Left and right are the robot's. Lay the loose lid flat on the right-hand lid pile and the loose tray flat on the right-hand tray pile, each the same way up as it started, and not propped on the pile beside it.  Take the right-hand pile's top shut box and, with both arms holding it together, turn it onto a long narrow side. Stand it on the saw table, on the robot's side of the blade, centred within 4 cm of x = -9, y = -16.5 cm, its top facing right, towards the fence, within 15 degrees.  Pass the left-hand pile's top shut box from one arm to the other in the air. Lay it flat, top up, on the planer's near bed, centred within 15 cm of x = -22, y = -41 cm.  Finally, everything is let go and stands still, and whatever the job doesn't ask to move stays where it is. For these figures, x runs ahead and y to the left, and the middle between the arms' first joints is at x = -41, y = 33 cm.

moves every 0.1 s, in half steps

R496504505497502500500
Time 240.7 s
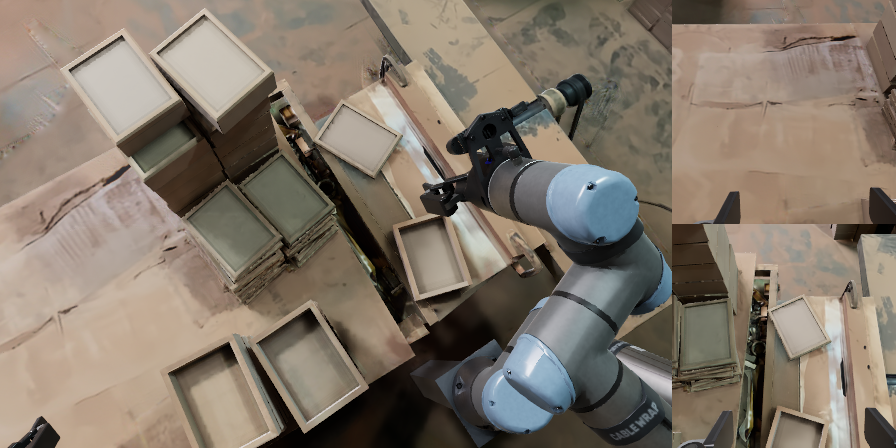C576 R543692321473587542584500555087 L390695225477588542586498551087

R483518520494510501500
R462540541487522500500
R439568569479536502500
R420602595472550501500
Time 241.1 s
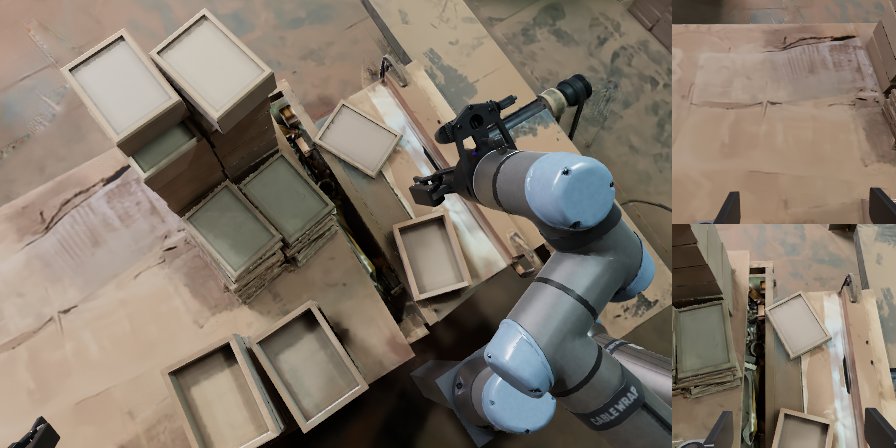C576 R539696326476589540588503548087 L390695225477588542586498551087

R407640618466564502500
R401678636462576501500
R425650608469562502500
R428678614467568501500
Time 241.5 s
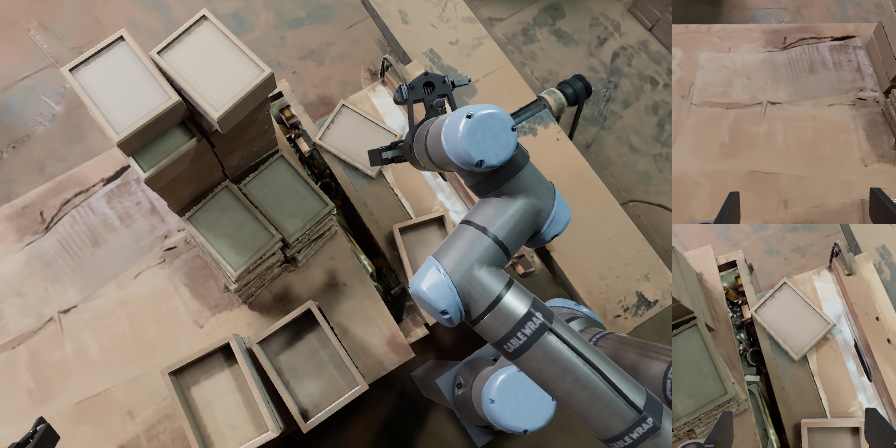C576 R528714340485594532597508522087 L390695225477588542586498551087

R437706615467574498500
R442744621464584495500
R458700596471568496500
R469720592472570494500
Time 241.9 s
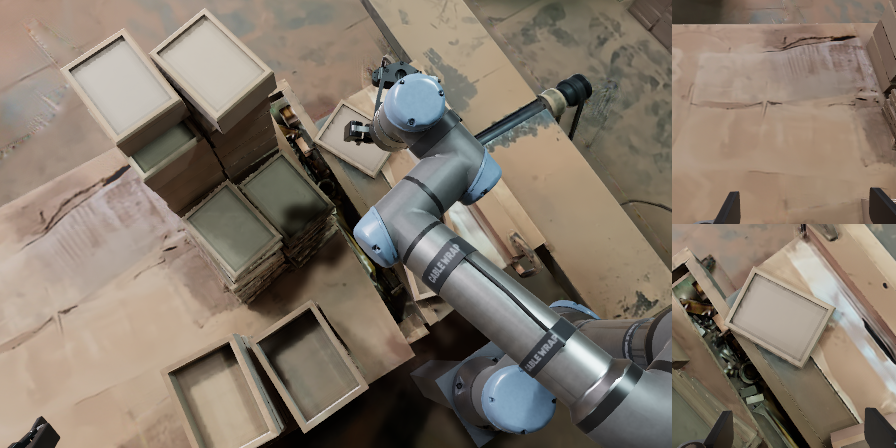C576 R521739353494598521599508490087 L390695225477588542586498551087

R482728581473570493500
R492742574474572491500
R501738563476570492500
R507710548479562492500
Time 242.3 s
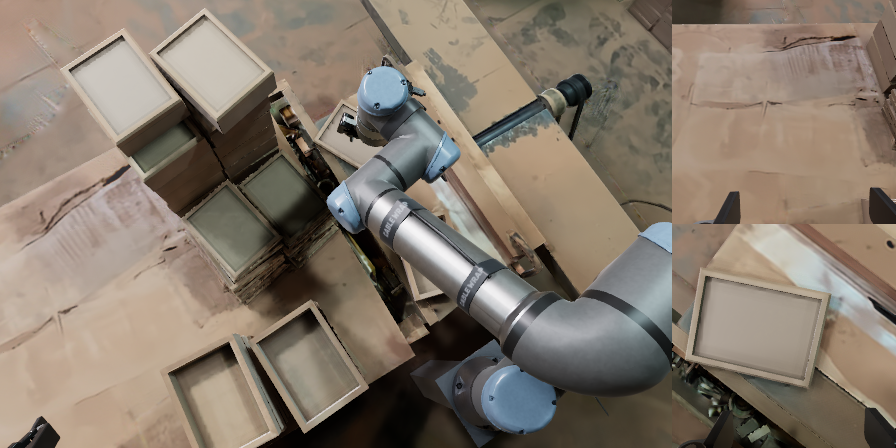C576 R520766362503599511592502462087 L390695225477588542586498551087

R509662534485548494500
R507606520491532496500
R504562511495518496500
R502532507498510499500
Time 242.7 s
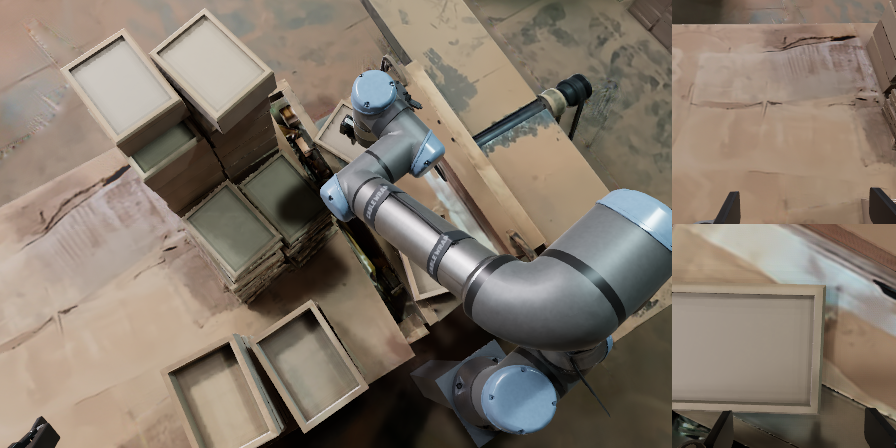C576 R521782365506600505585498448087 L390695225477588542586498551087

R500514503
R500506503
hold
hold
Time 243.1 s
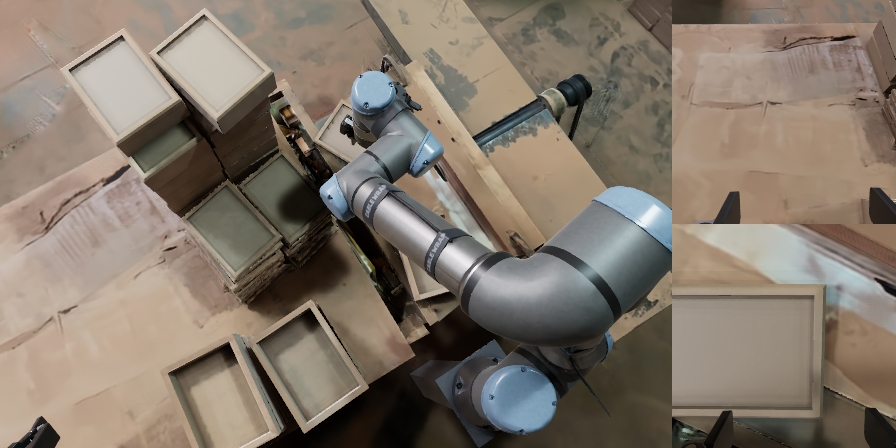C576 R521783366506600505584498447087 L390695225477588542586498551087

hold
hold
hold
R508508503498500499460
R518516506498500499460
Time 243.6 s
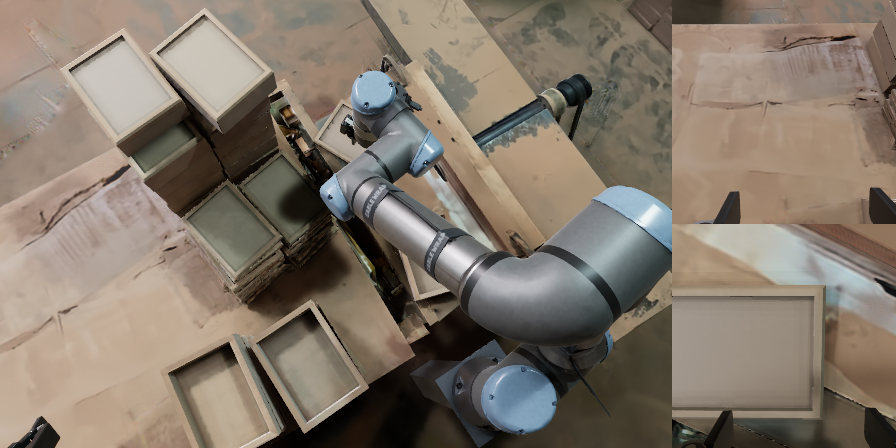C576 R521783366506600505584497446087 L390695225477588542586498551087

R526524509498500499460
R529528511
R527526510500500500460
R530526510500502500466
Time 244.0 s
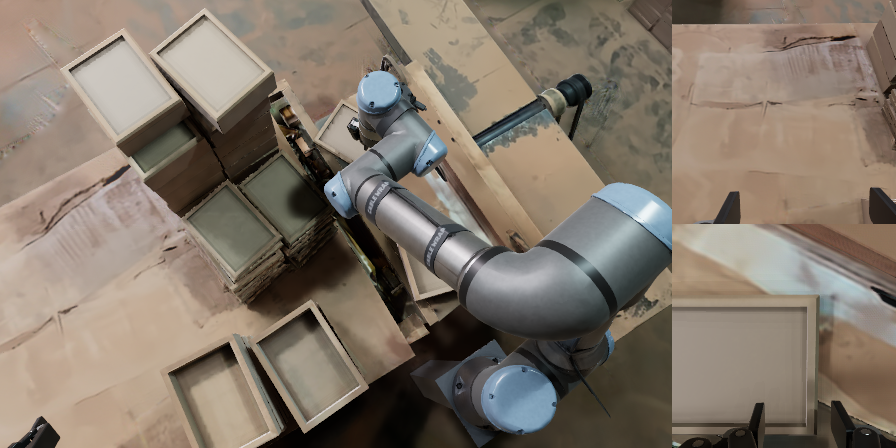C576 R524786367507600505584497446048 L390695225477588542586498551087

R532528511500502500480
R533530512500502500481
R533532512500502500488
R530528510
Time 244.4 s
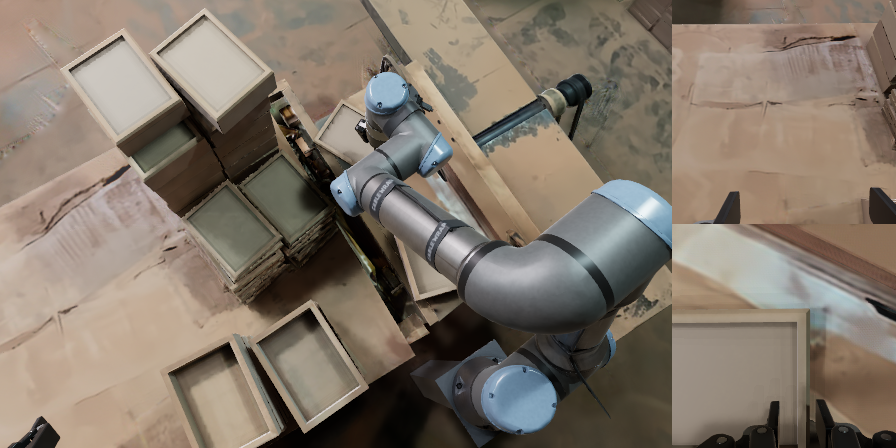C576 R528790368507600505584497445028 L390695225477588542586498551087

R522530507
R516530505
R510530503
R506528502
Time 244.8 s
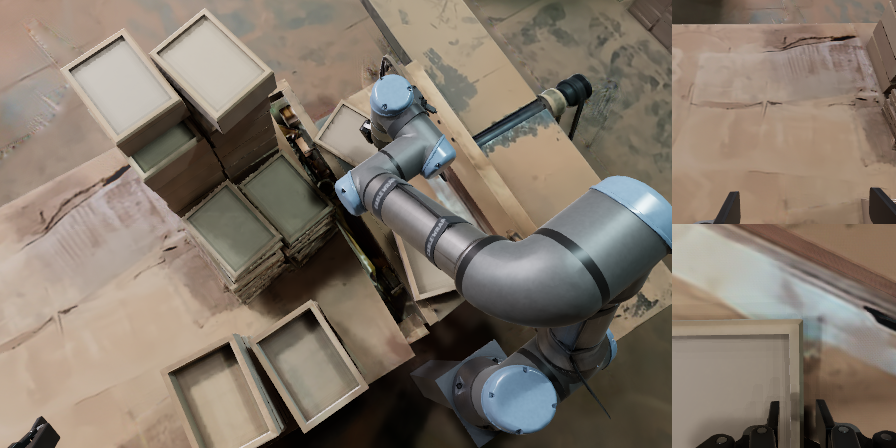C576 R530793369507600505583497445028 L390695225477588542586498551087

R503524502
R502522501
R502516501
R500514500
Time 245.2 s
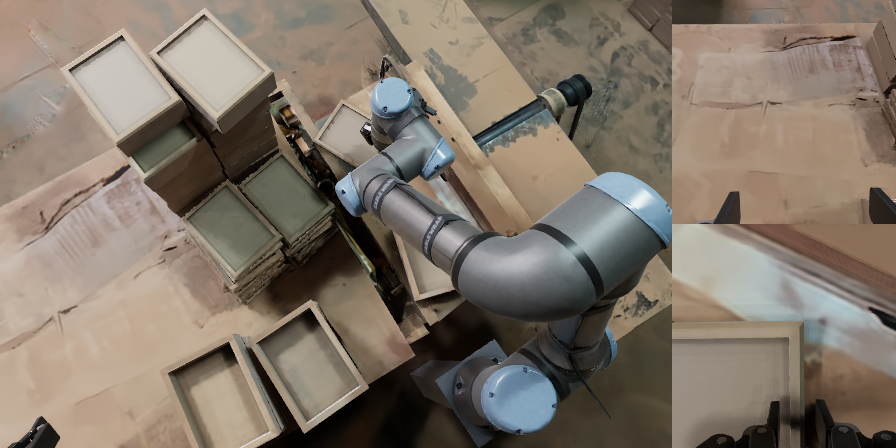C576 R530796369507600505583497445028 L390695225477588542586498551087

R500508500498500499489
R500504500498500499489
R500502500500500500480
R500500500500500500480
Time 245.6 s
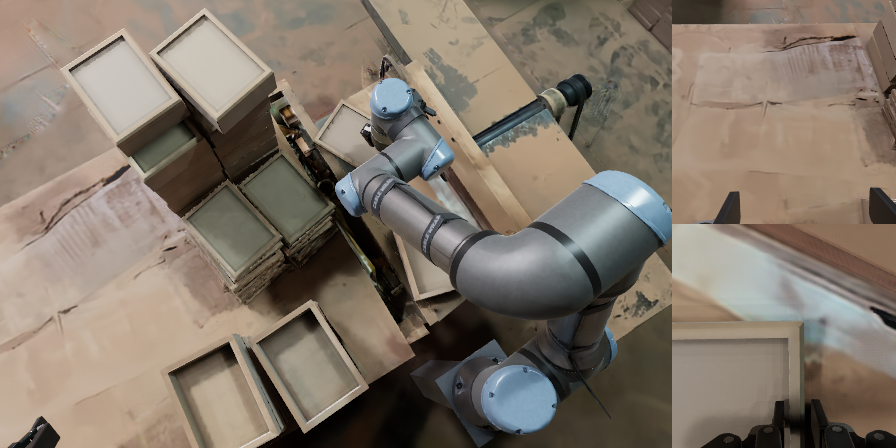C576 R531797369507600504583497445019 L390695225477588542586498551087

R500500500500500500479
R500500500500500500482
R500500500500500500488
R500500500500500500490
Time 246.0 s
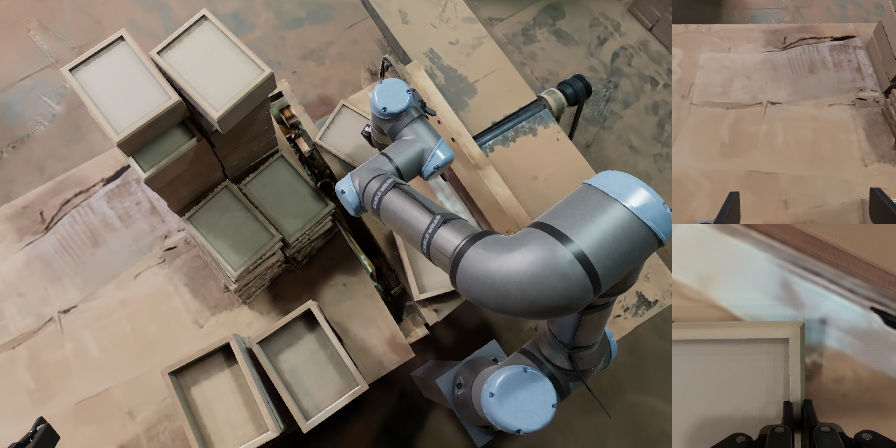C576 R530797369507600504583497445010 L390695225477588542586498551087

R500496500500500500490
R500490500500500500490
R500478500
R500466500
R499456502
R499450502
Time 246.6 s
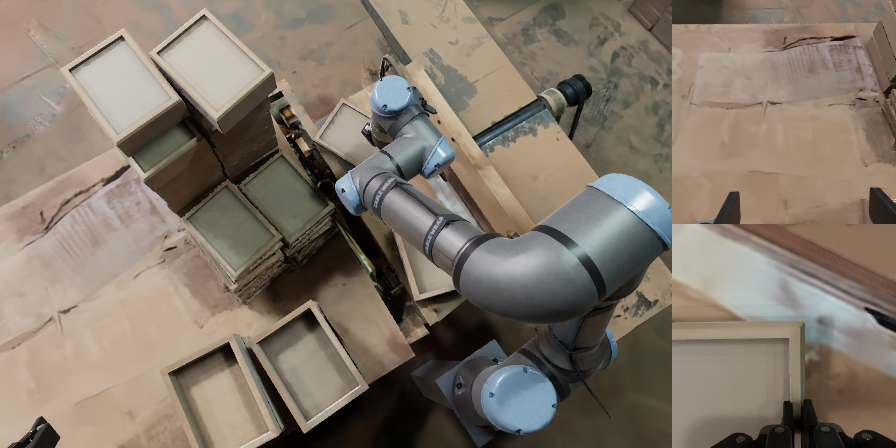C576 R531794369507600504583496445010 L390695225477588542586498551087

R499458502
R499468502
R500480500
R500488500
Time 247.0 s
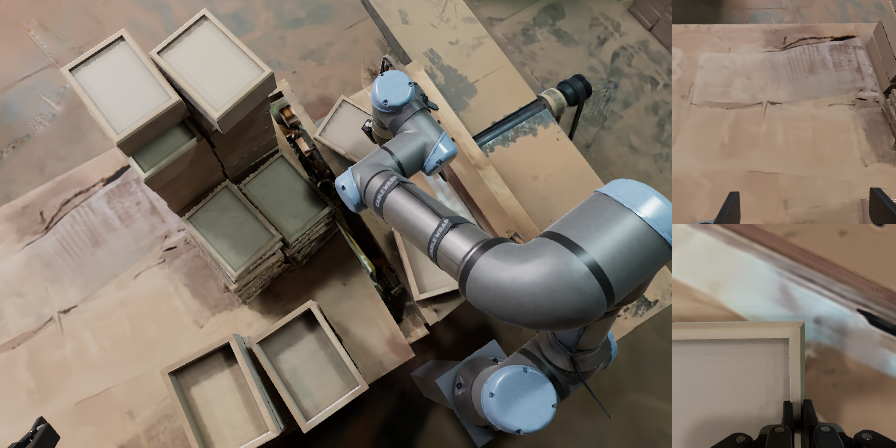C576 R531790369507600504583496445010 L390695225477588542586498551087

R500492500
R499496502
hold
hold
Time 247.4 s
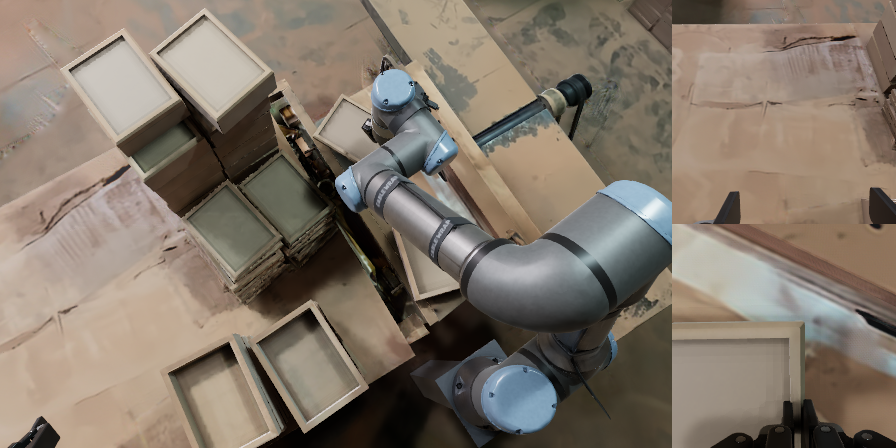C576 R530789369507600504583497445010 L390695225477588542586498551087

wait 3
R494484485
R482440447500506503490
R470384393499514504490
R466338338500520507490
R472362357498518506490
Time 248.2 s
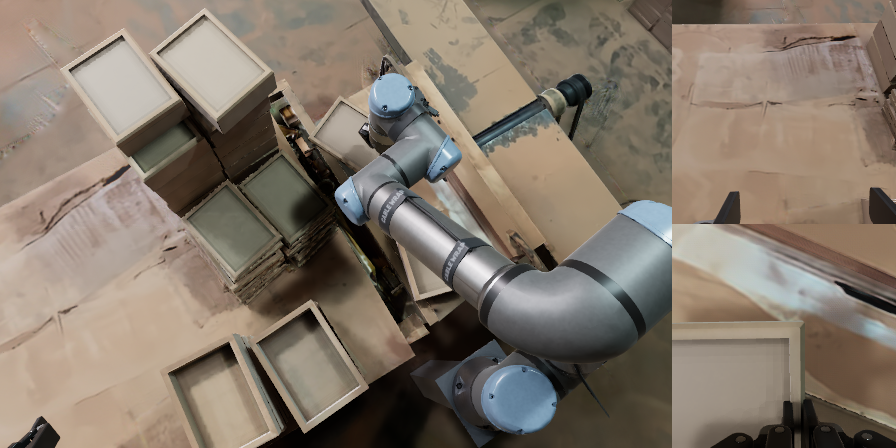C576 R527778360505600504581498441010 L390695225477588542586498551087

R484354334497520508490
R496368335497520508490
R502390352496518505490
R505422389498512503490
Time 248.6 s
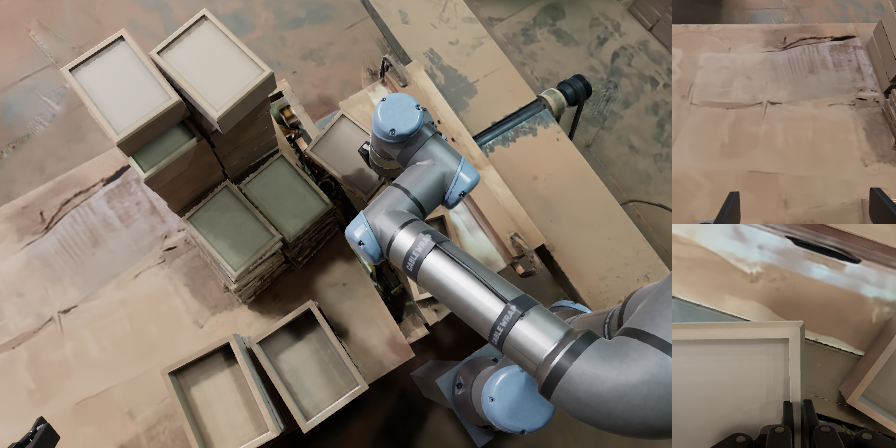C576 R526761341503600503576500435010 L390695225477588542586498551087

R505454429499508502490
R504478461
R503490480
R501498488
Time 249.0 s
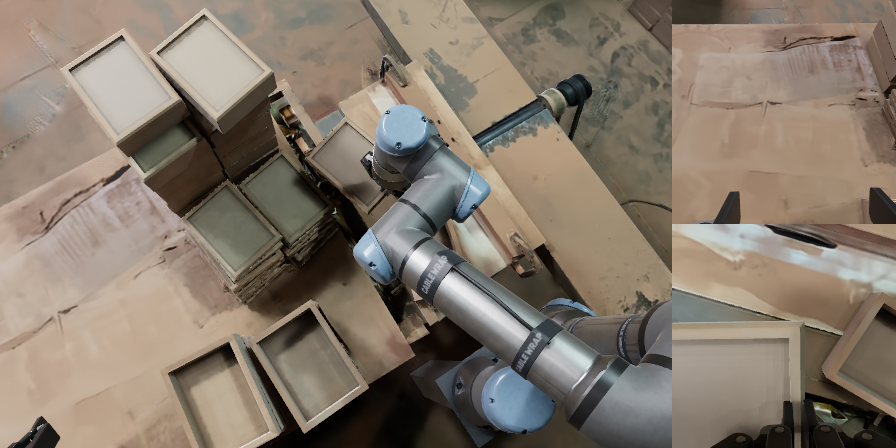C576 R526757335502600503574500433010 L390695225477588542586498551087

R500500493
R501502496
hold
hold
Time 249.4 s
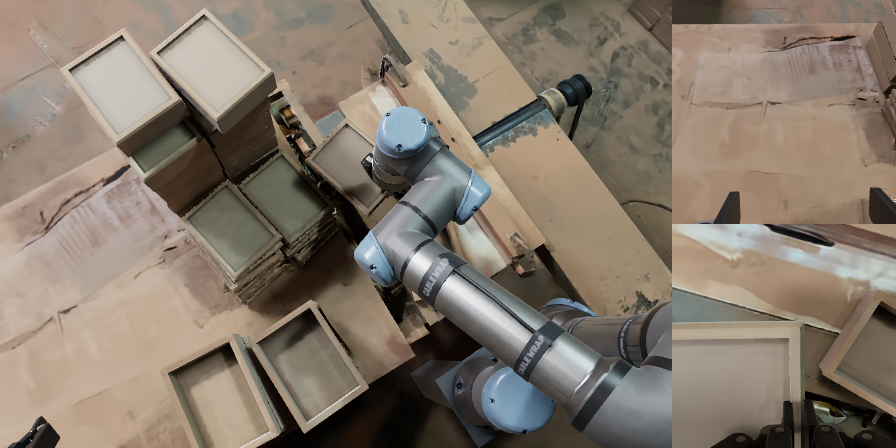C576 R526757334502600503574500433010 L390695225477588542586498551087

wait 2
R480502497
R426508485499506502490
R357516464498512503490
R298524440496516505490
R275528420496520505490
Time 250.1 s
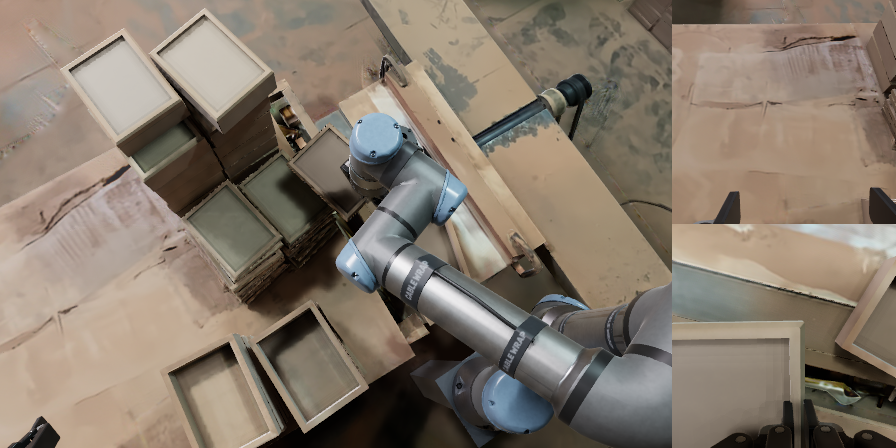C576 R513759330502600502571500430010 L390695225477588542586498551087

R300528421496516505490
R356520438498512503490
R411512459499508502490
R451506479
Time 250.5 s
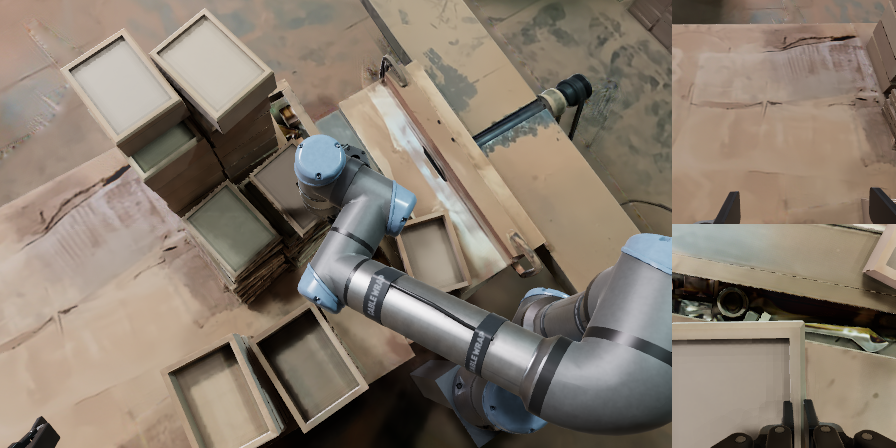C576 R494762322500600500567500426010 L390695225477588542586498551087

R476502489
R488500496
R493500500
hold
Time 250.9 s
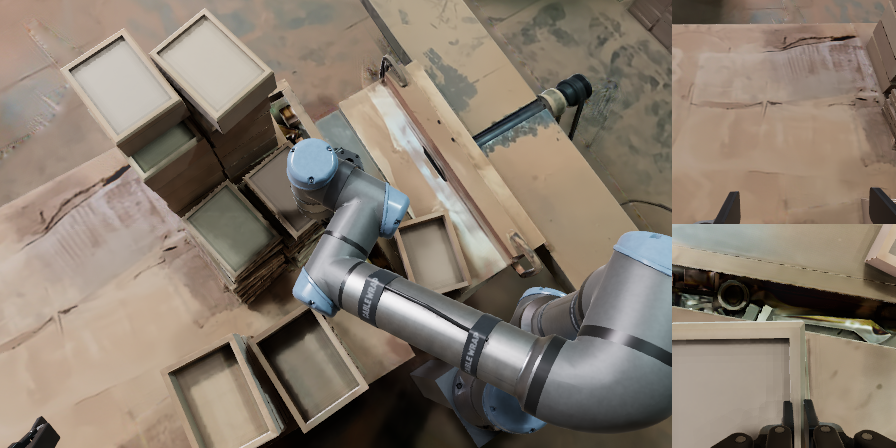C576 R491762321500600500567500425010 L390695225477588542586498551087

hold
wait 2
R497510500
R493522500
R487532500
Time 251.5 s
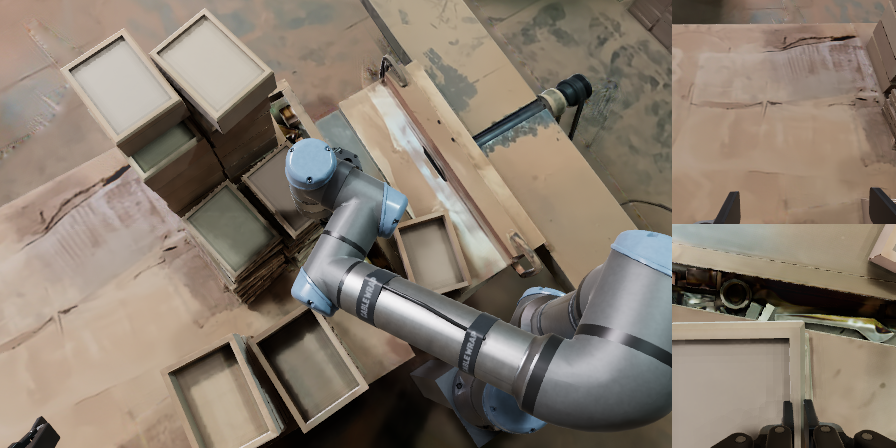C576 R490763322500600501567500425010 L390695225477588542586498551087

R490532500
R491530498
R491526498
R494522498
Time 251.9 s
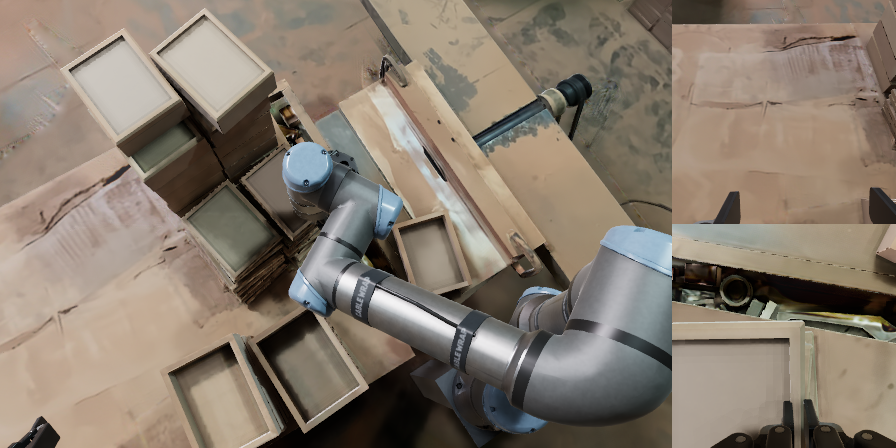C576 R489766322500600501567500425010 L390695225477588542586498551087

R494520498
R496516499
R497514498
R498510499500500500518
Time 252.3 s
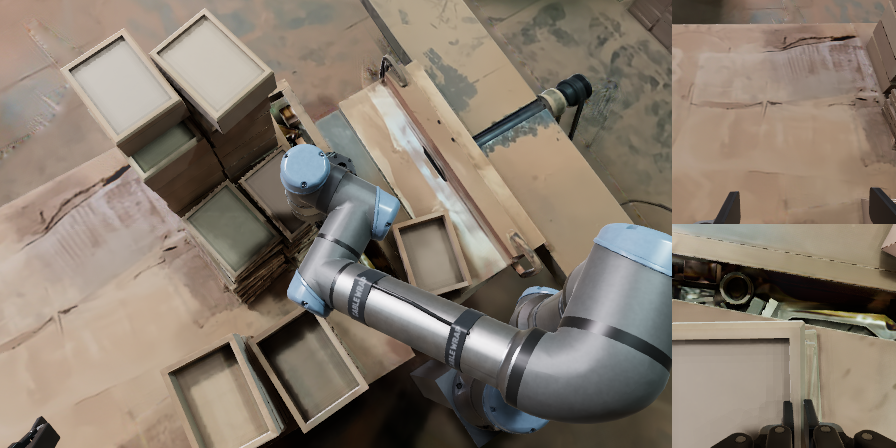C576 R488768322500600501567500425010 L390695225477588542586498551087

R501506498500500500518
R501504498500500500518
R501504498500500500518
R501502498498500499513
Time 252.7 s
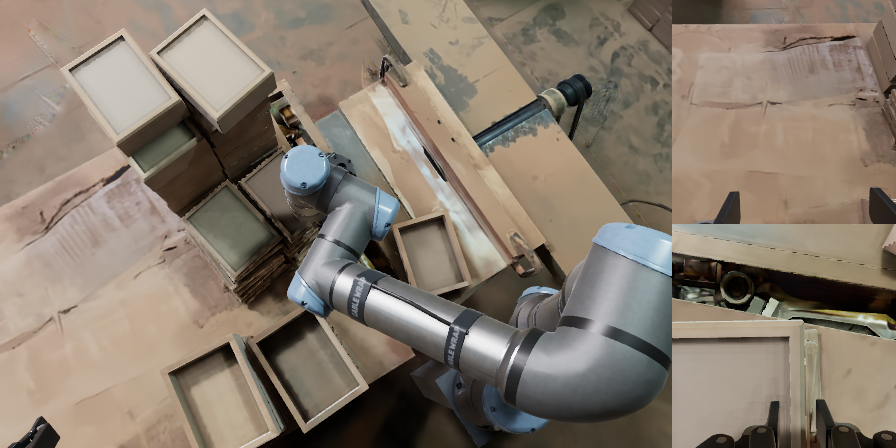C576 R488768322500600501567501425028 L390695225477588542586498551087

hold
R501496498
R501490498
R500478500
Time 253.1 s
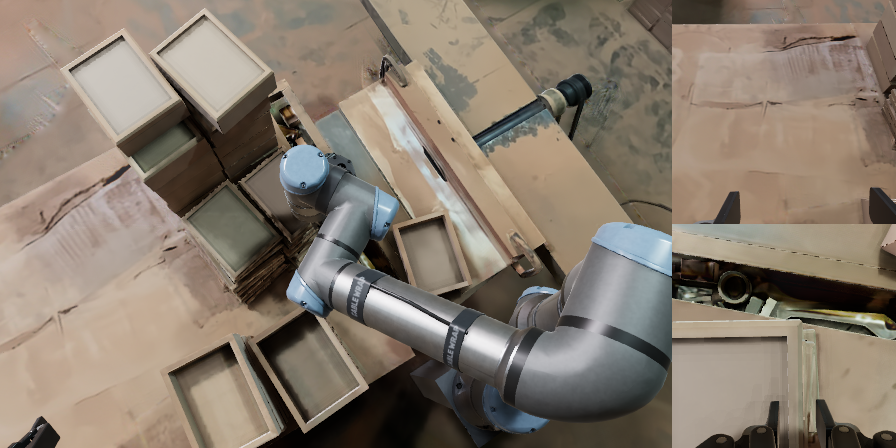C576 R488769321501600500567500425028 L390695225477588542586498551087

R502466501
R499456502
R499450502
R499448502
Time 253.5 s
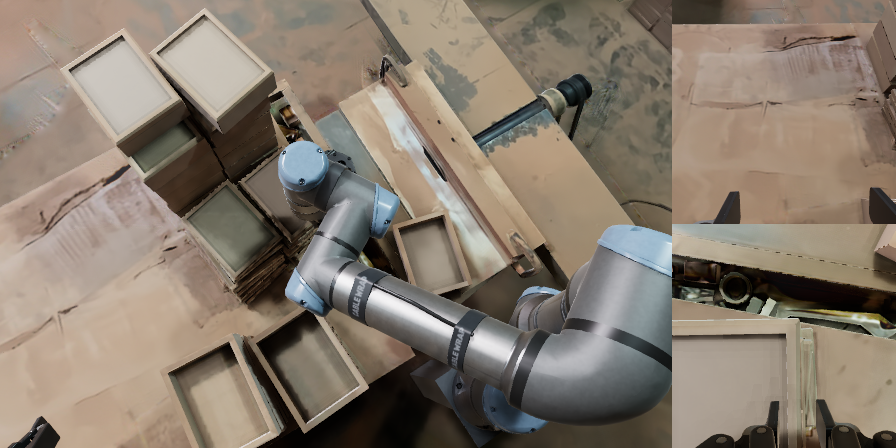C576 R488764321501600500567499425028 L390695225477588542586498551087

R500446503
R500446503
R502458501
R502470501
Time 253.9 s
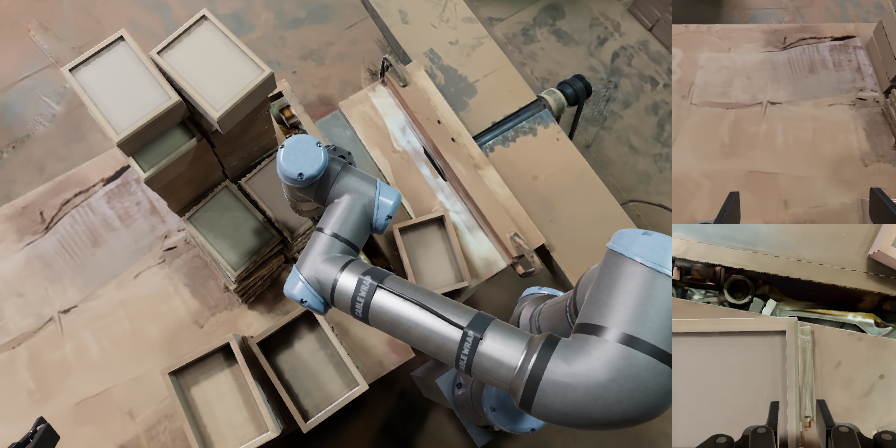C576 R488759321501600500567499425028 L390695225477588542586498551087

R500482500
R499488502
R499492502
R499494502
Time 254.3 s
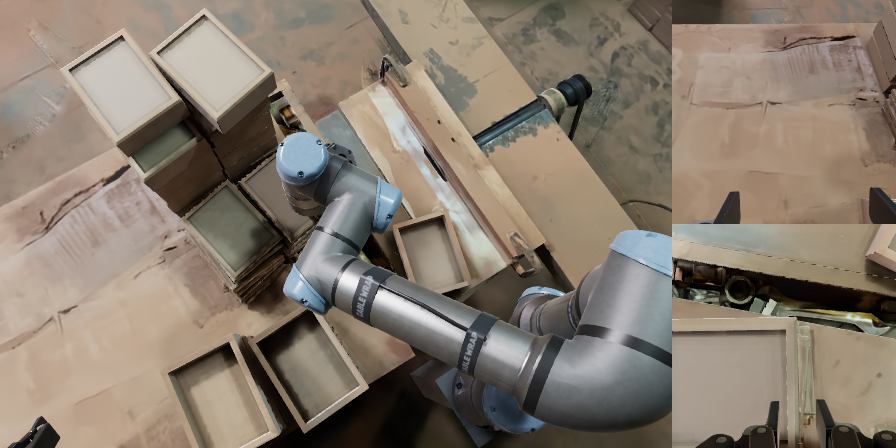C576 R488757321501600500567500425028 L390695225477588542586498551087

hold
hold
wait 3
R525510503500506500500
R586532512503520500500
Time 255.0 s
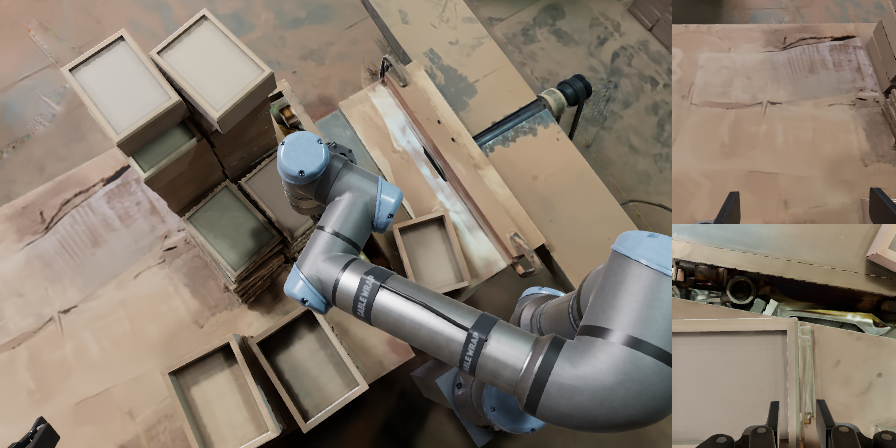C576 R489757322500600500566500425028 L390695225477588542586498551087

R671562515505540496500
R752590510506560495500
R720580506505552494500
R747592489505558494500
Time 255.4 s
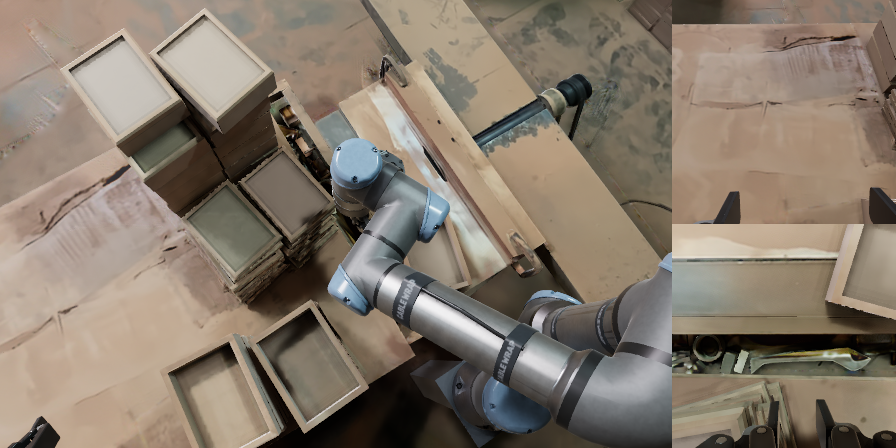C576 R512765323502600502551501414028 L390695225477588542586498551087

R742594473505558494500
R689574473504544495500
R655562473504538495500
R600540479502524497500
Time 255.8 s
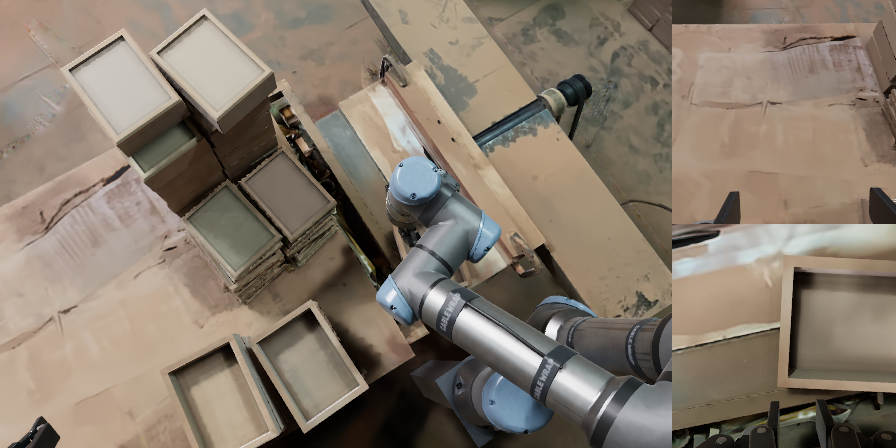C576 R536774321505600503533501406028 L390695225477588542586498551087

R560524487501514498500
R533514492501508498500
R515508496
R508504499
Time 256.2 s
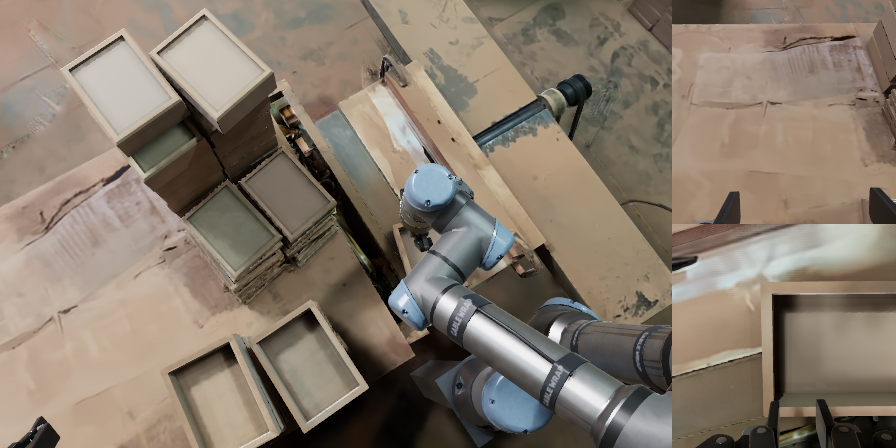C576 R542776319505600503529501404028 L390695225477588542586498551087

R504502498
hold
hold
hold
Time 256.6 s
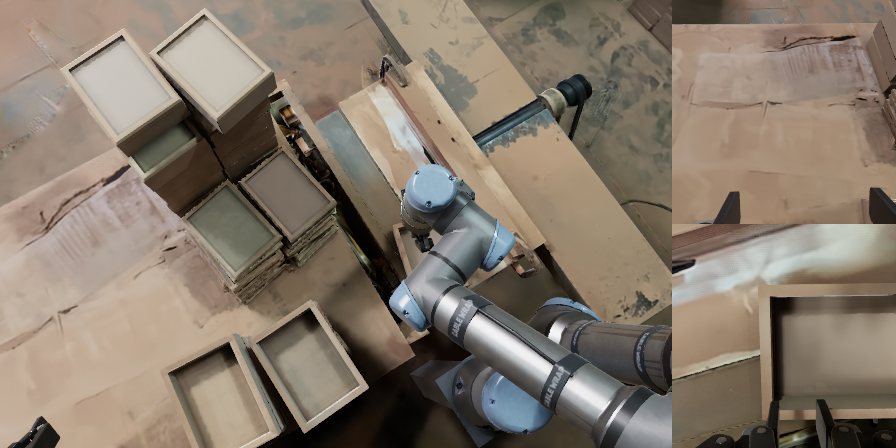C576 R542777319506600503528502404028 L390695225477588542586498551087

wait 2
R504510508
R509518514
R513526522
R518532526
R520534527
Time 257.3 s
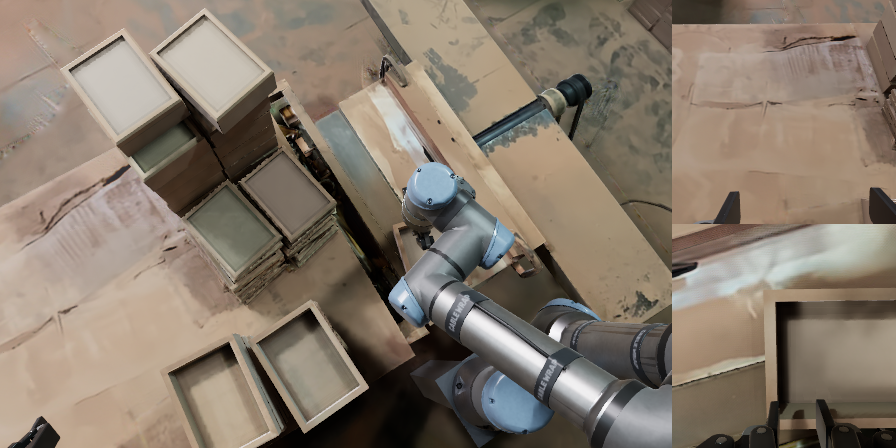C576 R543779321506600503528502404028 L390695225477588542586498551087

R520534527501500498500
R520534530
R520536530
R520536530
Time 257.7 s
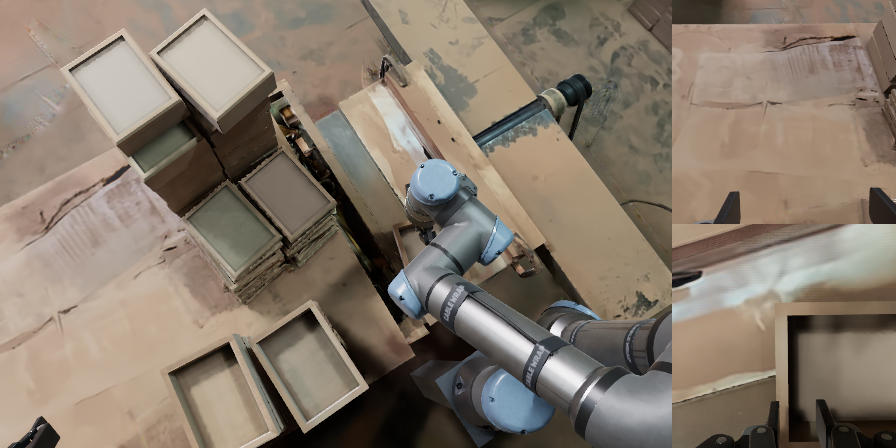C576 R546783325506600504528502404028 L390695225477588542586498551087

R520536530501500498500
R518538523
R514540515
R510540510
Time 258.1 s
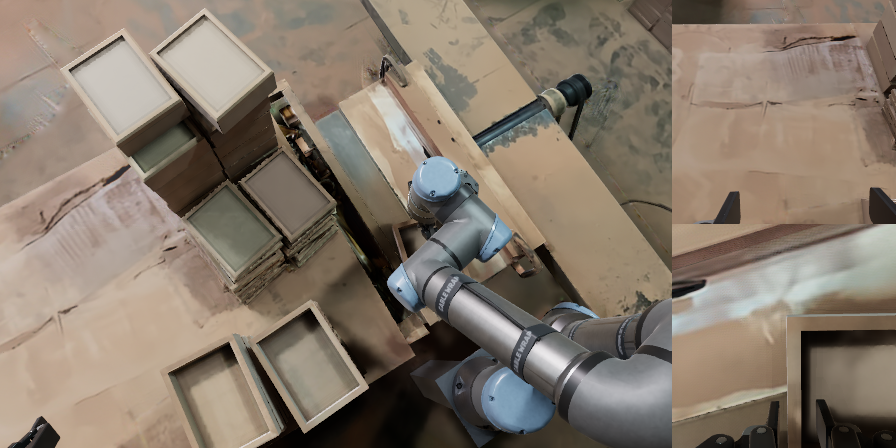C576 R548788328507600504528502404028 L390695225477588542586498551087

R506536505
R505534504
R503528502
R503524502
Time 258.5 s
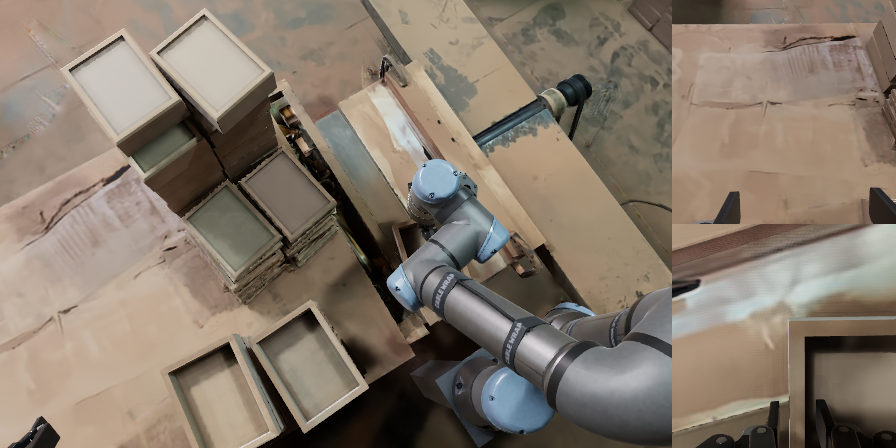C576 R548792328507600504528502404028 L390695225477588542586498551087

R503518502
R502514501
R502508501500500500490
R502504501500500500490
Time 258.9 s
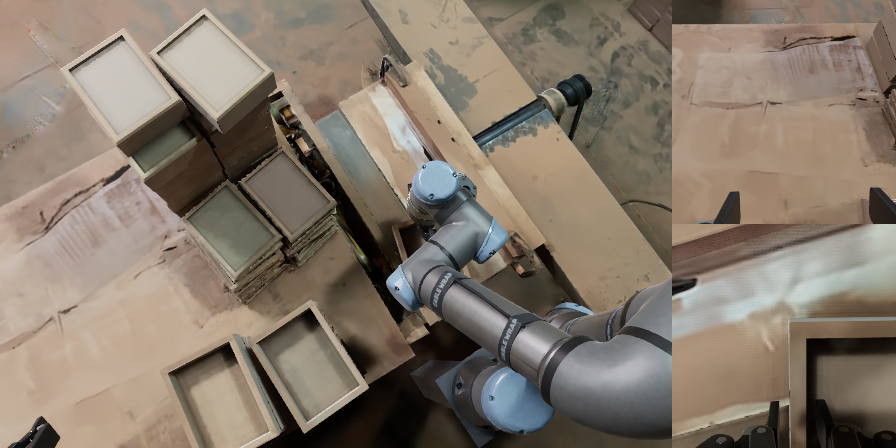C576 R548793328507600504528502404028 L390695225477588542586498551087

R502502501500500500481
R502502501500500500481
R502502501500500500478
R500502500500500500482
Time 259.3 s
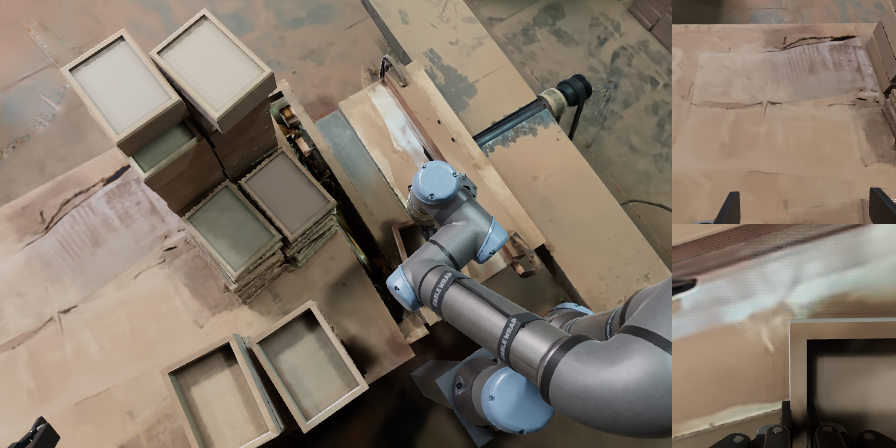C576 R548793328507600504528502404012 L390695225477588542586498551087

R500500500500500500488
R501500498500500500489
R501496498500500500489
R501490498
R501480498
R500468500
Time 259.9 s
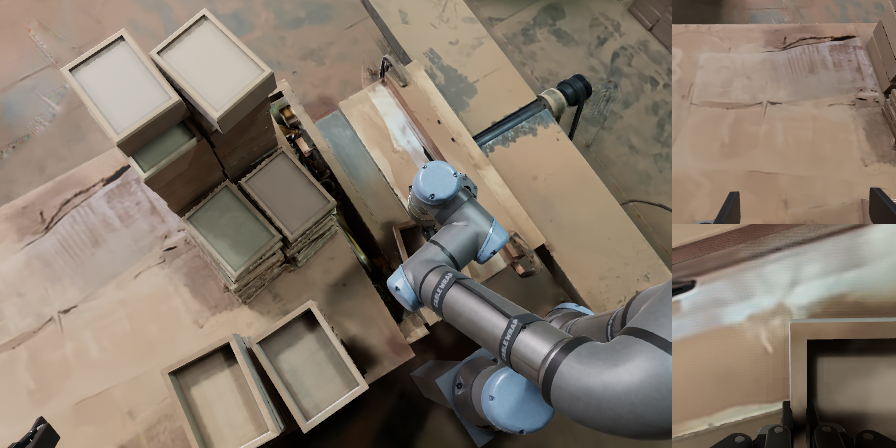C576 R549793328507600504528502404011 L390695225477588542586498551087

R499458502
R499452502
R499458502
R499468502
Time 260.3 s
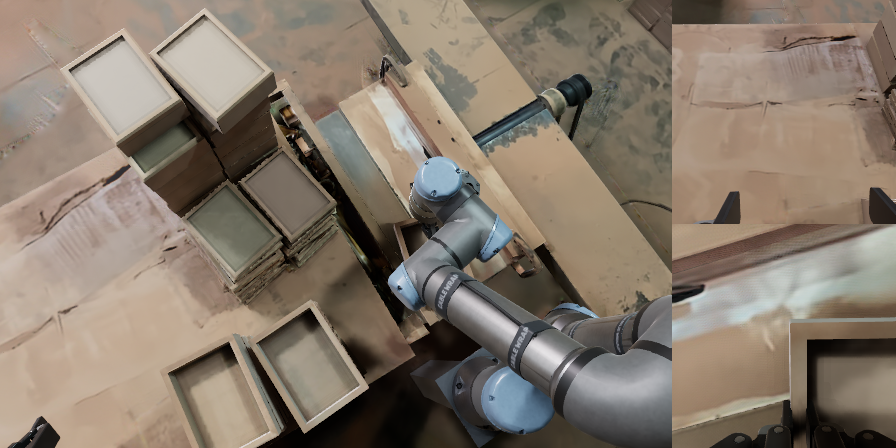C576 R549788328507600504528502404011 L390695225477588542586498551087

R497480500
R497488500
R497492500
R497496500
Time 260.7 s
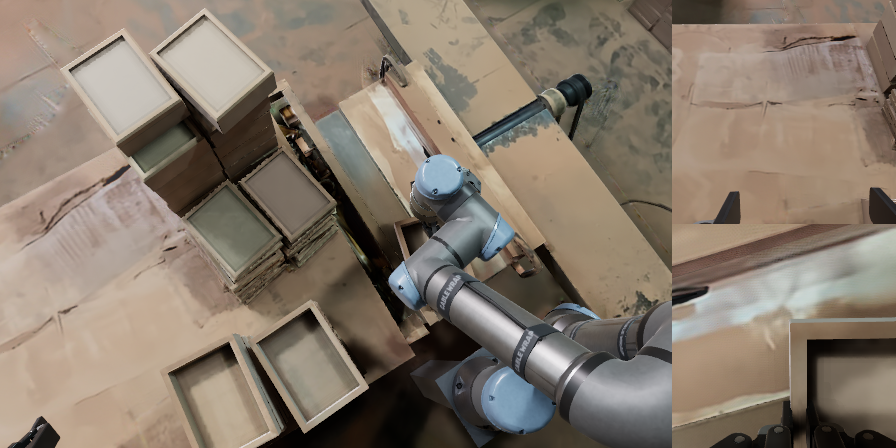C576 R549786328507600504528502404011 L390695225477588542586498551087

hold
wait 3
R493494500
R468470499500498500490
R432432494500496500490
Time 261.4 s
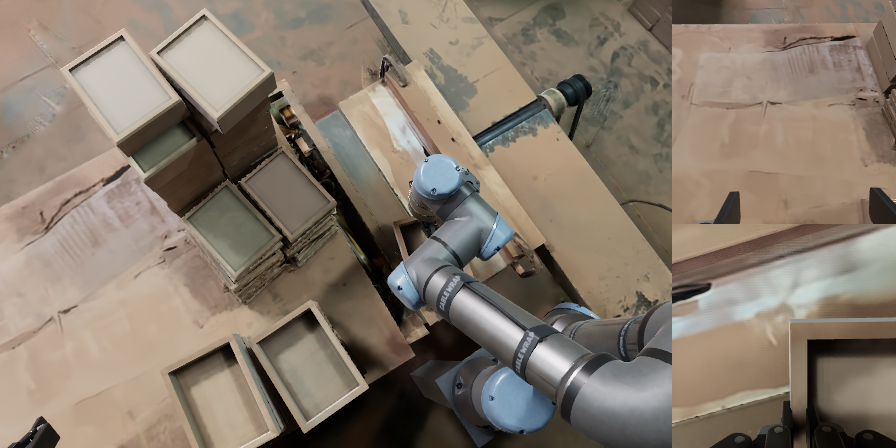C576 R547785328507600504528502404011 L390695225477588542586498551087

R396386483499492502490
R362340465499490502490
R344296439500488503490
R376332443500490503490
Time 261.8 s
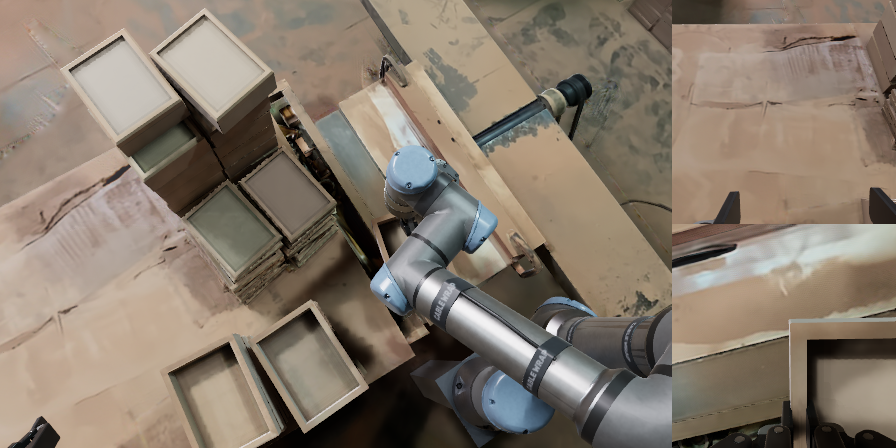C576 R532768325506600505532502405011 L390695225477588542586498551087

R380308421500490503490
R393290399498488503490
R422330414498490503490
R433312396498490503490
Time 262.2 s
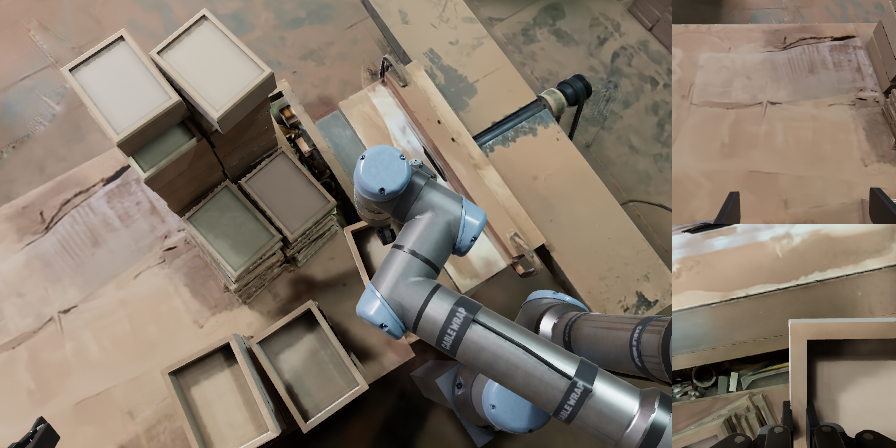C576 R519745315504600505536503407011 L390695225477588542586498551087

R450308386498490503490
R466306378499490502490
R483322385499490502490
R495360406499492502490
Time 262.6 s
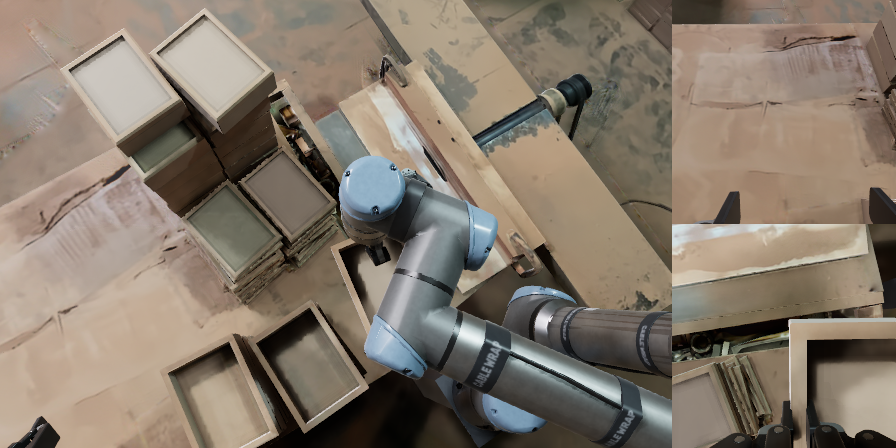C576 R513723302503600504540503408011 L390695225477588542586498551087

R502408437
R503446462
R503472480
R503486490
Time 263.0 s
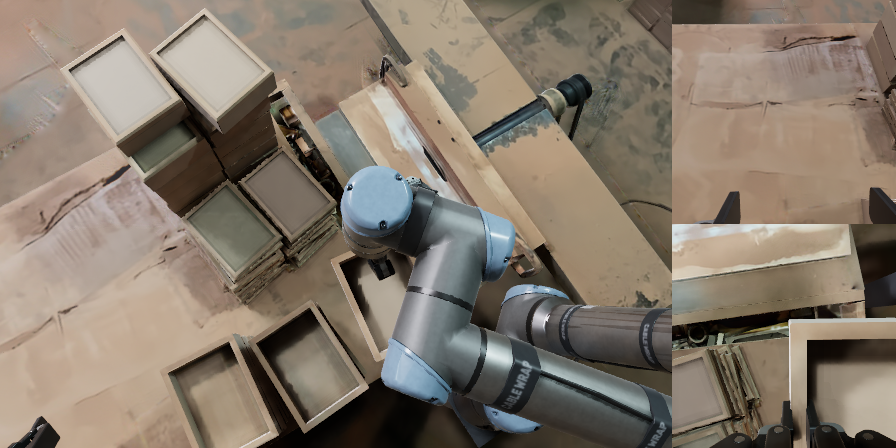C576 R513714296503600504541502409011 L390695225477588542586498551087

R501494496
hold
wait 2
R477500488500498500490
R419500452499490502490
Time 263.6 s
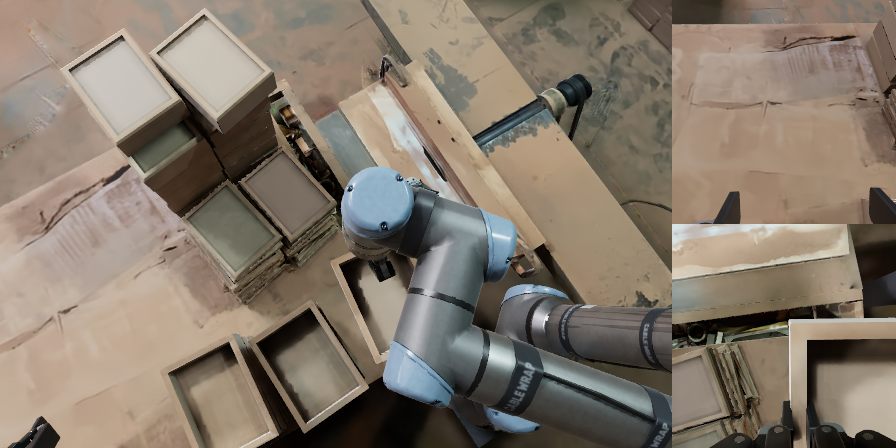C576 R513714295503600504542502409011 L390695225477588542586498551087

R345500400496482502490
R286500341495472504490
R318502360495476504490
R318504335495476504490
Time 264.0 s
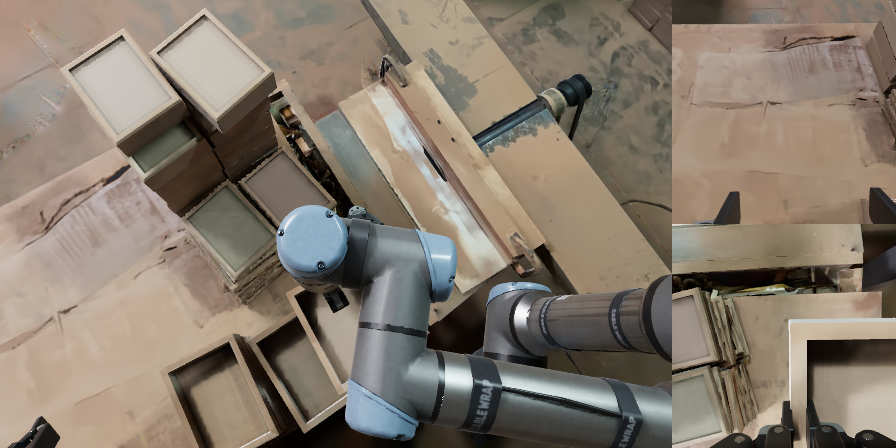C576 R493714281501600502550501413011 L390695225477588542586498551087

R356506356496480502490
R397506391496486502490
R435504427497490500490
R464504458
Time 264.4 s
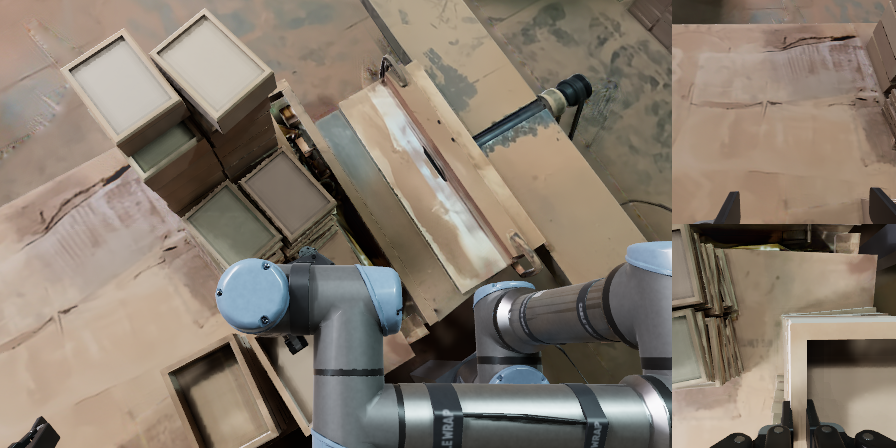C576 R479714267500600501555500417011 L390695225477588542586498551087

R483502480
R492502491
R495502496
hold
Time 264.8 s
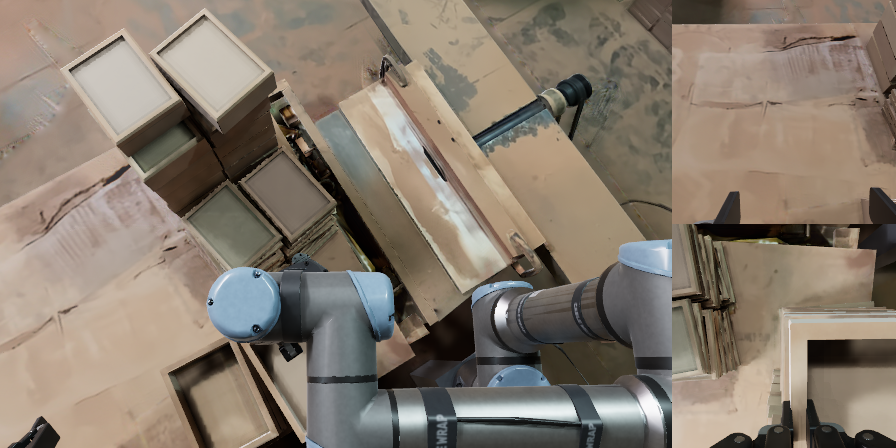C576 R477714265500600500556500417011 L390695225477588542586498551087

hold
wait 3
R502512501
R502524501
R502536501
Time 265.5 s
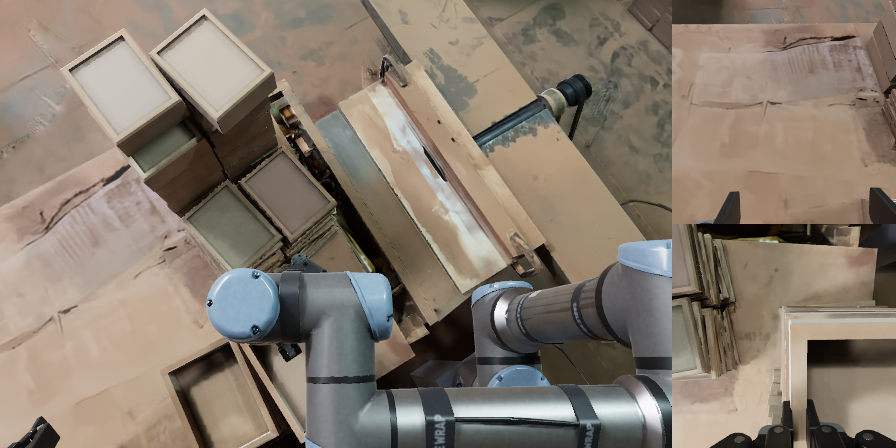C576 R477715265500600500556500417011 L390695225477588542586498551087

R502532501
R502530501
R502526501
R502522501
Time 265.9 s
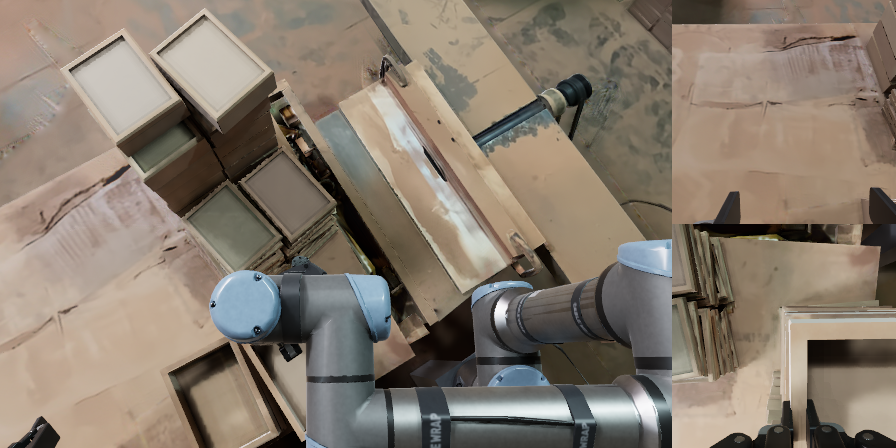C576 R477719265500600500556500417011 L390695225477588542586498551087

R502520501
R502516501
R502512501
R502508501500500500540
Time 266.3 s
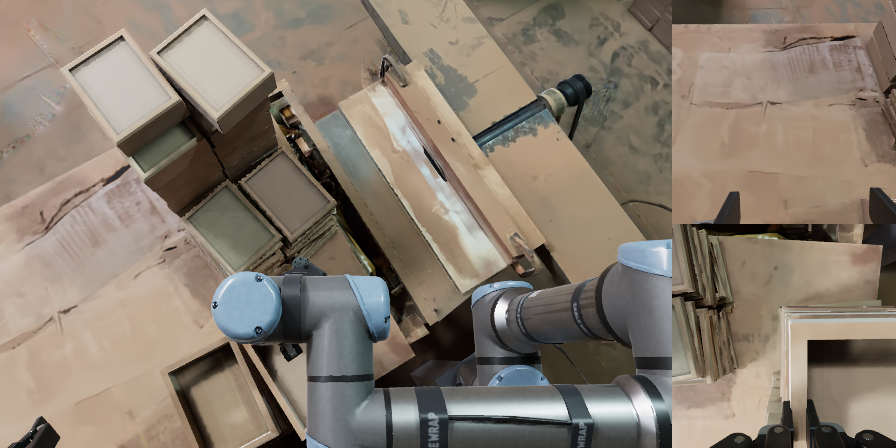C576 R477721265500600500556500417011 L390695225477588542586498551087

R502504501500500500540
R502502501500500500540
R502502501500500500540
R502500501500500500540
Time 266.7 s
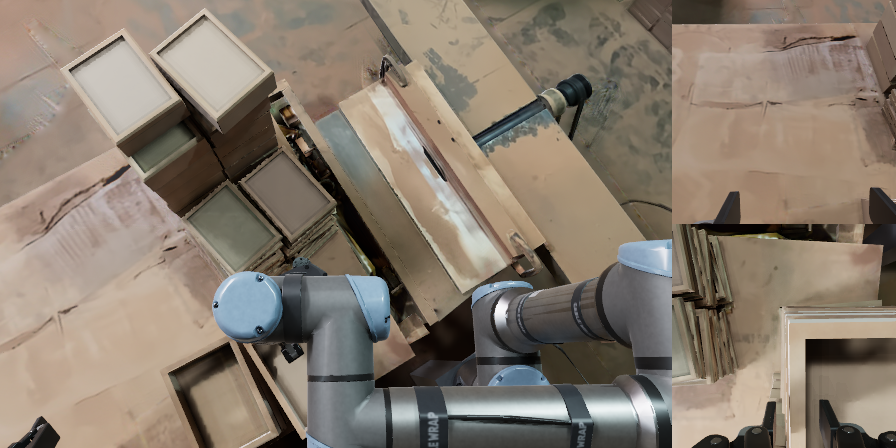C576 R477722265500600500556500417040 L390695225477588542586498551087

R502500501500500500540
R500494500500500500540
R500490500500500500536
R500478500500500500531
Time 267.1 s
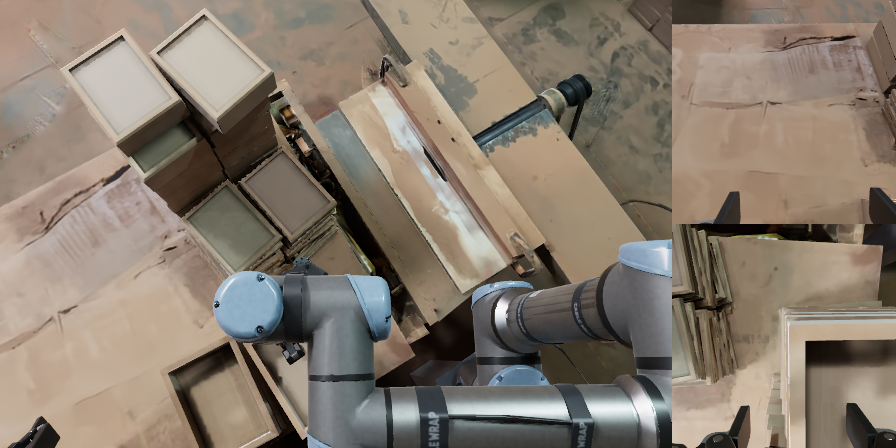C576 R477721265500600500556500417075 L390695225477588542586498551087

R500466500500500500519
R500458500500500500505
R498452499
R498456499
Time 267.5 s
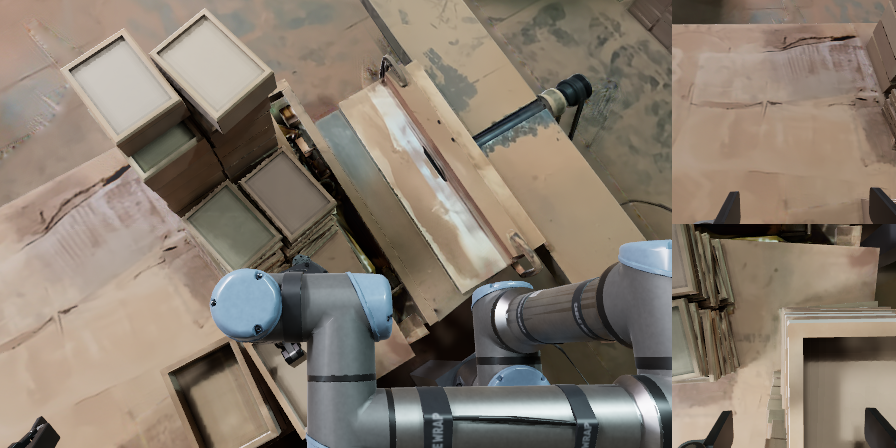C576 R477717265500600500556500417087 L390695225477588542586498551087

R494458505508494513500
R488460509515486526500
R485460514521480538500
R482462517524476548500
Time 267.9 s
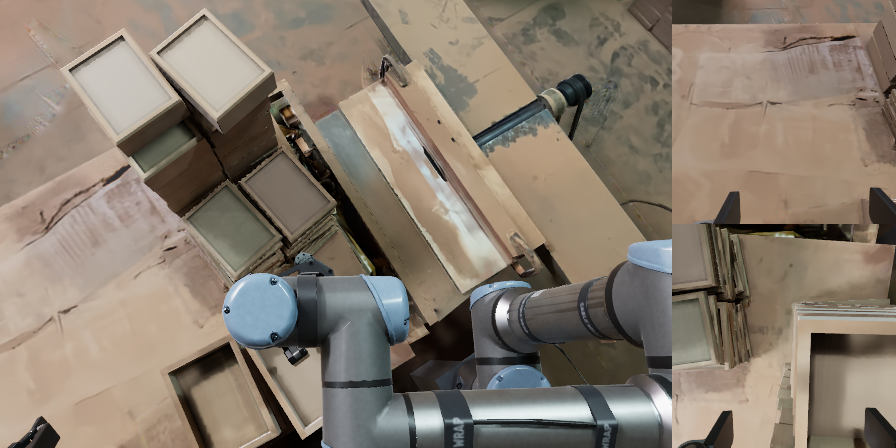C576 R476712266492600505559509420087 L390695225477588542586498551087

R480462517526472552500
R478460519528472553500
R478460519529472554500
R478460519529472554500
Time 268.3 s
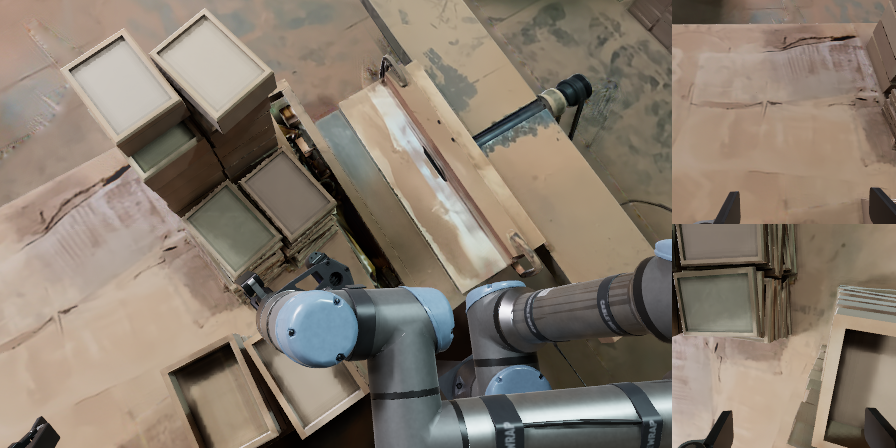C576 R474708269469594514564531430087 L390695225477588542586498551087

R484468515522478541500
R490478510514484528500
R494486505508492516500
R496494502504496508500
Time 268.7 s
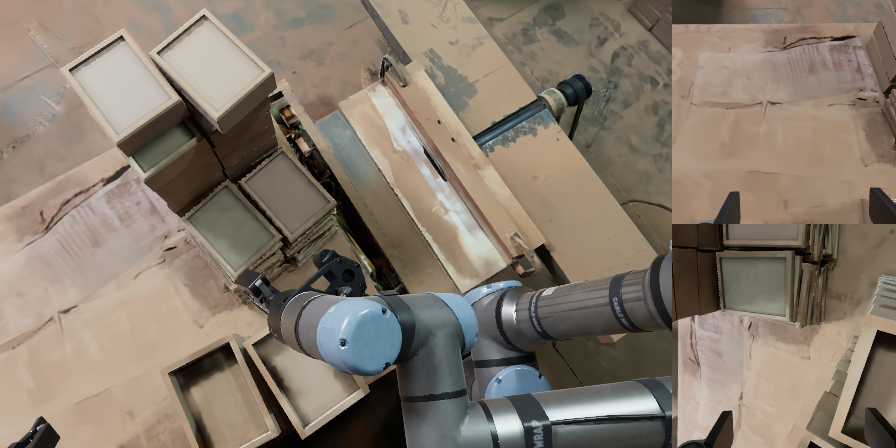C576 R472705270455588518563545437087 L390695225477588542586498551087

hold
hold
hold
hold
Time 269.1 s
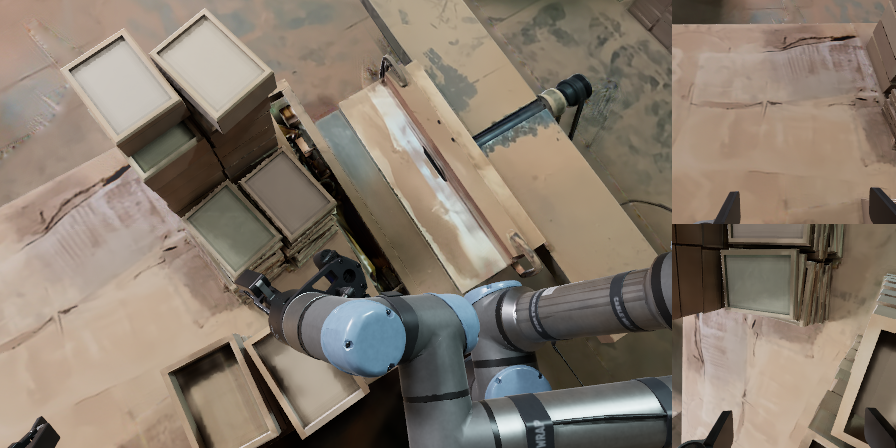C576 R472704270454587518563546438087 L390695225477588542586498551087

hold
R498500499
R490498500499498504500
R480494500498496509500
R464488501496492515500
R452482504496488522500
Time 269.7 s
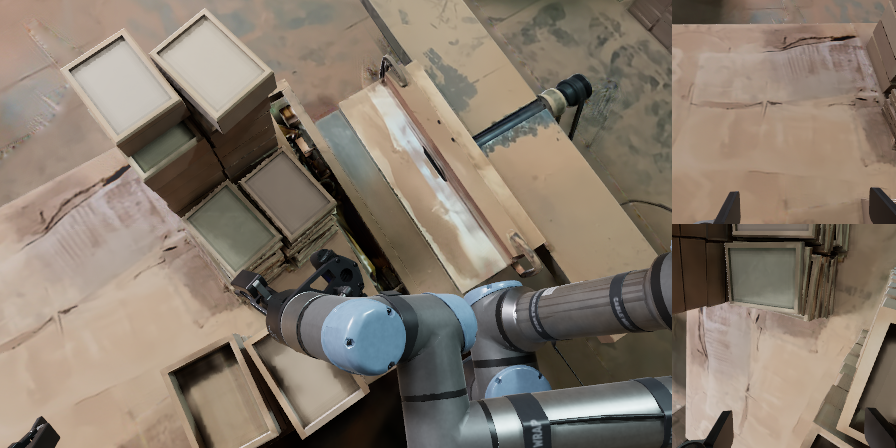C576 R470704270451585517563548439087 L390695225477588542586498551087

R440476508496484529500
R429466512497480535500
R422458517499478542500
R422448522503476547500
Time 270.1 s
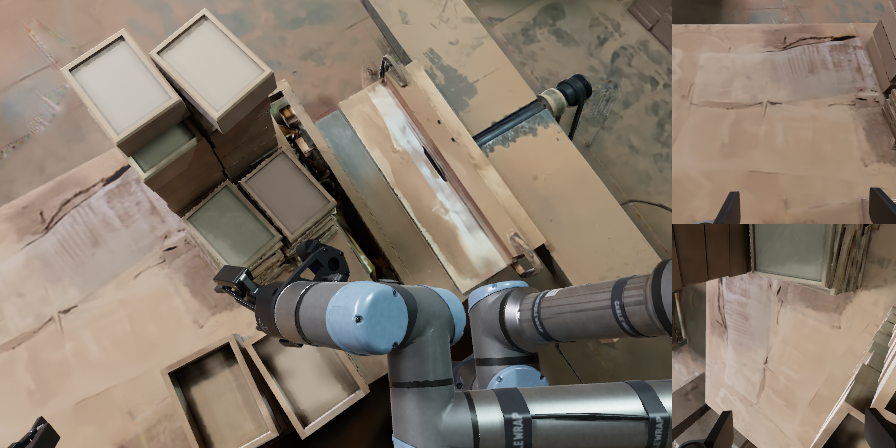C576 R462700271438578511560556442087 L390695225477588542586498551087

R424438528506474552500
R429428535511472556500
R439420539518472560500
R449414545524472562500
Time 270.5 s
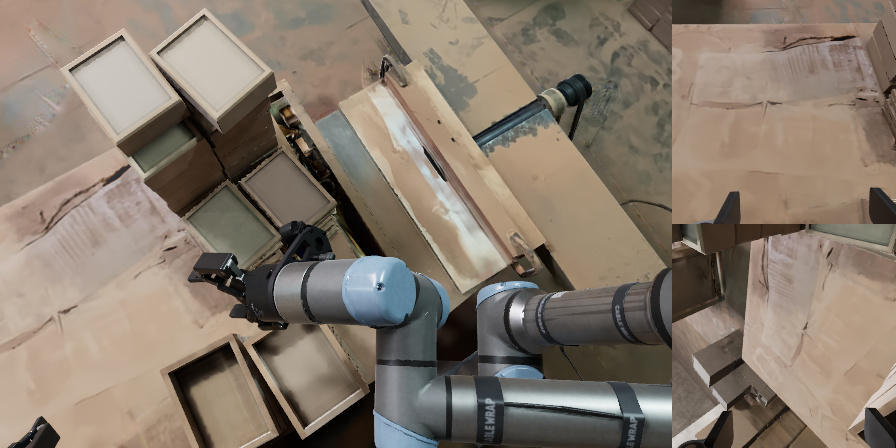C576 R453692275421561506552570451087 L390695225477588542586498551087

R463410547528474563500
R477408548534476562500
R493408547538478563500
R507410545542480561500
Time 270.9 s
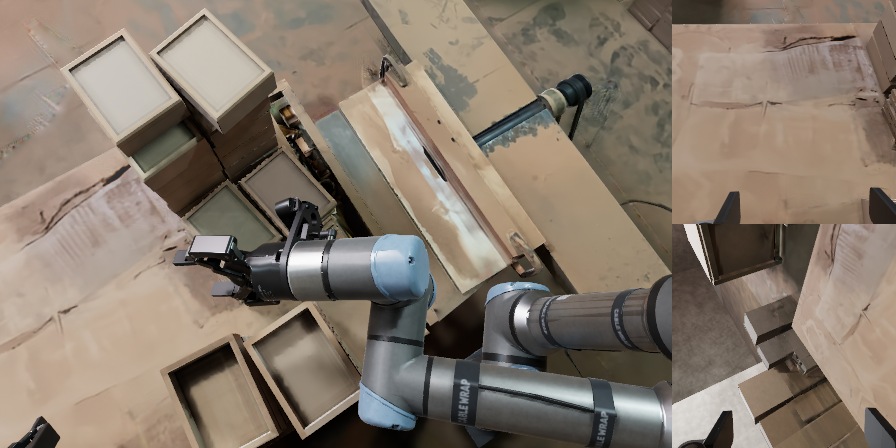C576 R449681280408538503535587466087 L390695225477588542586498551087

R519414542544484558500
R530422537544486555500
R537430530543490549500
R539440524541492543500
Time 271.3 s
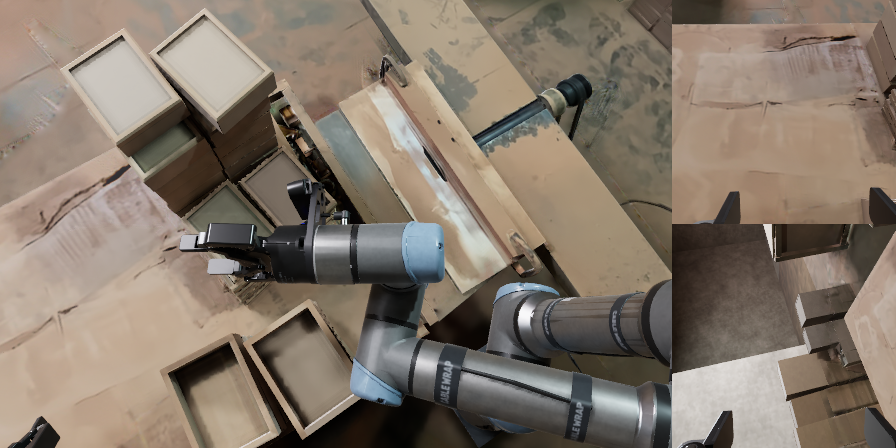C576 R451671285401515502515598484087 L390695225477588542586498551087

R538450519535494536500
R534462515529496529500
R527474510522496521500
R517484508513498512500
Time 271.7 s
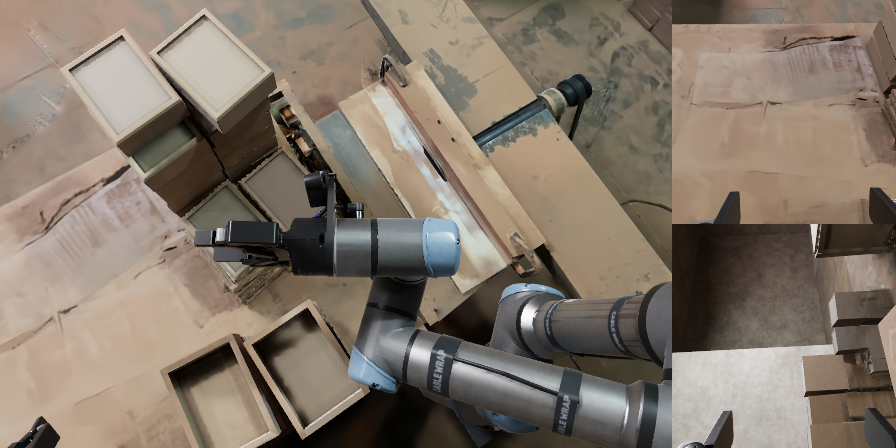C576 R455666287400502501502600497087 L390695225477588542586498551087

R509492504508498506500
R506496502
hold
hold
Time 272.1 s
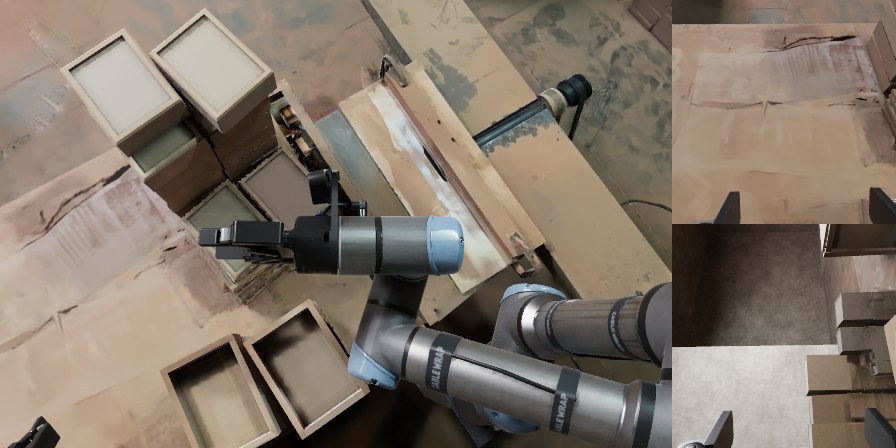C576 R456665287400500500500600500087 L390695225477588542586498551087

hold
hold
L498494509500504500500
L495480534500514503500
L489460572502528504500
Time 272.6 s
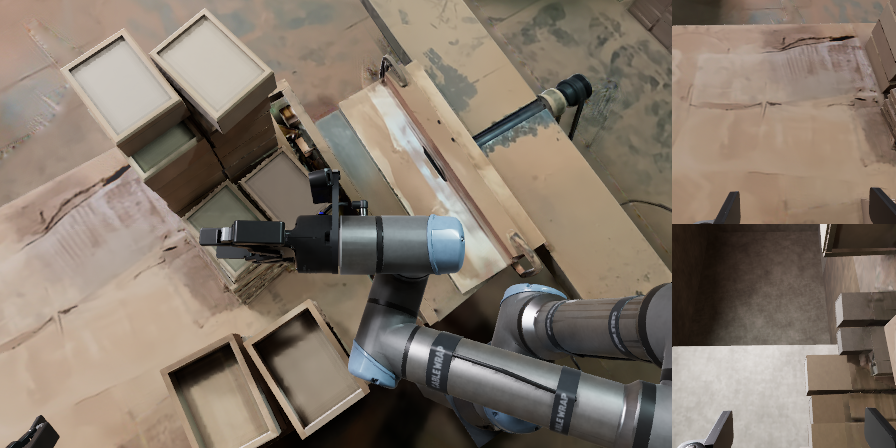C576 R457665287400500500500600500087 L390694226478588542587498550087

L485438624502546507500
L488422680504564508500
L500414742504580511500
L505434705504566508500
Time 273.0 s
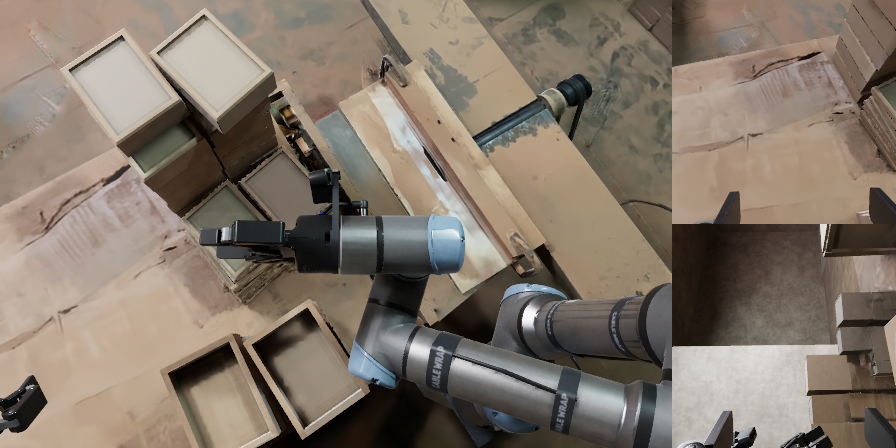C576 R457665287400500500500600500087 L388686244486587547596500528087

L527440749506576509500
L560452791507584510500
L556466741507568508500
L597480786508580509500
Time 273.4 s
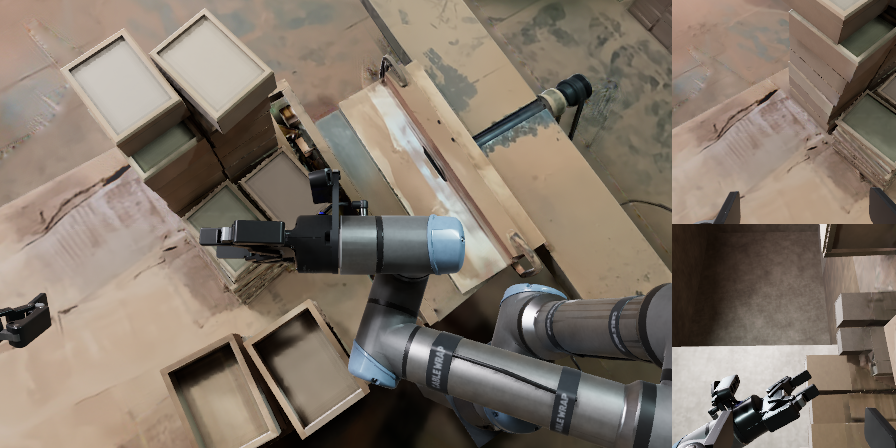C576 R457665287400500500500600500087 L393679275499585552600504497087

L581490712505558506500
L626504756507570508500
L605508695505552506500
L654522736508564506500
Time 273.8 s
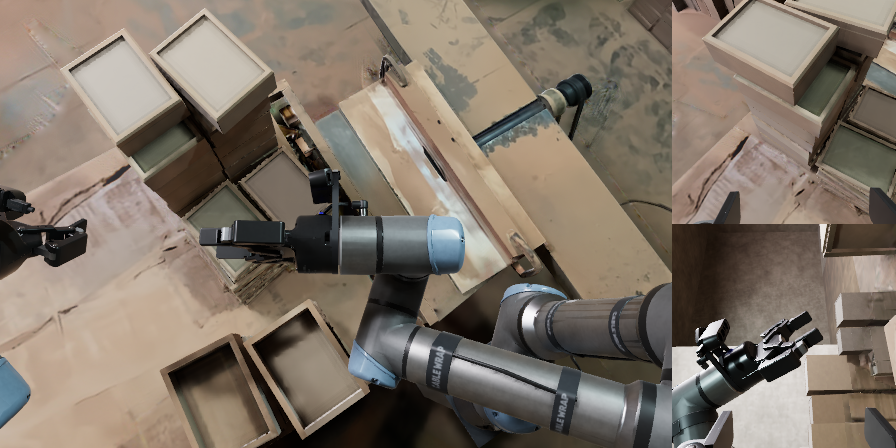C576 R456665287400500500500600500087 L405679303510584553595507471087

L625520677506548505500
L673536710508558506500
L638530657505544504500
L679544678508552503500
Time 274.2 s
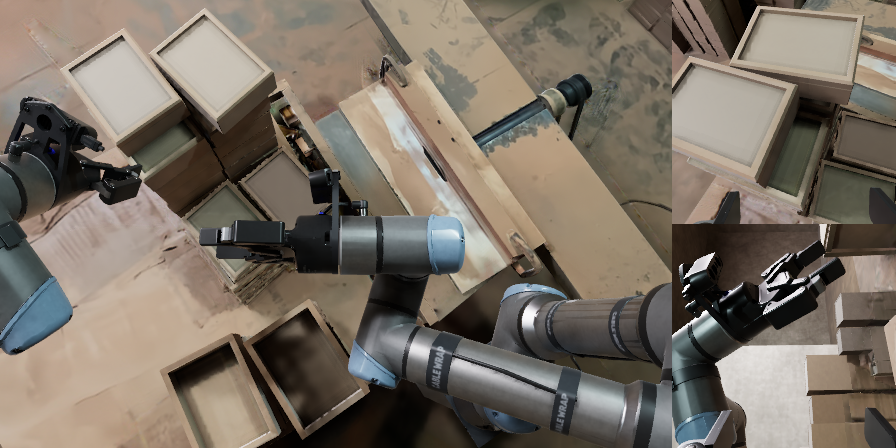C576 R456665287400500500500600500087 L422682326520583552587510451087

L700552676508554503500
L666544638506544502500
L664546624506542502500
L631538592506532502500
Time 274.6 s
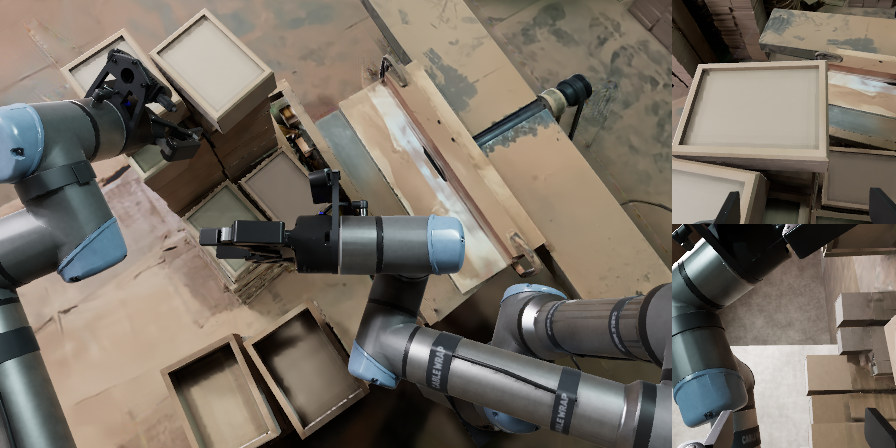C576 R457665287400500500500600500087 L442688343529582549575512435087

L594526562503522502500
L561516538502514501500
L535510521502508501500
L517504510
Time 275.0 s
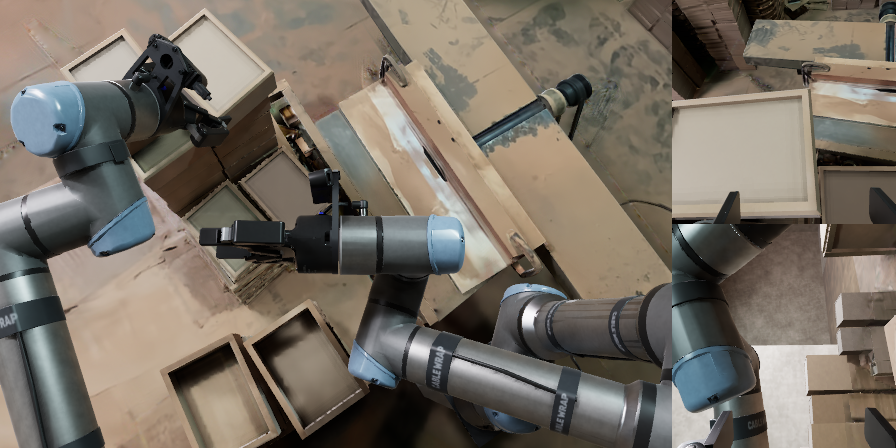C576 R456665287400500500500600500087 L451690349532582548570513430087

L508504506
L505502504
hold
hold
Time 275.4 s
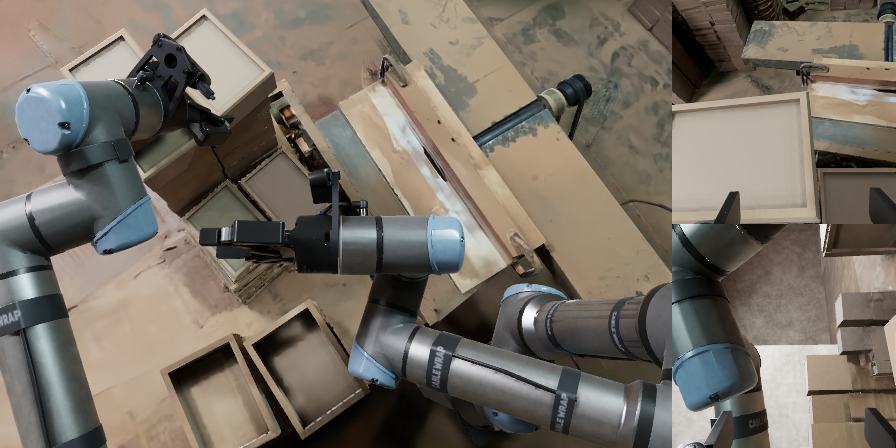C576 R456665287400500500500600500087 L452691350532582548570514430087

hold
hold
hold
L508504506497498498460
L515508514494498495460
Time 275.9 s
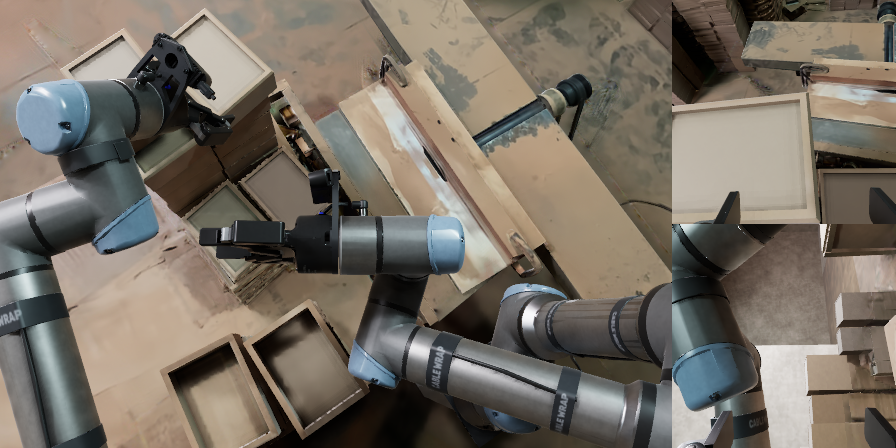C576 R456665287400500500500600500087 L452691350532582548570513430087

L525512521490498493460
L529516524489498492490
L529514521490500493460
L531516523490500493467
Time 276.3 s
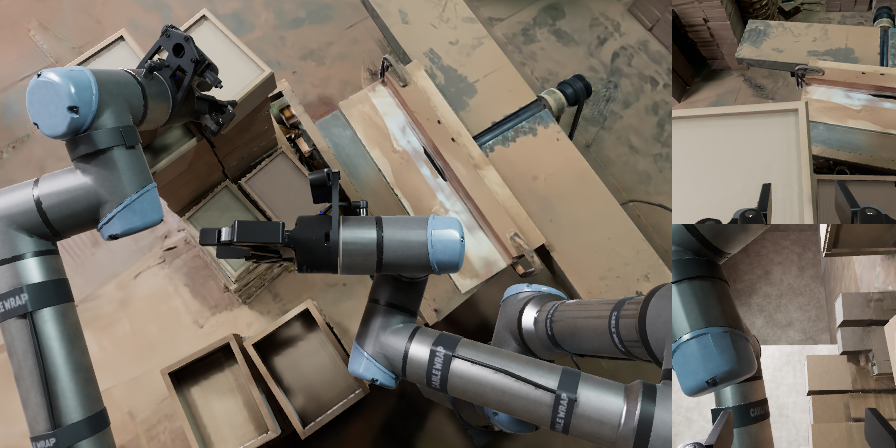C576 R456665287400500500500600500087 L455692353535582545571509430047

L532516524490500493481
L534518525489500492481
L535518526489498492486
L532516524489498492500
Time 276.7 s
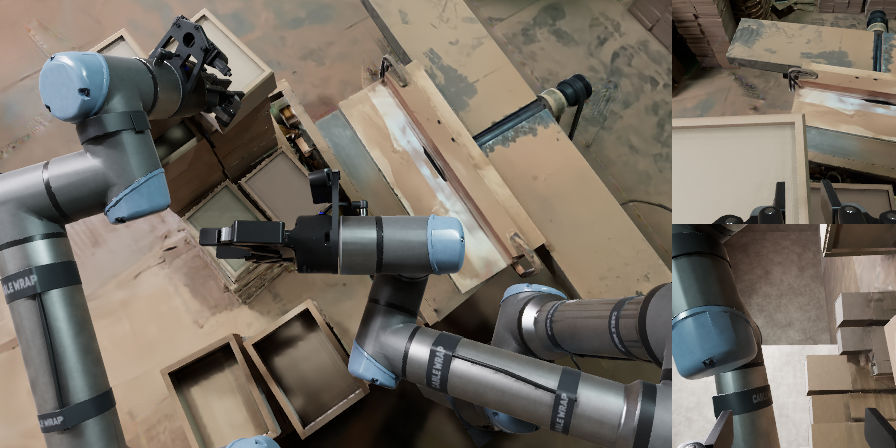C576 R456665287400500500500600500087 L459694356537583542571504430028

L526520519492498494500
L518524516495500496500
L512526511
L508528509
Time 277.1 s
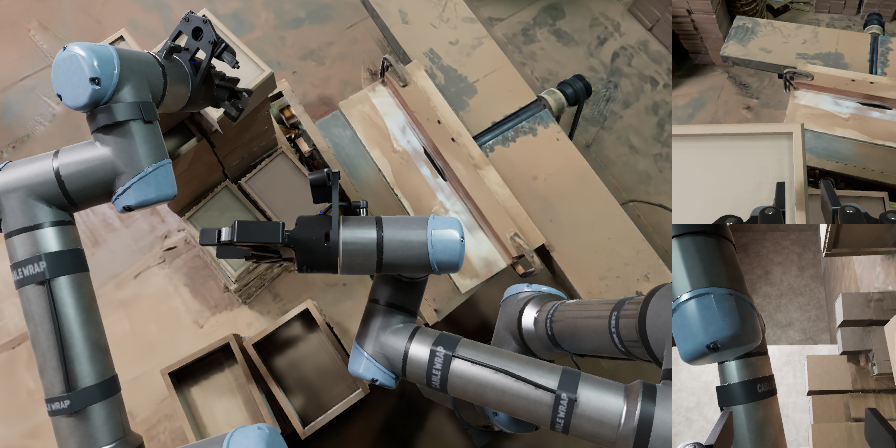C576 R456665287400500500500600500087 L462697358539583540571500430028

L505524506
L505524504
L505518504
L503514502
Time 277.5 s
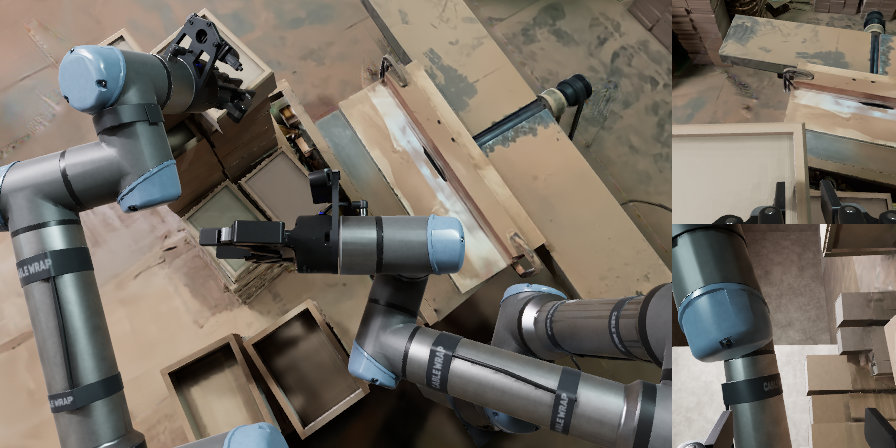C576 R456665287400500500500600500087 L462699358539583540571500429028

L502510501500500500490
L500506500500500500490
L500504500500500500481
L501502498500500500481
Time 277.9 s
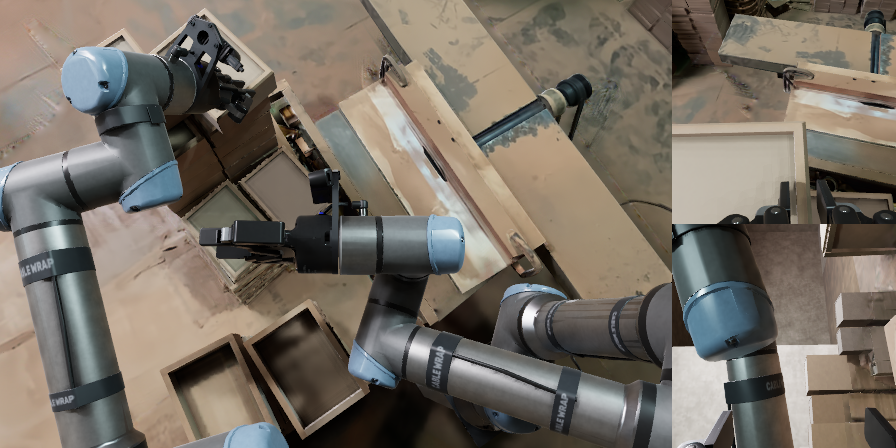C576 R456665287400500500500600500087 L462700359539583540571500429020

L501502498500500500478
L501500498500500500482
L501500498498500499487
L501500498498498499489
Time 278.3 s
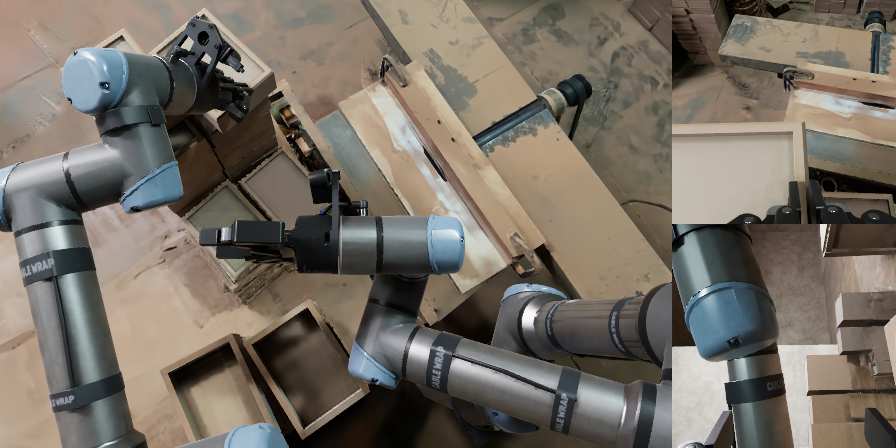C576 R456665287400500500500600500087 L463700359539583540571501429010

L501494498498498499489
L502490497500498500489
L506480495
L509468492
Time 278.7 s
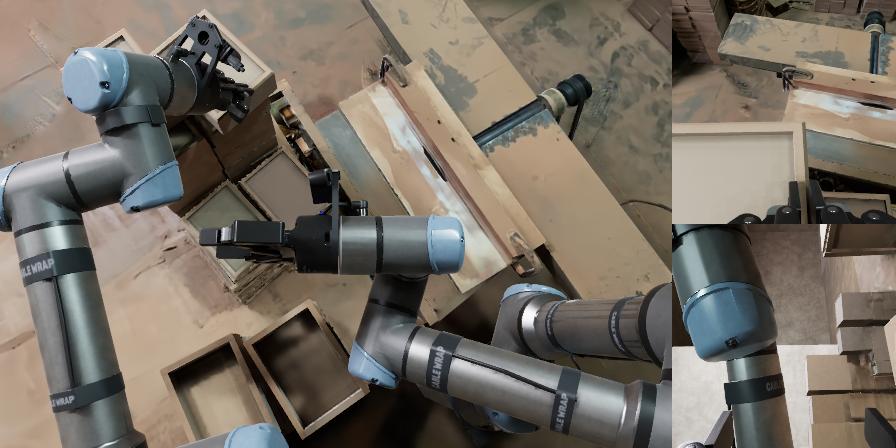C576 R456665287400500500500600500087 L463700358539583539571499430010

L513458490
L514452488
L515450486
L514454488
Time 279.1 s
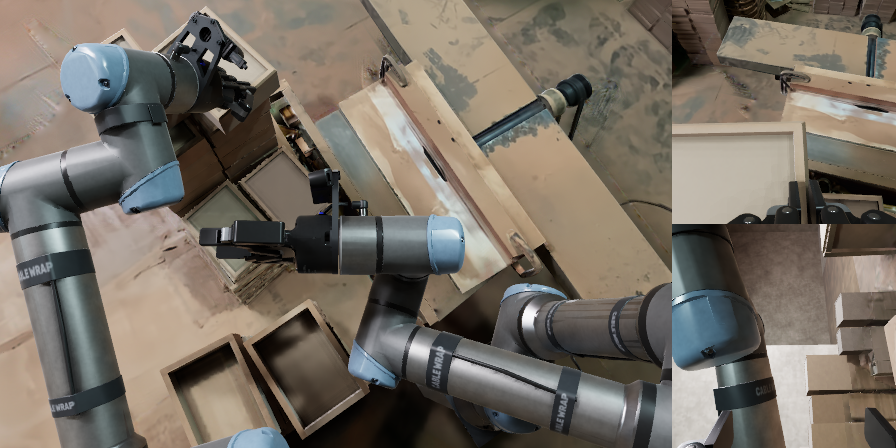C576 R456665287400500500500600500087 L465696357539583539572500430010

L512452487
L512452487
L512450487
L515448486
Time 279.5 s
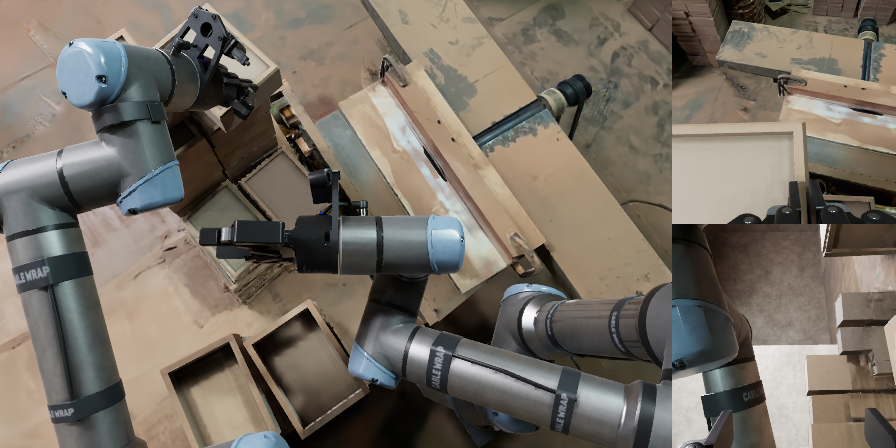C576 R456665287400500500500600500087 L466691355539583539572500430010

L515448486
L514452488
L509462492
L506474495
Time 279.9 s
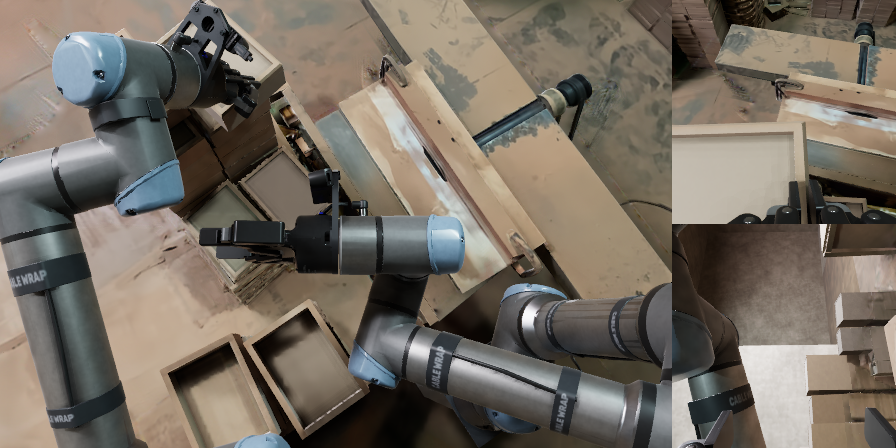C576 R456665287400500500500600500087 L468686354539583539572500430010

L502482497
L501488498
L500490500
L500492500
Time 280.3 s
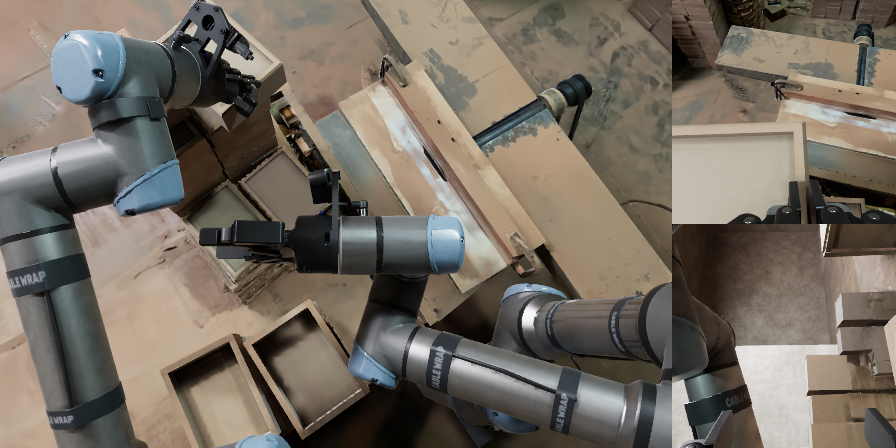C576 R456665287400500500500600500087 L468685353539583539572500430010

L500492500
L500494500
hold
hold
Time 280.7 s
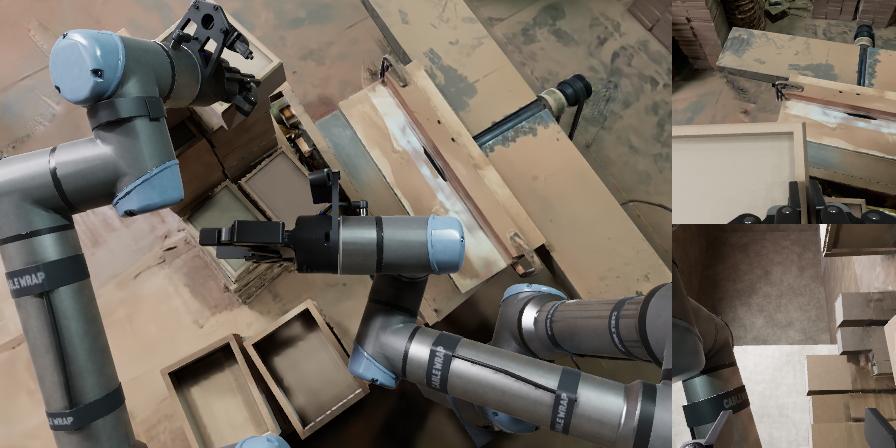C576 R456665287400500500500600500087 L468684353539583540572500430010

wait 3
L492498491498502499490
L471486469497504500490
L442470430496508502490
L409450385495512504490
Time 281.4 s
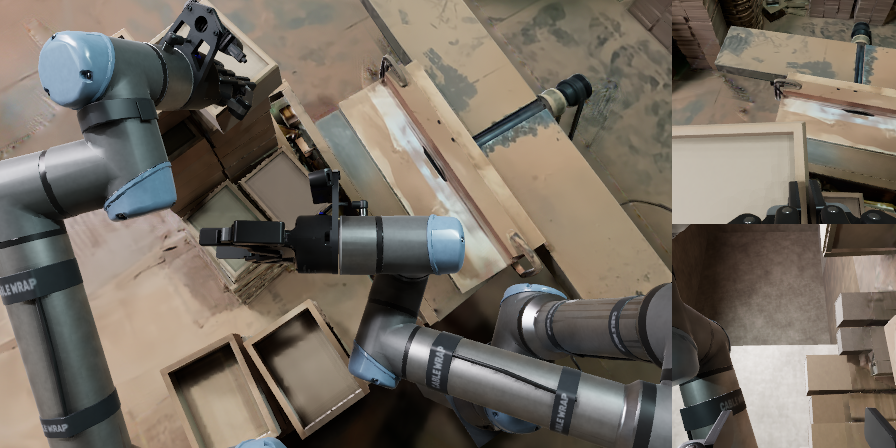C576 R456665287400500500500600500087 L465682350539584539570500429010

L386436335494516505490
L373424289494518505490
L400440323495514504490
L407436296496516502490
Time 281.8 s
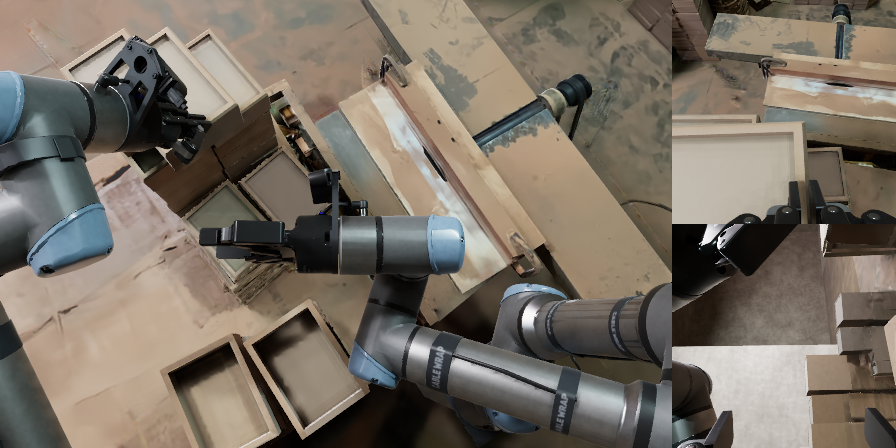C576 R456665287400500500500600500087 L452674329539585534565500424010

L419436273498518499490
L430432242498522496490
L449448290500518497490
L468450282501518496490
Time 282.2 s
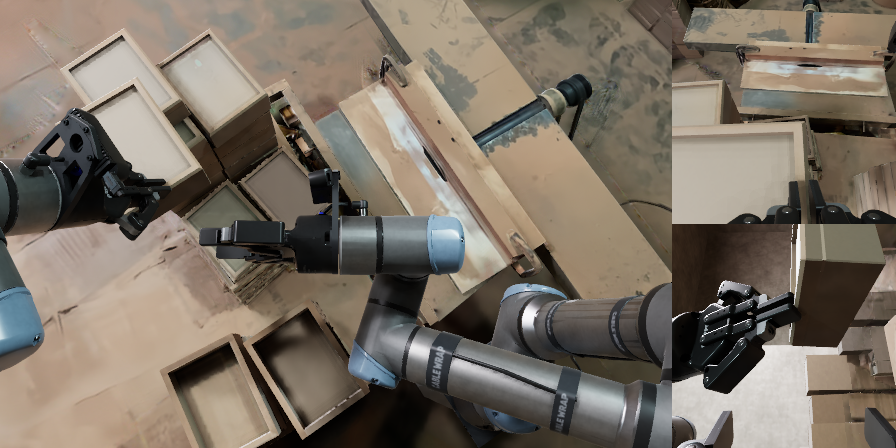C576 R456665287400500500500600500087 L443666302542585531559500419010

L488456284502518494490
L503460281503518492490
L517466293504516491490
L524474323504514491490
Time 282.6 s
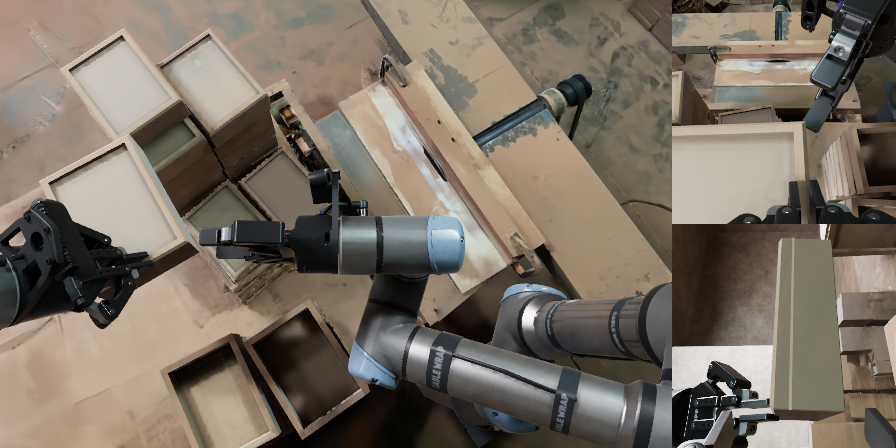C576 R456665287400500500500600500087 L442660276546584528553500415010

L523484368503510492490
L518490416504506495490
L511496451
L506500475
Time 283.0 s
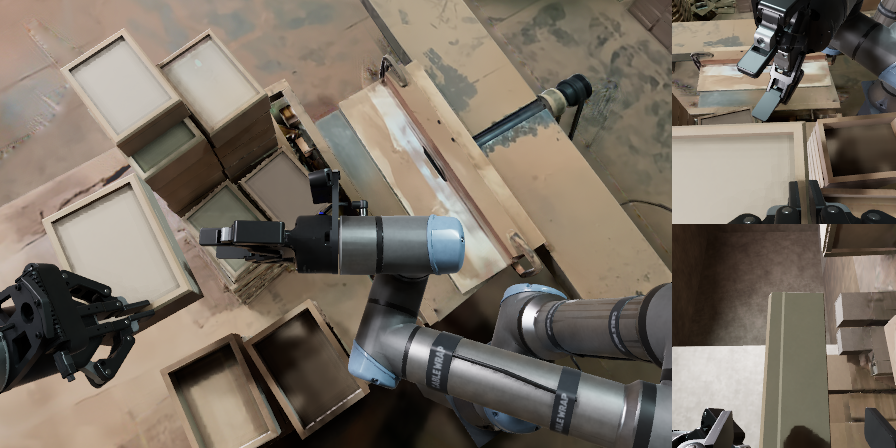C576 R456665287400500500500600500087 L444658264549583528550500413010

L503502490
L501502496
hold
hold
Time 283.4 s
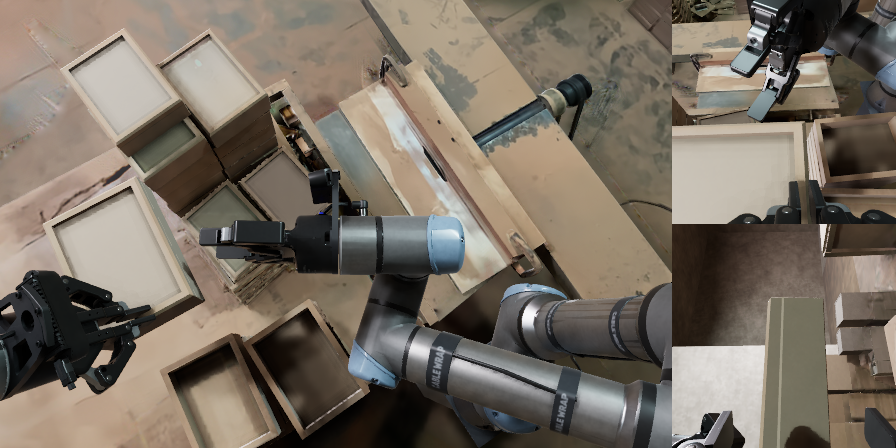C576 R456665287400500500500600500087 L445659263549582528550500413010

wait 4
R487500500
R477500501497500500500
R469500502
R464500501
R464500501
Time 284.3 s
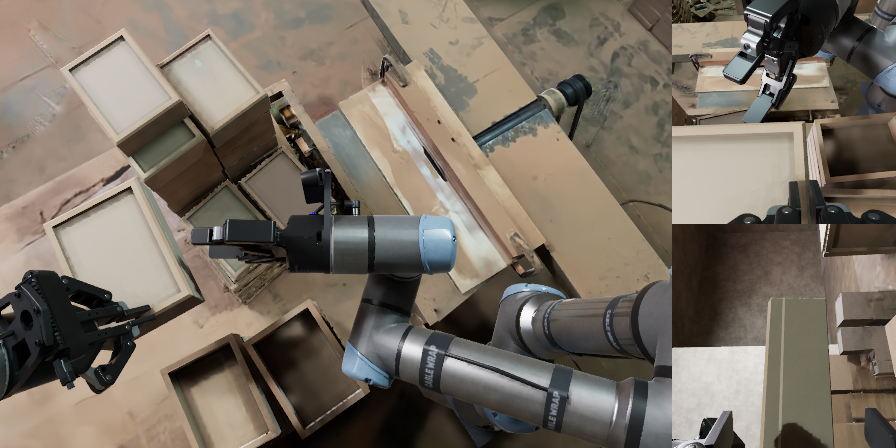C576 R453665287400500500500600499087 L445659263549582528550500413010

R466500499497500498500
R468500499
R471500499
R473500500
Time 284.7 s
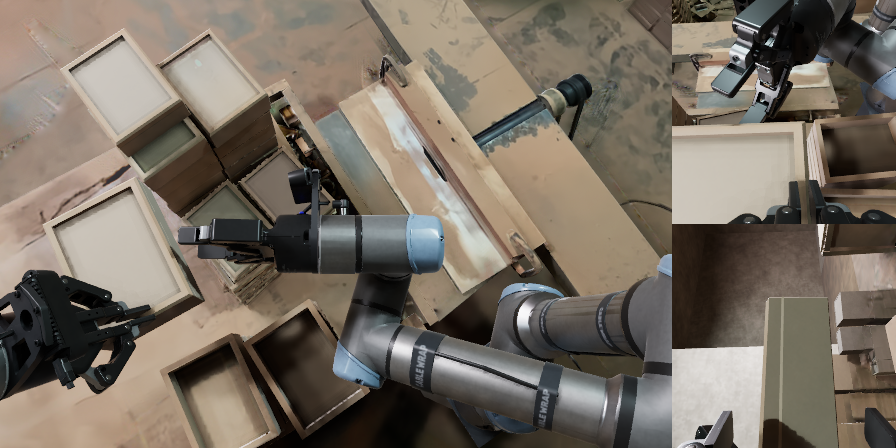C576 R450665287400501500501600498087 L445659263549582528550500413010

R476500499
R478500499
R480500500
R483500500
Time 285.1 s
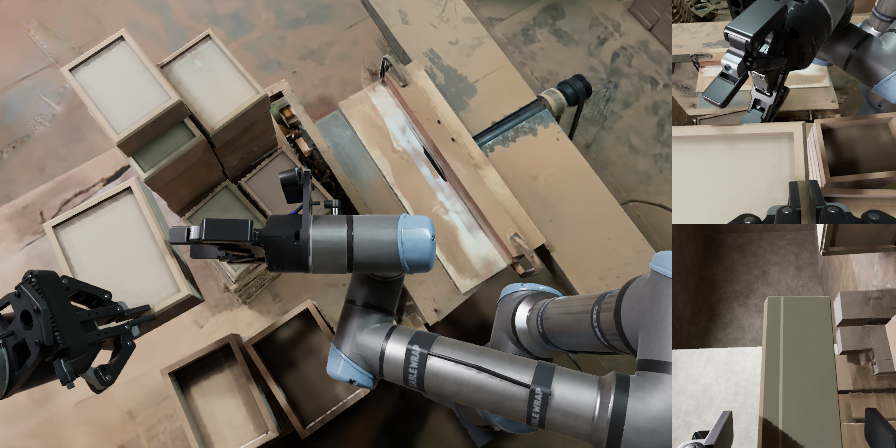C576 R447665287400501500501600498087 L445659263549582528550500413010

R483500500
R486500499
R487500500
R488500499497500500492
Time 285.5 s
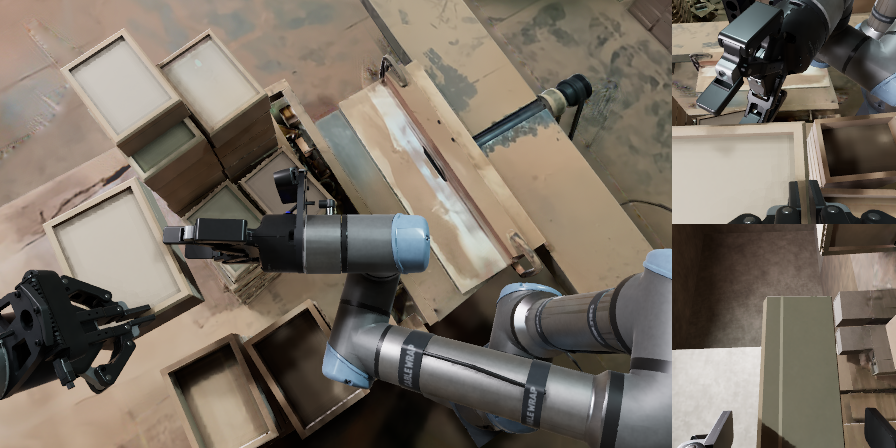C576 R445665287400501500501600498087 L445659263549582528550500413010

R490500500497500500492
R490500500497500500492
R490500500
R490500500
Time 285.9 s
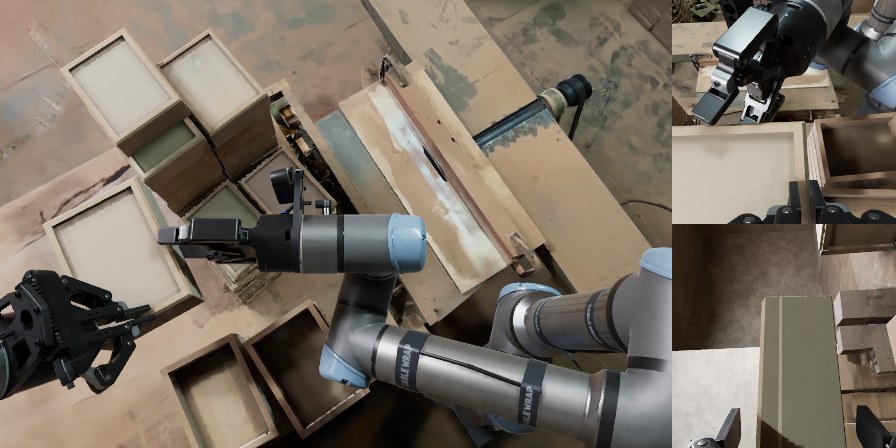C576 R444665287400501500501600497079 L445659263549582528550500413010

R491500498
R491500498500500500495
R491500498500500500495
R490500500500500500495
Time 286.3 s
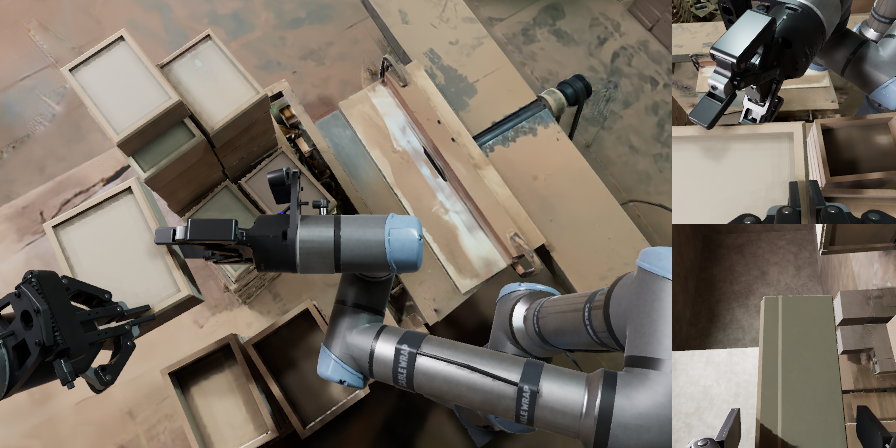C576 R443665287400501500501600496078 L445659263549582528550500413010

R491500498
R493500500500498500492
R493500500500498500493
R494500501500500500478
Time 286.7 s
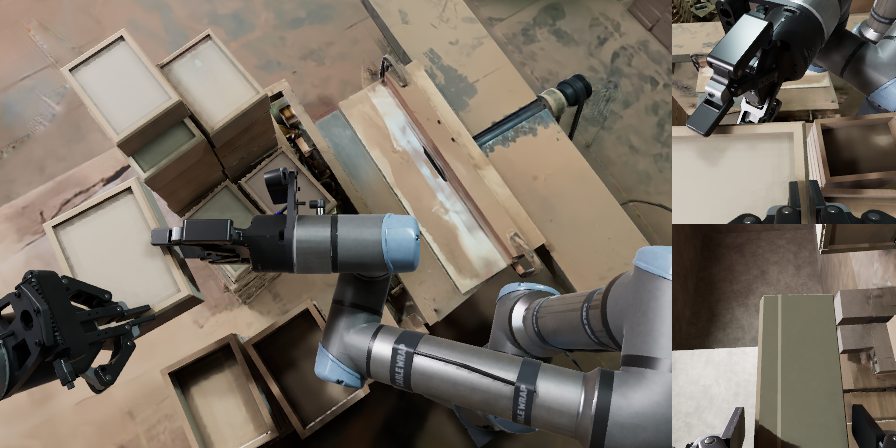C576 R443665287400501500501600496072 L445659263549582528550500413010

R497500500500500500478
R497500500502500501460
R497500500502500501460
R498500499502500501460
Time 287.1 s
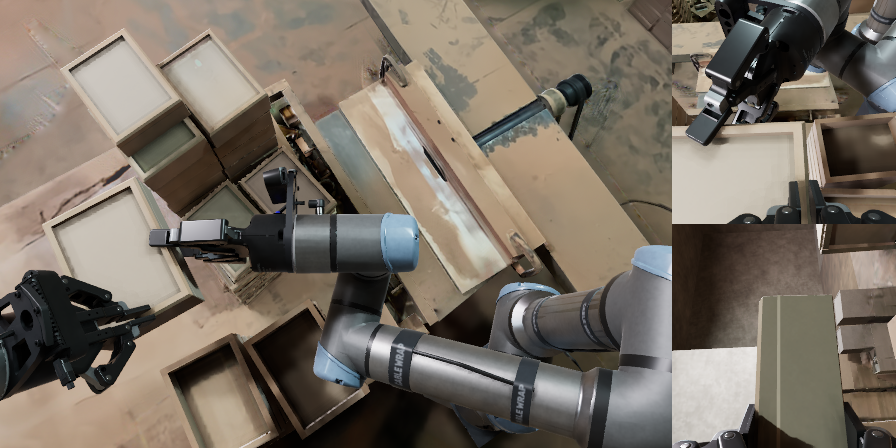C576 R442665287400501500501600497058 L445659263549582528550500413010

R498500499500500500460
R500500500500500500460
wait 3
R501500498502500494490 L498500499502502494490
R501500498504502491490 L498502496504502491490
R502498494509504482490 L496504492509504482490
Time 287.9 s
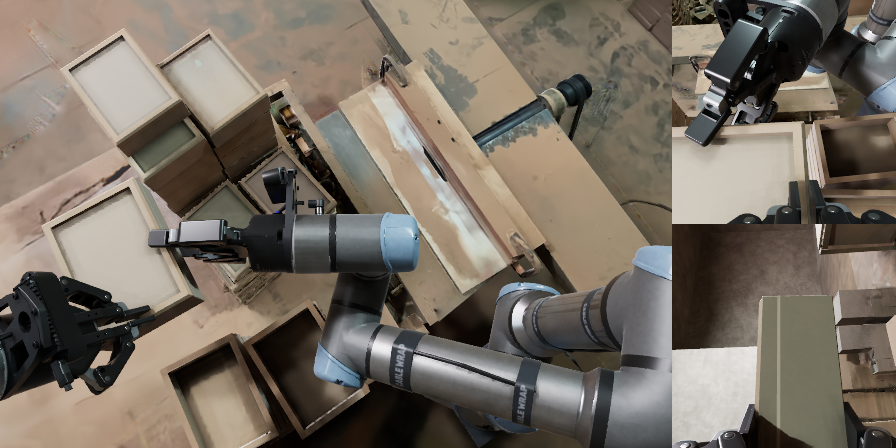C576 R442665287400503500503600497058 L444659263551581528549500413010

R503498492515506474490 L493506490515506474490
R506496489519508464490 L491510486519508464490
R507494488524510458490 L490510483524510458490
R506494485526512452490 L489512482526510452490
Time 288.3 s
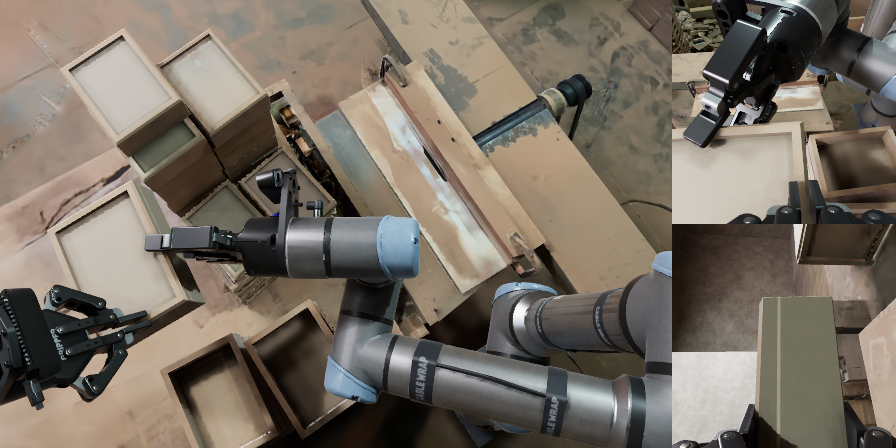C576 R442665286401516504516599504058 L443660261562572532546499411010

R508492483528512449490 L487514480527512447490
R506494482528512446490 L484516481526512445490
R506492482528512446490 L484516481527512443490
R504492481526512445490 L483518482527512443490
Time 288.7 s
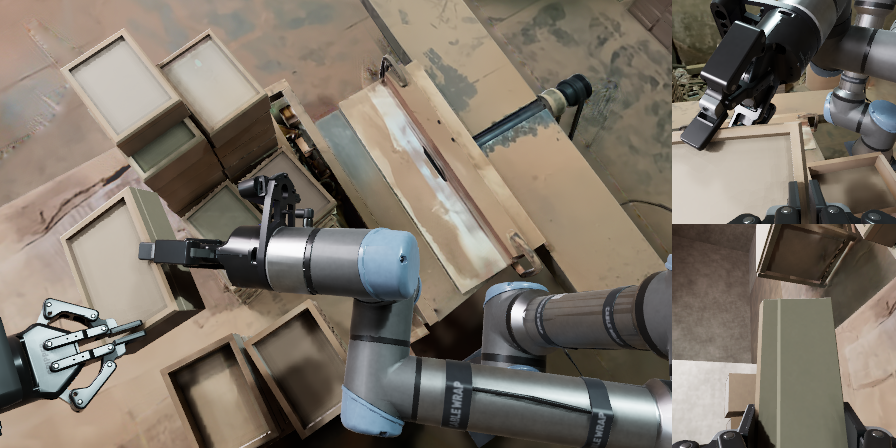C576 R443665284408537512538592513058 L442662259578552535541499409011

R503492480526512445490 L483518482526512442490
R502494481525512443490 L483518482526512442490
R500494480525512443490 L483520482523512442490
R498494479523512442490 L483520482523512442490
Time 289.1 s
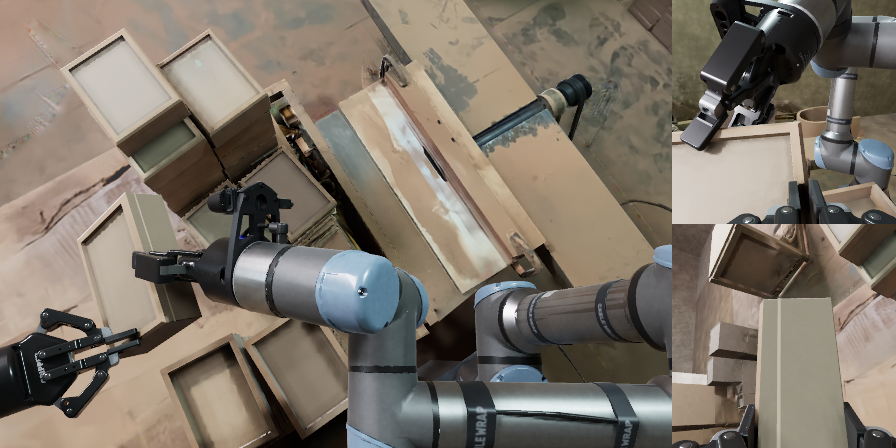C576 R442664282420556521559578520058 L440664256589529534536500407011

R495496479523512442490 L482522484521512441490
R494498478521512441490 L484522485521512441490
R494500478520512443490 L484524485521512441490
R491500478520512443490 L484524485520512440490
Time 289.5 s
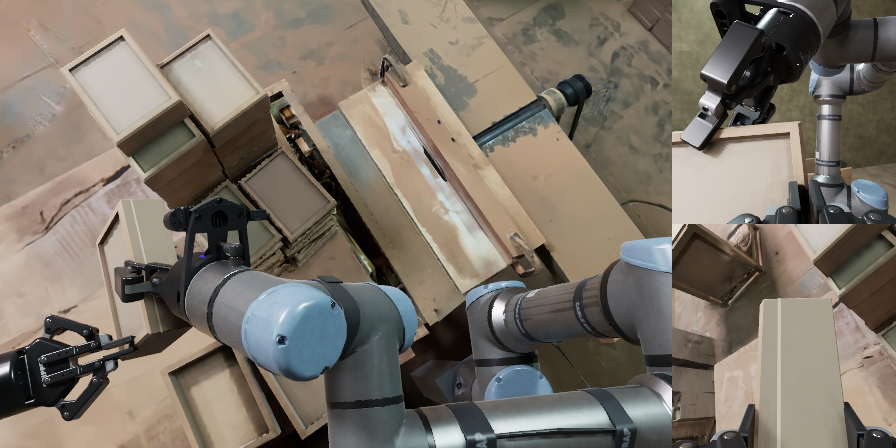C576 R442664280437571531577559522058 L438667254595503531531500405011

R491502478519512442490 L484526485520512440490
R488504479519512442490 L485526486518512439490
R488506479517512440490 L486526489517512440490
R487508480517512440490 L486528489515512439490
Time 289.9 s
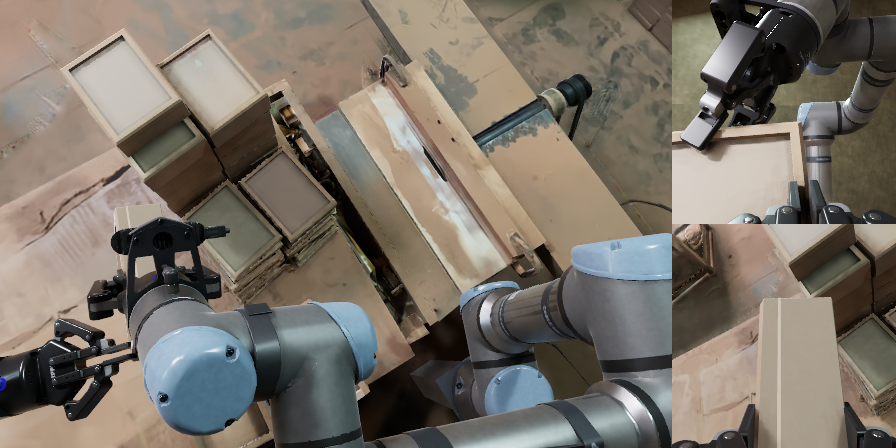C576 R440664277457581540590537522058 L437671253594477525526500403011

R487510480517512440490 L487528490515512439490
R488510483515512444490 L489528492513510442490
R488512483513512450490 L490526493512510447490
R491510486509510457490 L492522494508508456490
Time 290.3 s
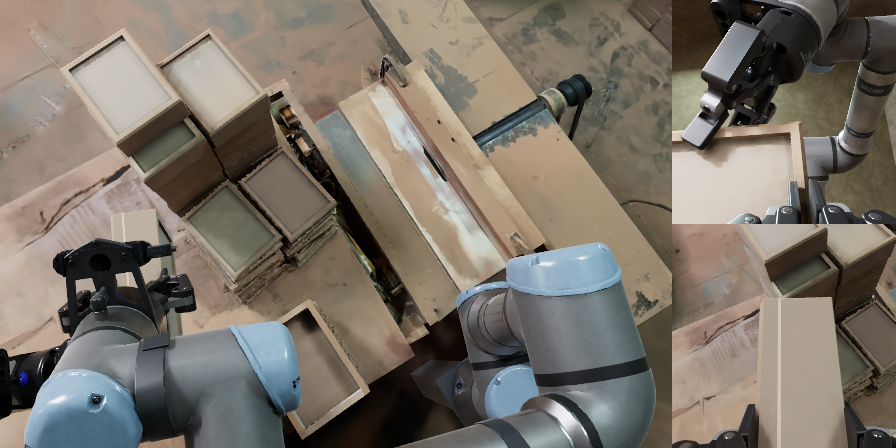C576 R439665276480586546597513518058 L435674251587455519521501402011

R491510488508508466490 L494518495506508465490
R494506491505506476490 L495512496503504475517
R496504495502502487490 L497506498502504484517
R498504496500502493490 L497504500502502491517
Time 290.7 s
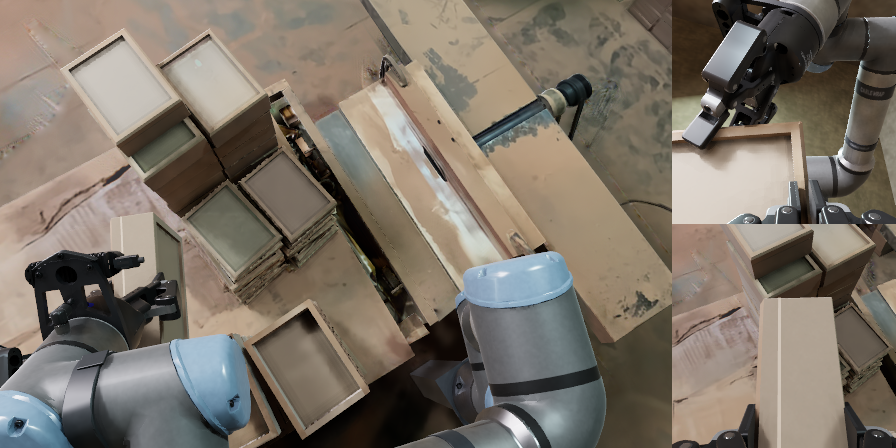C576 R438666275491587549599502516058 L435676251582444516519500402012

R500502497 L497502500501500496517
L498500499500500497514
L498500499
L494500498
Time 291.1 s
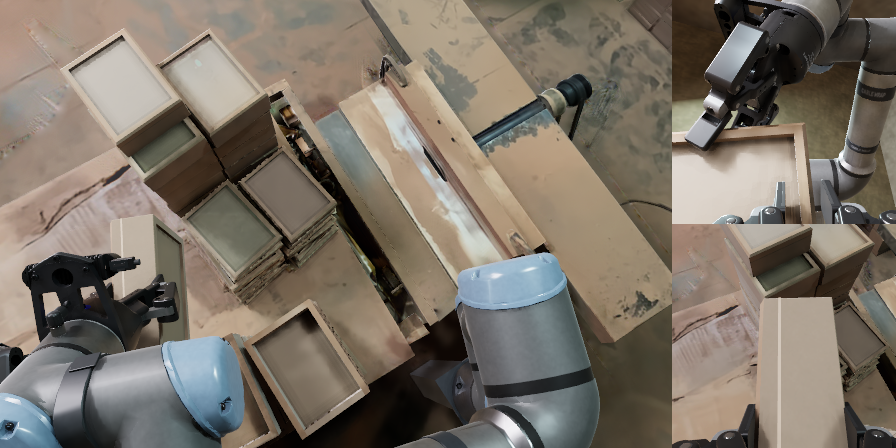C576 R438667274492587549599500516058 L435676251581443516519500402027

L490500497
L481500496
L474500495
L469500495
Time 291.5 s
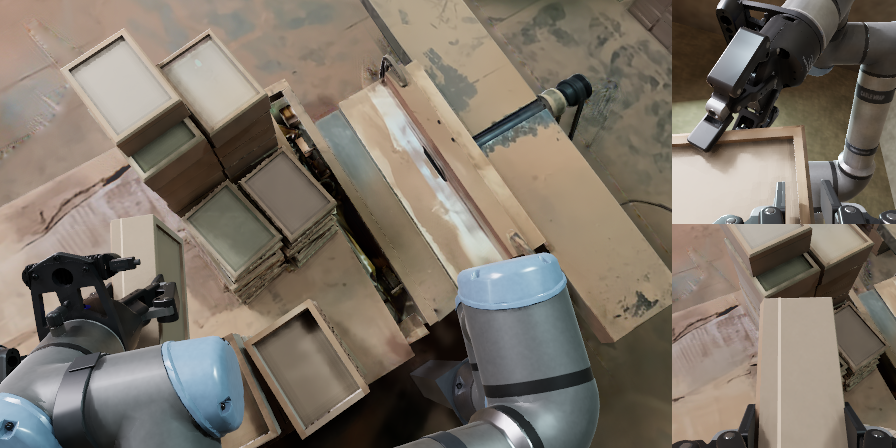C576 R438667274492587549599500516058 L433676250580443516519500402027

L465500494
L468498496496496512500
L473494500493494522500
L476490502487488538500
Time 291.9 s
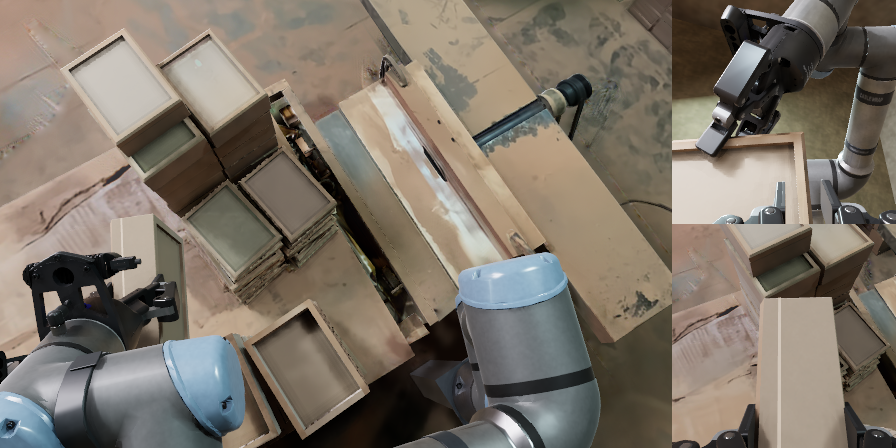C576 R438666274492587549599501515058 L429675250582446517520499402027

L481486506483484547500
L485488504486486539500
L486488505485486541500
L486488505486486539500
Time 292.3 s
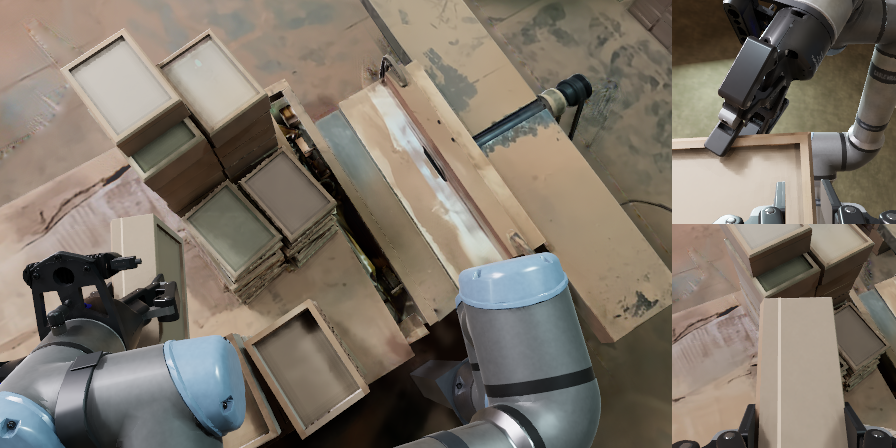C576 R438666274492587549599501516058 L427674250589462525526497403027

L486490505486486539500
L486490505486486539500
L486490505485486536500
L488490503487488535500
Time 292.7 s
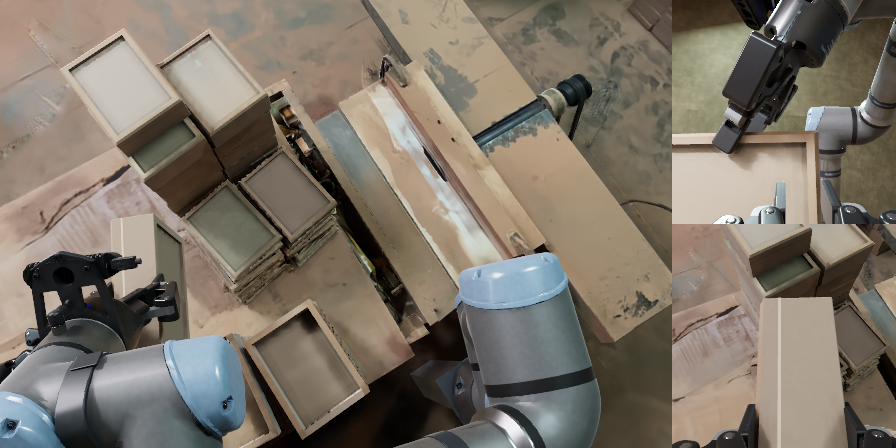C576 R438666274492587549599501516058 L426673251592477531531495405027

L488490503487488530500
L488490503489490529500
L490490503490490527500
L490492503491492526500
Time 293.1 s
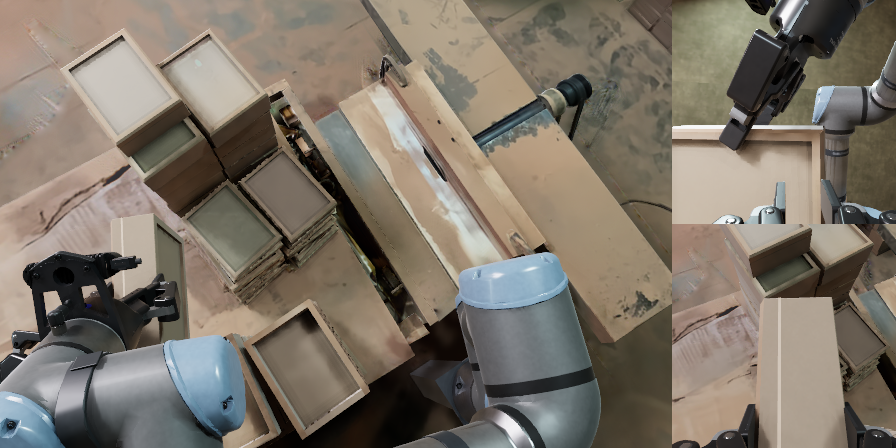C576 R438666274492587549599501516058 L424672251593490536536495407027

L490492503492492524500
L490492503492492521500
L492494501493492520500
L493494502495494516500
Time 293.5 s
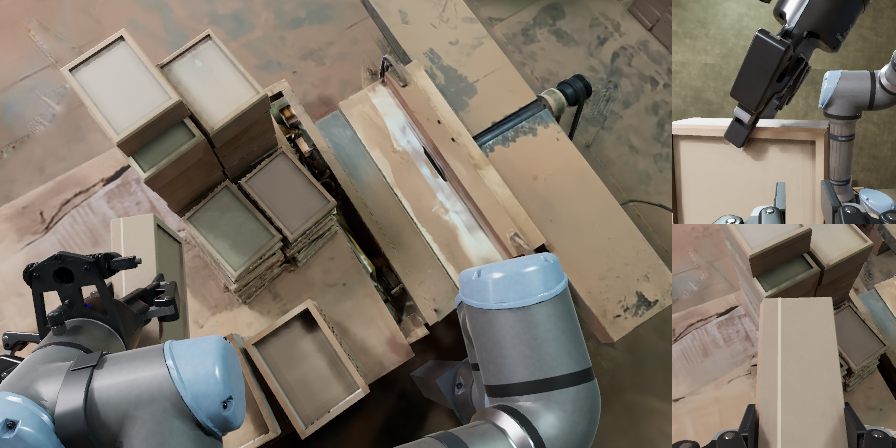C576 R438666274492587549599501516058 L424671252592499539539495408027

L493494502495494516500
L493494502495494516500
L493494502495494516500
L493494502495494516500
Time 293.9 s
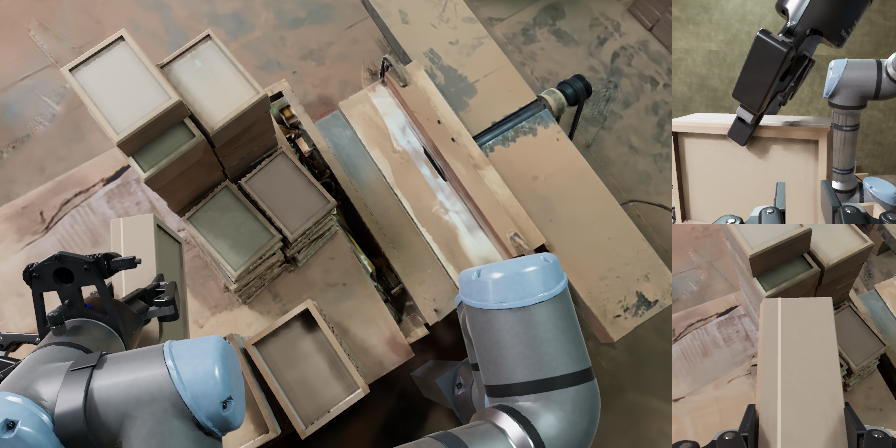C576 R438666274492587549599501516058 L423671252591506541541495409027

L493494502495494516500
L493494502492494517500
L493494502492494517500
L493494502494494515500
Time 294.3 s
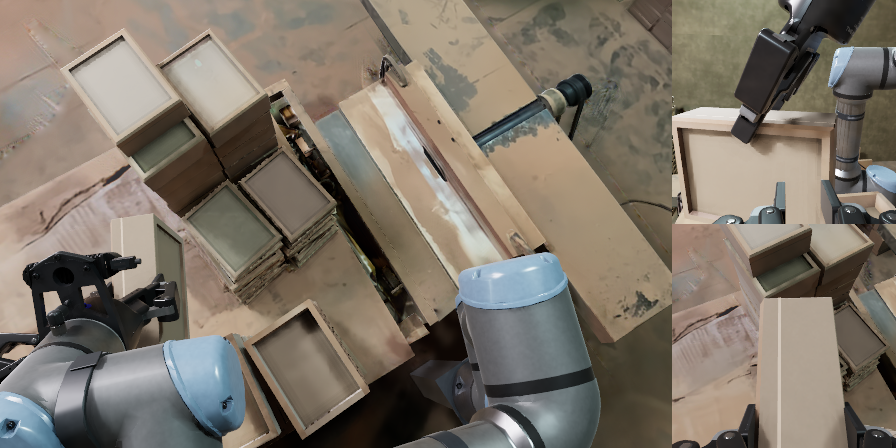C576 R438666274492587549599501516058 L422671252590513542543495410027

L494494501496496512500
L497496500498496509500
L497496500499498504500
hold
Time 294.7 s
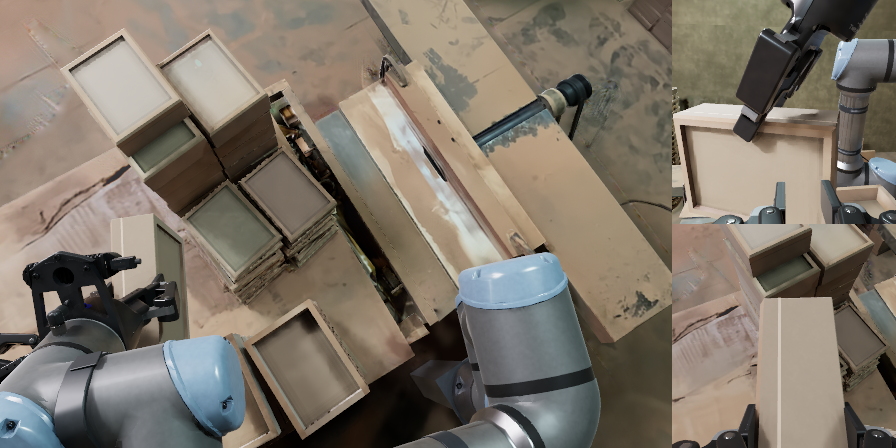C576 R438666274492587549599501516058 L422670252589516543544496410027

hold
hold
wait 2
R502506507500502500490
R511520528497514500490
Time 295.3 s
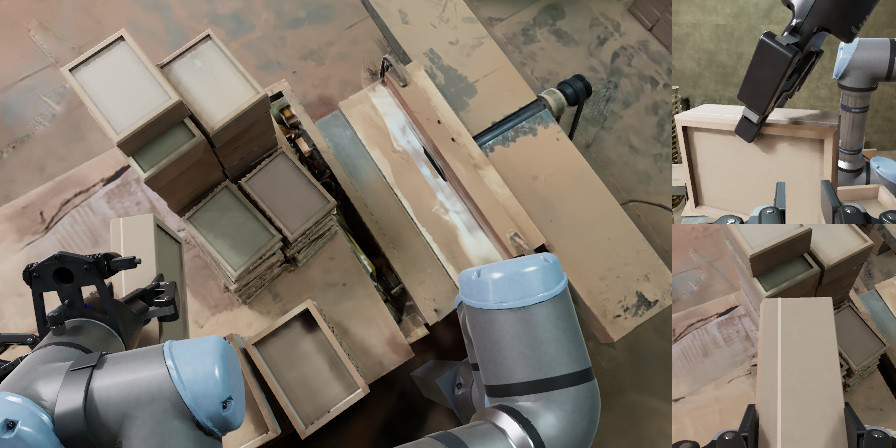C576 R438667274492587549599501515058 L422670252588517543545496411027

R528542563494530501490
R551568605492550501490
R579598646488570503490
R613626681486592505490
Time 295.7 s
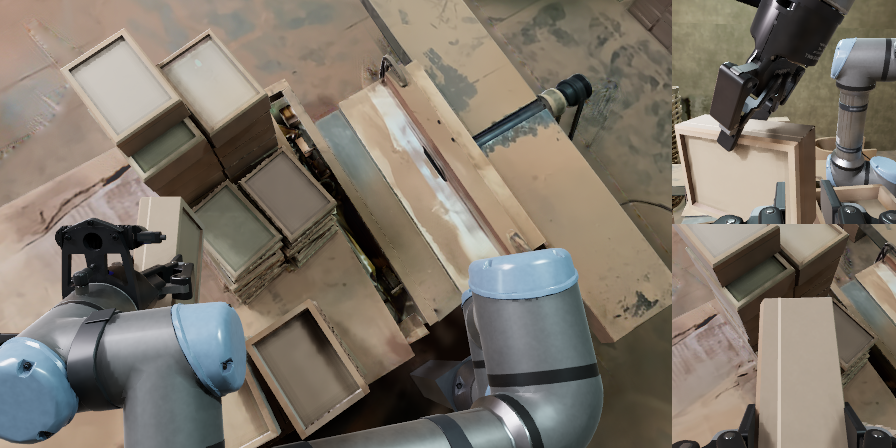C576 R443674285500588547600501497058 L422670252588517543545496411027

R599604648489576504490
R629622665489590504490
R662640678489606504490
R637614644490588503490
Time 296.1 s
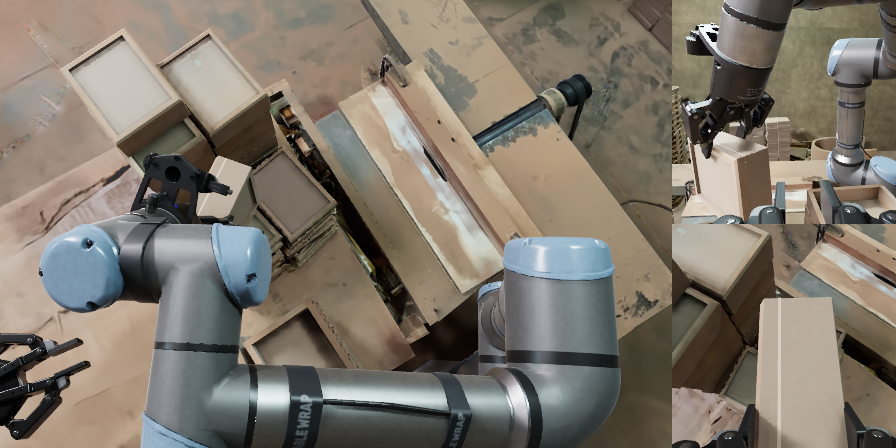C576 R457689306515591540592502461058 L422670252588517543545496411027

R678638657490606503490
R637602611493578502490
R681628625493598502490
R727650626494618501490
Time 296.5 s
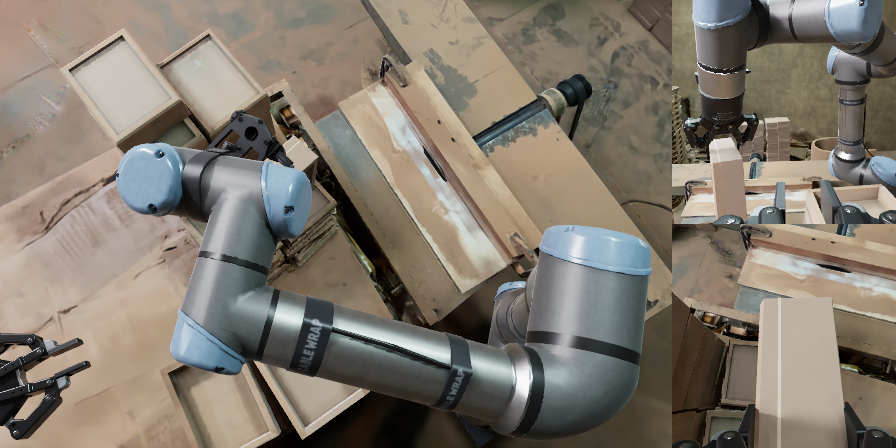C576 R476704322527592528570501429058 L422670252589517543545496411027

R694624601494600501490
R736644595496618499490
R677606564496588499490
R718626555495606496490
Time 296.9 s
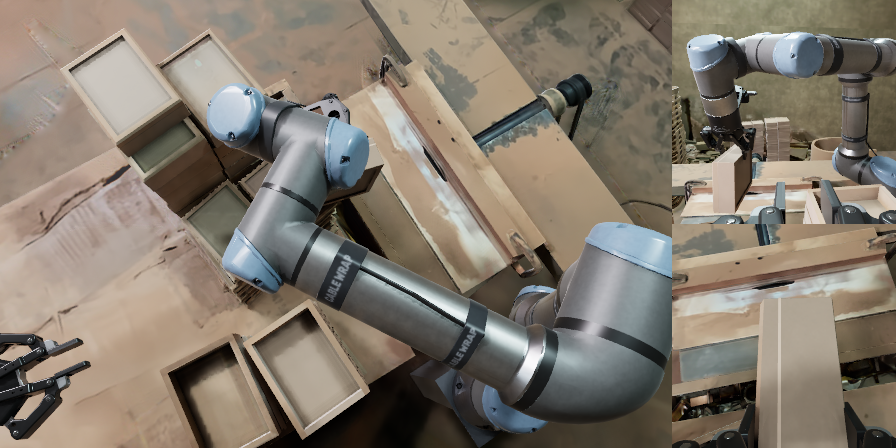C576 R501720334537592512532499405058 L422670252589517543545496411027

R752642540496620495490
R710616526496600495490
R736628508496612492490
R745632485496618489490
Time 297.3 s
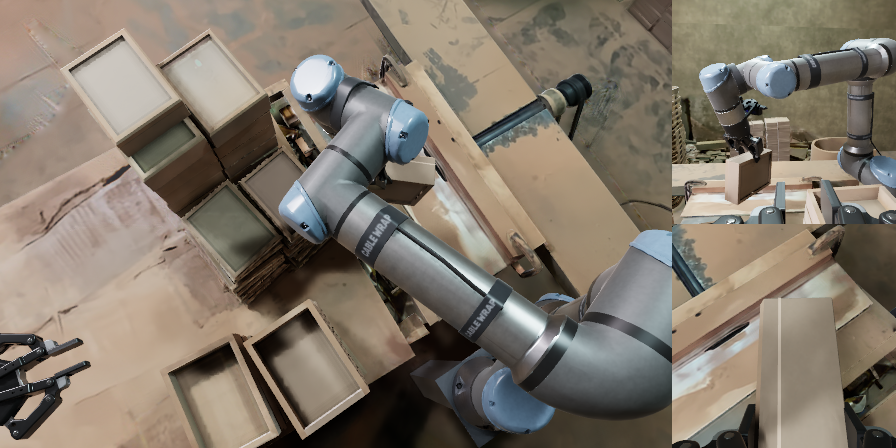C576 R528735338540592493487497401058 L422670252589517543545496411027

R696604481497596490490
R705608463497602488490
R697604447495602486490
R694604433495602486490
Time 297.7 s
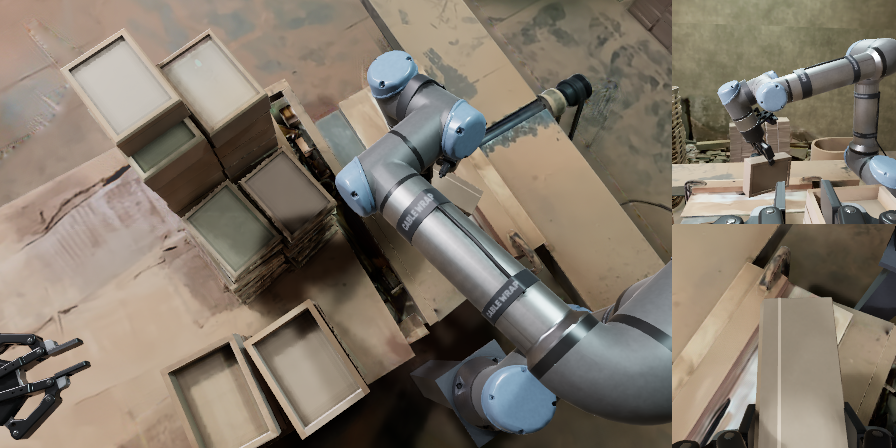C576 R553749335537589474447498415058 L422670252589517543545496411027

R678596425495596486490
R648580428494582488490
R607558440496562489490
R568538458498540493490
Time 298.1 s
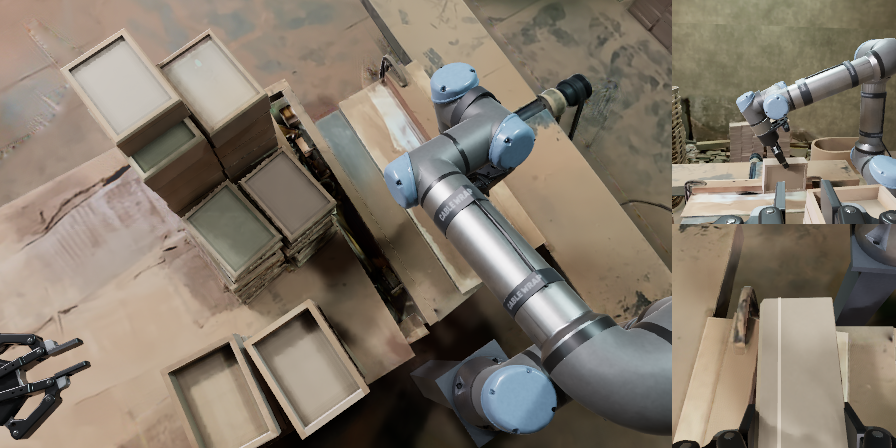C576 R572759327530587461421500439058 L422670252589517543545496411027

R539522474498524496490
R520510487498512499490
R510504493500506500490
R505502496
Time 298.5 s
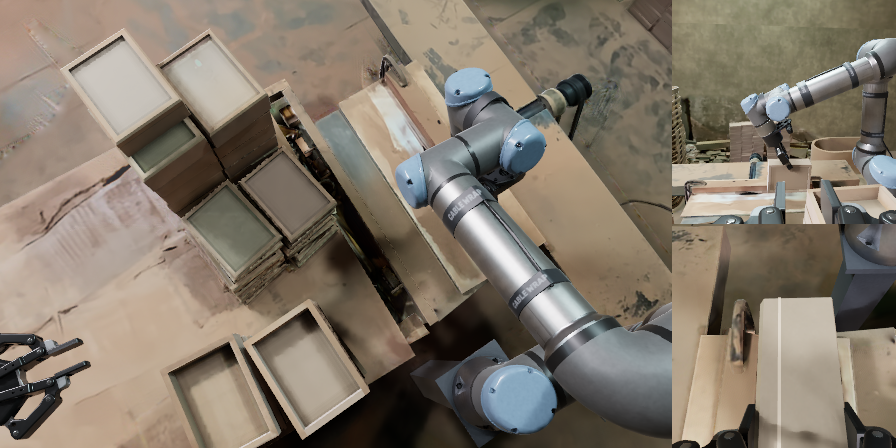C576 R575761324528586458416500445058 L422670252589517543545496411027

hold
hold
hold
R503510502
R505522504
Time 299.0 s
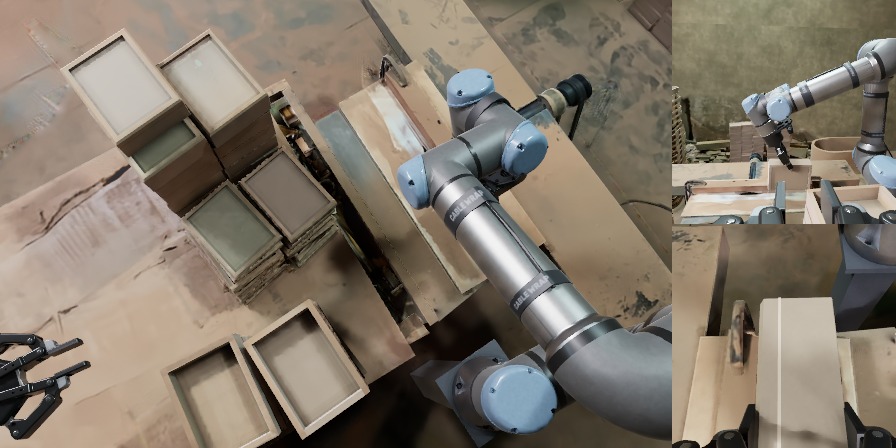C576 R576761324527587458416500446058 L422670252589517543545496411027

R508532506
R508534506
R508536506
R508536506
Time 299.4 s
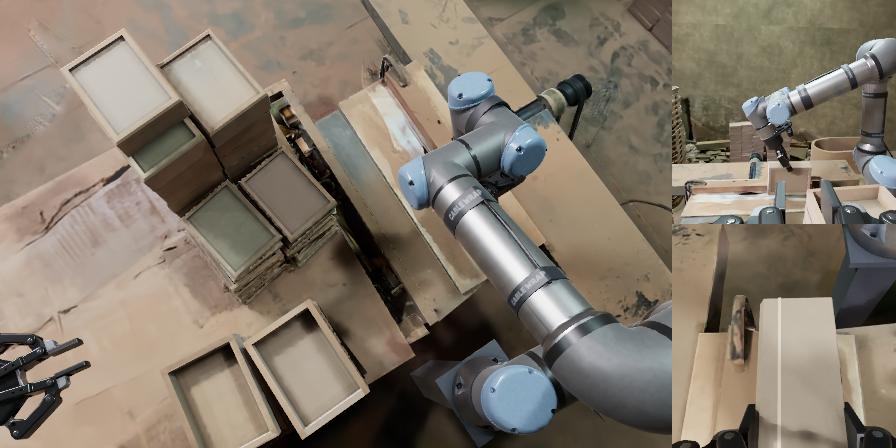C576 R577765325527587458416500446058 L422670252589517543545496411027

R508532506
R508530506
R506526505
R506522505
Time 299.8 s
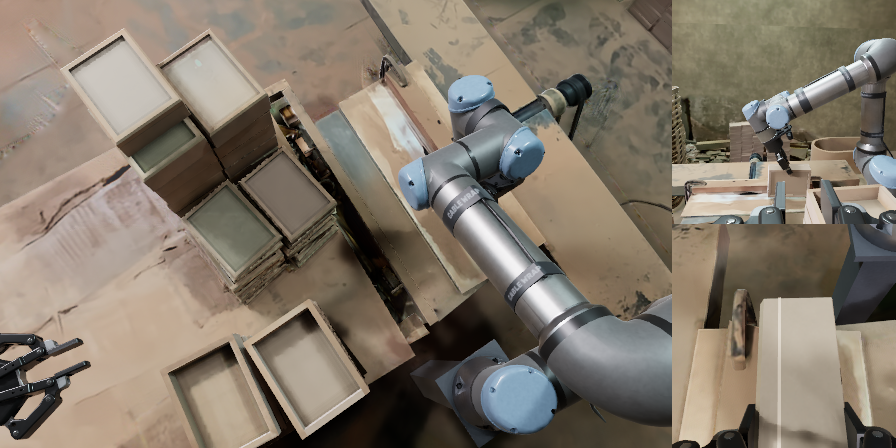C576 R578769325527587458416500446058 L422670252589517543545496411027

R505518504
R503514502
R500510503498500499530
R500506503498500499530
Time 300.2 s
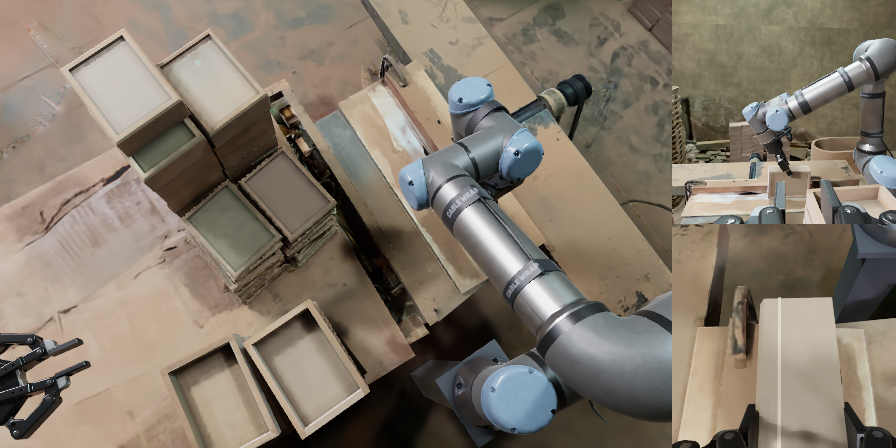C576 R578770326527587458416500446058 L422670252589517543545496411027

R500504503498500499530
R500502503500500500530
R499500502500500500528
R500500500500500500512
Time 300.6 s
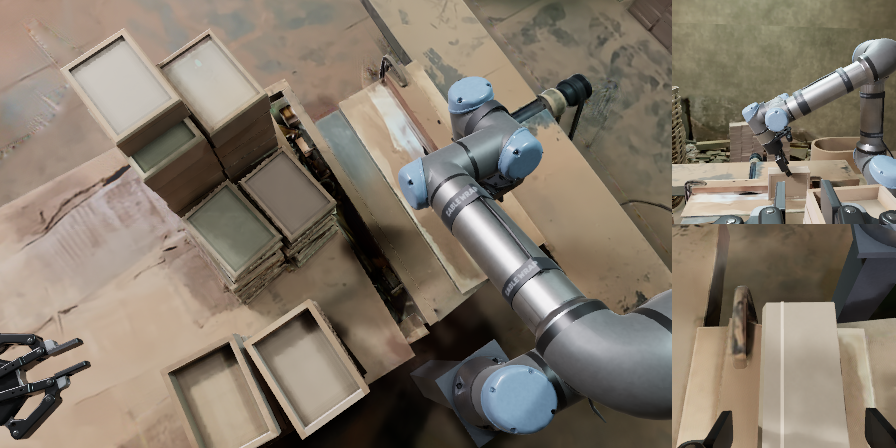C576 R578771326527586458416500446088 L422670252589517543545496411027

R499496502
R498490503
R496478505
R495468506
R494460508
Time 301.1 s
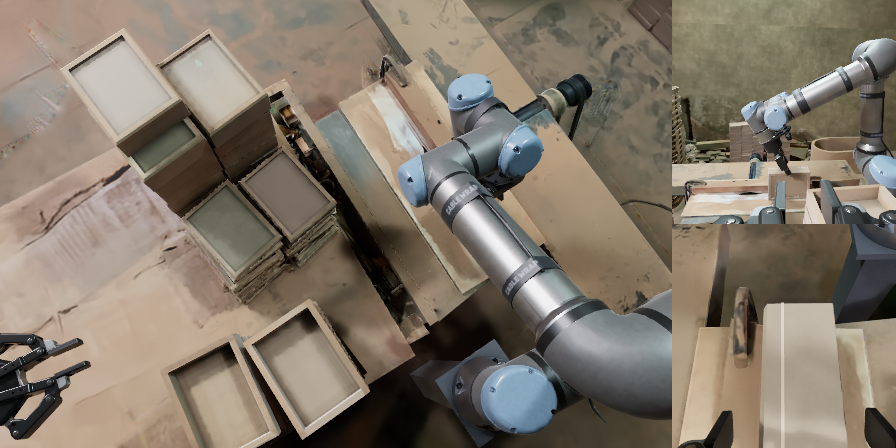C576 R578769326527586458416500446088 L422670252589517543545496411027

R493454510
R493452510
R493452510
R493454510
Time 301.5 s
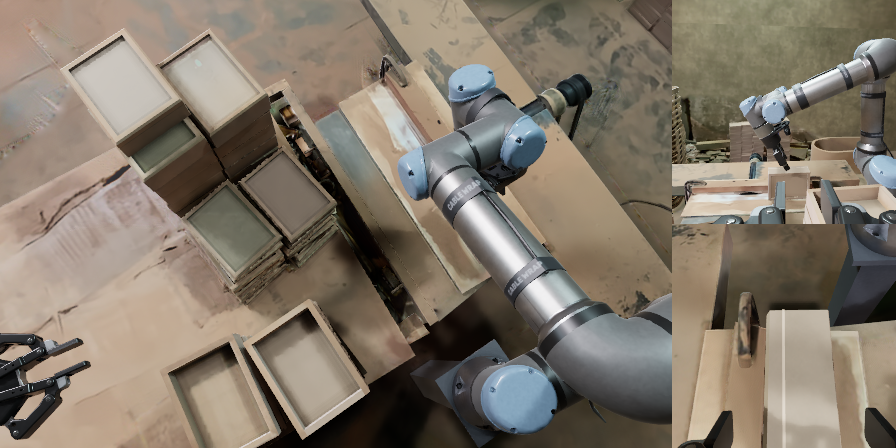C576 R577763328527586458416500446088 L422670252589517543545496411027

R495466506
R495476504
R497486500
R497492500
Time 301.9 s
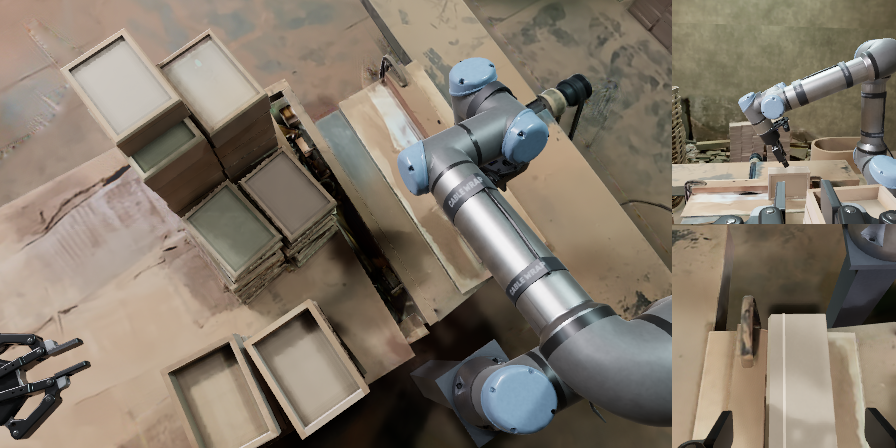C576 R577760328528586458416500446088 L422670252589517543545496411027

R498496499
hold
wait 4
R492492507502498501500
R471466523505492504500
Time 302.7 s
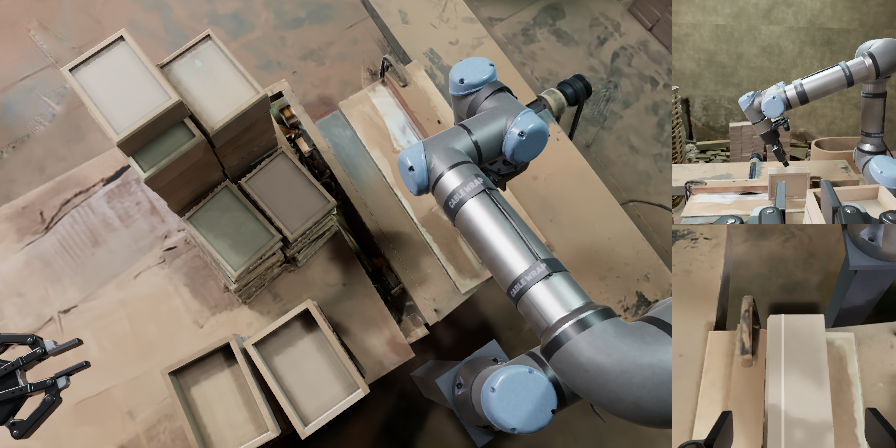C576 R576759328527587458416500446088 L422670252589517543545496411027

R435426544508486509500
R395376564515476514500
R354324576520468520500
R378348561517472518500
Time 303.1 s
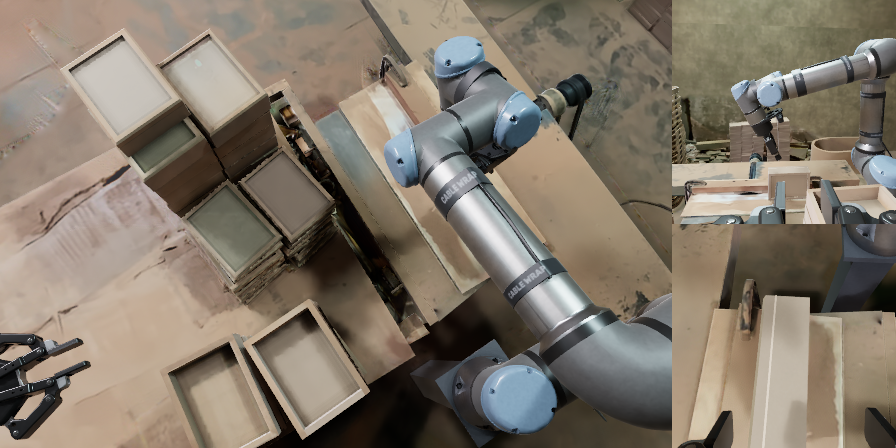C576 R565747335526590465421499439088 L422670252589517543545496411027

R354312556520468520500
R337276541522462524500
R367314528519468522500
R350278511521462525500
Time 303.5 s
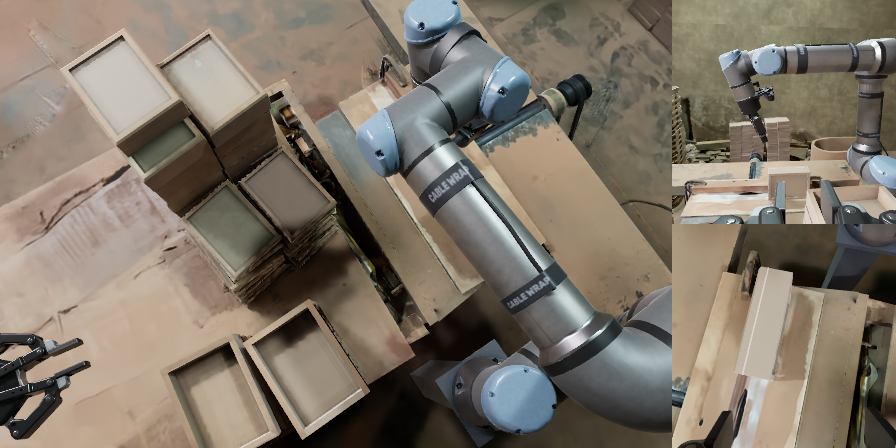C576 R548724341522595476430498429088 L422670252589517543545496411027

R347252488524458528500
R378298484518466523500
R377276464521462525500
R386268445520460527500
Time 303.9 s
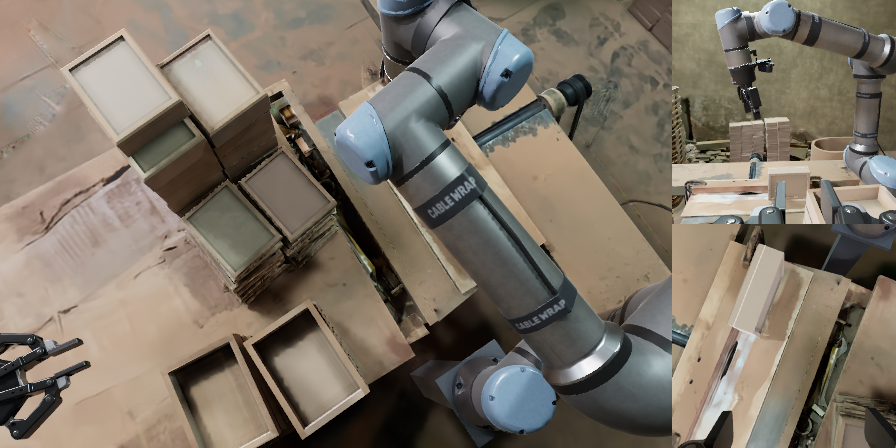C576 R531697339515598487442498418088 L422670252589517543545496411027

R414316451516468522500
R422310437516468522500
R436322432516468522500
R447338431515470521500
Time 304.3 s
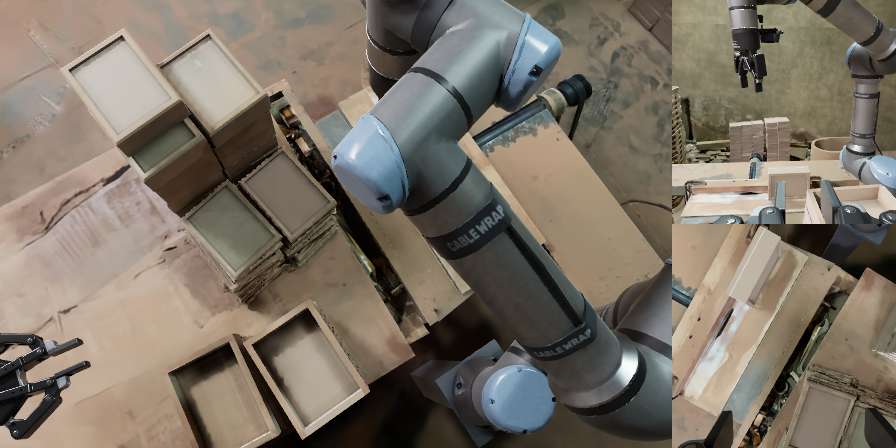C576 R521674332507600496454499411088 L422670252589517543545496411027

R461370441510476517500
R477412458506484512500
R486448475504490508500
R492472487502494504500
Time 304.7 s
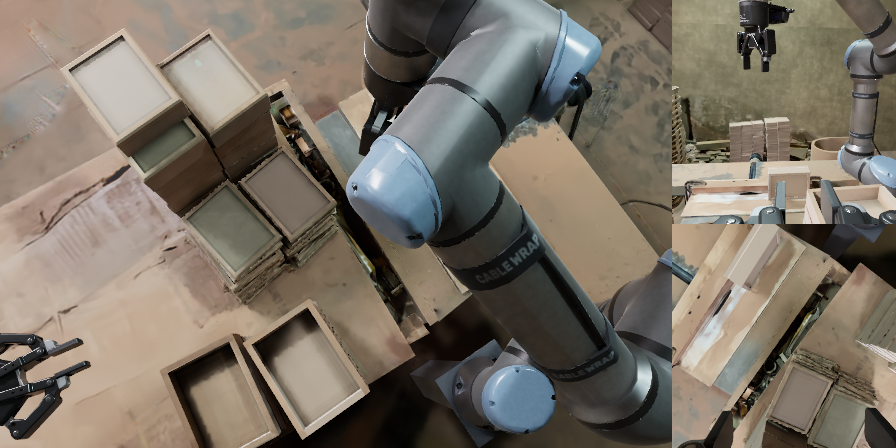C576 R517662327501600499461500408088 L422670252589517543545496411027

R496486495
R500494497
R498496499
hold
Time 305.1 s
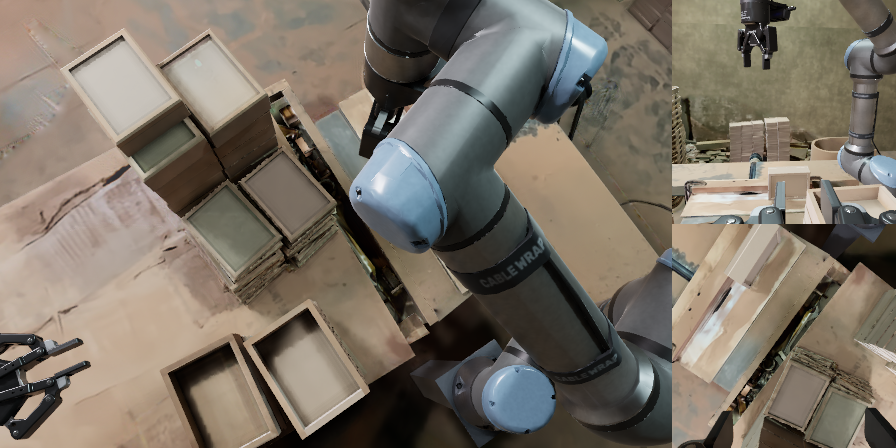C576 R517660326500600500463500407088 L422670252589517543545496411027

hold
L499504502499500502500
L497512508496502505500
L492526517490506510500
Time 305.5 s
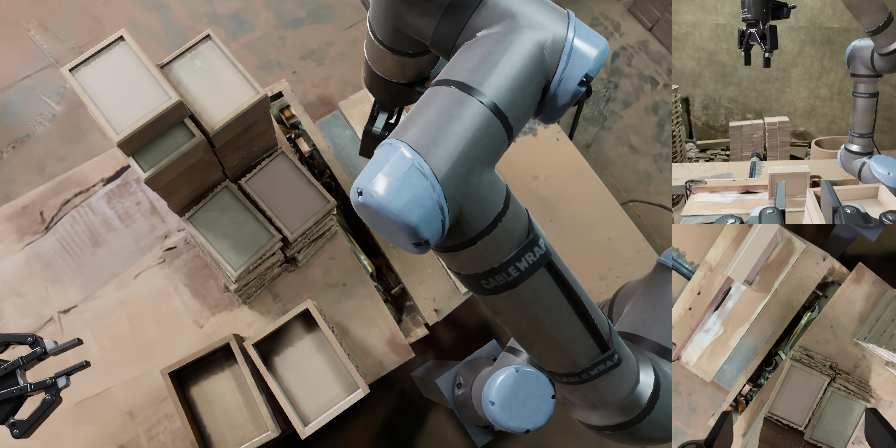C576 R517660326500600500463500407088 L422670252588518543544496411027

L487540528485510516500
L478558543479512525500
L470572560475514531500
L463582580470514537500
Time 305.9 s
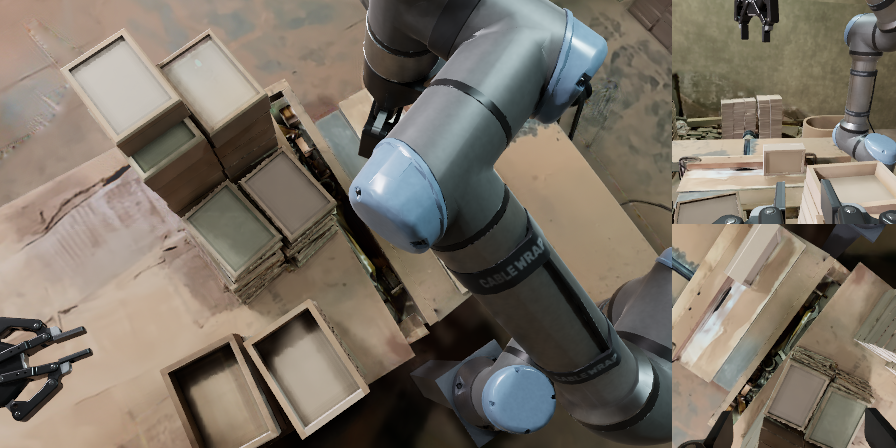C576 R517660326500600500463500407088 L419676257588529537541493409027

L456588599467512545500
L451590620467508551500
L447586642469504555500
L447580665471498559500
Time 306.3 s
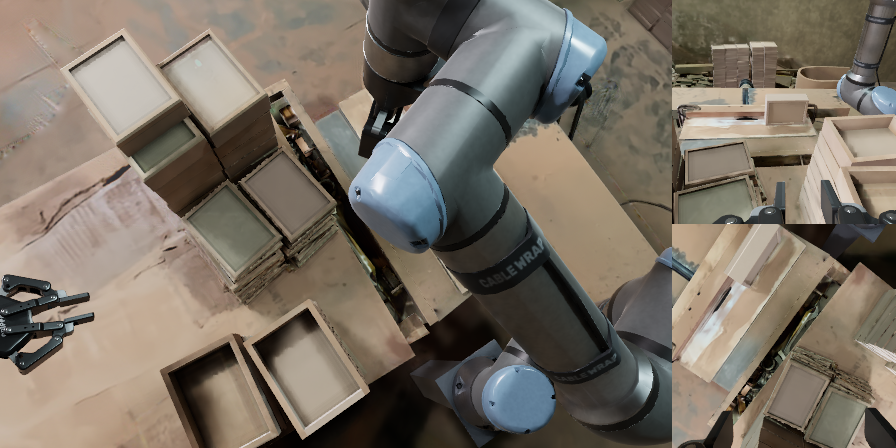C576 R517660326500600500463500407088 L414687270582550528539488409027

L450568685476492559500
L457554702483486560500
L466538714490480557500
L478520721498476553500
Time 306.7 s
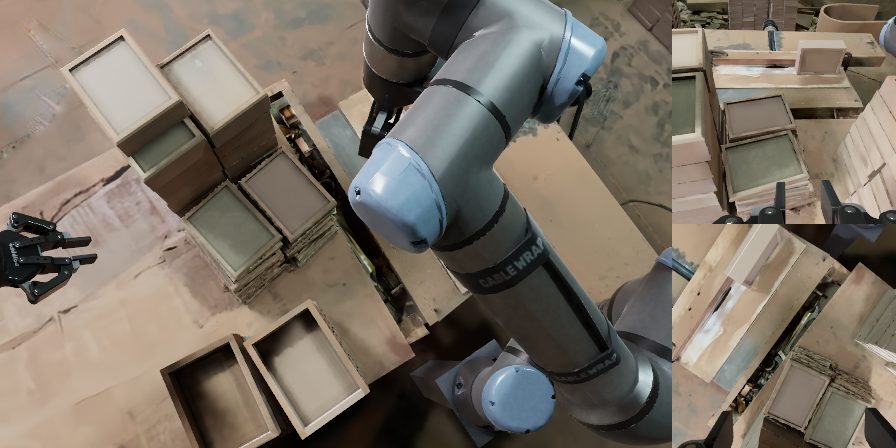C576 R517660326500600500463500407088 L408694293565571526545490411027

L493504721504472548500
L506490716509472542500
L519480703514472535500
L527472682517474528500
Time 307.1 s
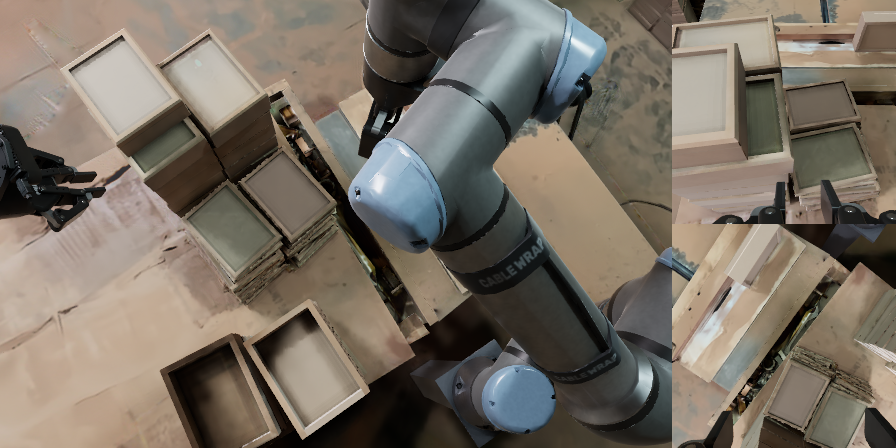C576 R517660326500600500463500407088 L408694318548581534556502417027

L530470657516476522500
L530470627515480516500
L524476592512486511500
L518484560508490506500
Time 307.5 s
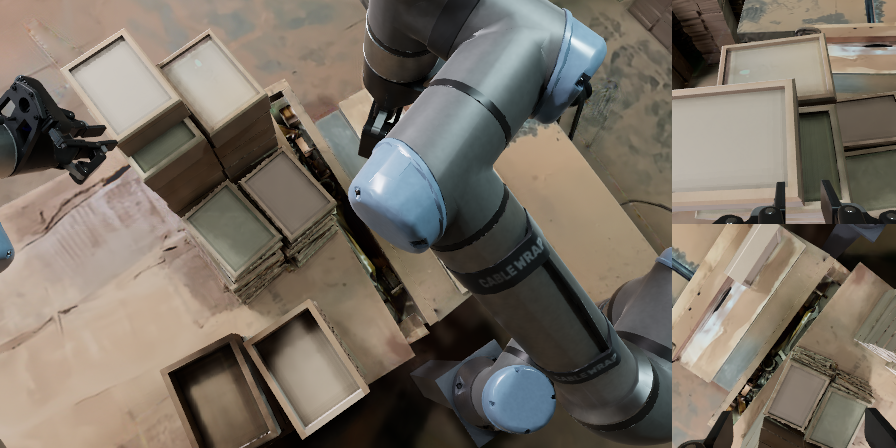C576 R517660326500600500463500407088 L412691334538582543562512423027

L509492534505494504500
L506498519
L503500510
L501502506
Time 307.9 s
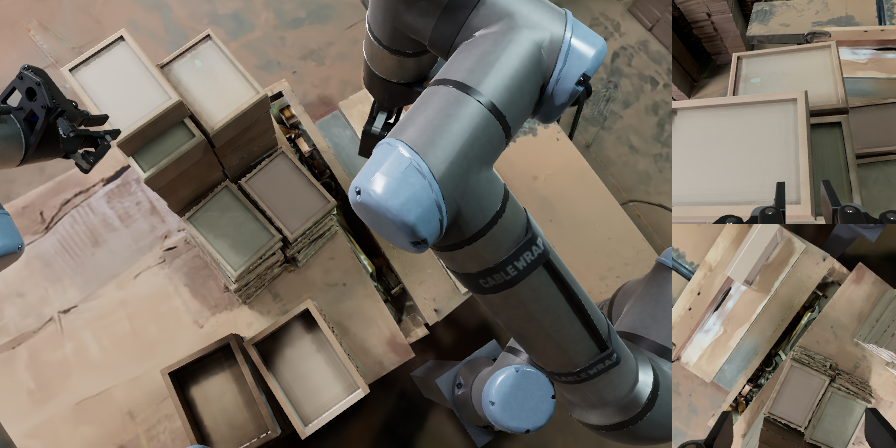C576 R517660326500600500463500407088 L413690338536582545564514424027

hold
hold
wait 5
L508504506497500498500
L518508513494502495500
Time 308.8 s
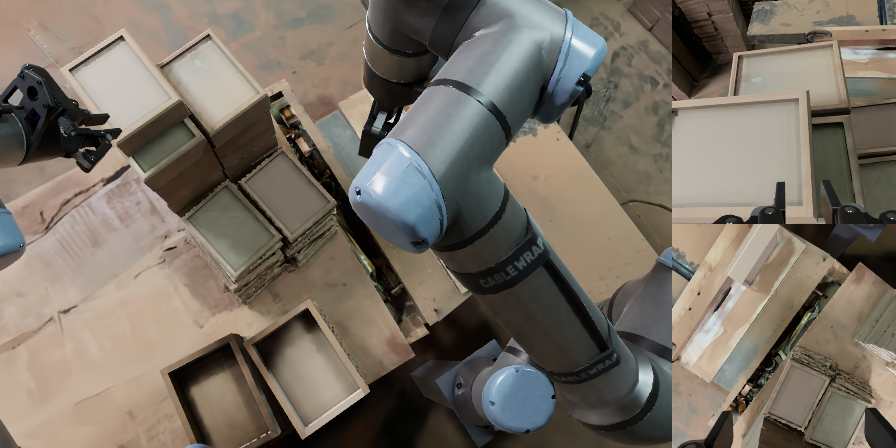C576 R517660326500600500463500407088 L413690338536582545564513424027

L526512519492502494500
L533512522490502493500
L532512521490500493500
L533512522490500493500
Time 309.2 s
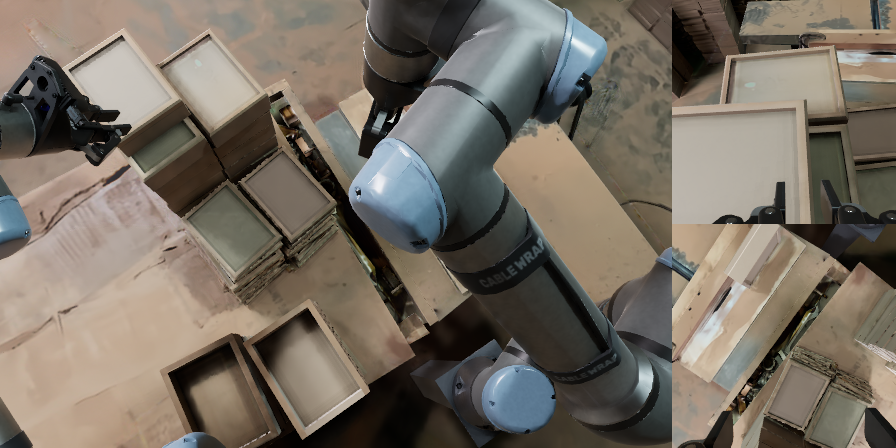C576 R517660326500600500463500407088 L416692341539582541563509423027

L534514525490500493500
L535514526489500492500
L537516527488502493500
L532514524489502494500
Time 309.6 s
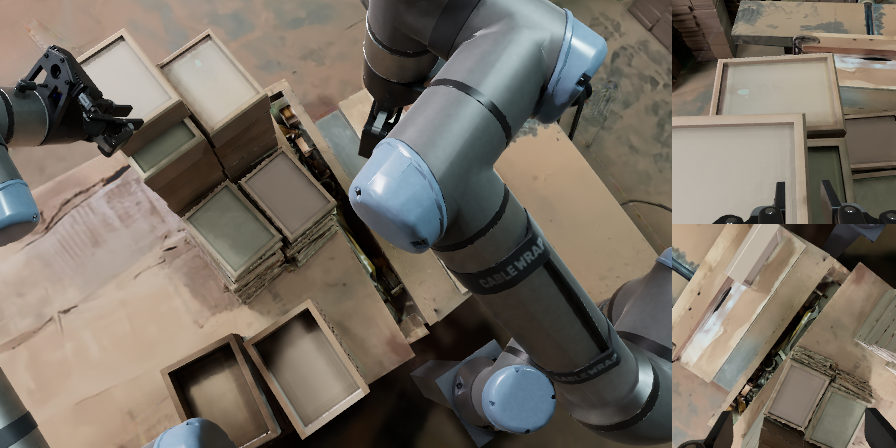C576 R517660326500600500463500407088 L420694344542583538563503423027

L526518519492502497500
L519524514
L514526511
L510526507
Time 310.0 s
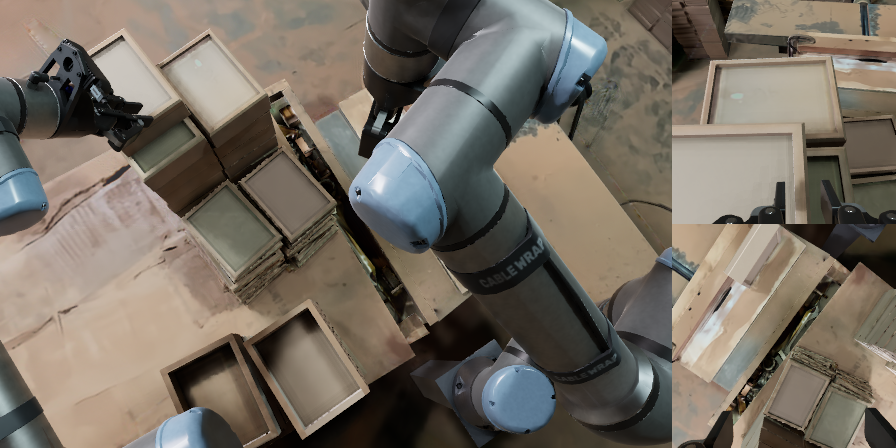C576 R517660326500600500463500407088 L423696346543583535563501422027

L508524506
L506520505
L505514504
L503510502
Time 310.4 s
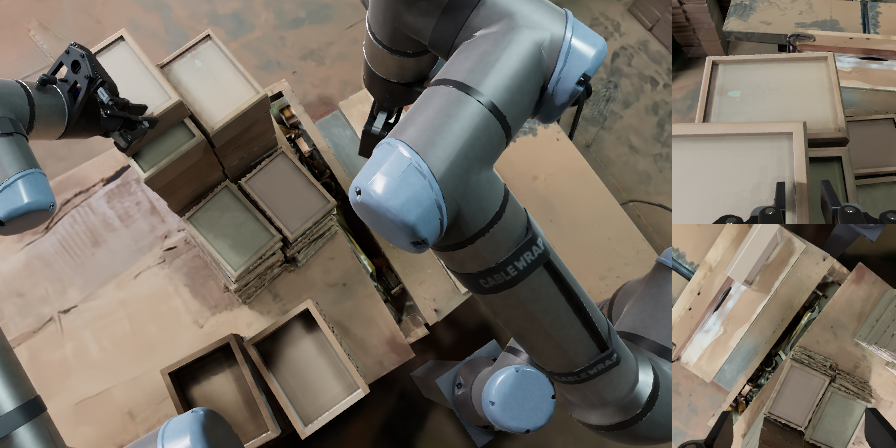C576 R517660326500600500463500407088 L423699346543583535563500422027

L502504501500498500490
L501502498500498500490
L501498498500500500481
L501498498500500500481
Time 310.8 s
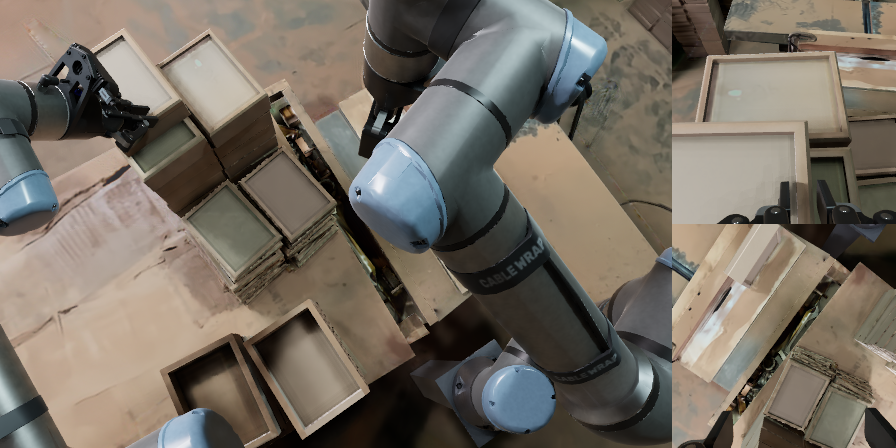C576 R517660326500600500463500407088 L424700346543583535563500423020

L501498498500500500478
L501498498500500500482
L500500500500500500486
L500500500500500500488
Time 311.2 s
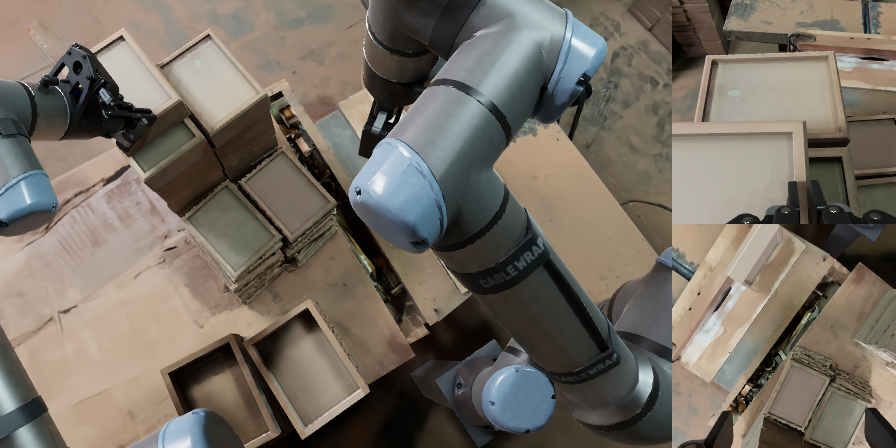C576 R517660326500600500463500407088 L424699346543583535563500422012

L502496497500500500488
L504492495500500500488
L510482490
L512472487
L516464482
L517458480
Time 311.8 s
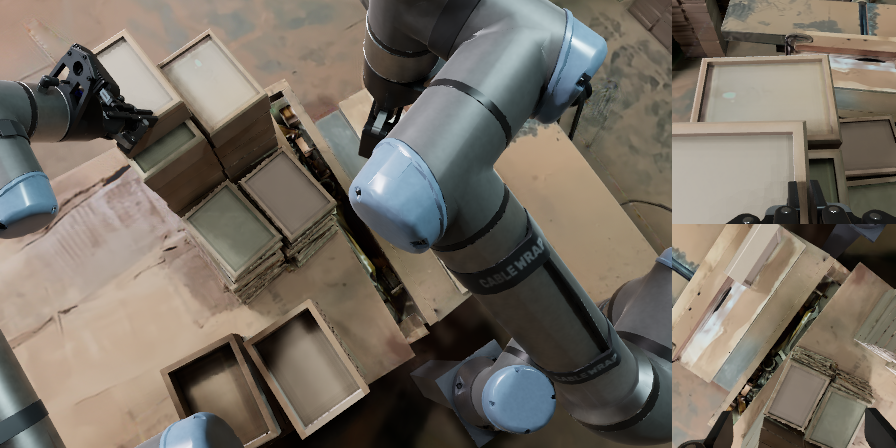C576 R517660326500600500463500407088 L425697345543583535563500422012

L518456479
L518454479
L516460482
L511470488
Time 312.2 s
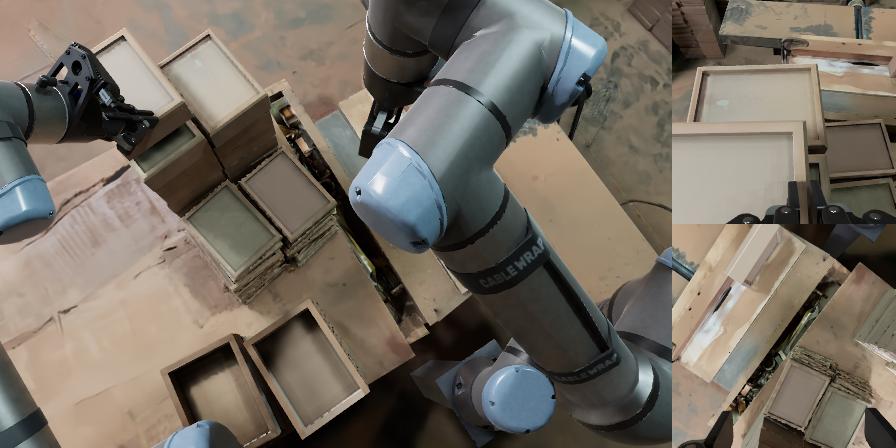C576 R517660326500600500463500407088 L427693342543583535563500422012

L508480493
L504486498
L503490500
L500492500
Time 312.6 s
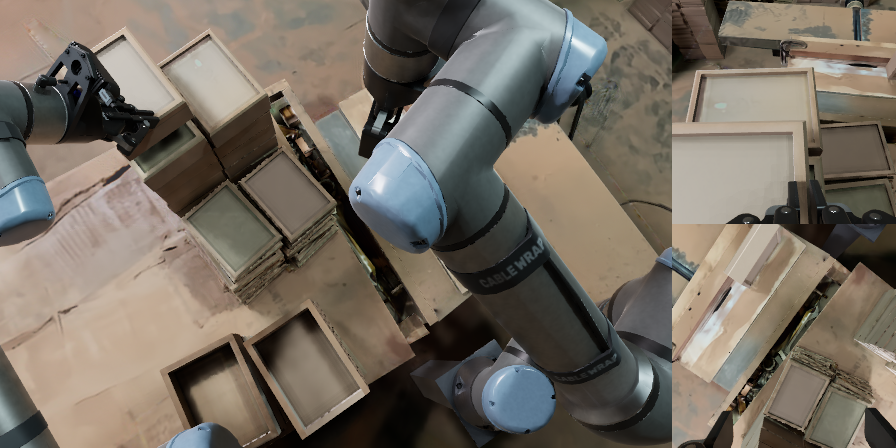C576 R517660326500600500463500407088 L428691341543583535563500422012

L500494500
L500494500
hold
hold
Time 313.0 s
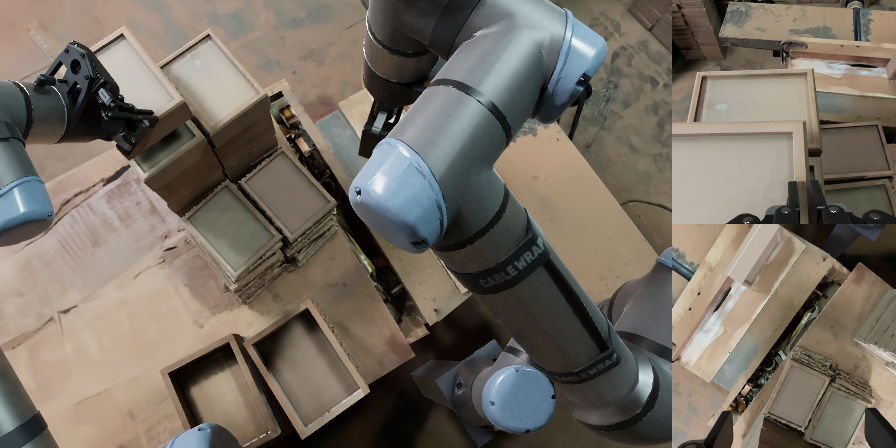C576 R517660326500600500463500407088 L428691341543583535563500422012

hold
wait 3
L516500495500504500490
L559494481499518502490
L624484457498538503490
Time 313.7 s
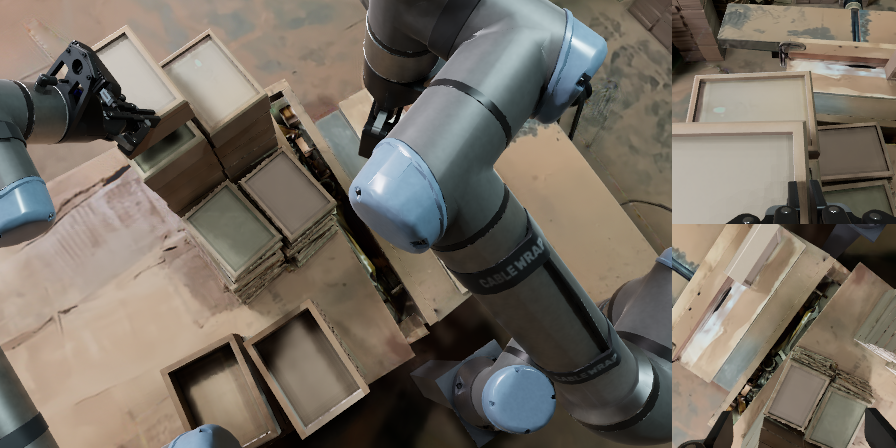C576 R517660326500600500463500407088 L430690341543583534561500421012

L695474425498562503490
L756462386496582505490
L714466400498570503490
L742458368496582502490
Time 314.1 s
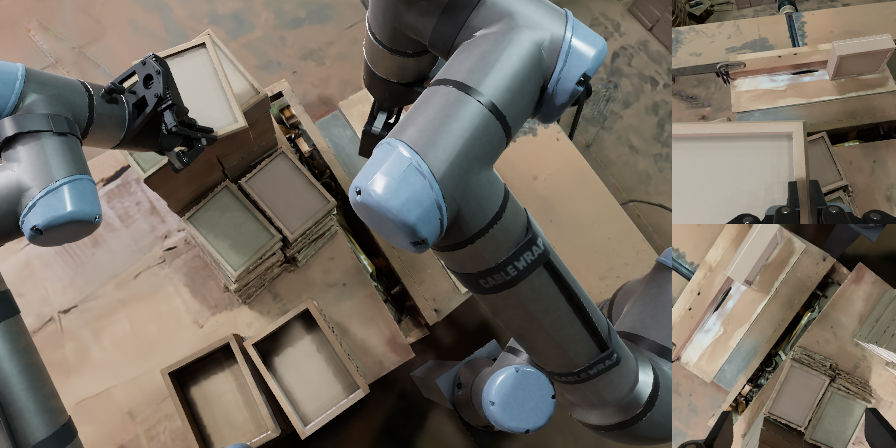C576 R517660326500600500463500407088 L455686331550584520537500407012

L676470397497562500490
L707460362498574499490
L725452328500586497490
L682460356500570497490
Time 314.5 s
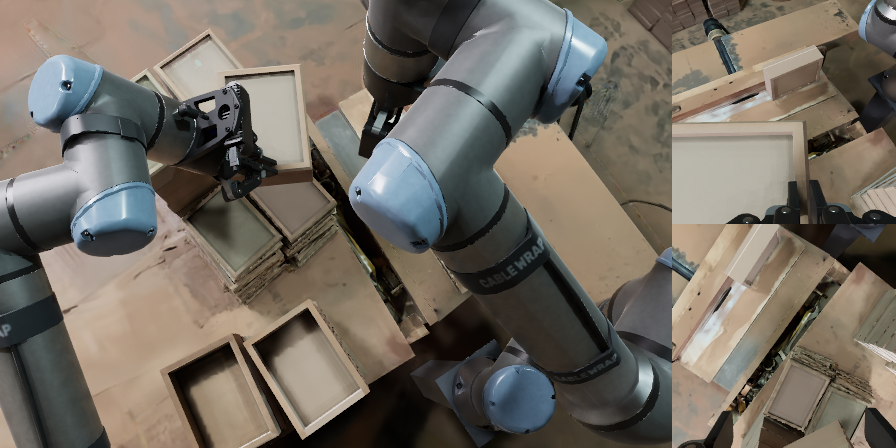C576 R517660326500600500463500407088 L480682315554584503507499400012

L690454332499578494490
L676454324499576494490
L662456326498574493490
L628462354499560494490
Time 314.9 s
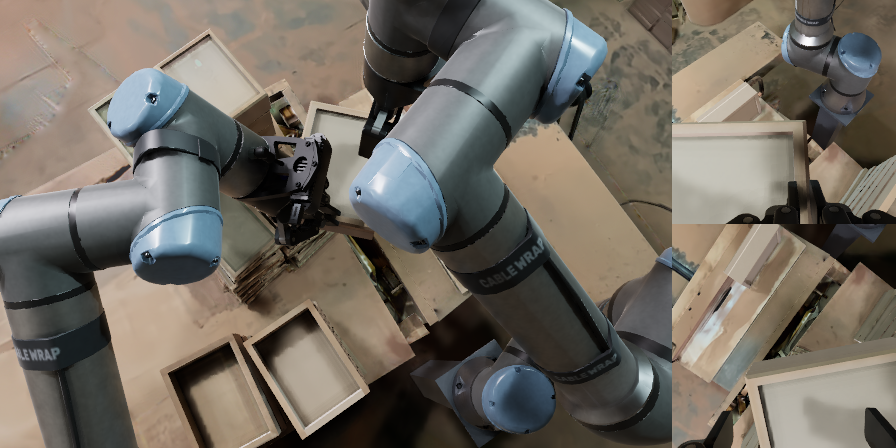C576 R517660326500600500463500407088 L502676295554583486476499403012

L585474396498542496490
L549484437500526497490
L525492466500514497490
L512496484500506500490
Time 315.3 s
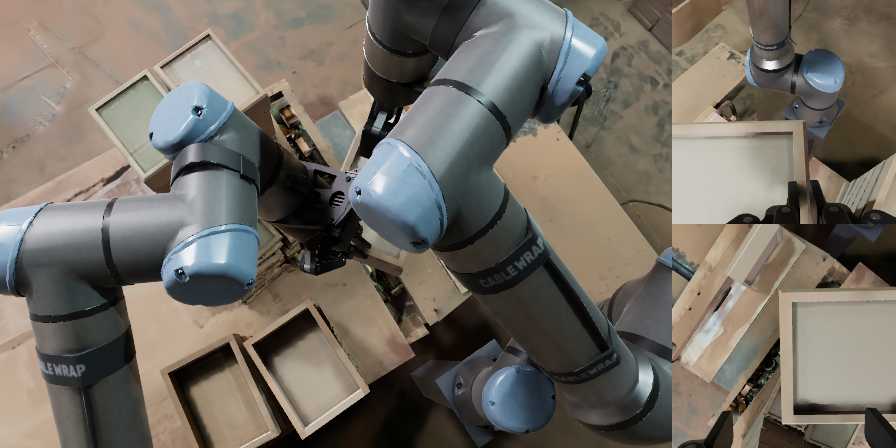C576 R517660326500600500463500407088 L509674286553582479463499407012

L506500492
L502500497
hold
hold
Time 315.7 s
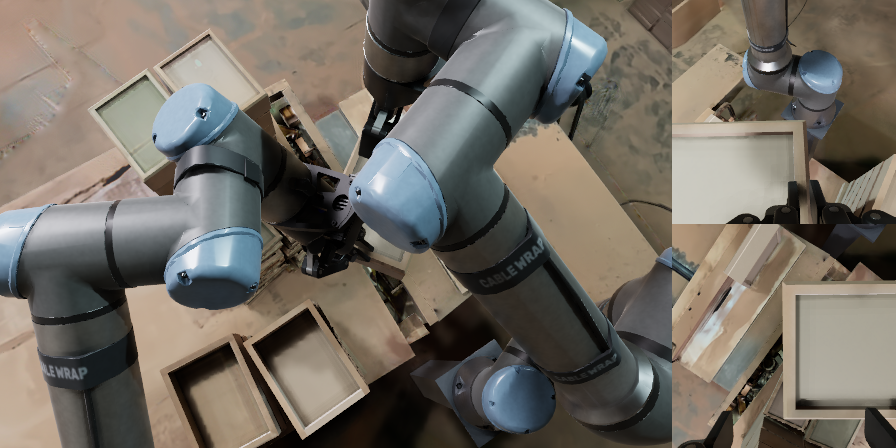C576 R517660326500600500463500407088 L510673285552582478462500407012

hold
hold
R508510499500500500460
R517520498498500499460
R524526495498500499460
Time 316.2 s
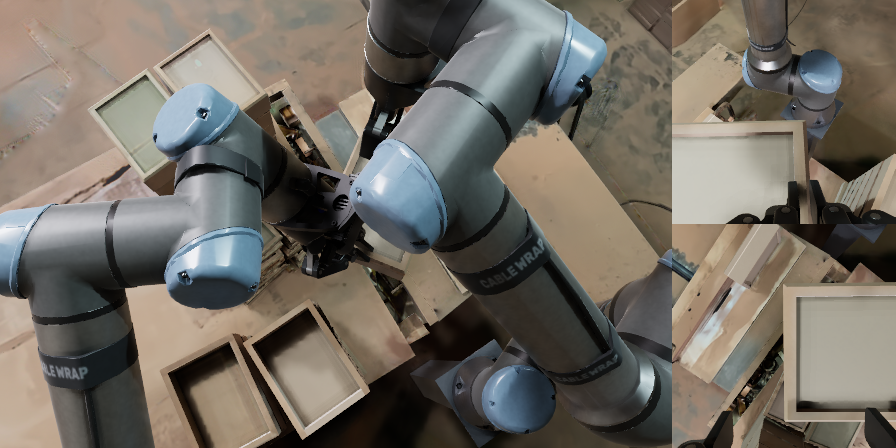C576 R518661326501600500463500407082 L510673285552582478463499407012

R528530493
R528530493497500498460
R525528493497500498466
R522526494497500498480
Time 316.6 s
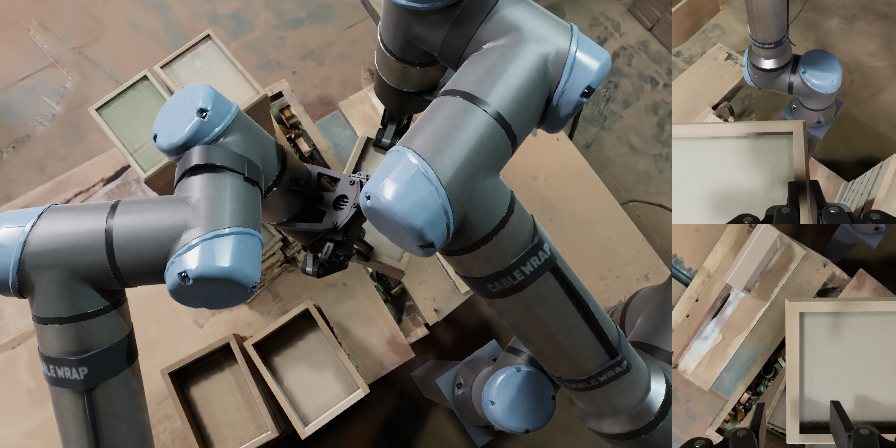C576 R521665325501600499463499407044 L510673285552582478463499407012

R522524494498500499481
R519522494498500499488
R518520496
R515518496
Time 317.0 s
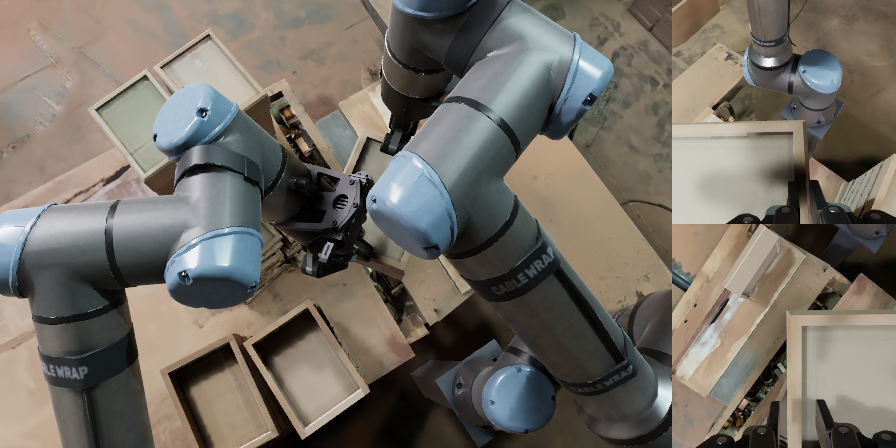C576 R523667325502600498463499407028 L510673285552582478463499407012

R512514497
R508514496
R504514498
R503514500
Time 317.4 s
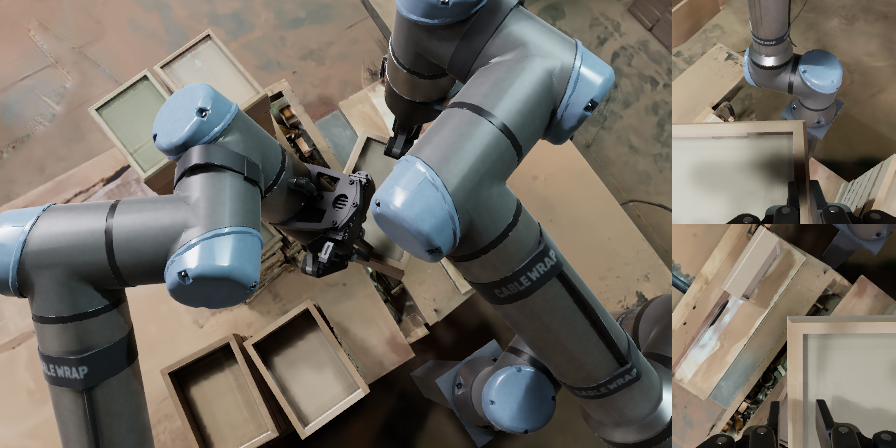C576 R524669324502600498463499407028 L510673285552582478463499407012

R503514500
R503512500
R501510498
R501510498
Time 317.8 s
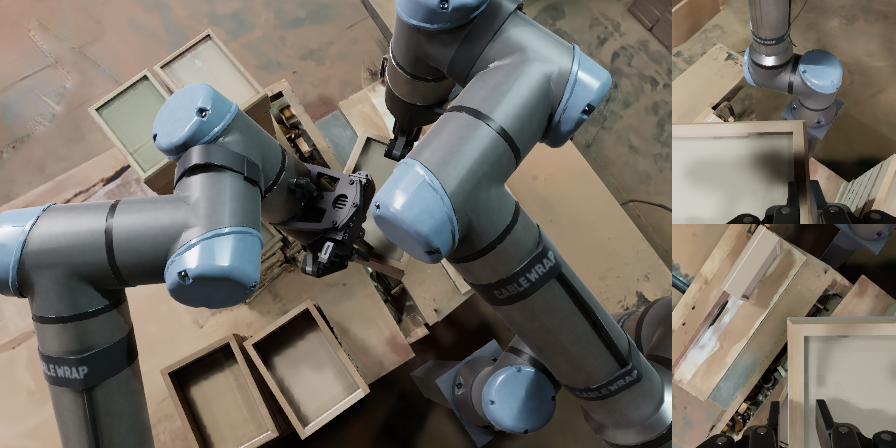C576 R524671324502600498463499407028 L510673285552582478463499407012

R500508500
R500508500
R500508500
R500508500
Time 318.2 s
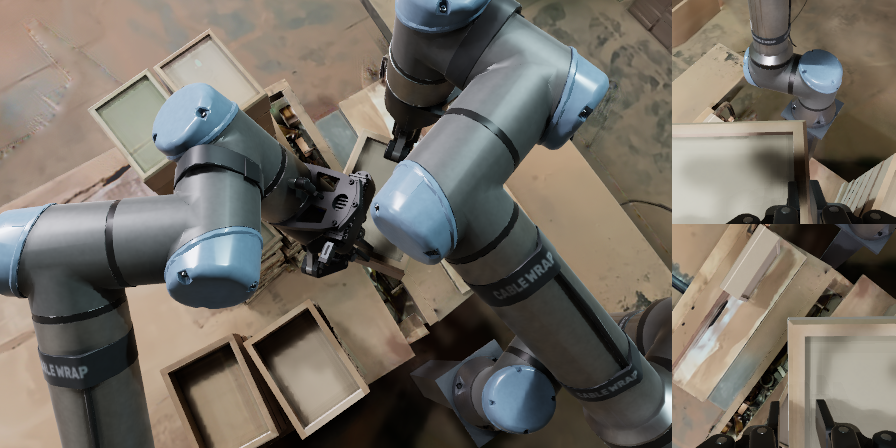C576 R524672324502600498463499407028 L510673285552582478463499407011

R501508498
R501508498
R501508498
R500508500
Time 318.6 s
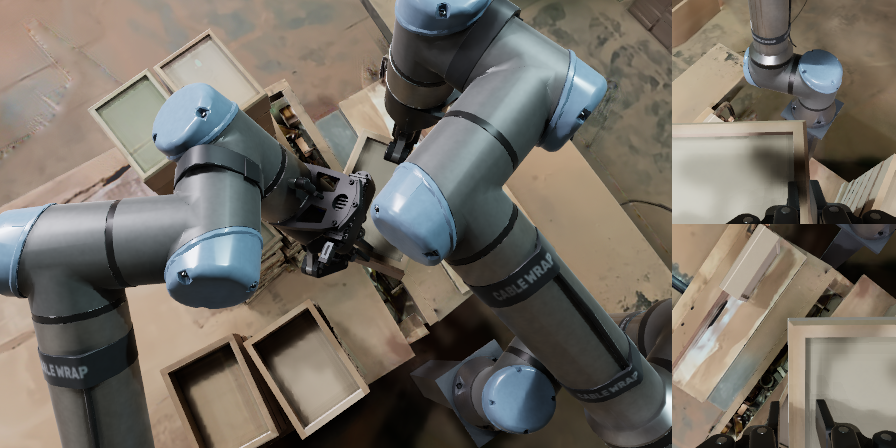C576 R525673324502600498463499407028 L510673285552582478463499407011

R500508500
R500506500
R500506500
R501504498500500500489
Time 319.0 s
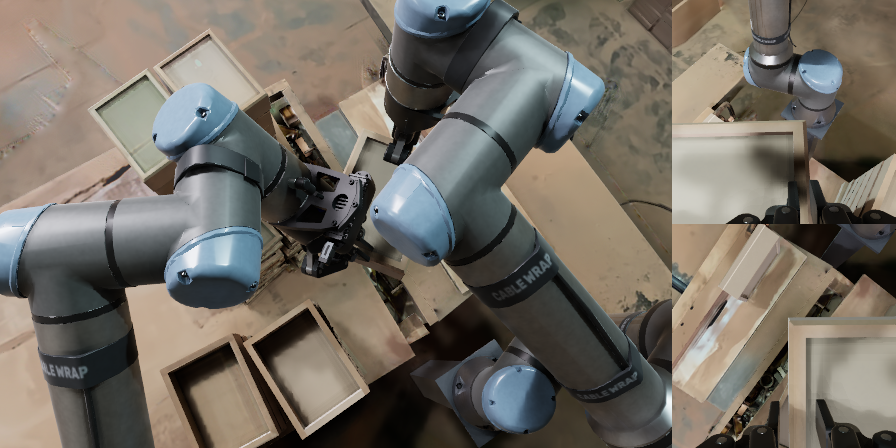C576 R524674324502600498463499407028 L510673285552582478463499407011

R501502498500500500489
R501502498500500500480
R500500500500500500480
R500500500500500500479
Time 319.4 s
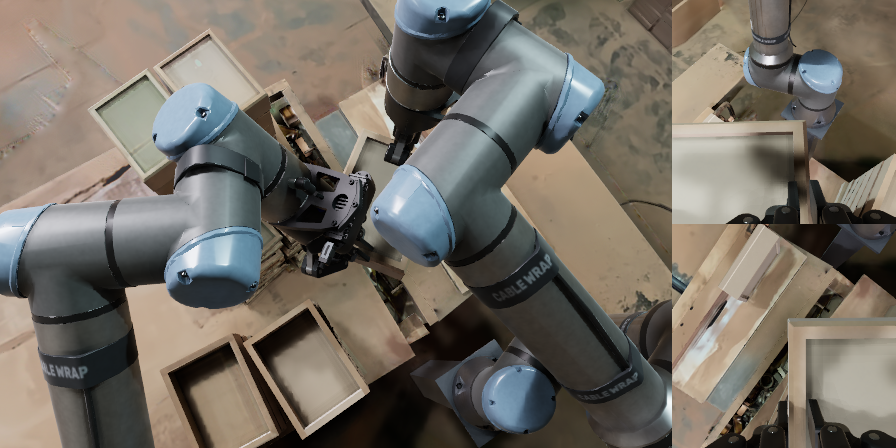C576 R525674324502600498463499407014 L510673285552582478463499407011

R500500500500500500482
R500500500500500500488
R500500500500500500489
R500500500500500500489
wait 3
L500500500500500500516
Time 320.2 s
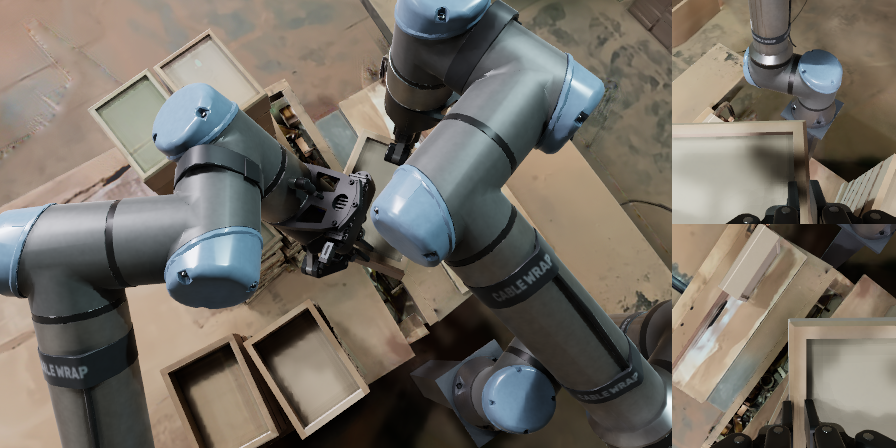C576 R525674324502600498463499407011 L510673285552582478463499407011

L500500500500500500516
L500500500500500500516
L500500500500500500516
L500500500500500500514
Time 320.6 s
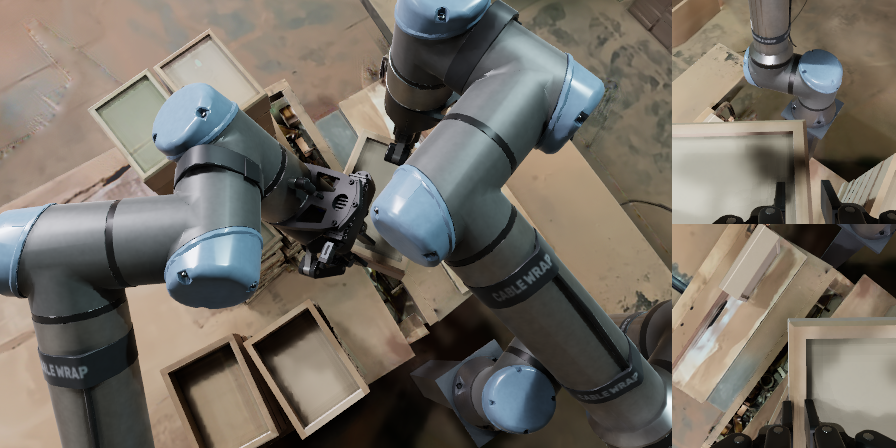C576 R525674324502600498463499407011 L510673285552582478463499407027

hold
L497496498500500500540
L494492498500500500540
L487484498500500500540
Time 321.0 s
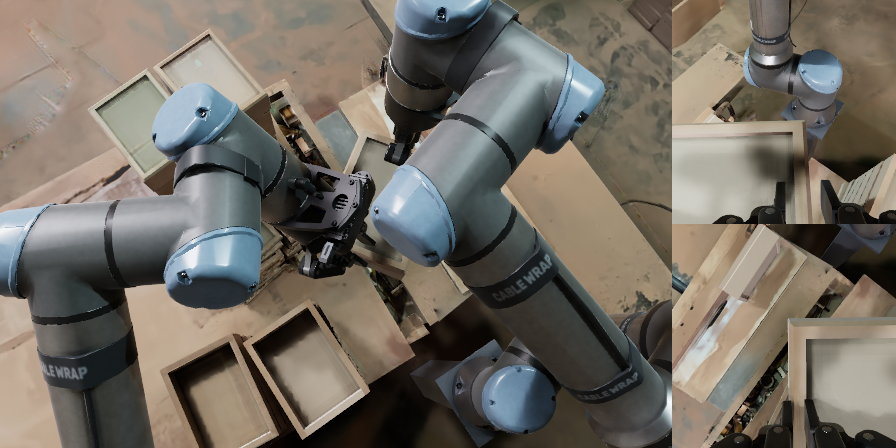C576 R525674324502600498463499407011 L510673285552582478463500407032

L478476496500500500540
L472472497500500500540
L468468499498500499533
L467468498498500499520
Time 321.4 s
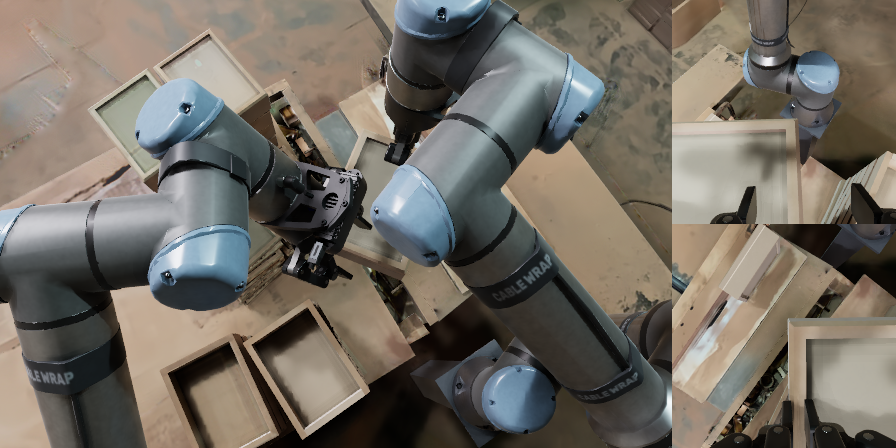C576 R525674324502600498463499407011 L507669284553582479463500407070

L467466498498500499520
L467466498500500500514
L467466498
L467466498
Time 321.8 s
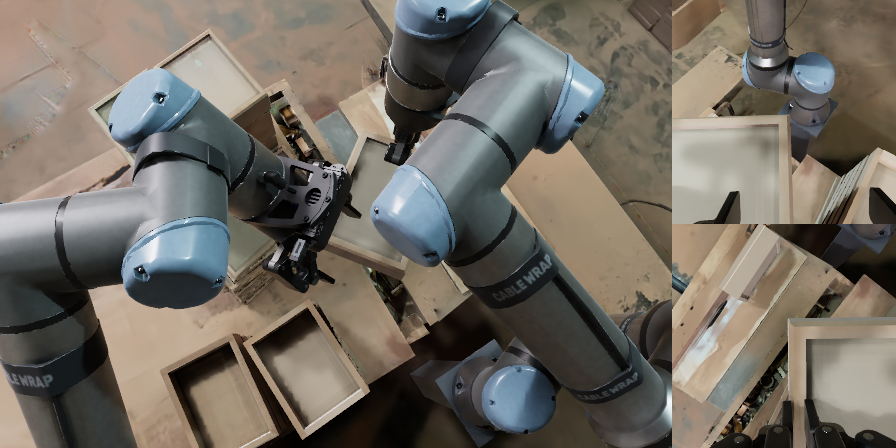C576 R525674324502600498463499407011 L503665284553582479463500407087

L467466498
L474474498
L483484500
L490492500
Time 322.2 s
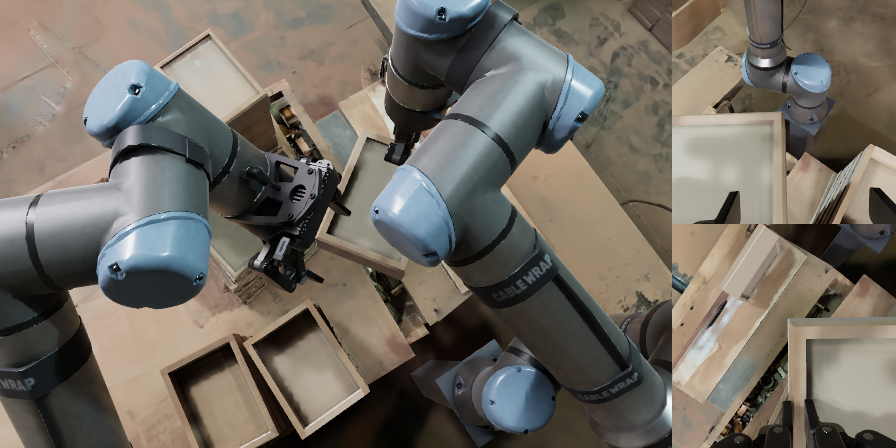C576 R525674324502600498463499407011 L500662284553582479463500407087

L494498501
hold
hold
hold
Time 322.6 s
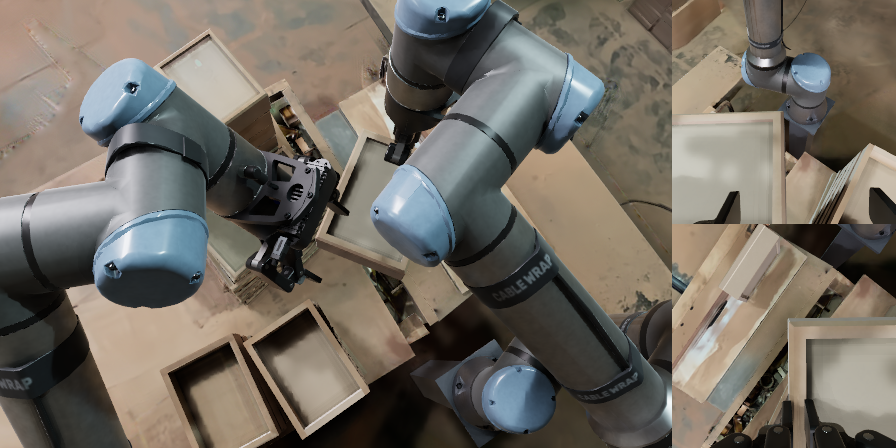C576 R525674324502600498463499407011 L500661284553582479463500407087

hold
R504506505500504500490
R515518524500512500490
R534542548500526500490
R562568581500542500490
R595600610500560500490
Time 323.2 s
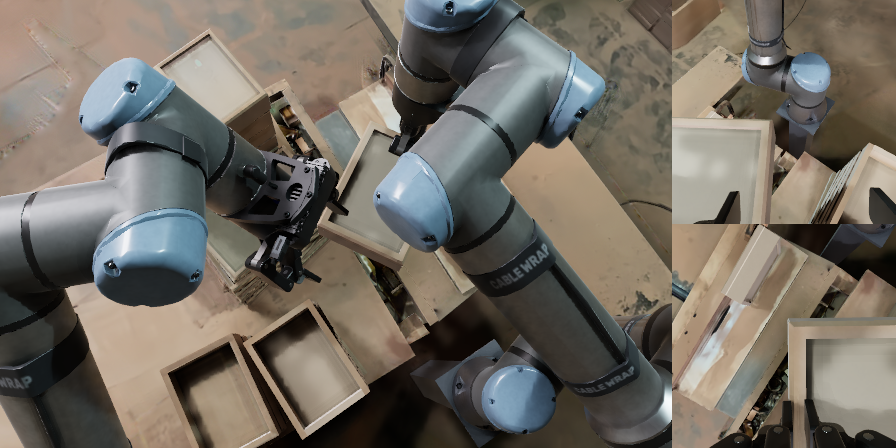C576 R528678329502600498454499411011 L500661284553582479463500407087

R635630633502578501490
R680660646500594503490
R654630614500576503490
R689650611500584503490
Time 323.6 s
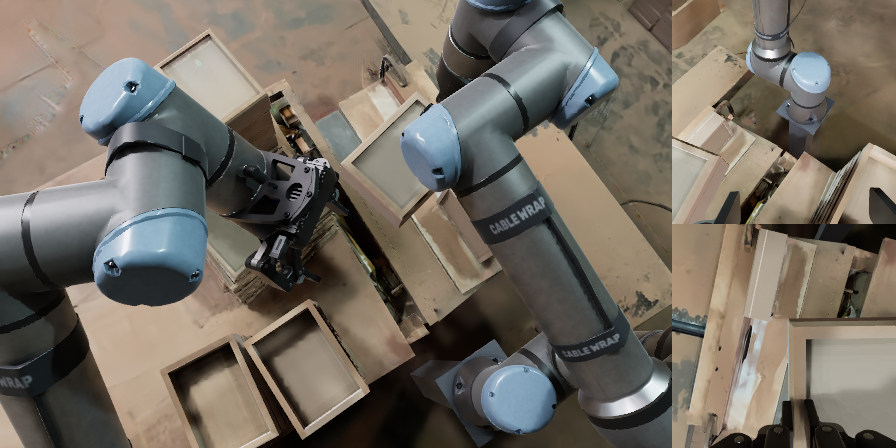C576 R546694345501600498427499431011 L500662284553582478463500407087

R729668598500594503490
R691638575500576503490
R738664559500590503490
R680622536502568501490
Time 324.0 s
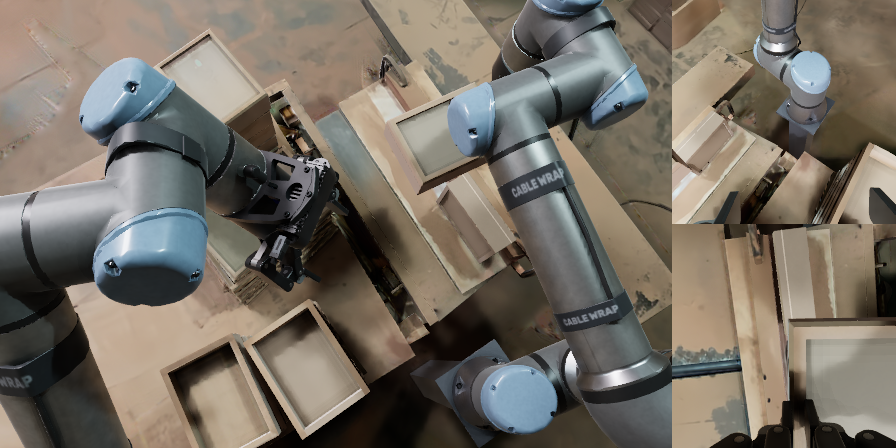C576 R571712355499600498408498460011 L500662284553582479463500407087

R728650518502582501490
R674614507500564500490
R726646484502580501490
R674612480500562503490
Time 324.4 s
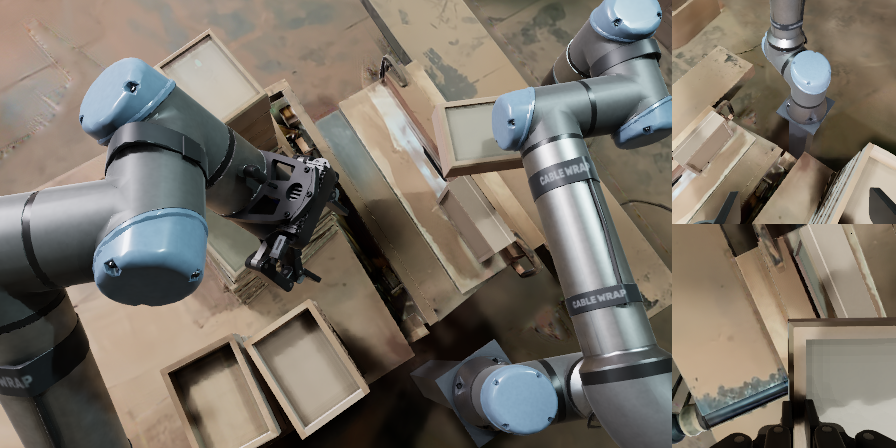C576 R595728357498600499401498489011 L500662284553582479463500407087

R723642451500580503490
R671610455500562503490
R711638420500578503490
R659606434502560501490
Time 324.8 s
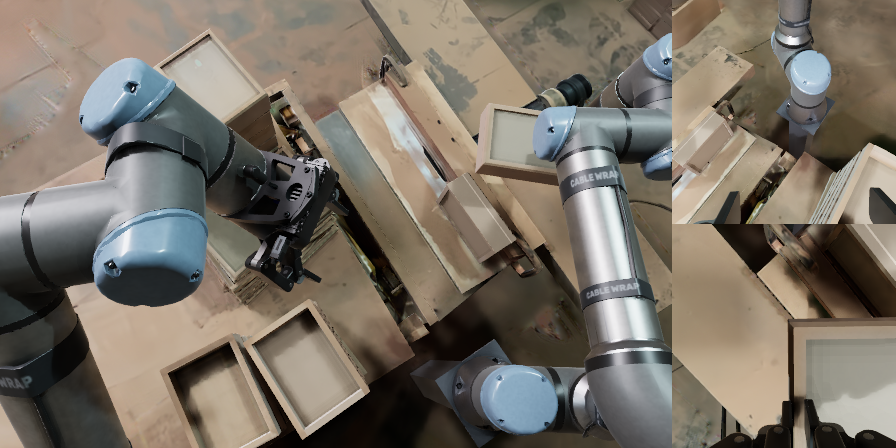C576 R618742351497600500402497519011 L500661284553582479463500407087

R692630396502576501490
R706646359502586501490
R666620377502570501490
R669628349502578501490
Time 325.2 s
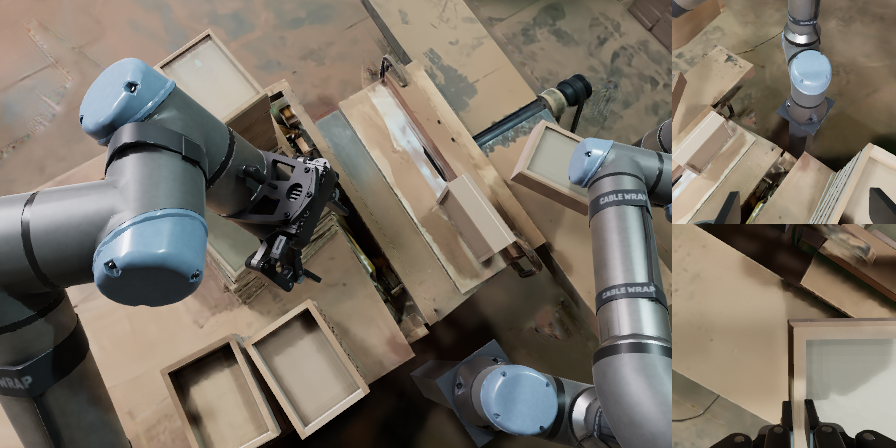C576 R641758338497600502412496548011 L500661284553582479463500407087

R655626331502578501490
R619598364502562501490
R608596354500562503490
R589586360500558503490
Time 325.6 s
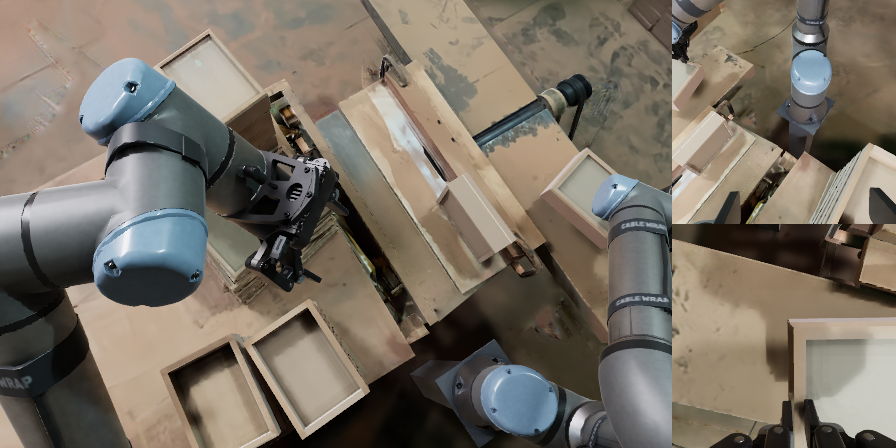C576 R657771320497600503429496571011 L500661284553582479463500407087

R575578369500552503490
R555562392502542501490
R535542426500528500490
R521526455500516500490
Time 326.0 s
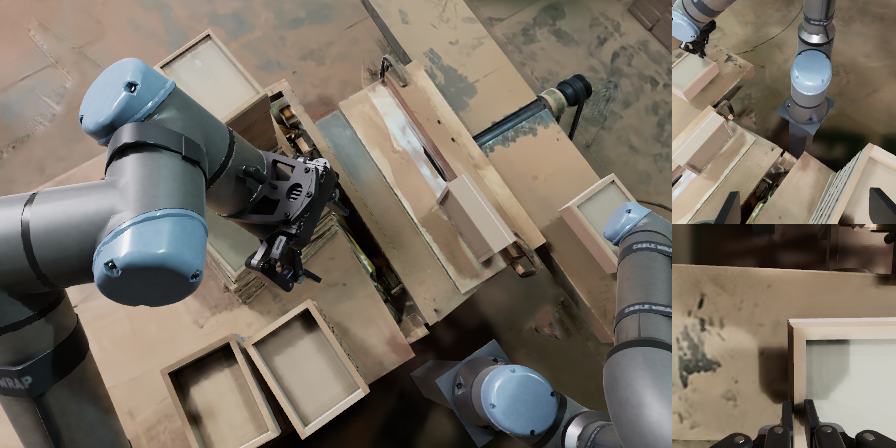C576 R664779307497600504443495582011 L500661284553582479463500407087

R509514477500508500490
R506506489
R502504494
hold
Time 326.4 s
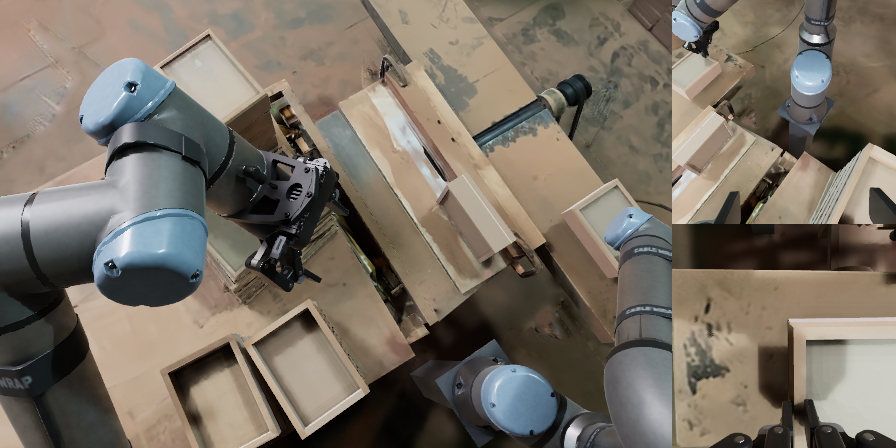C576 R665780305497600504445495584011 L500661284553582479463500407087

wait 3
R500512500
R500524503
R499534502
R499542502
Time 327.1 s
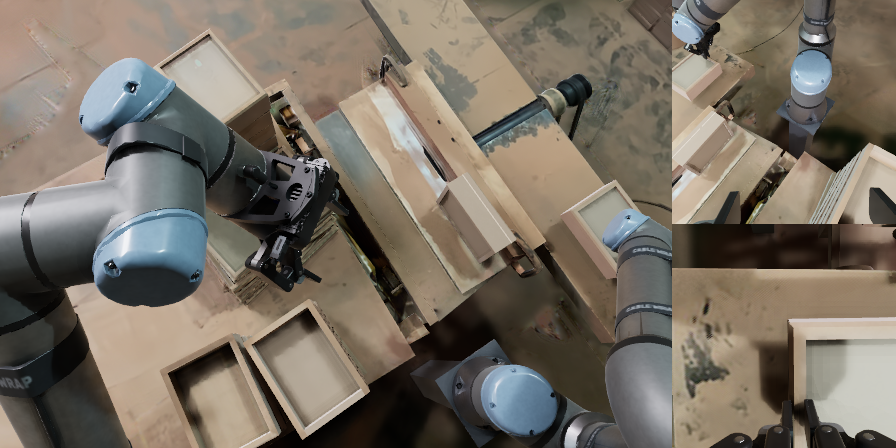C576 R665782304497600504446495584011 L500661284553582479463500407087

R500536500
R500534500
R500534500
R500530500
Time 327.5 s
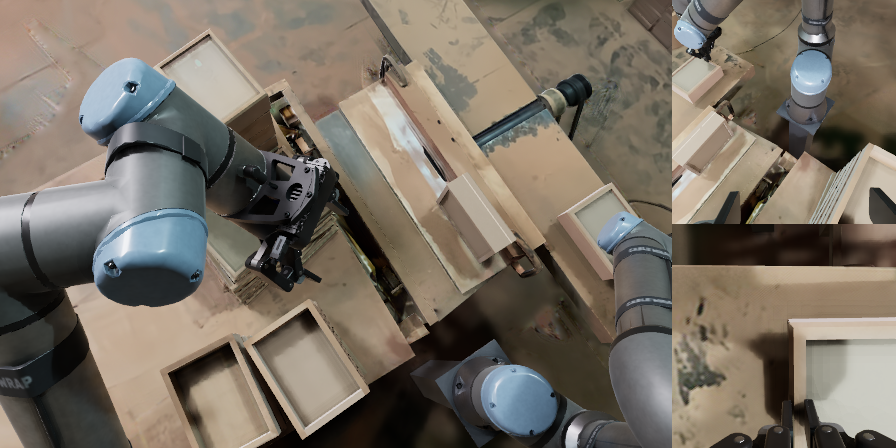C576 R665787304497600504446495584011 L500661284553582479463500407087

R500530500
R500524500
R499520502
R499516502
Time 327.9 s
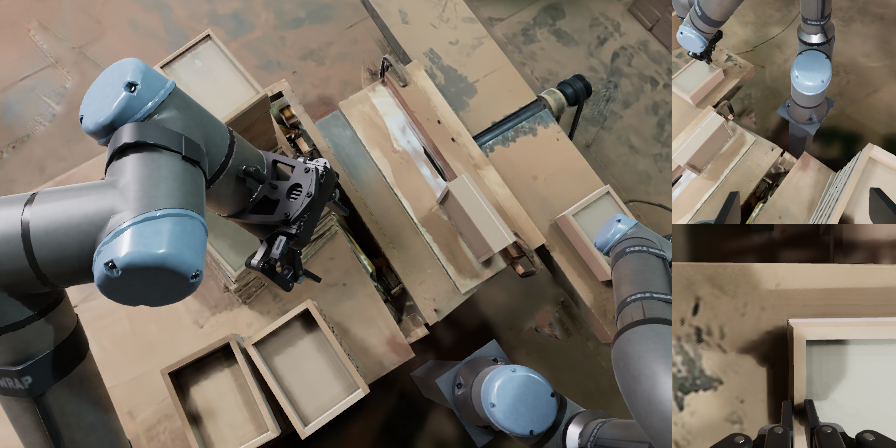C576 R665790304497600504446495584011 L500661284553582479463500407087

R499512502
R499508502500500500540
R499504502500500500540
R499502502500500500540
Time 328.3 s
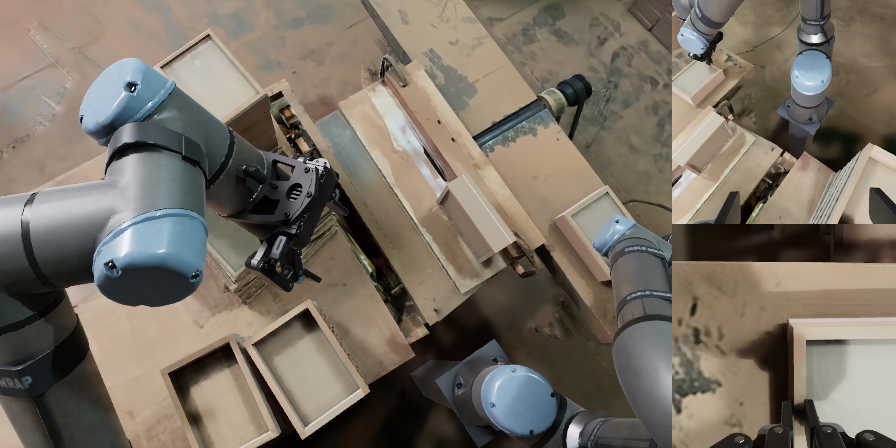C576 R665791304497600504446495584015 L500661284553582479463500407087

R499500502500500500540
R500500500500500500540
R500500500500500500540
R500496500500500500539
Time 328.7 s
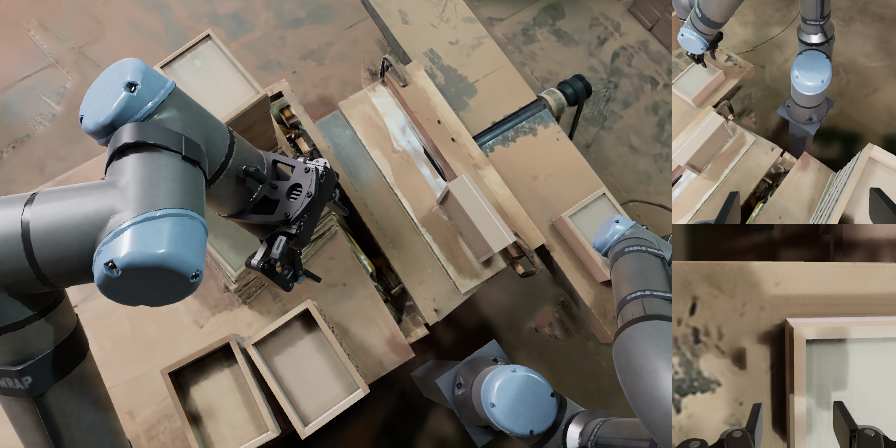C576 R665791304497600504446495584053 L500661284553582479463500407087

R500490500500500500537
R500478500500500500531
R500466500500500500519
R502456501500500500505
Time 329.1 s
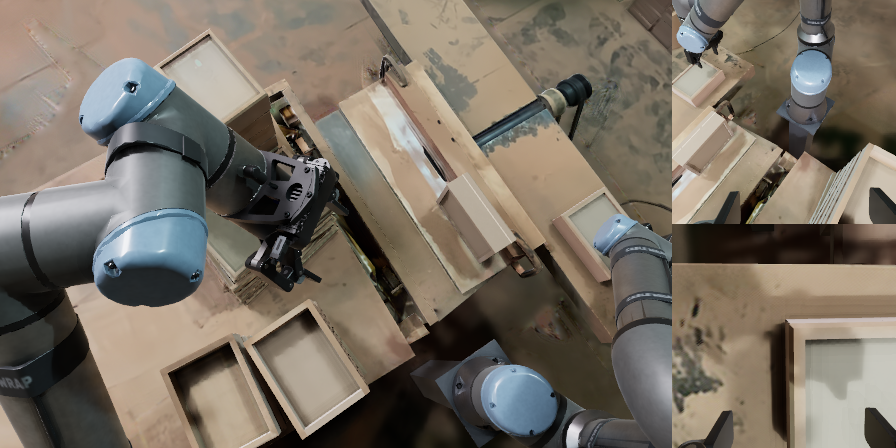C576 R665789304497600504446495584087 L500661284553582479463500407087

R502452501
R502450501
R502448501
R502448501
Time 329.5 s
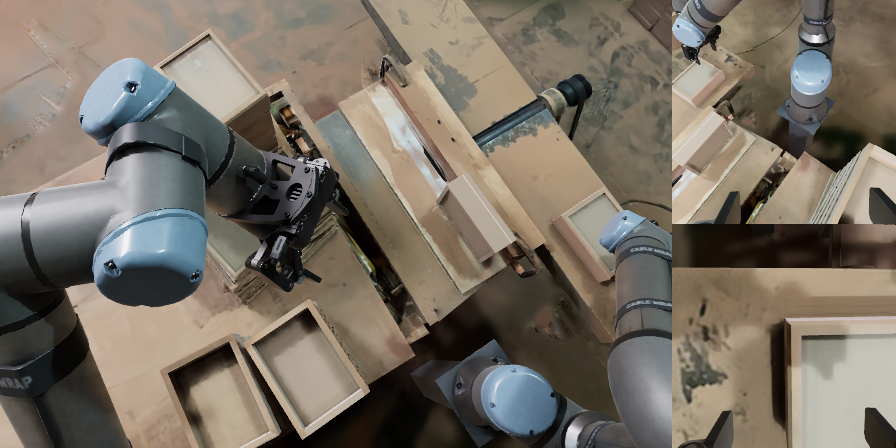C576 R665784304497600504446495584087 L500661284553582479463500407087

R502456501
R502468501
R502480501
R500488500
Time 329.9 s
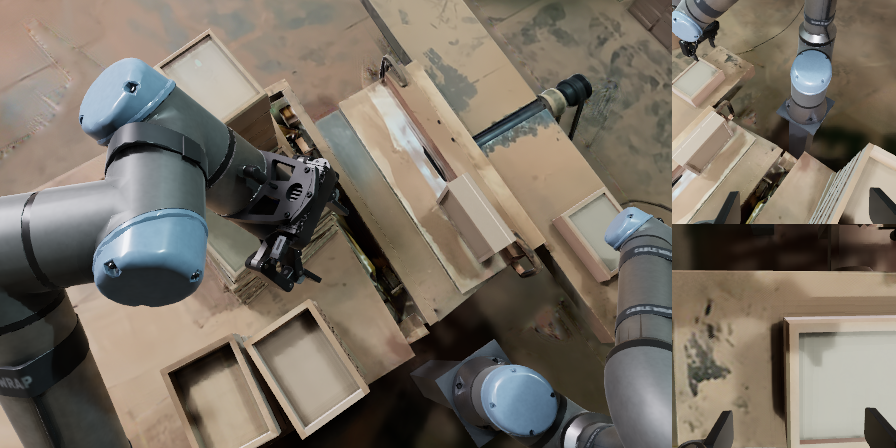C576 R665780304497600504446495584087 L500661284553582479463500407087

R500492500
R500496500
hold
hold
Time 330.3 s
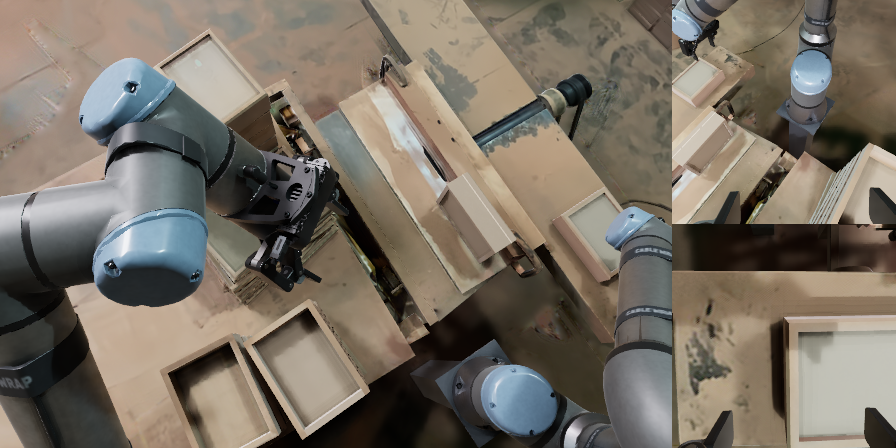C576 R665779304497600504446495584087 L500661284553582479463500407087

hold
hold
hold
hold
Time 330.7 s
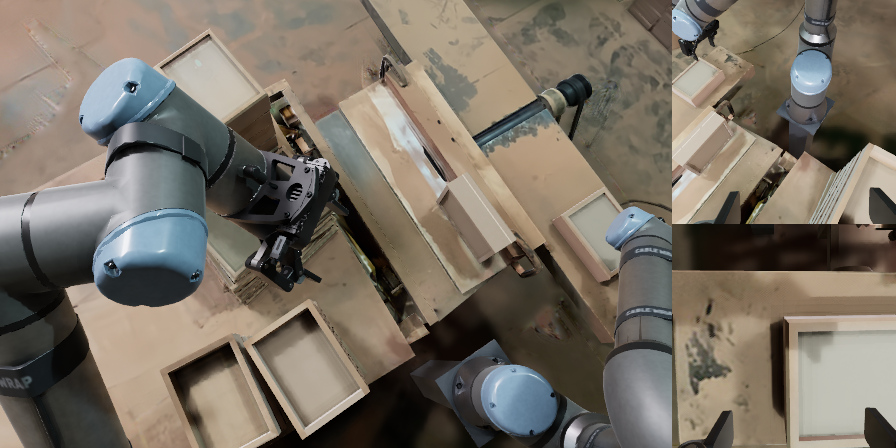C576 R665779304497600504446495584087 L500661284553582479463500407087

hold
hold
hold
hold
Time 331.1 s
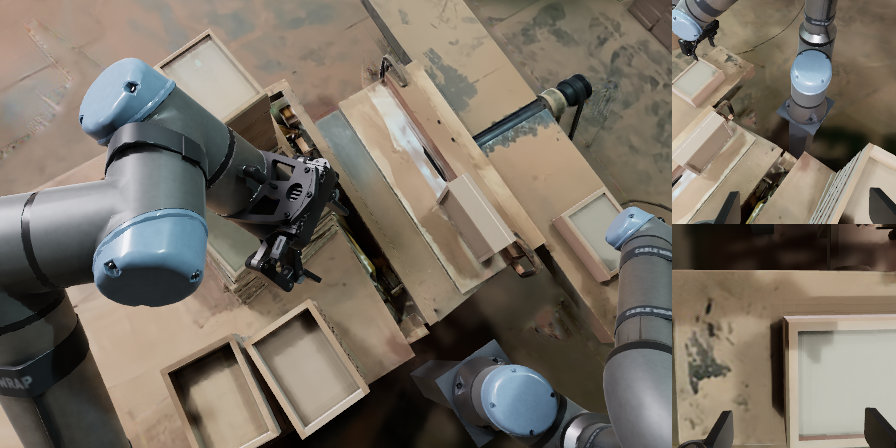C576 R665779304497600504446495584087 L500661284553582479463500407087

hold
hold
hold
hold
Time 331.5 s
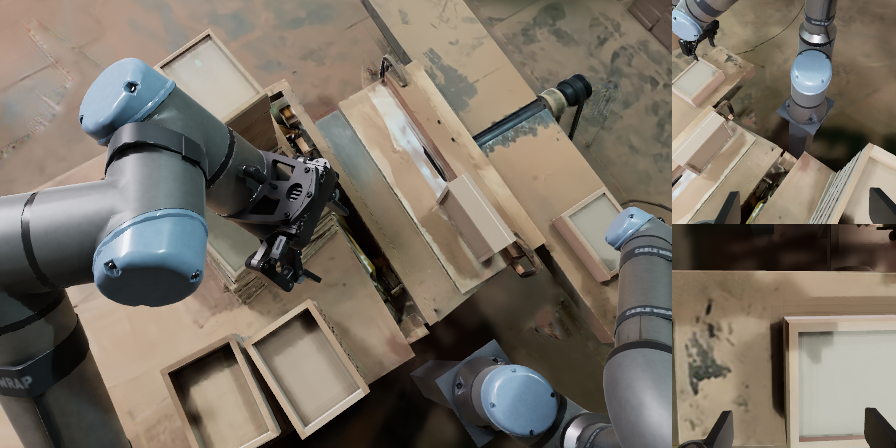C576 R665779304497600504446495584087 L500661284553582479463500407087

done
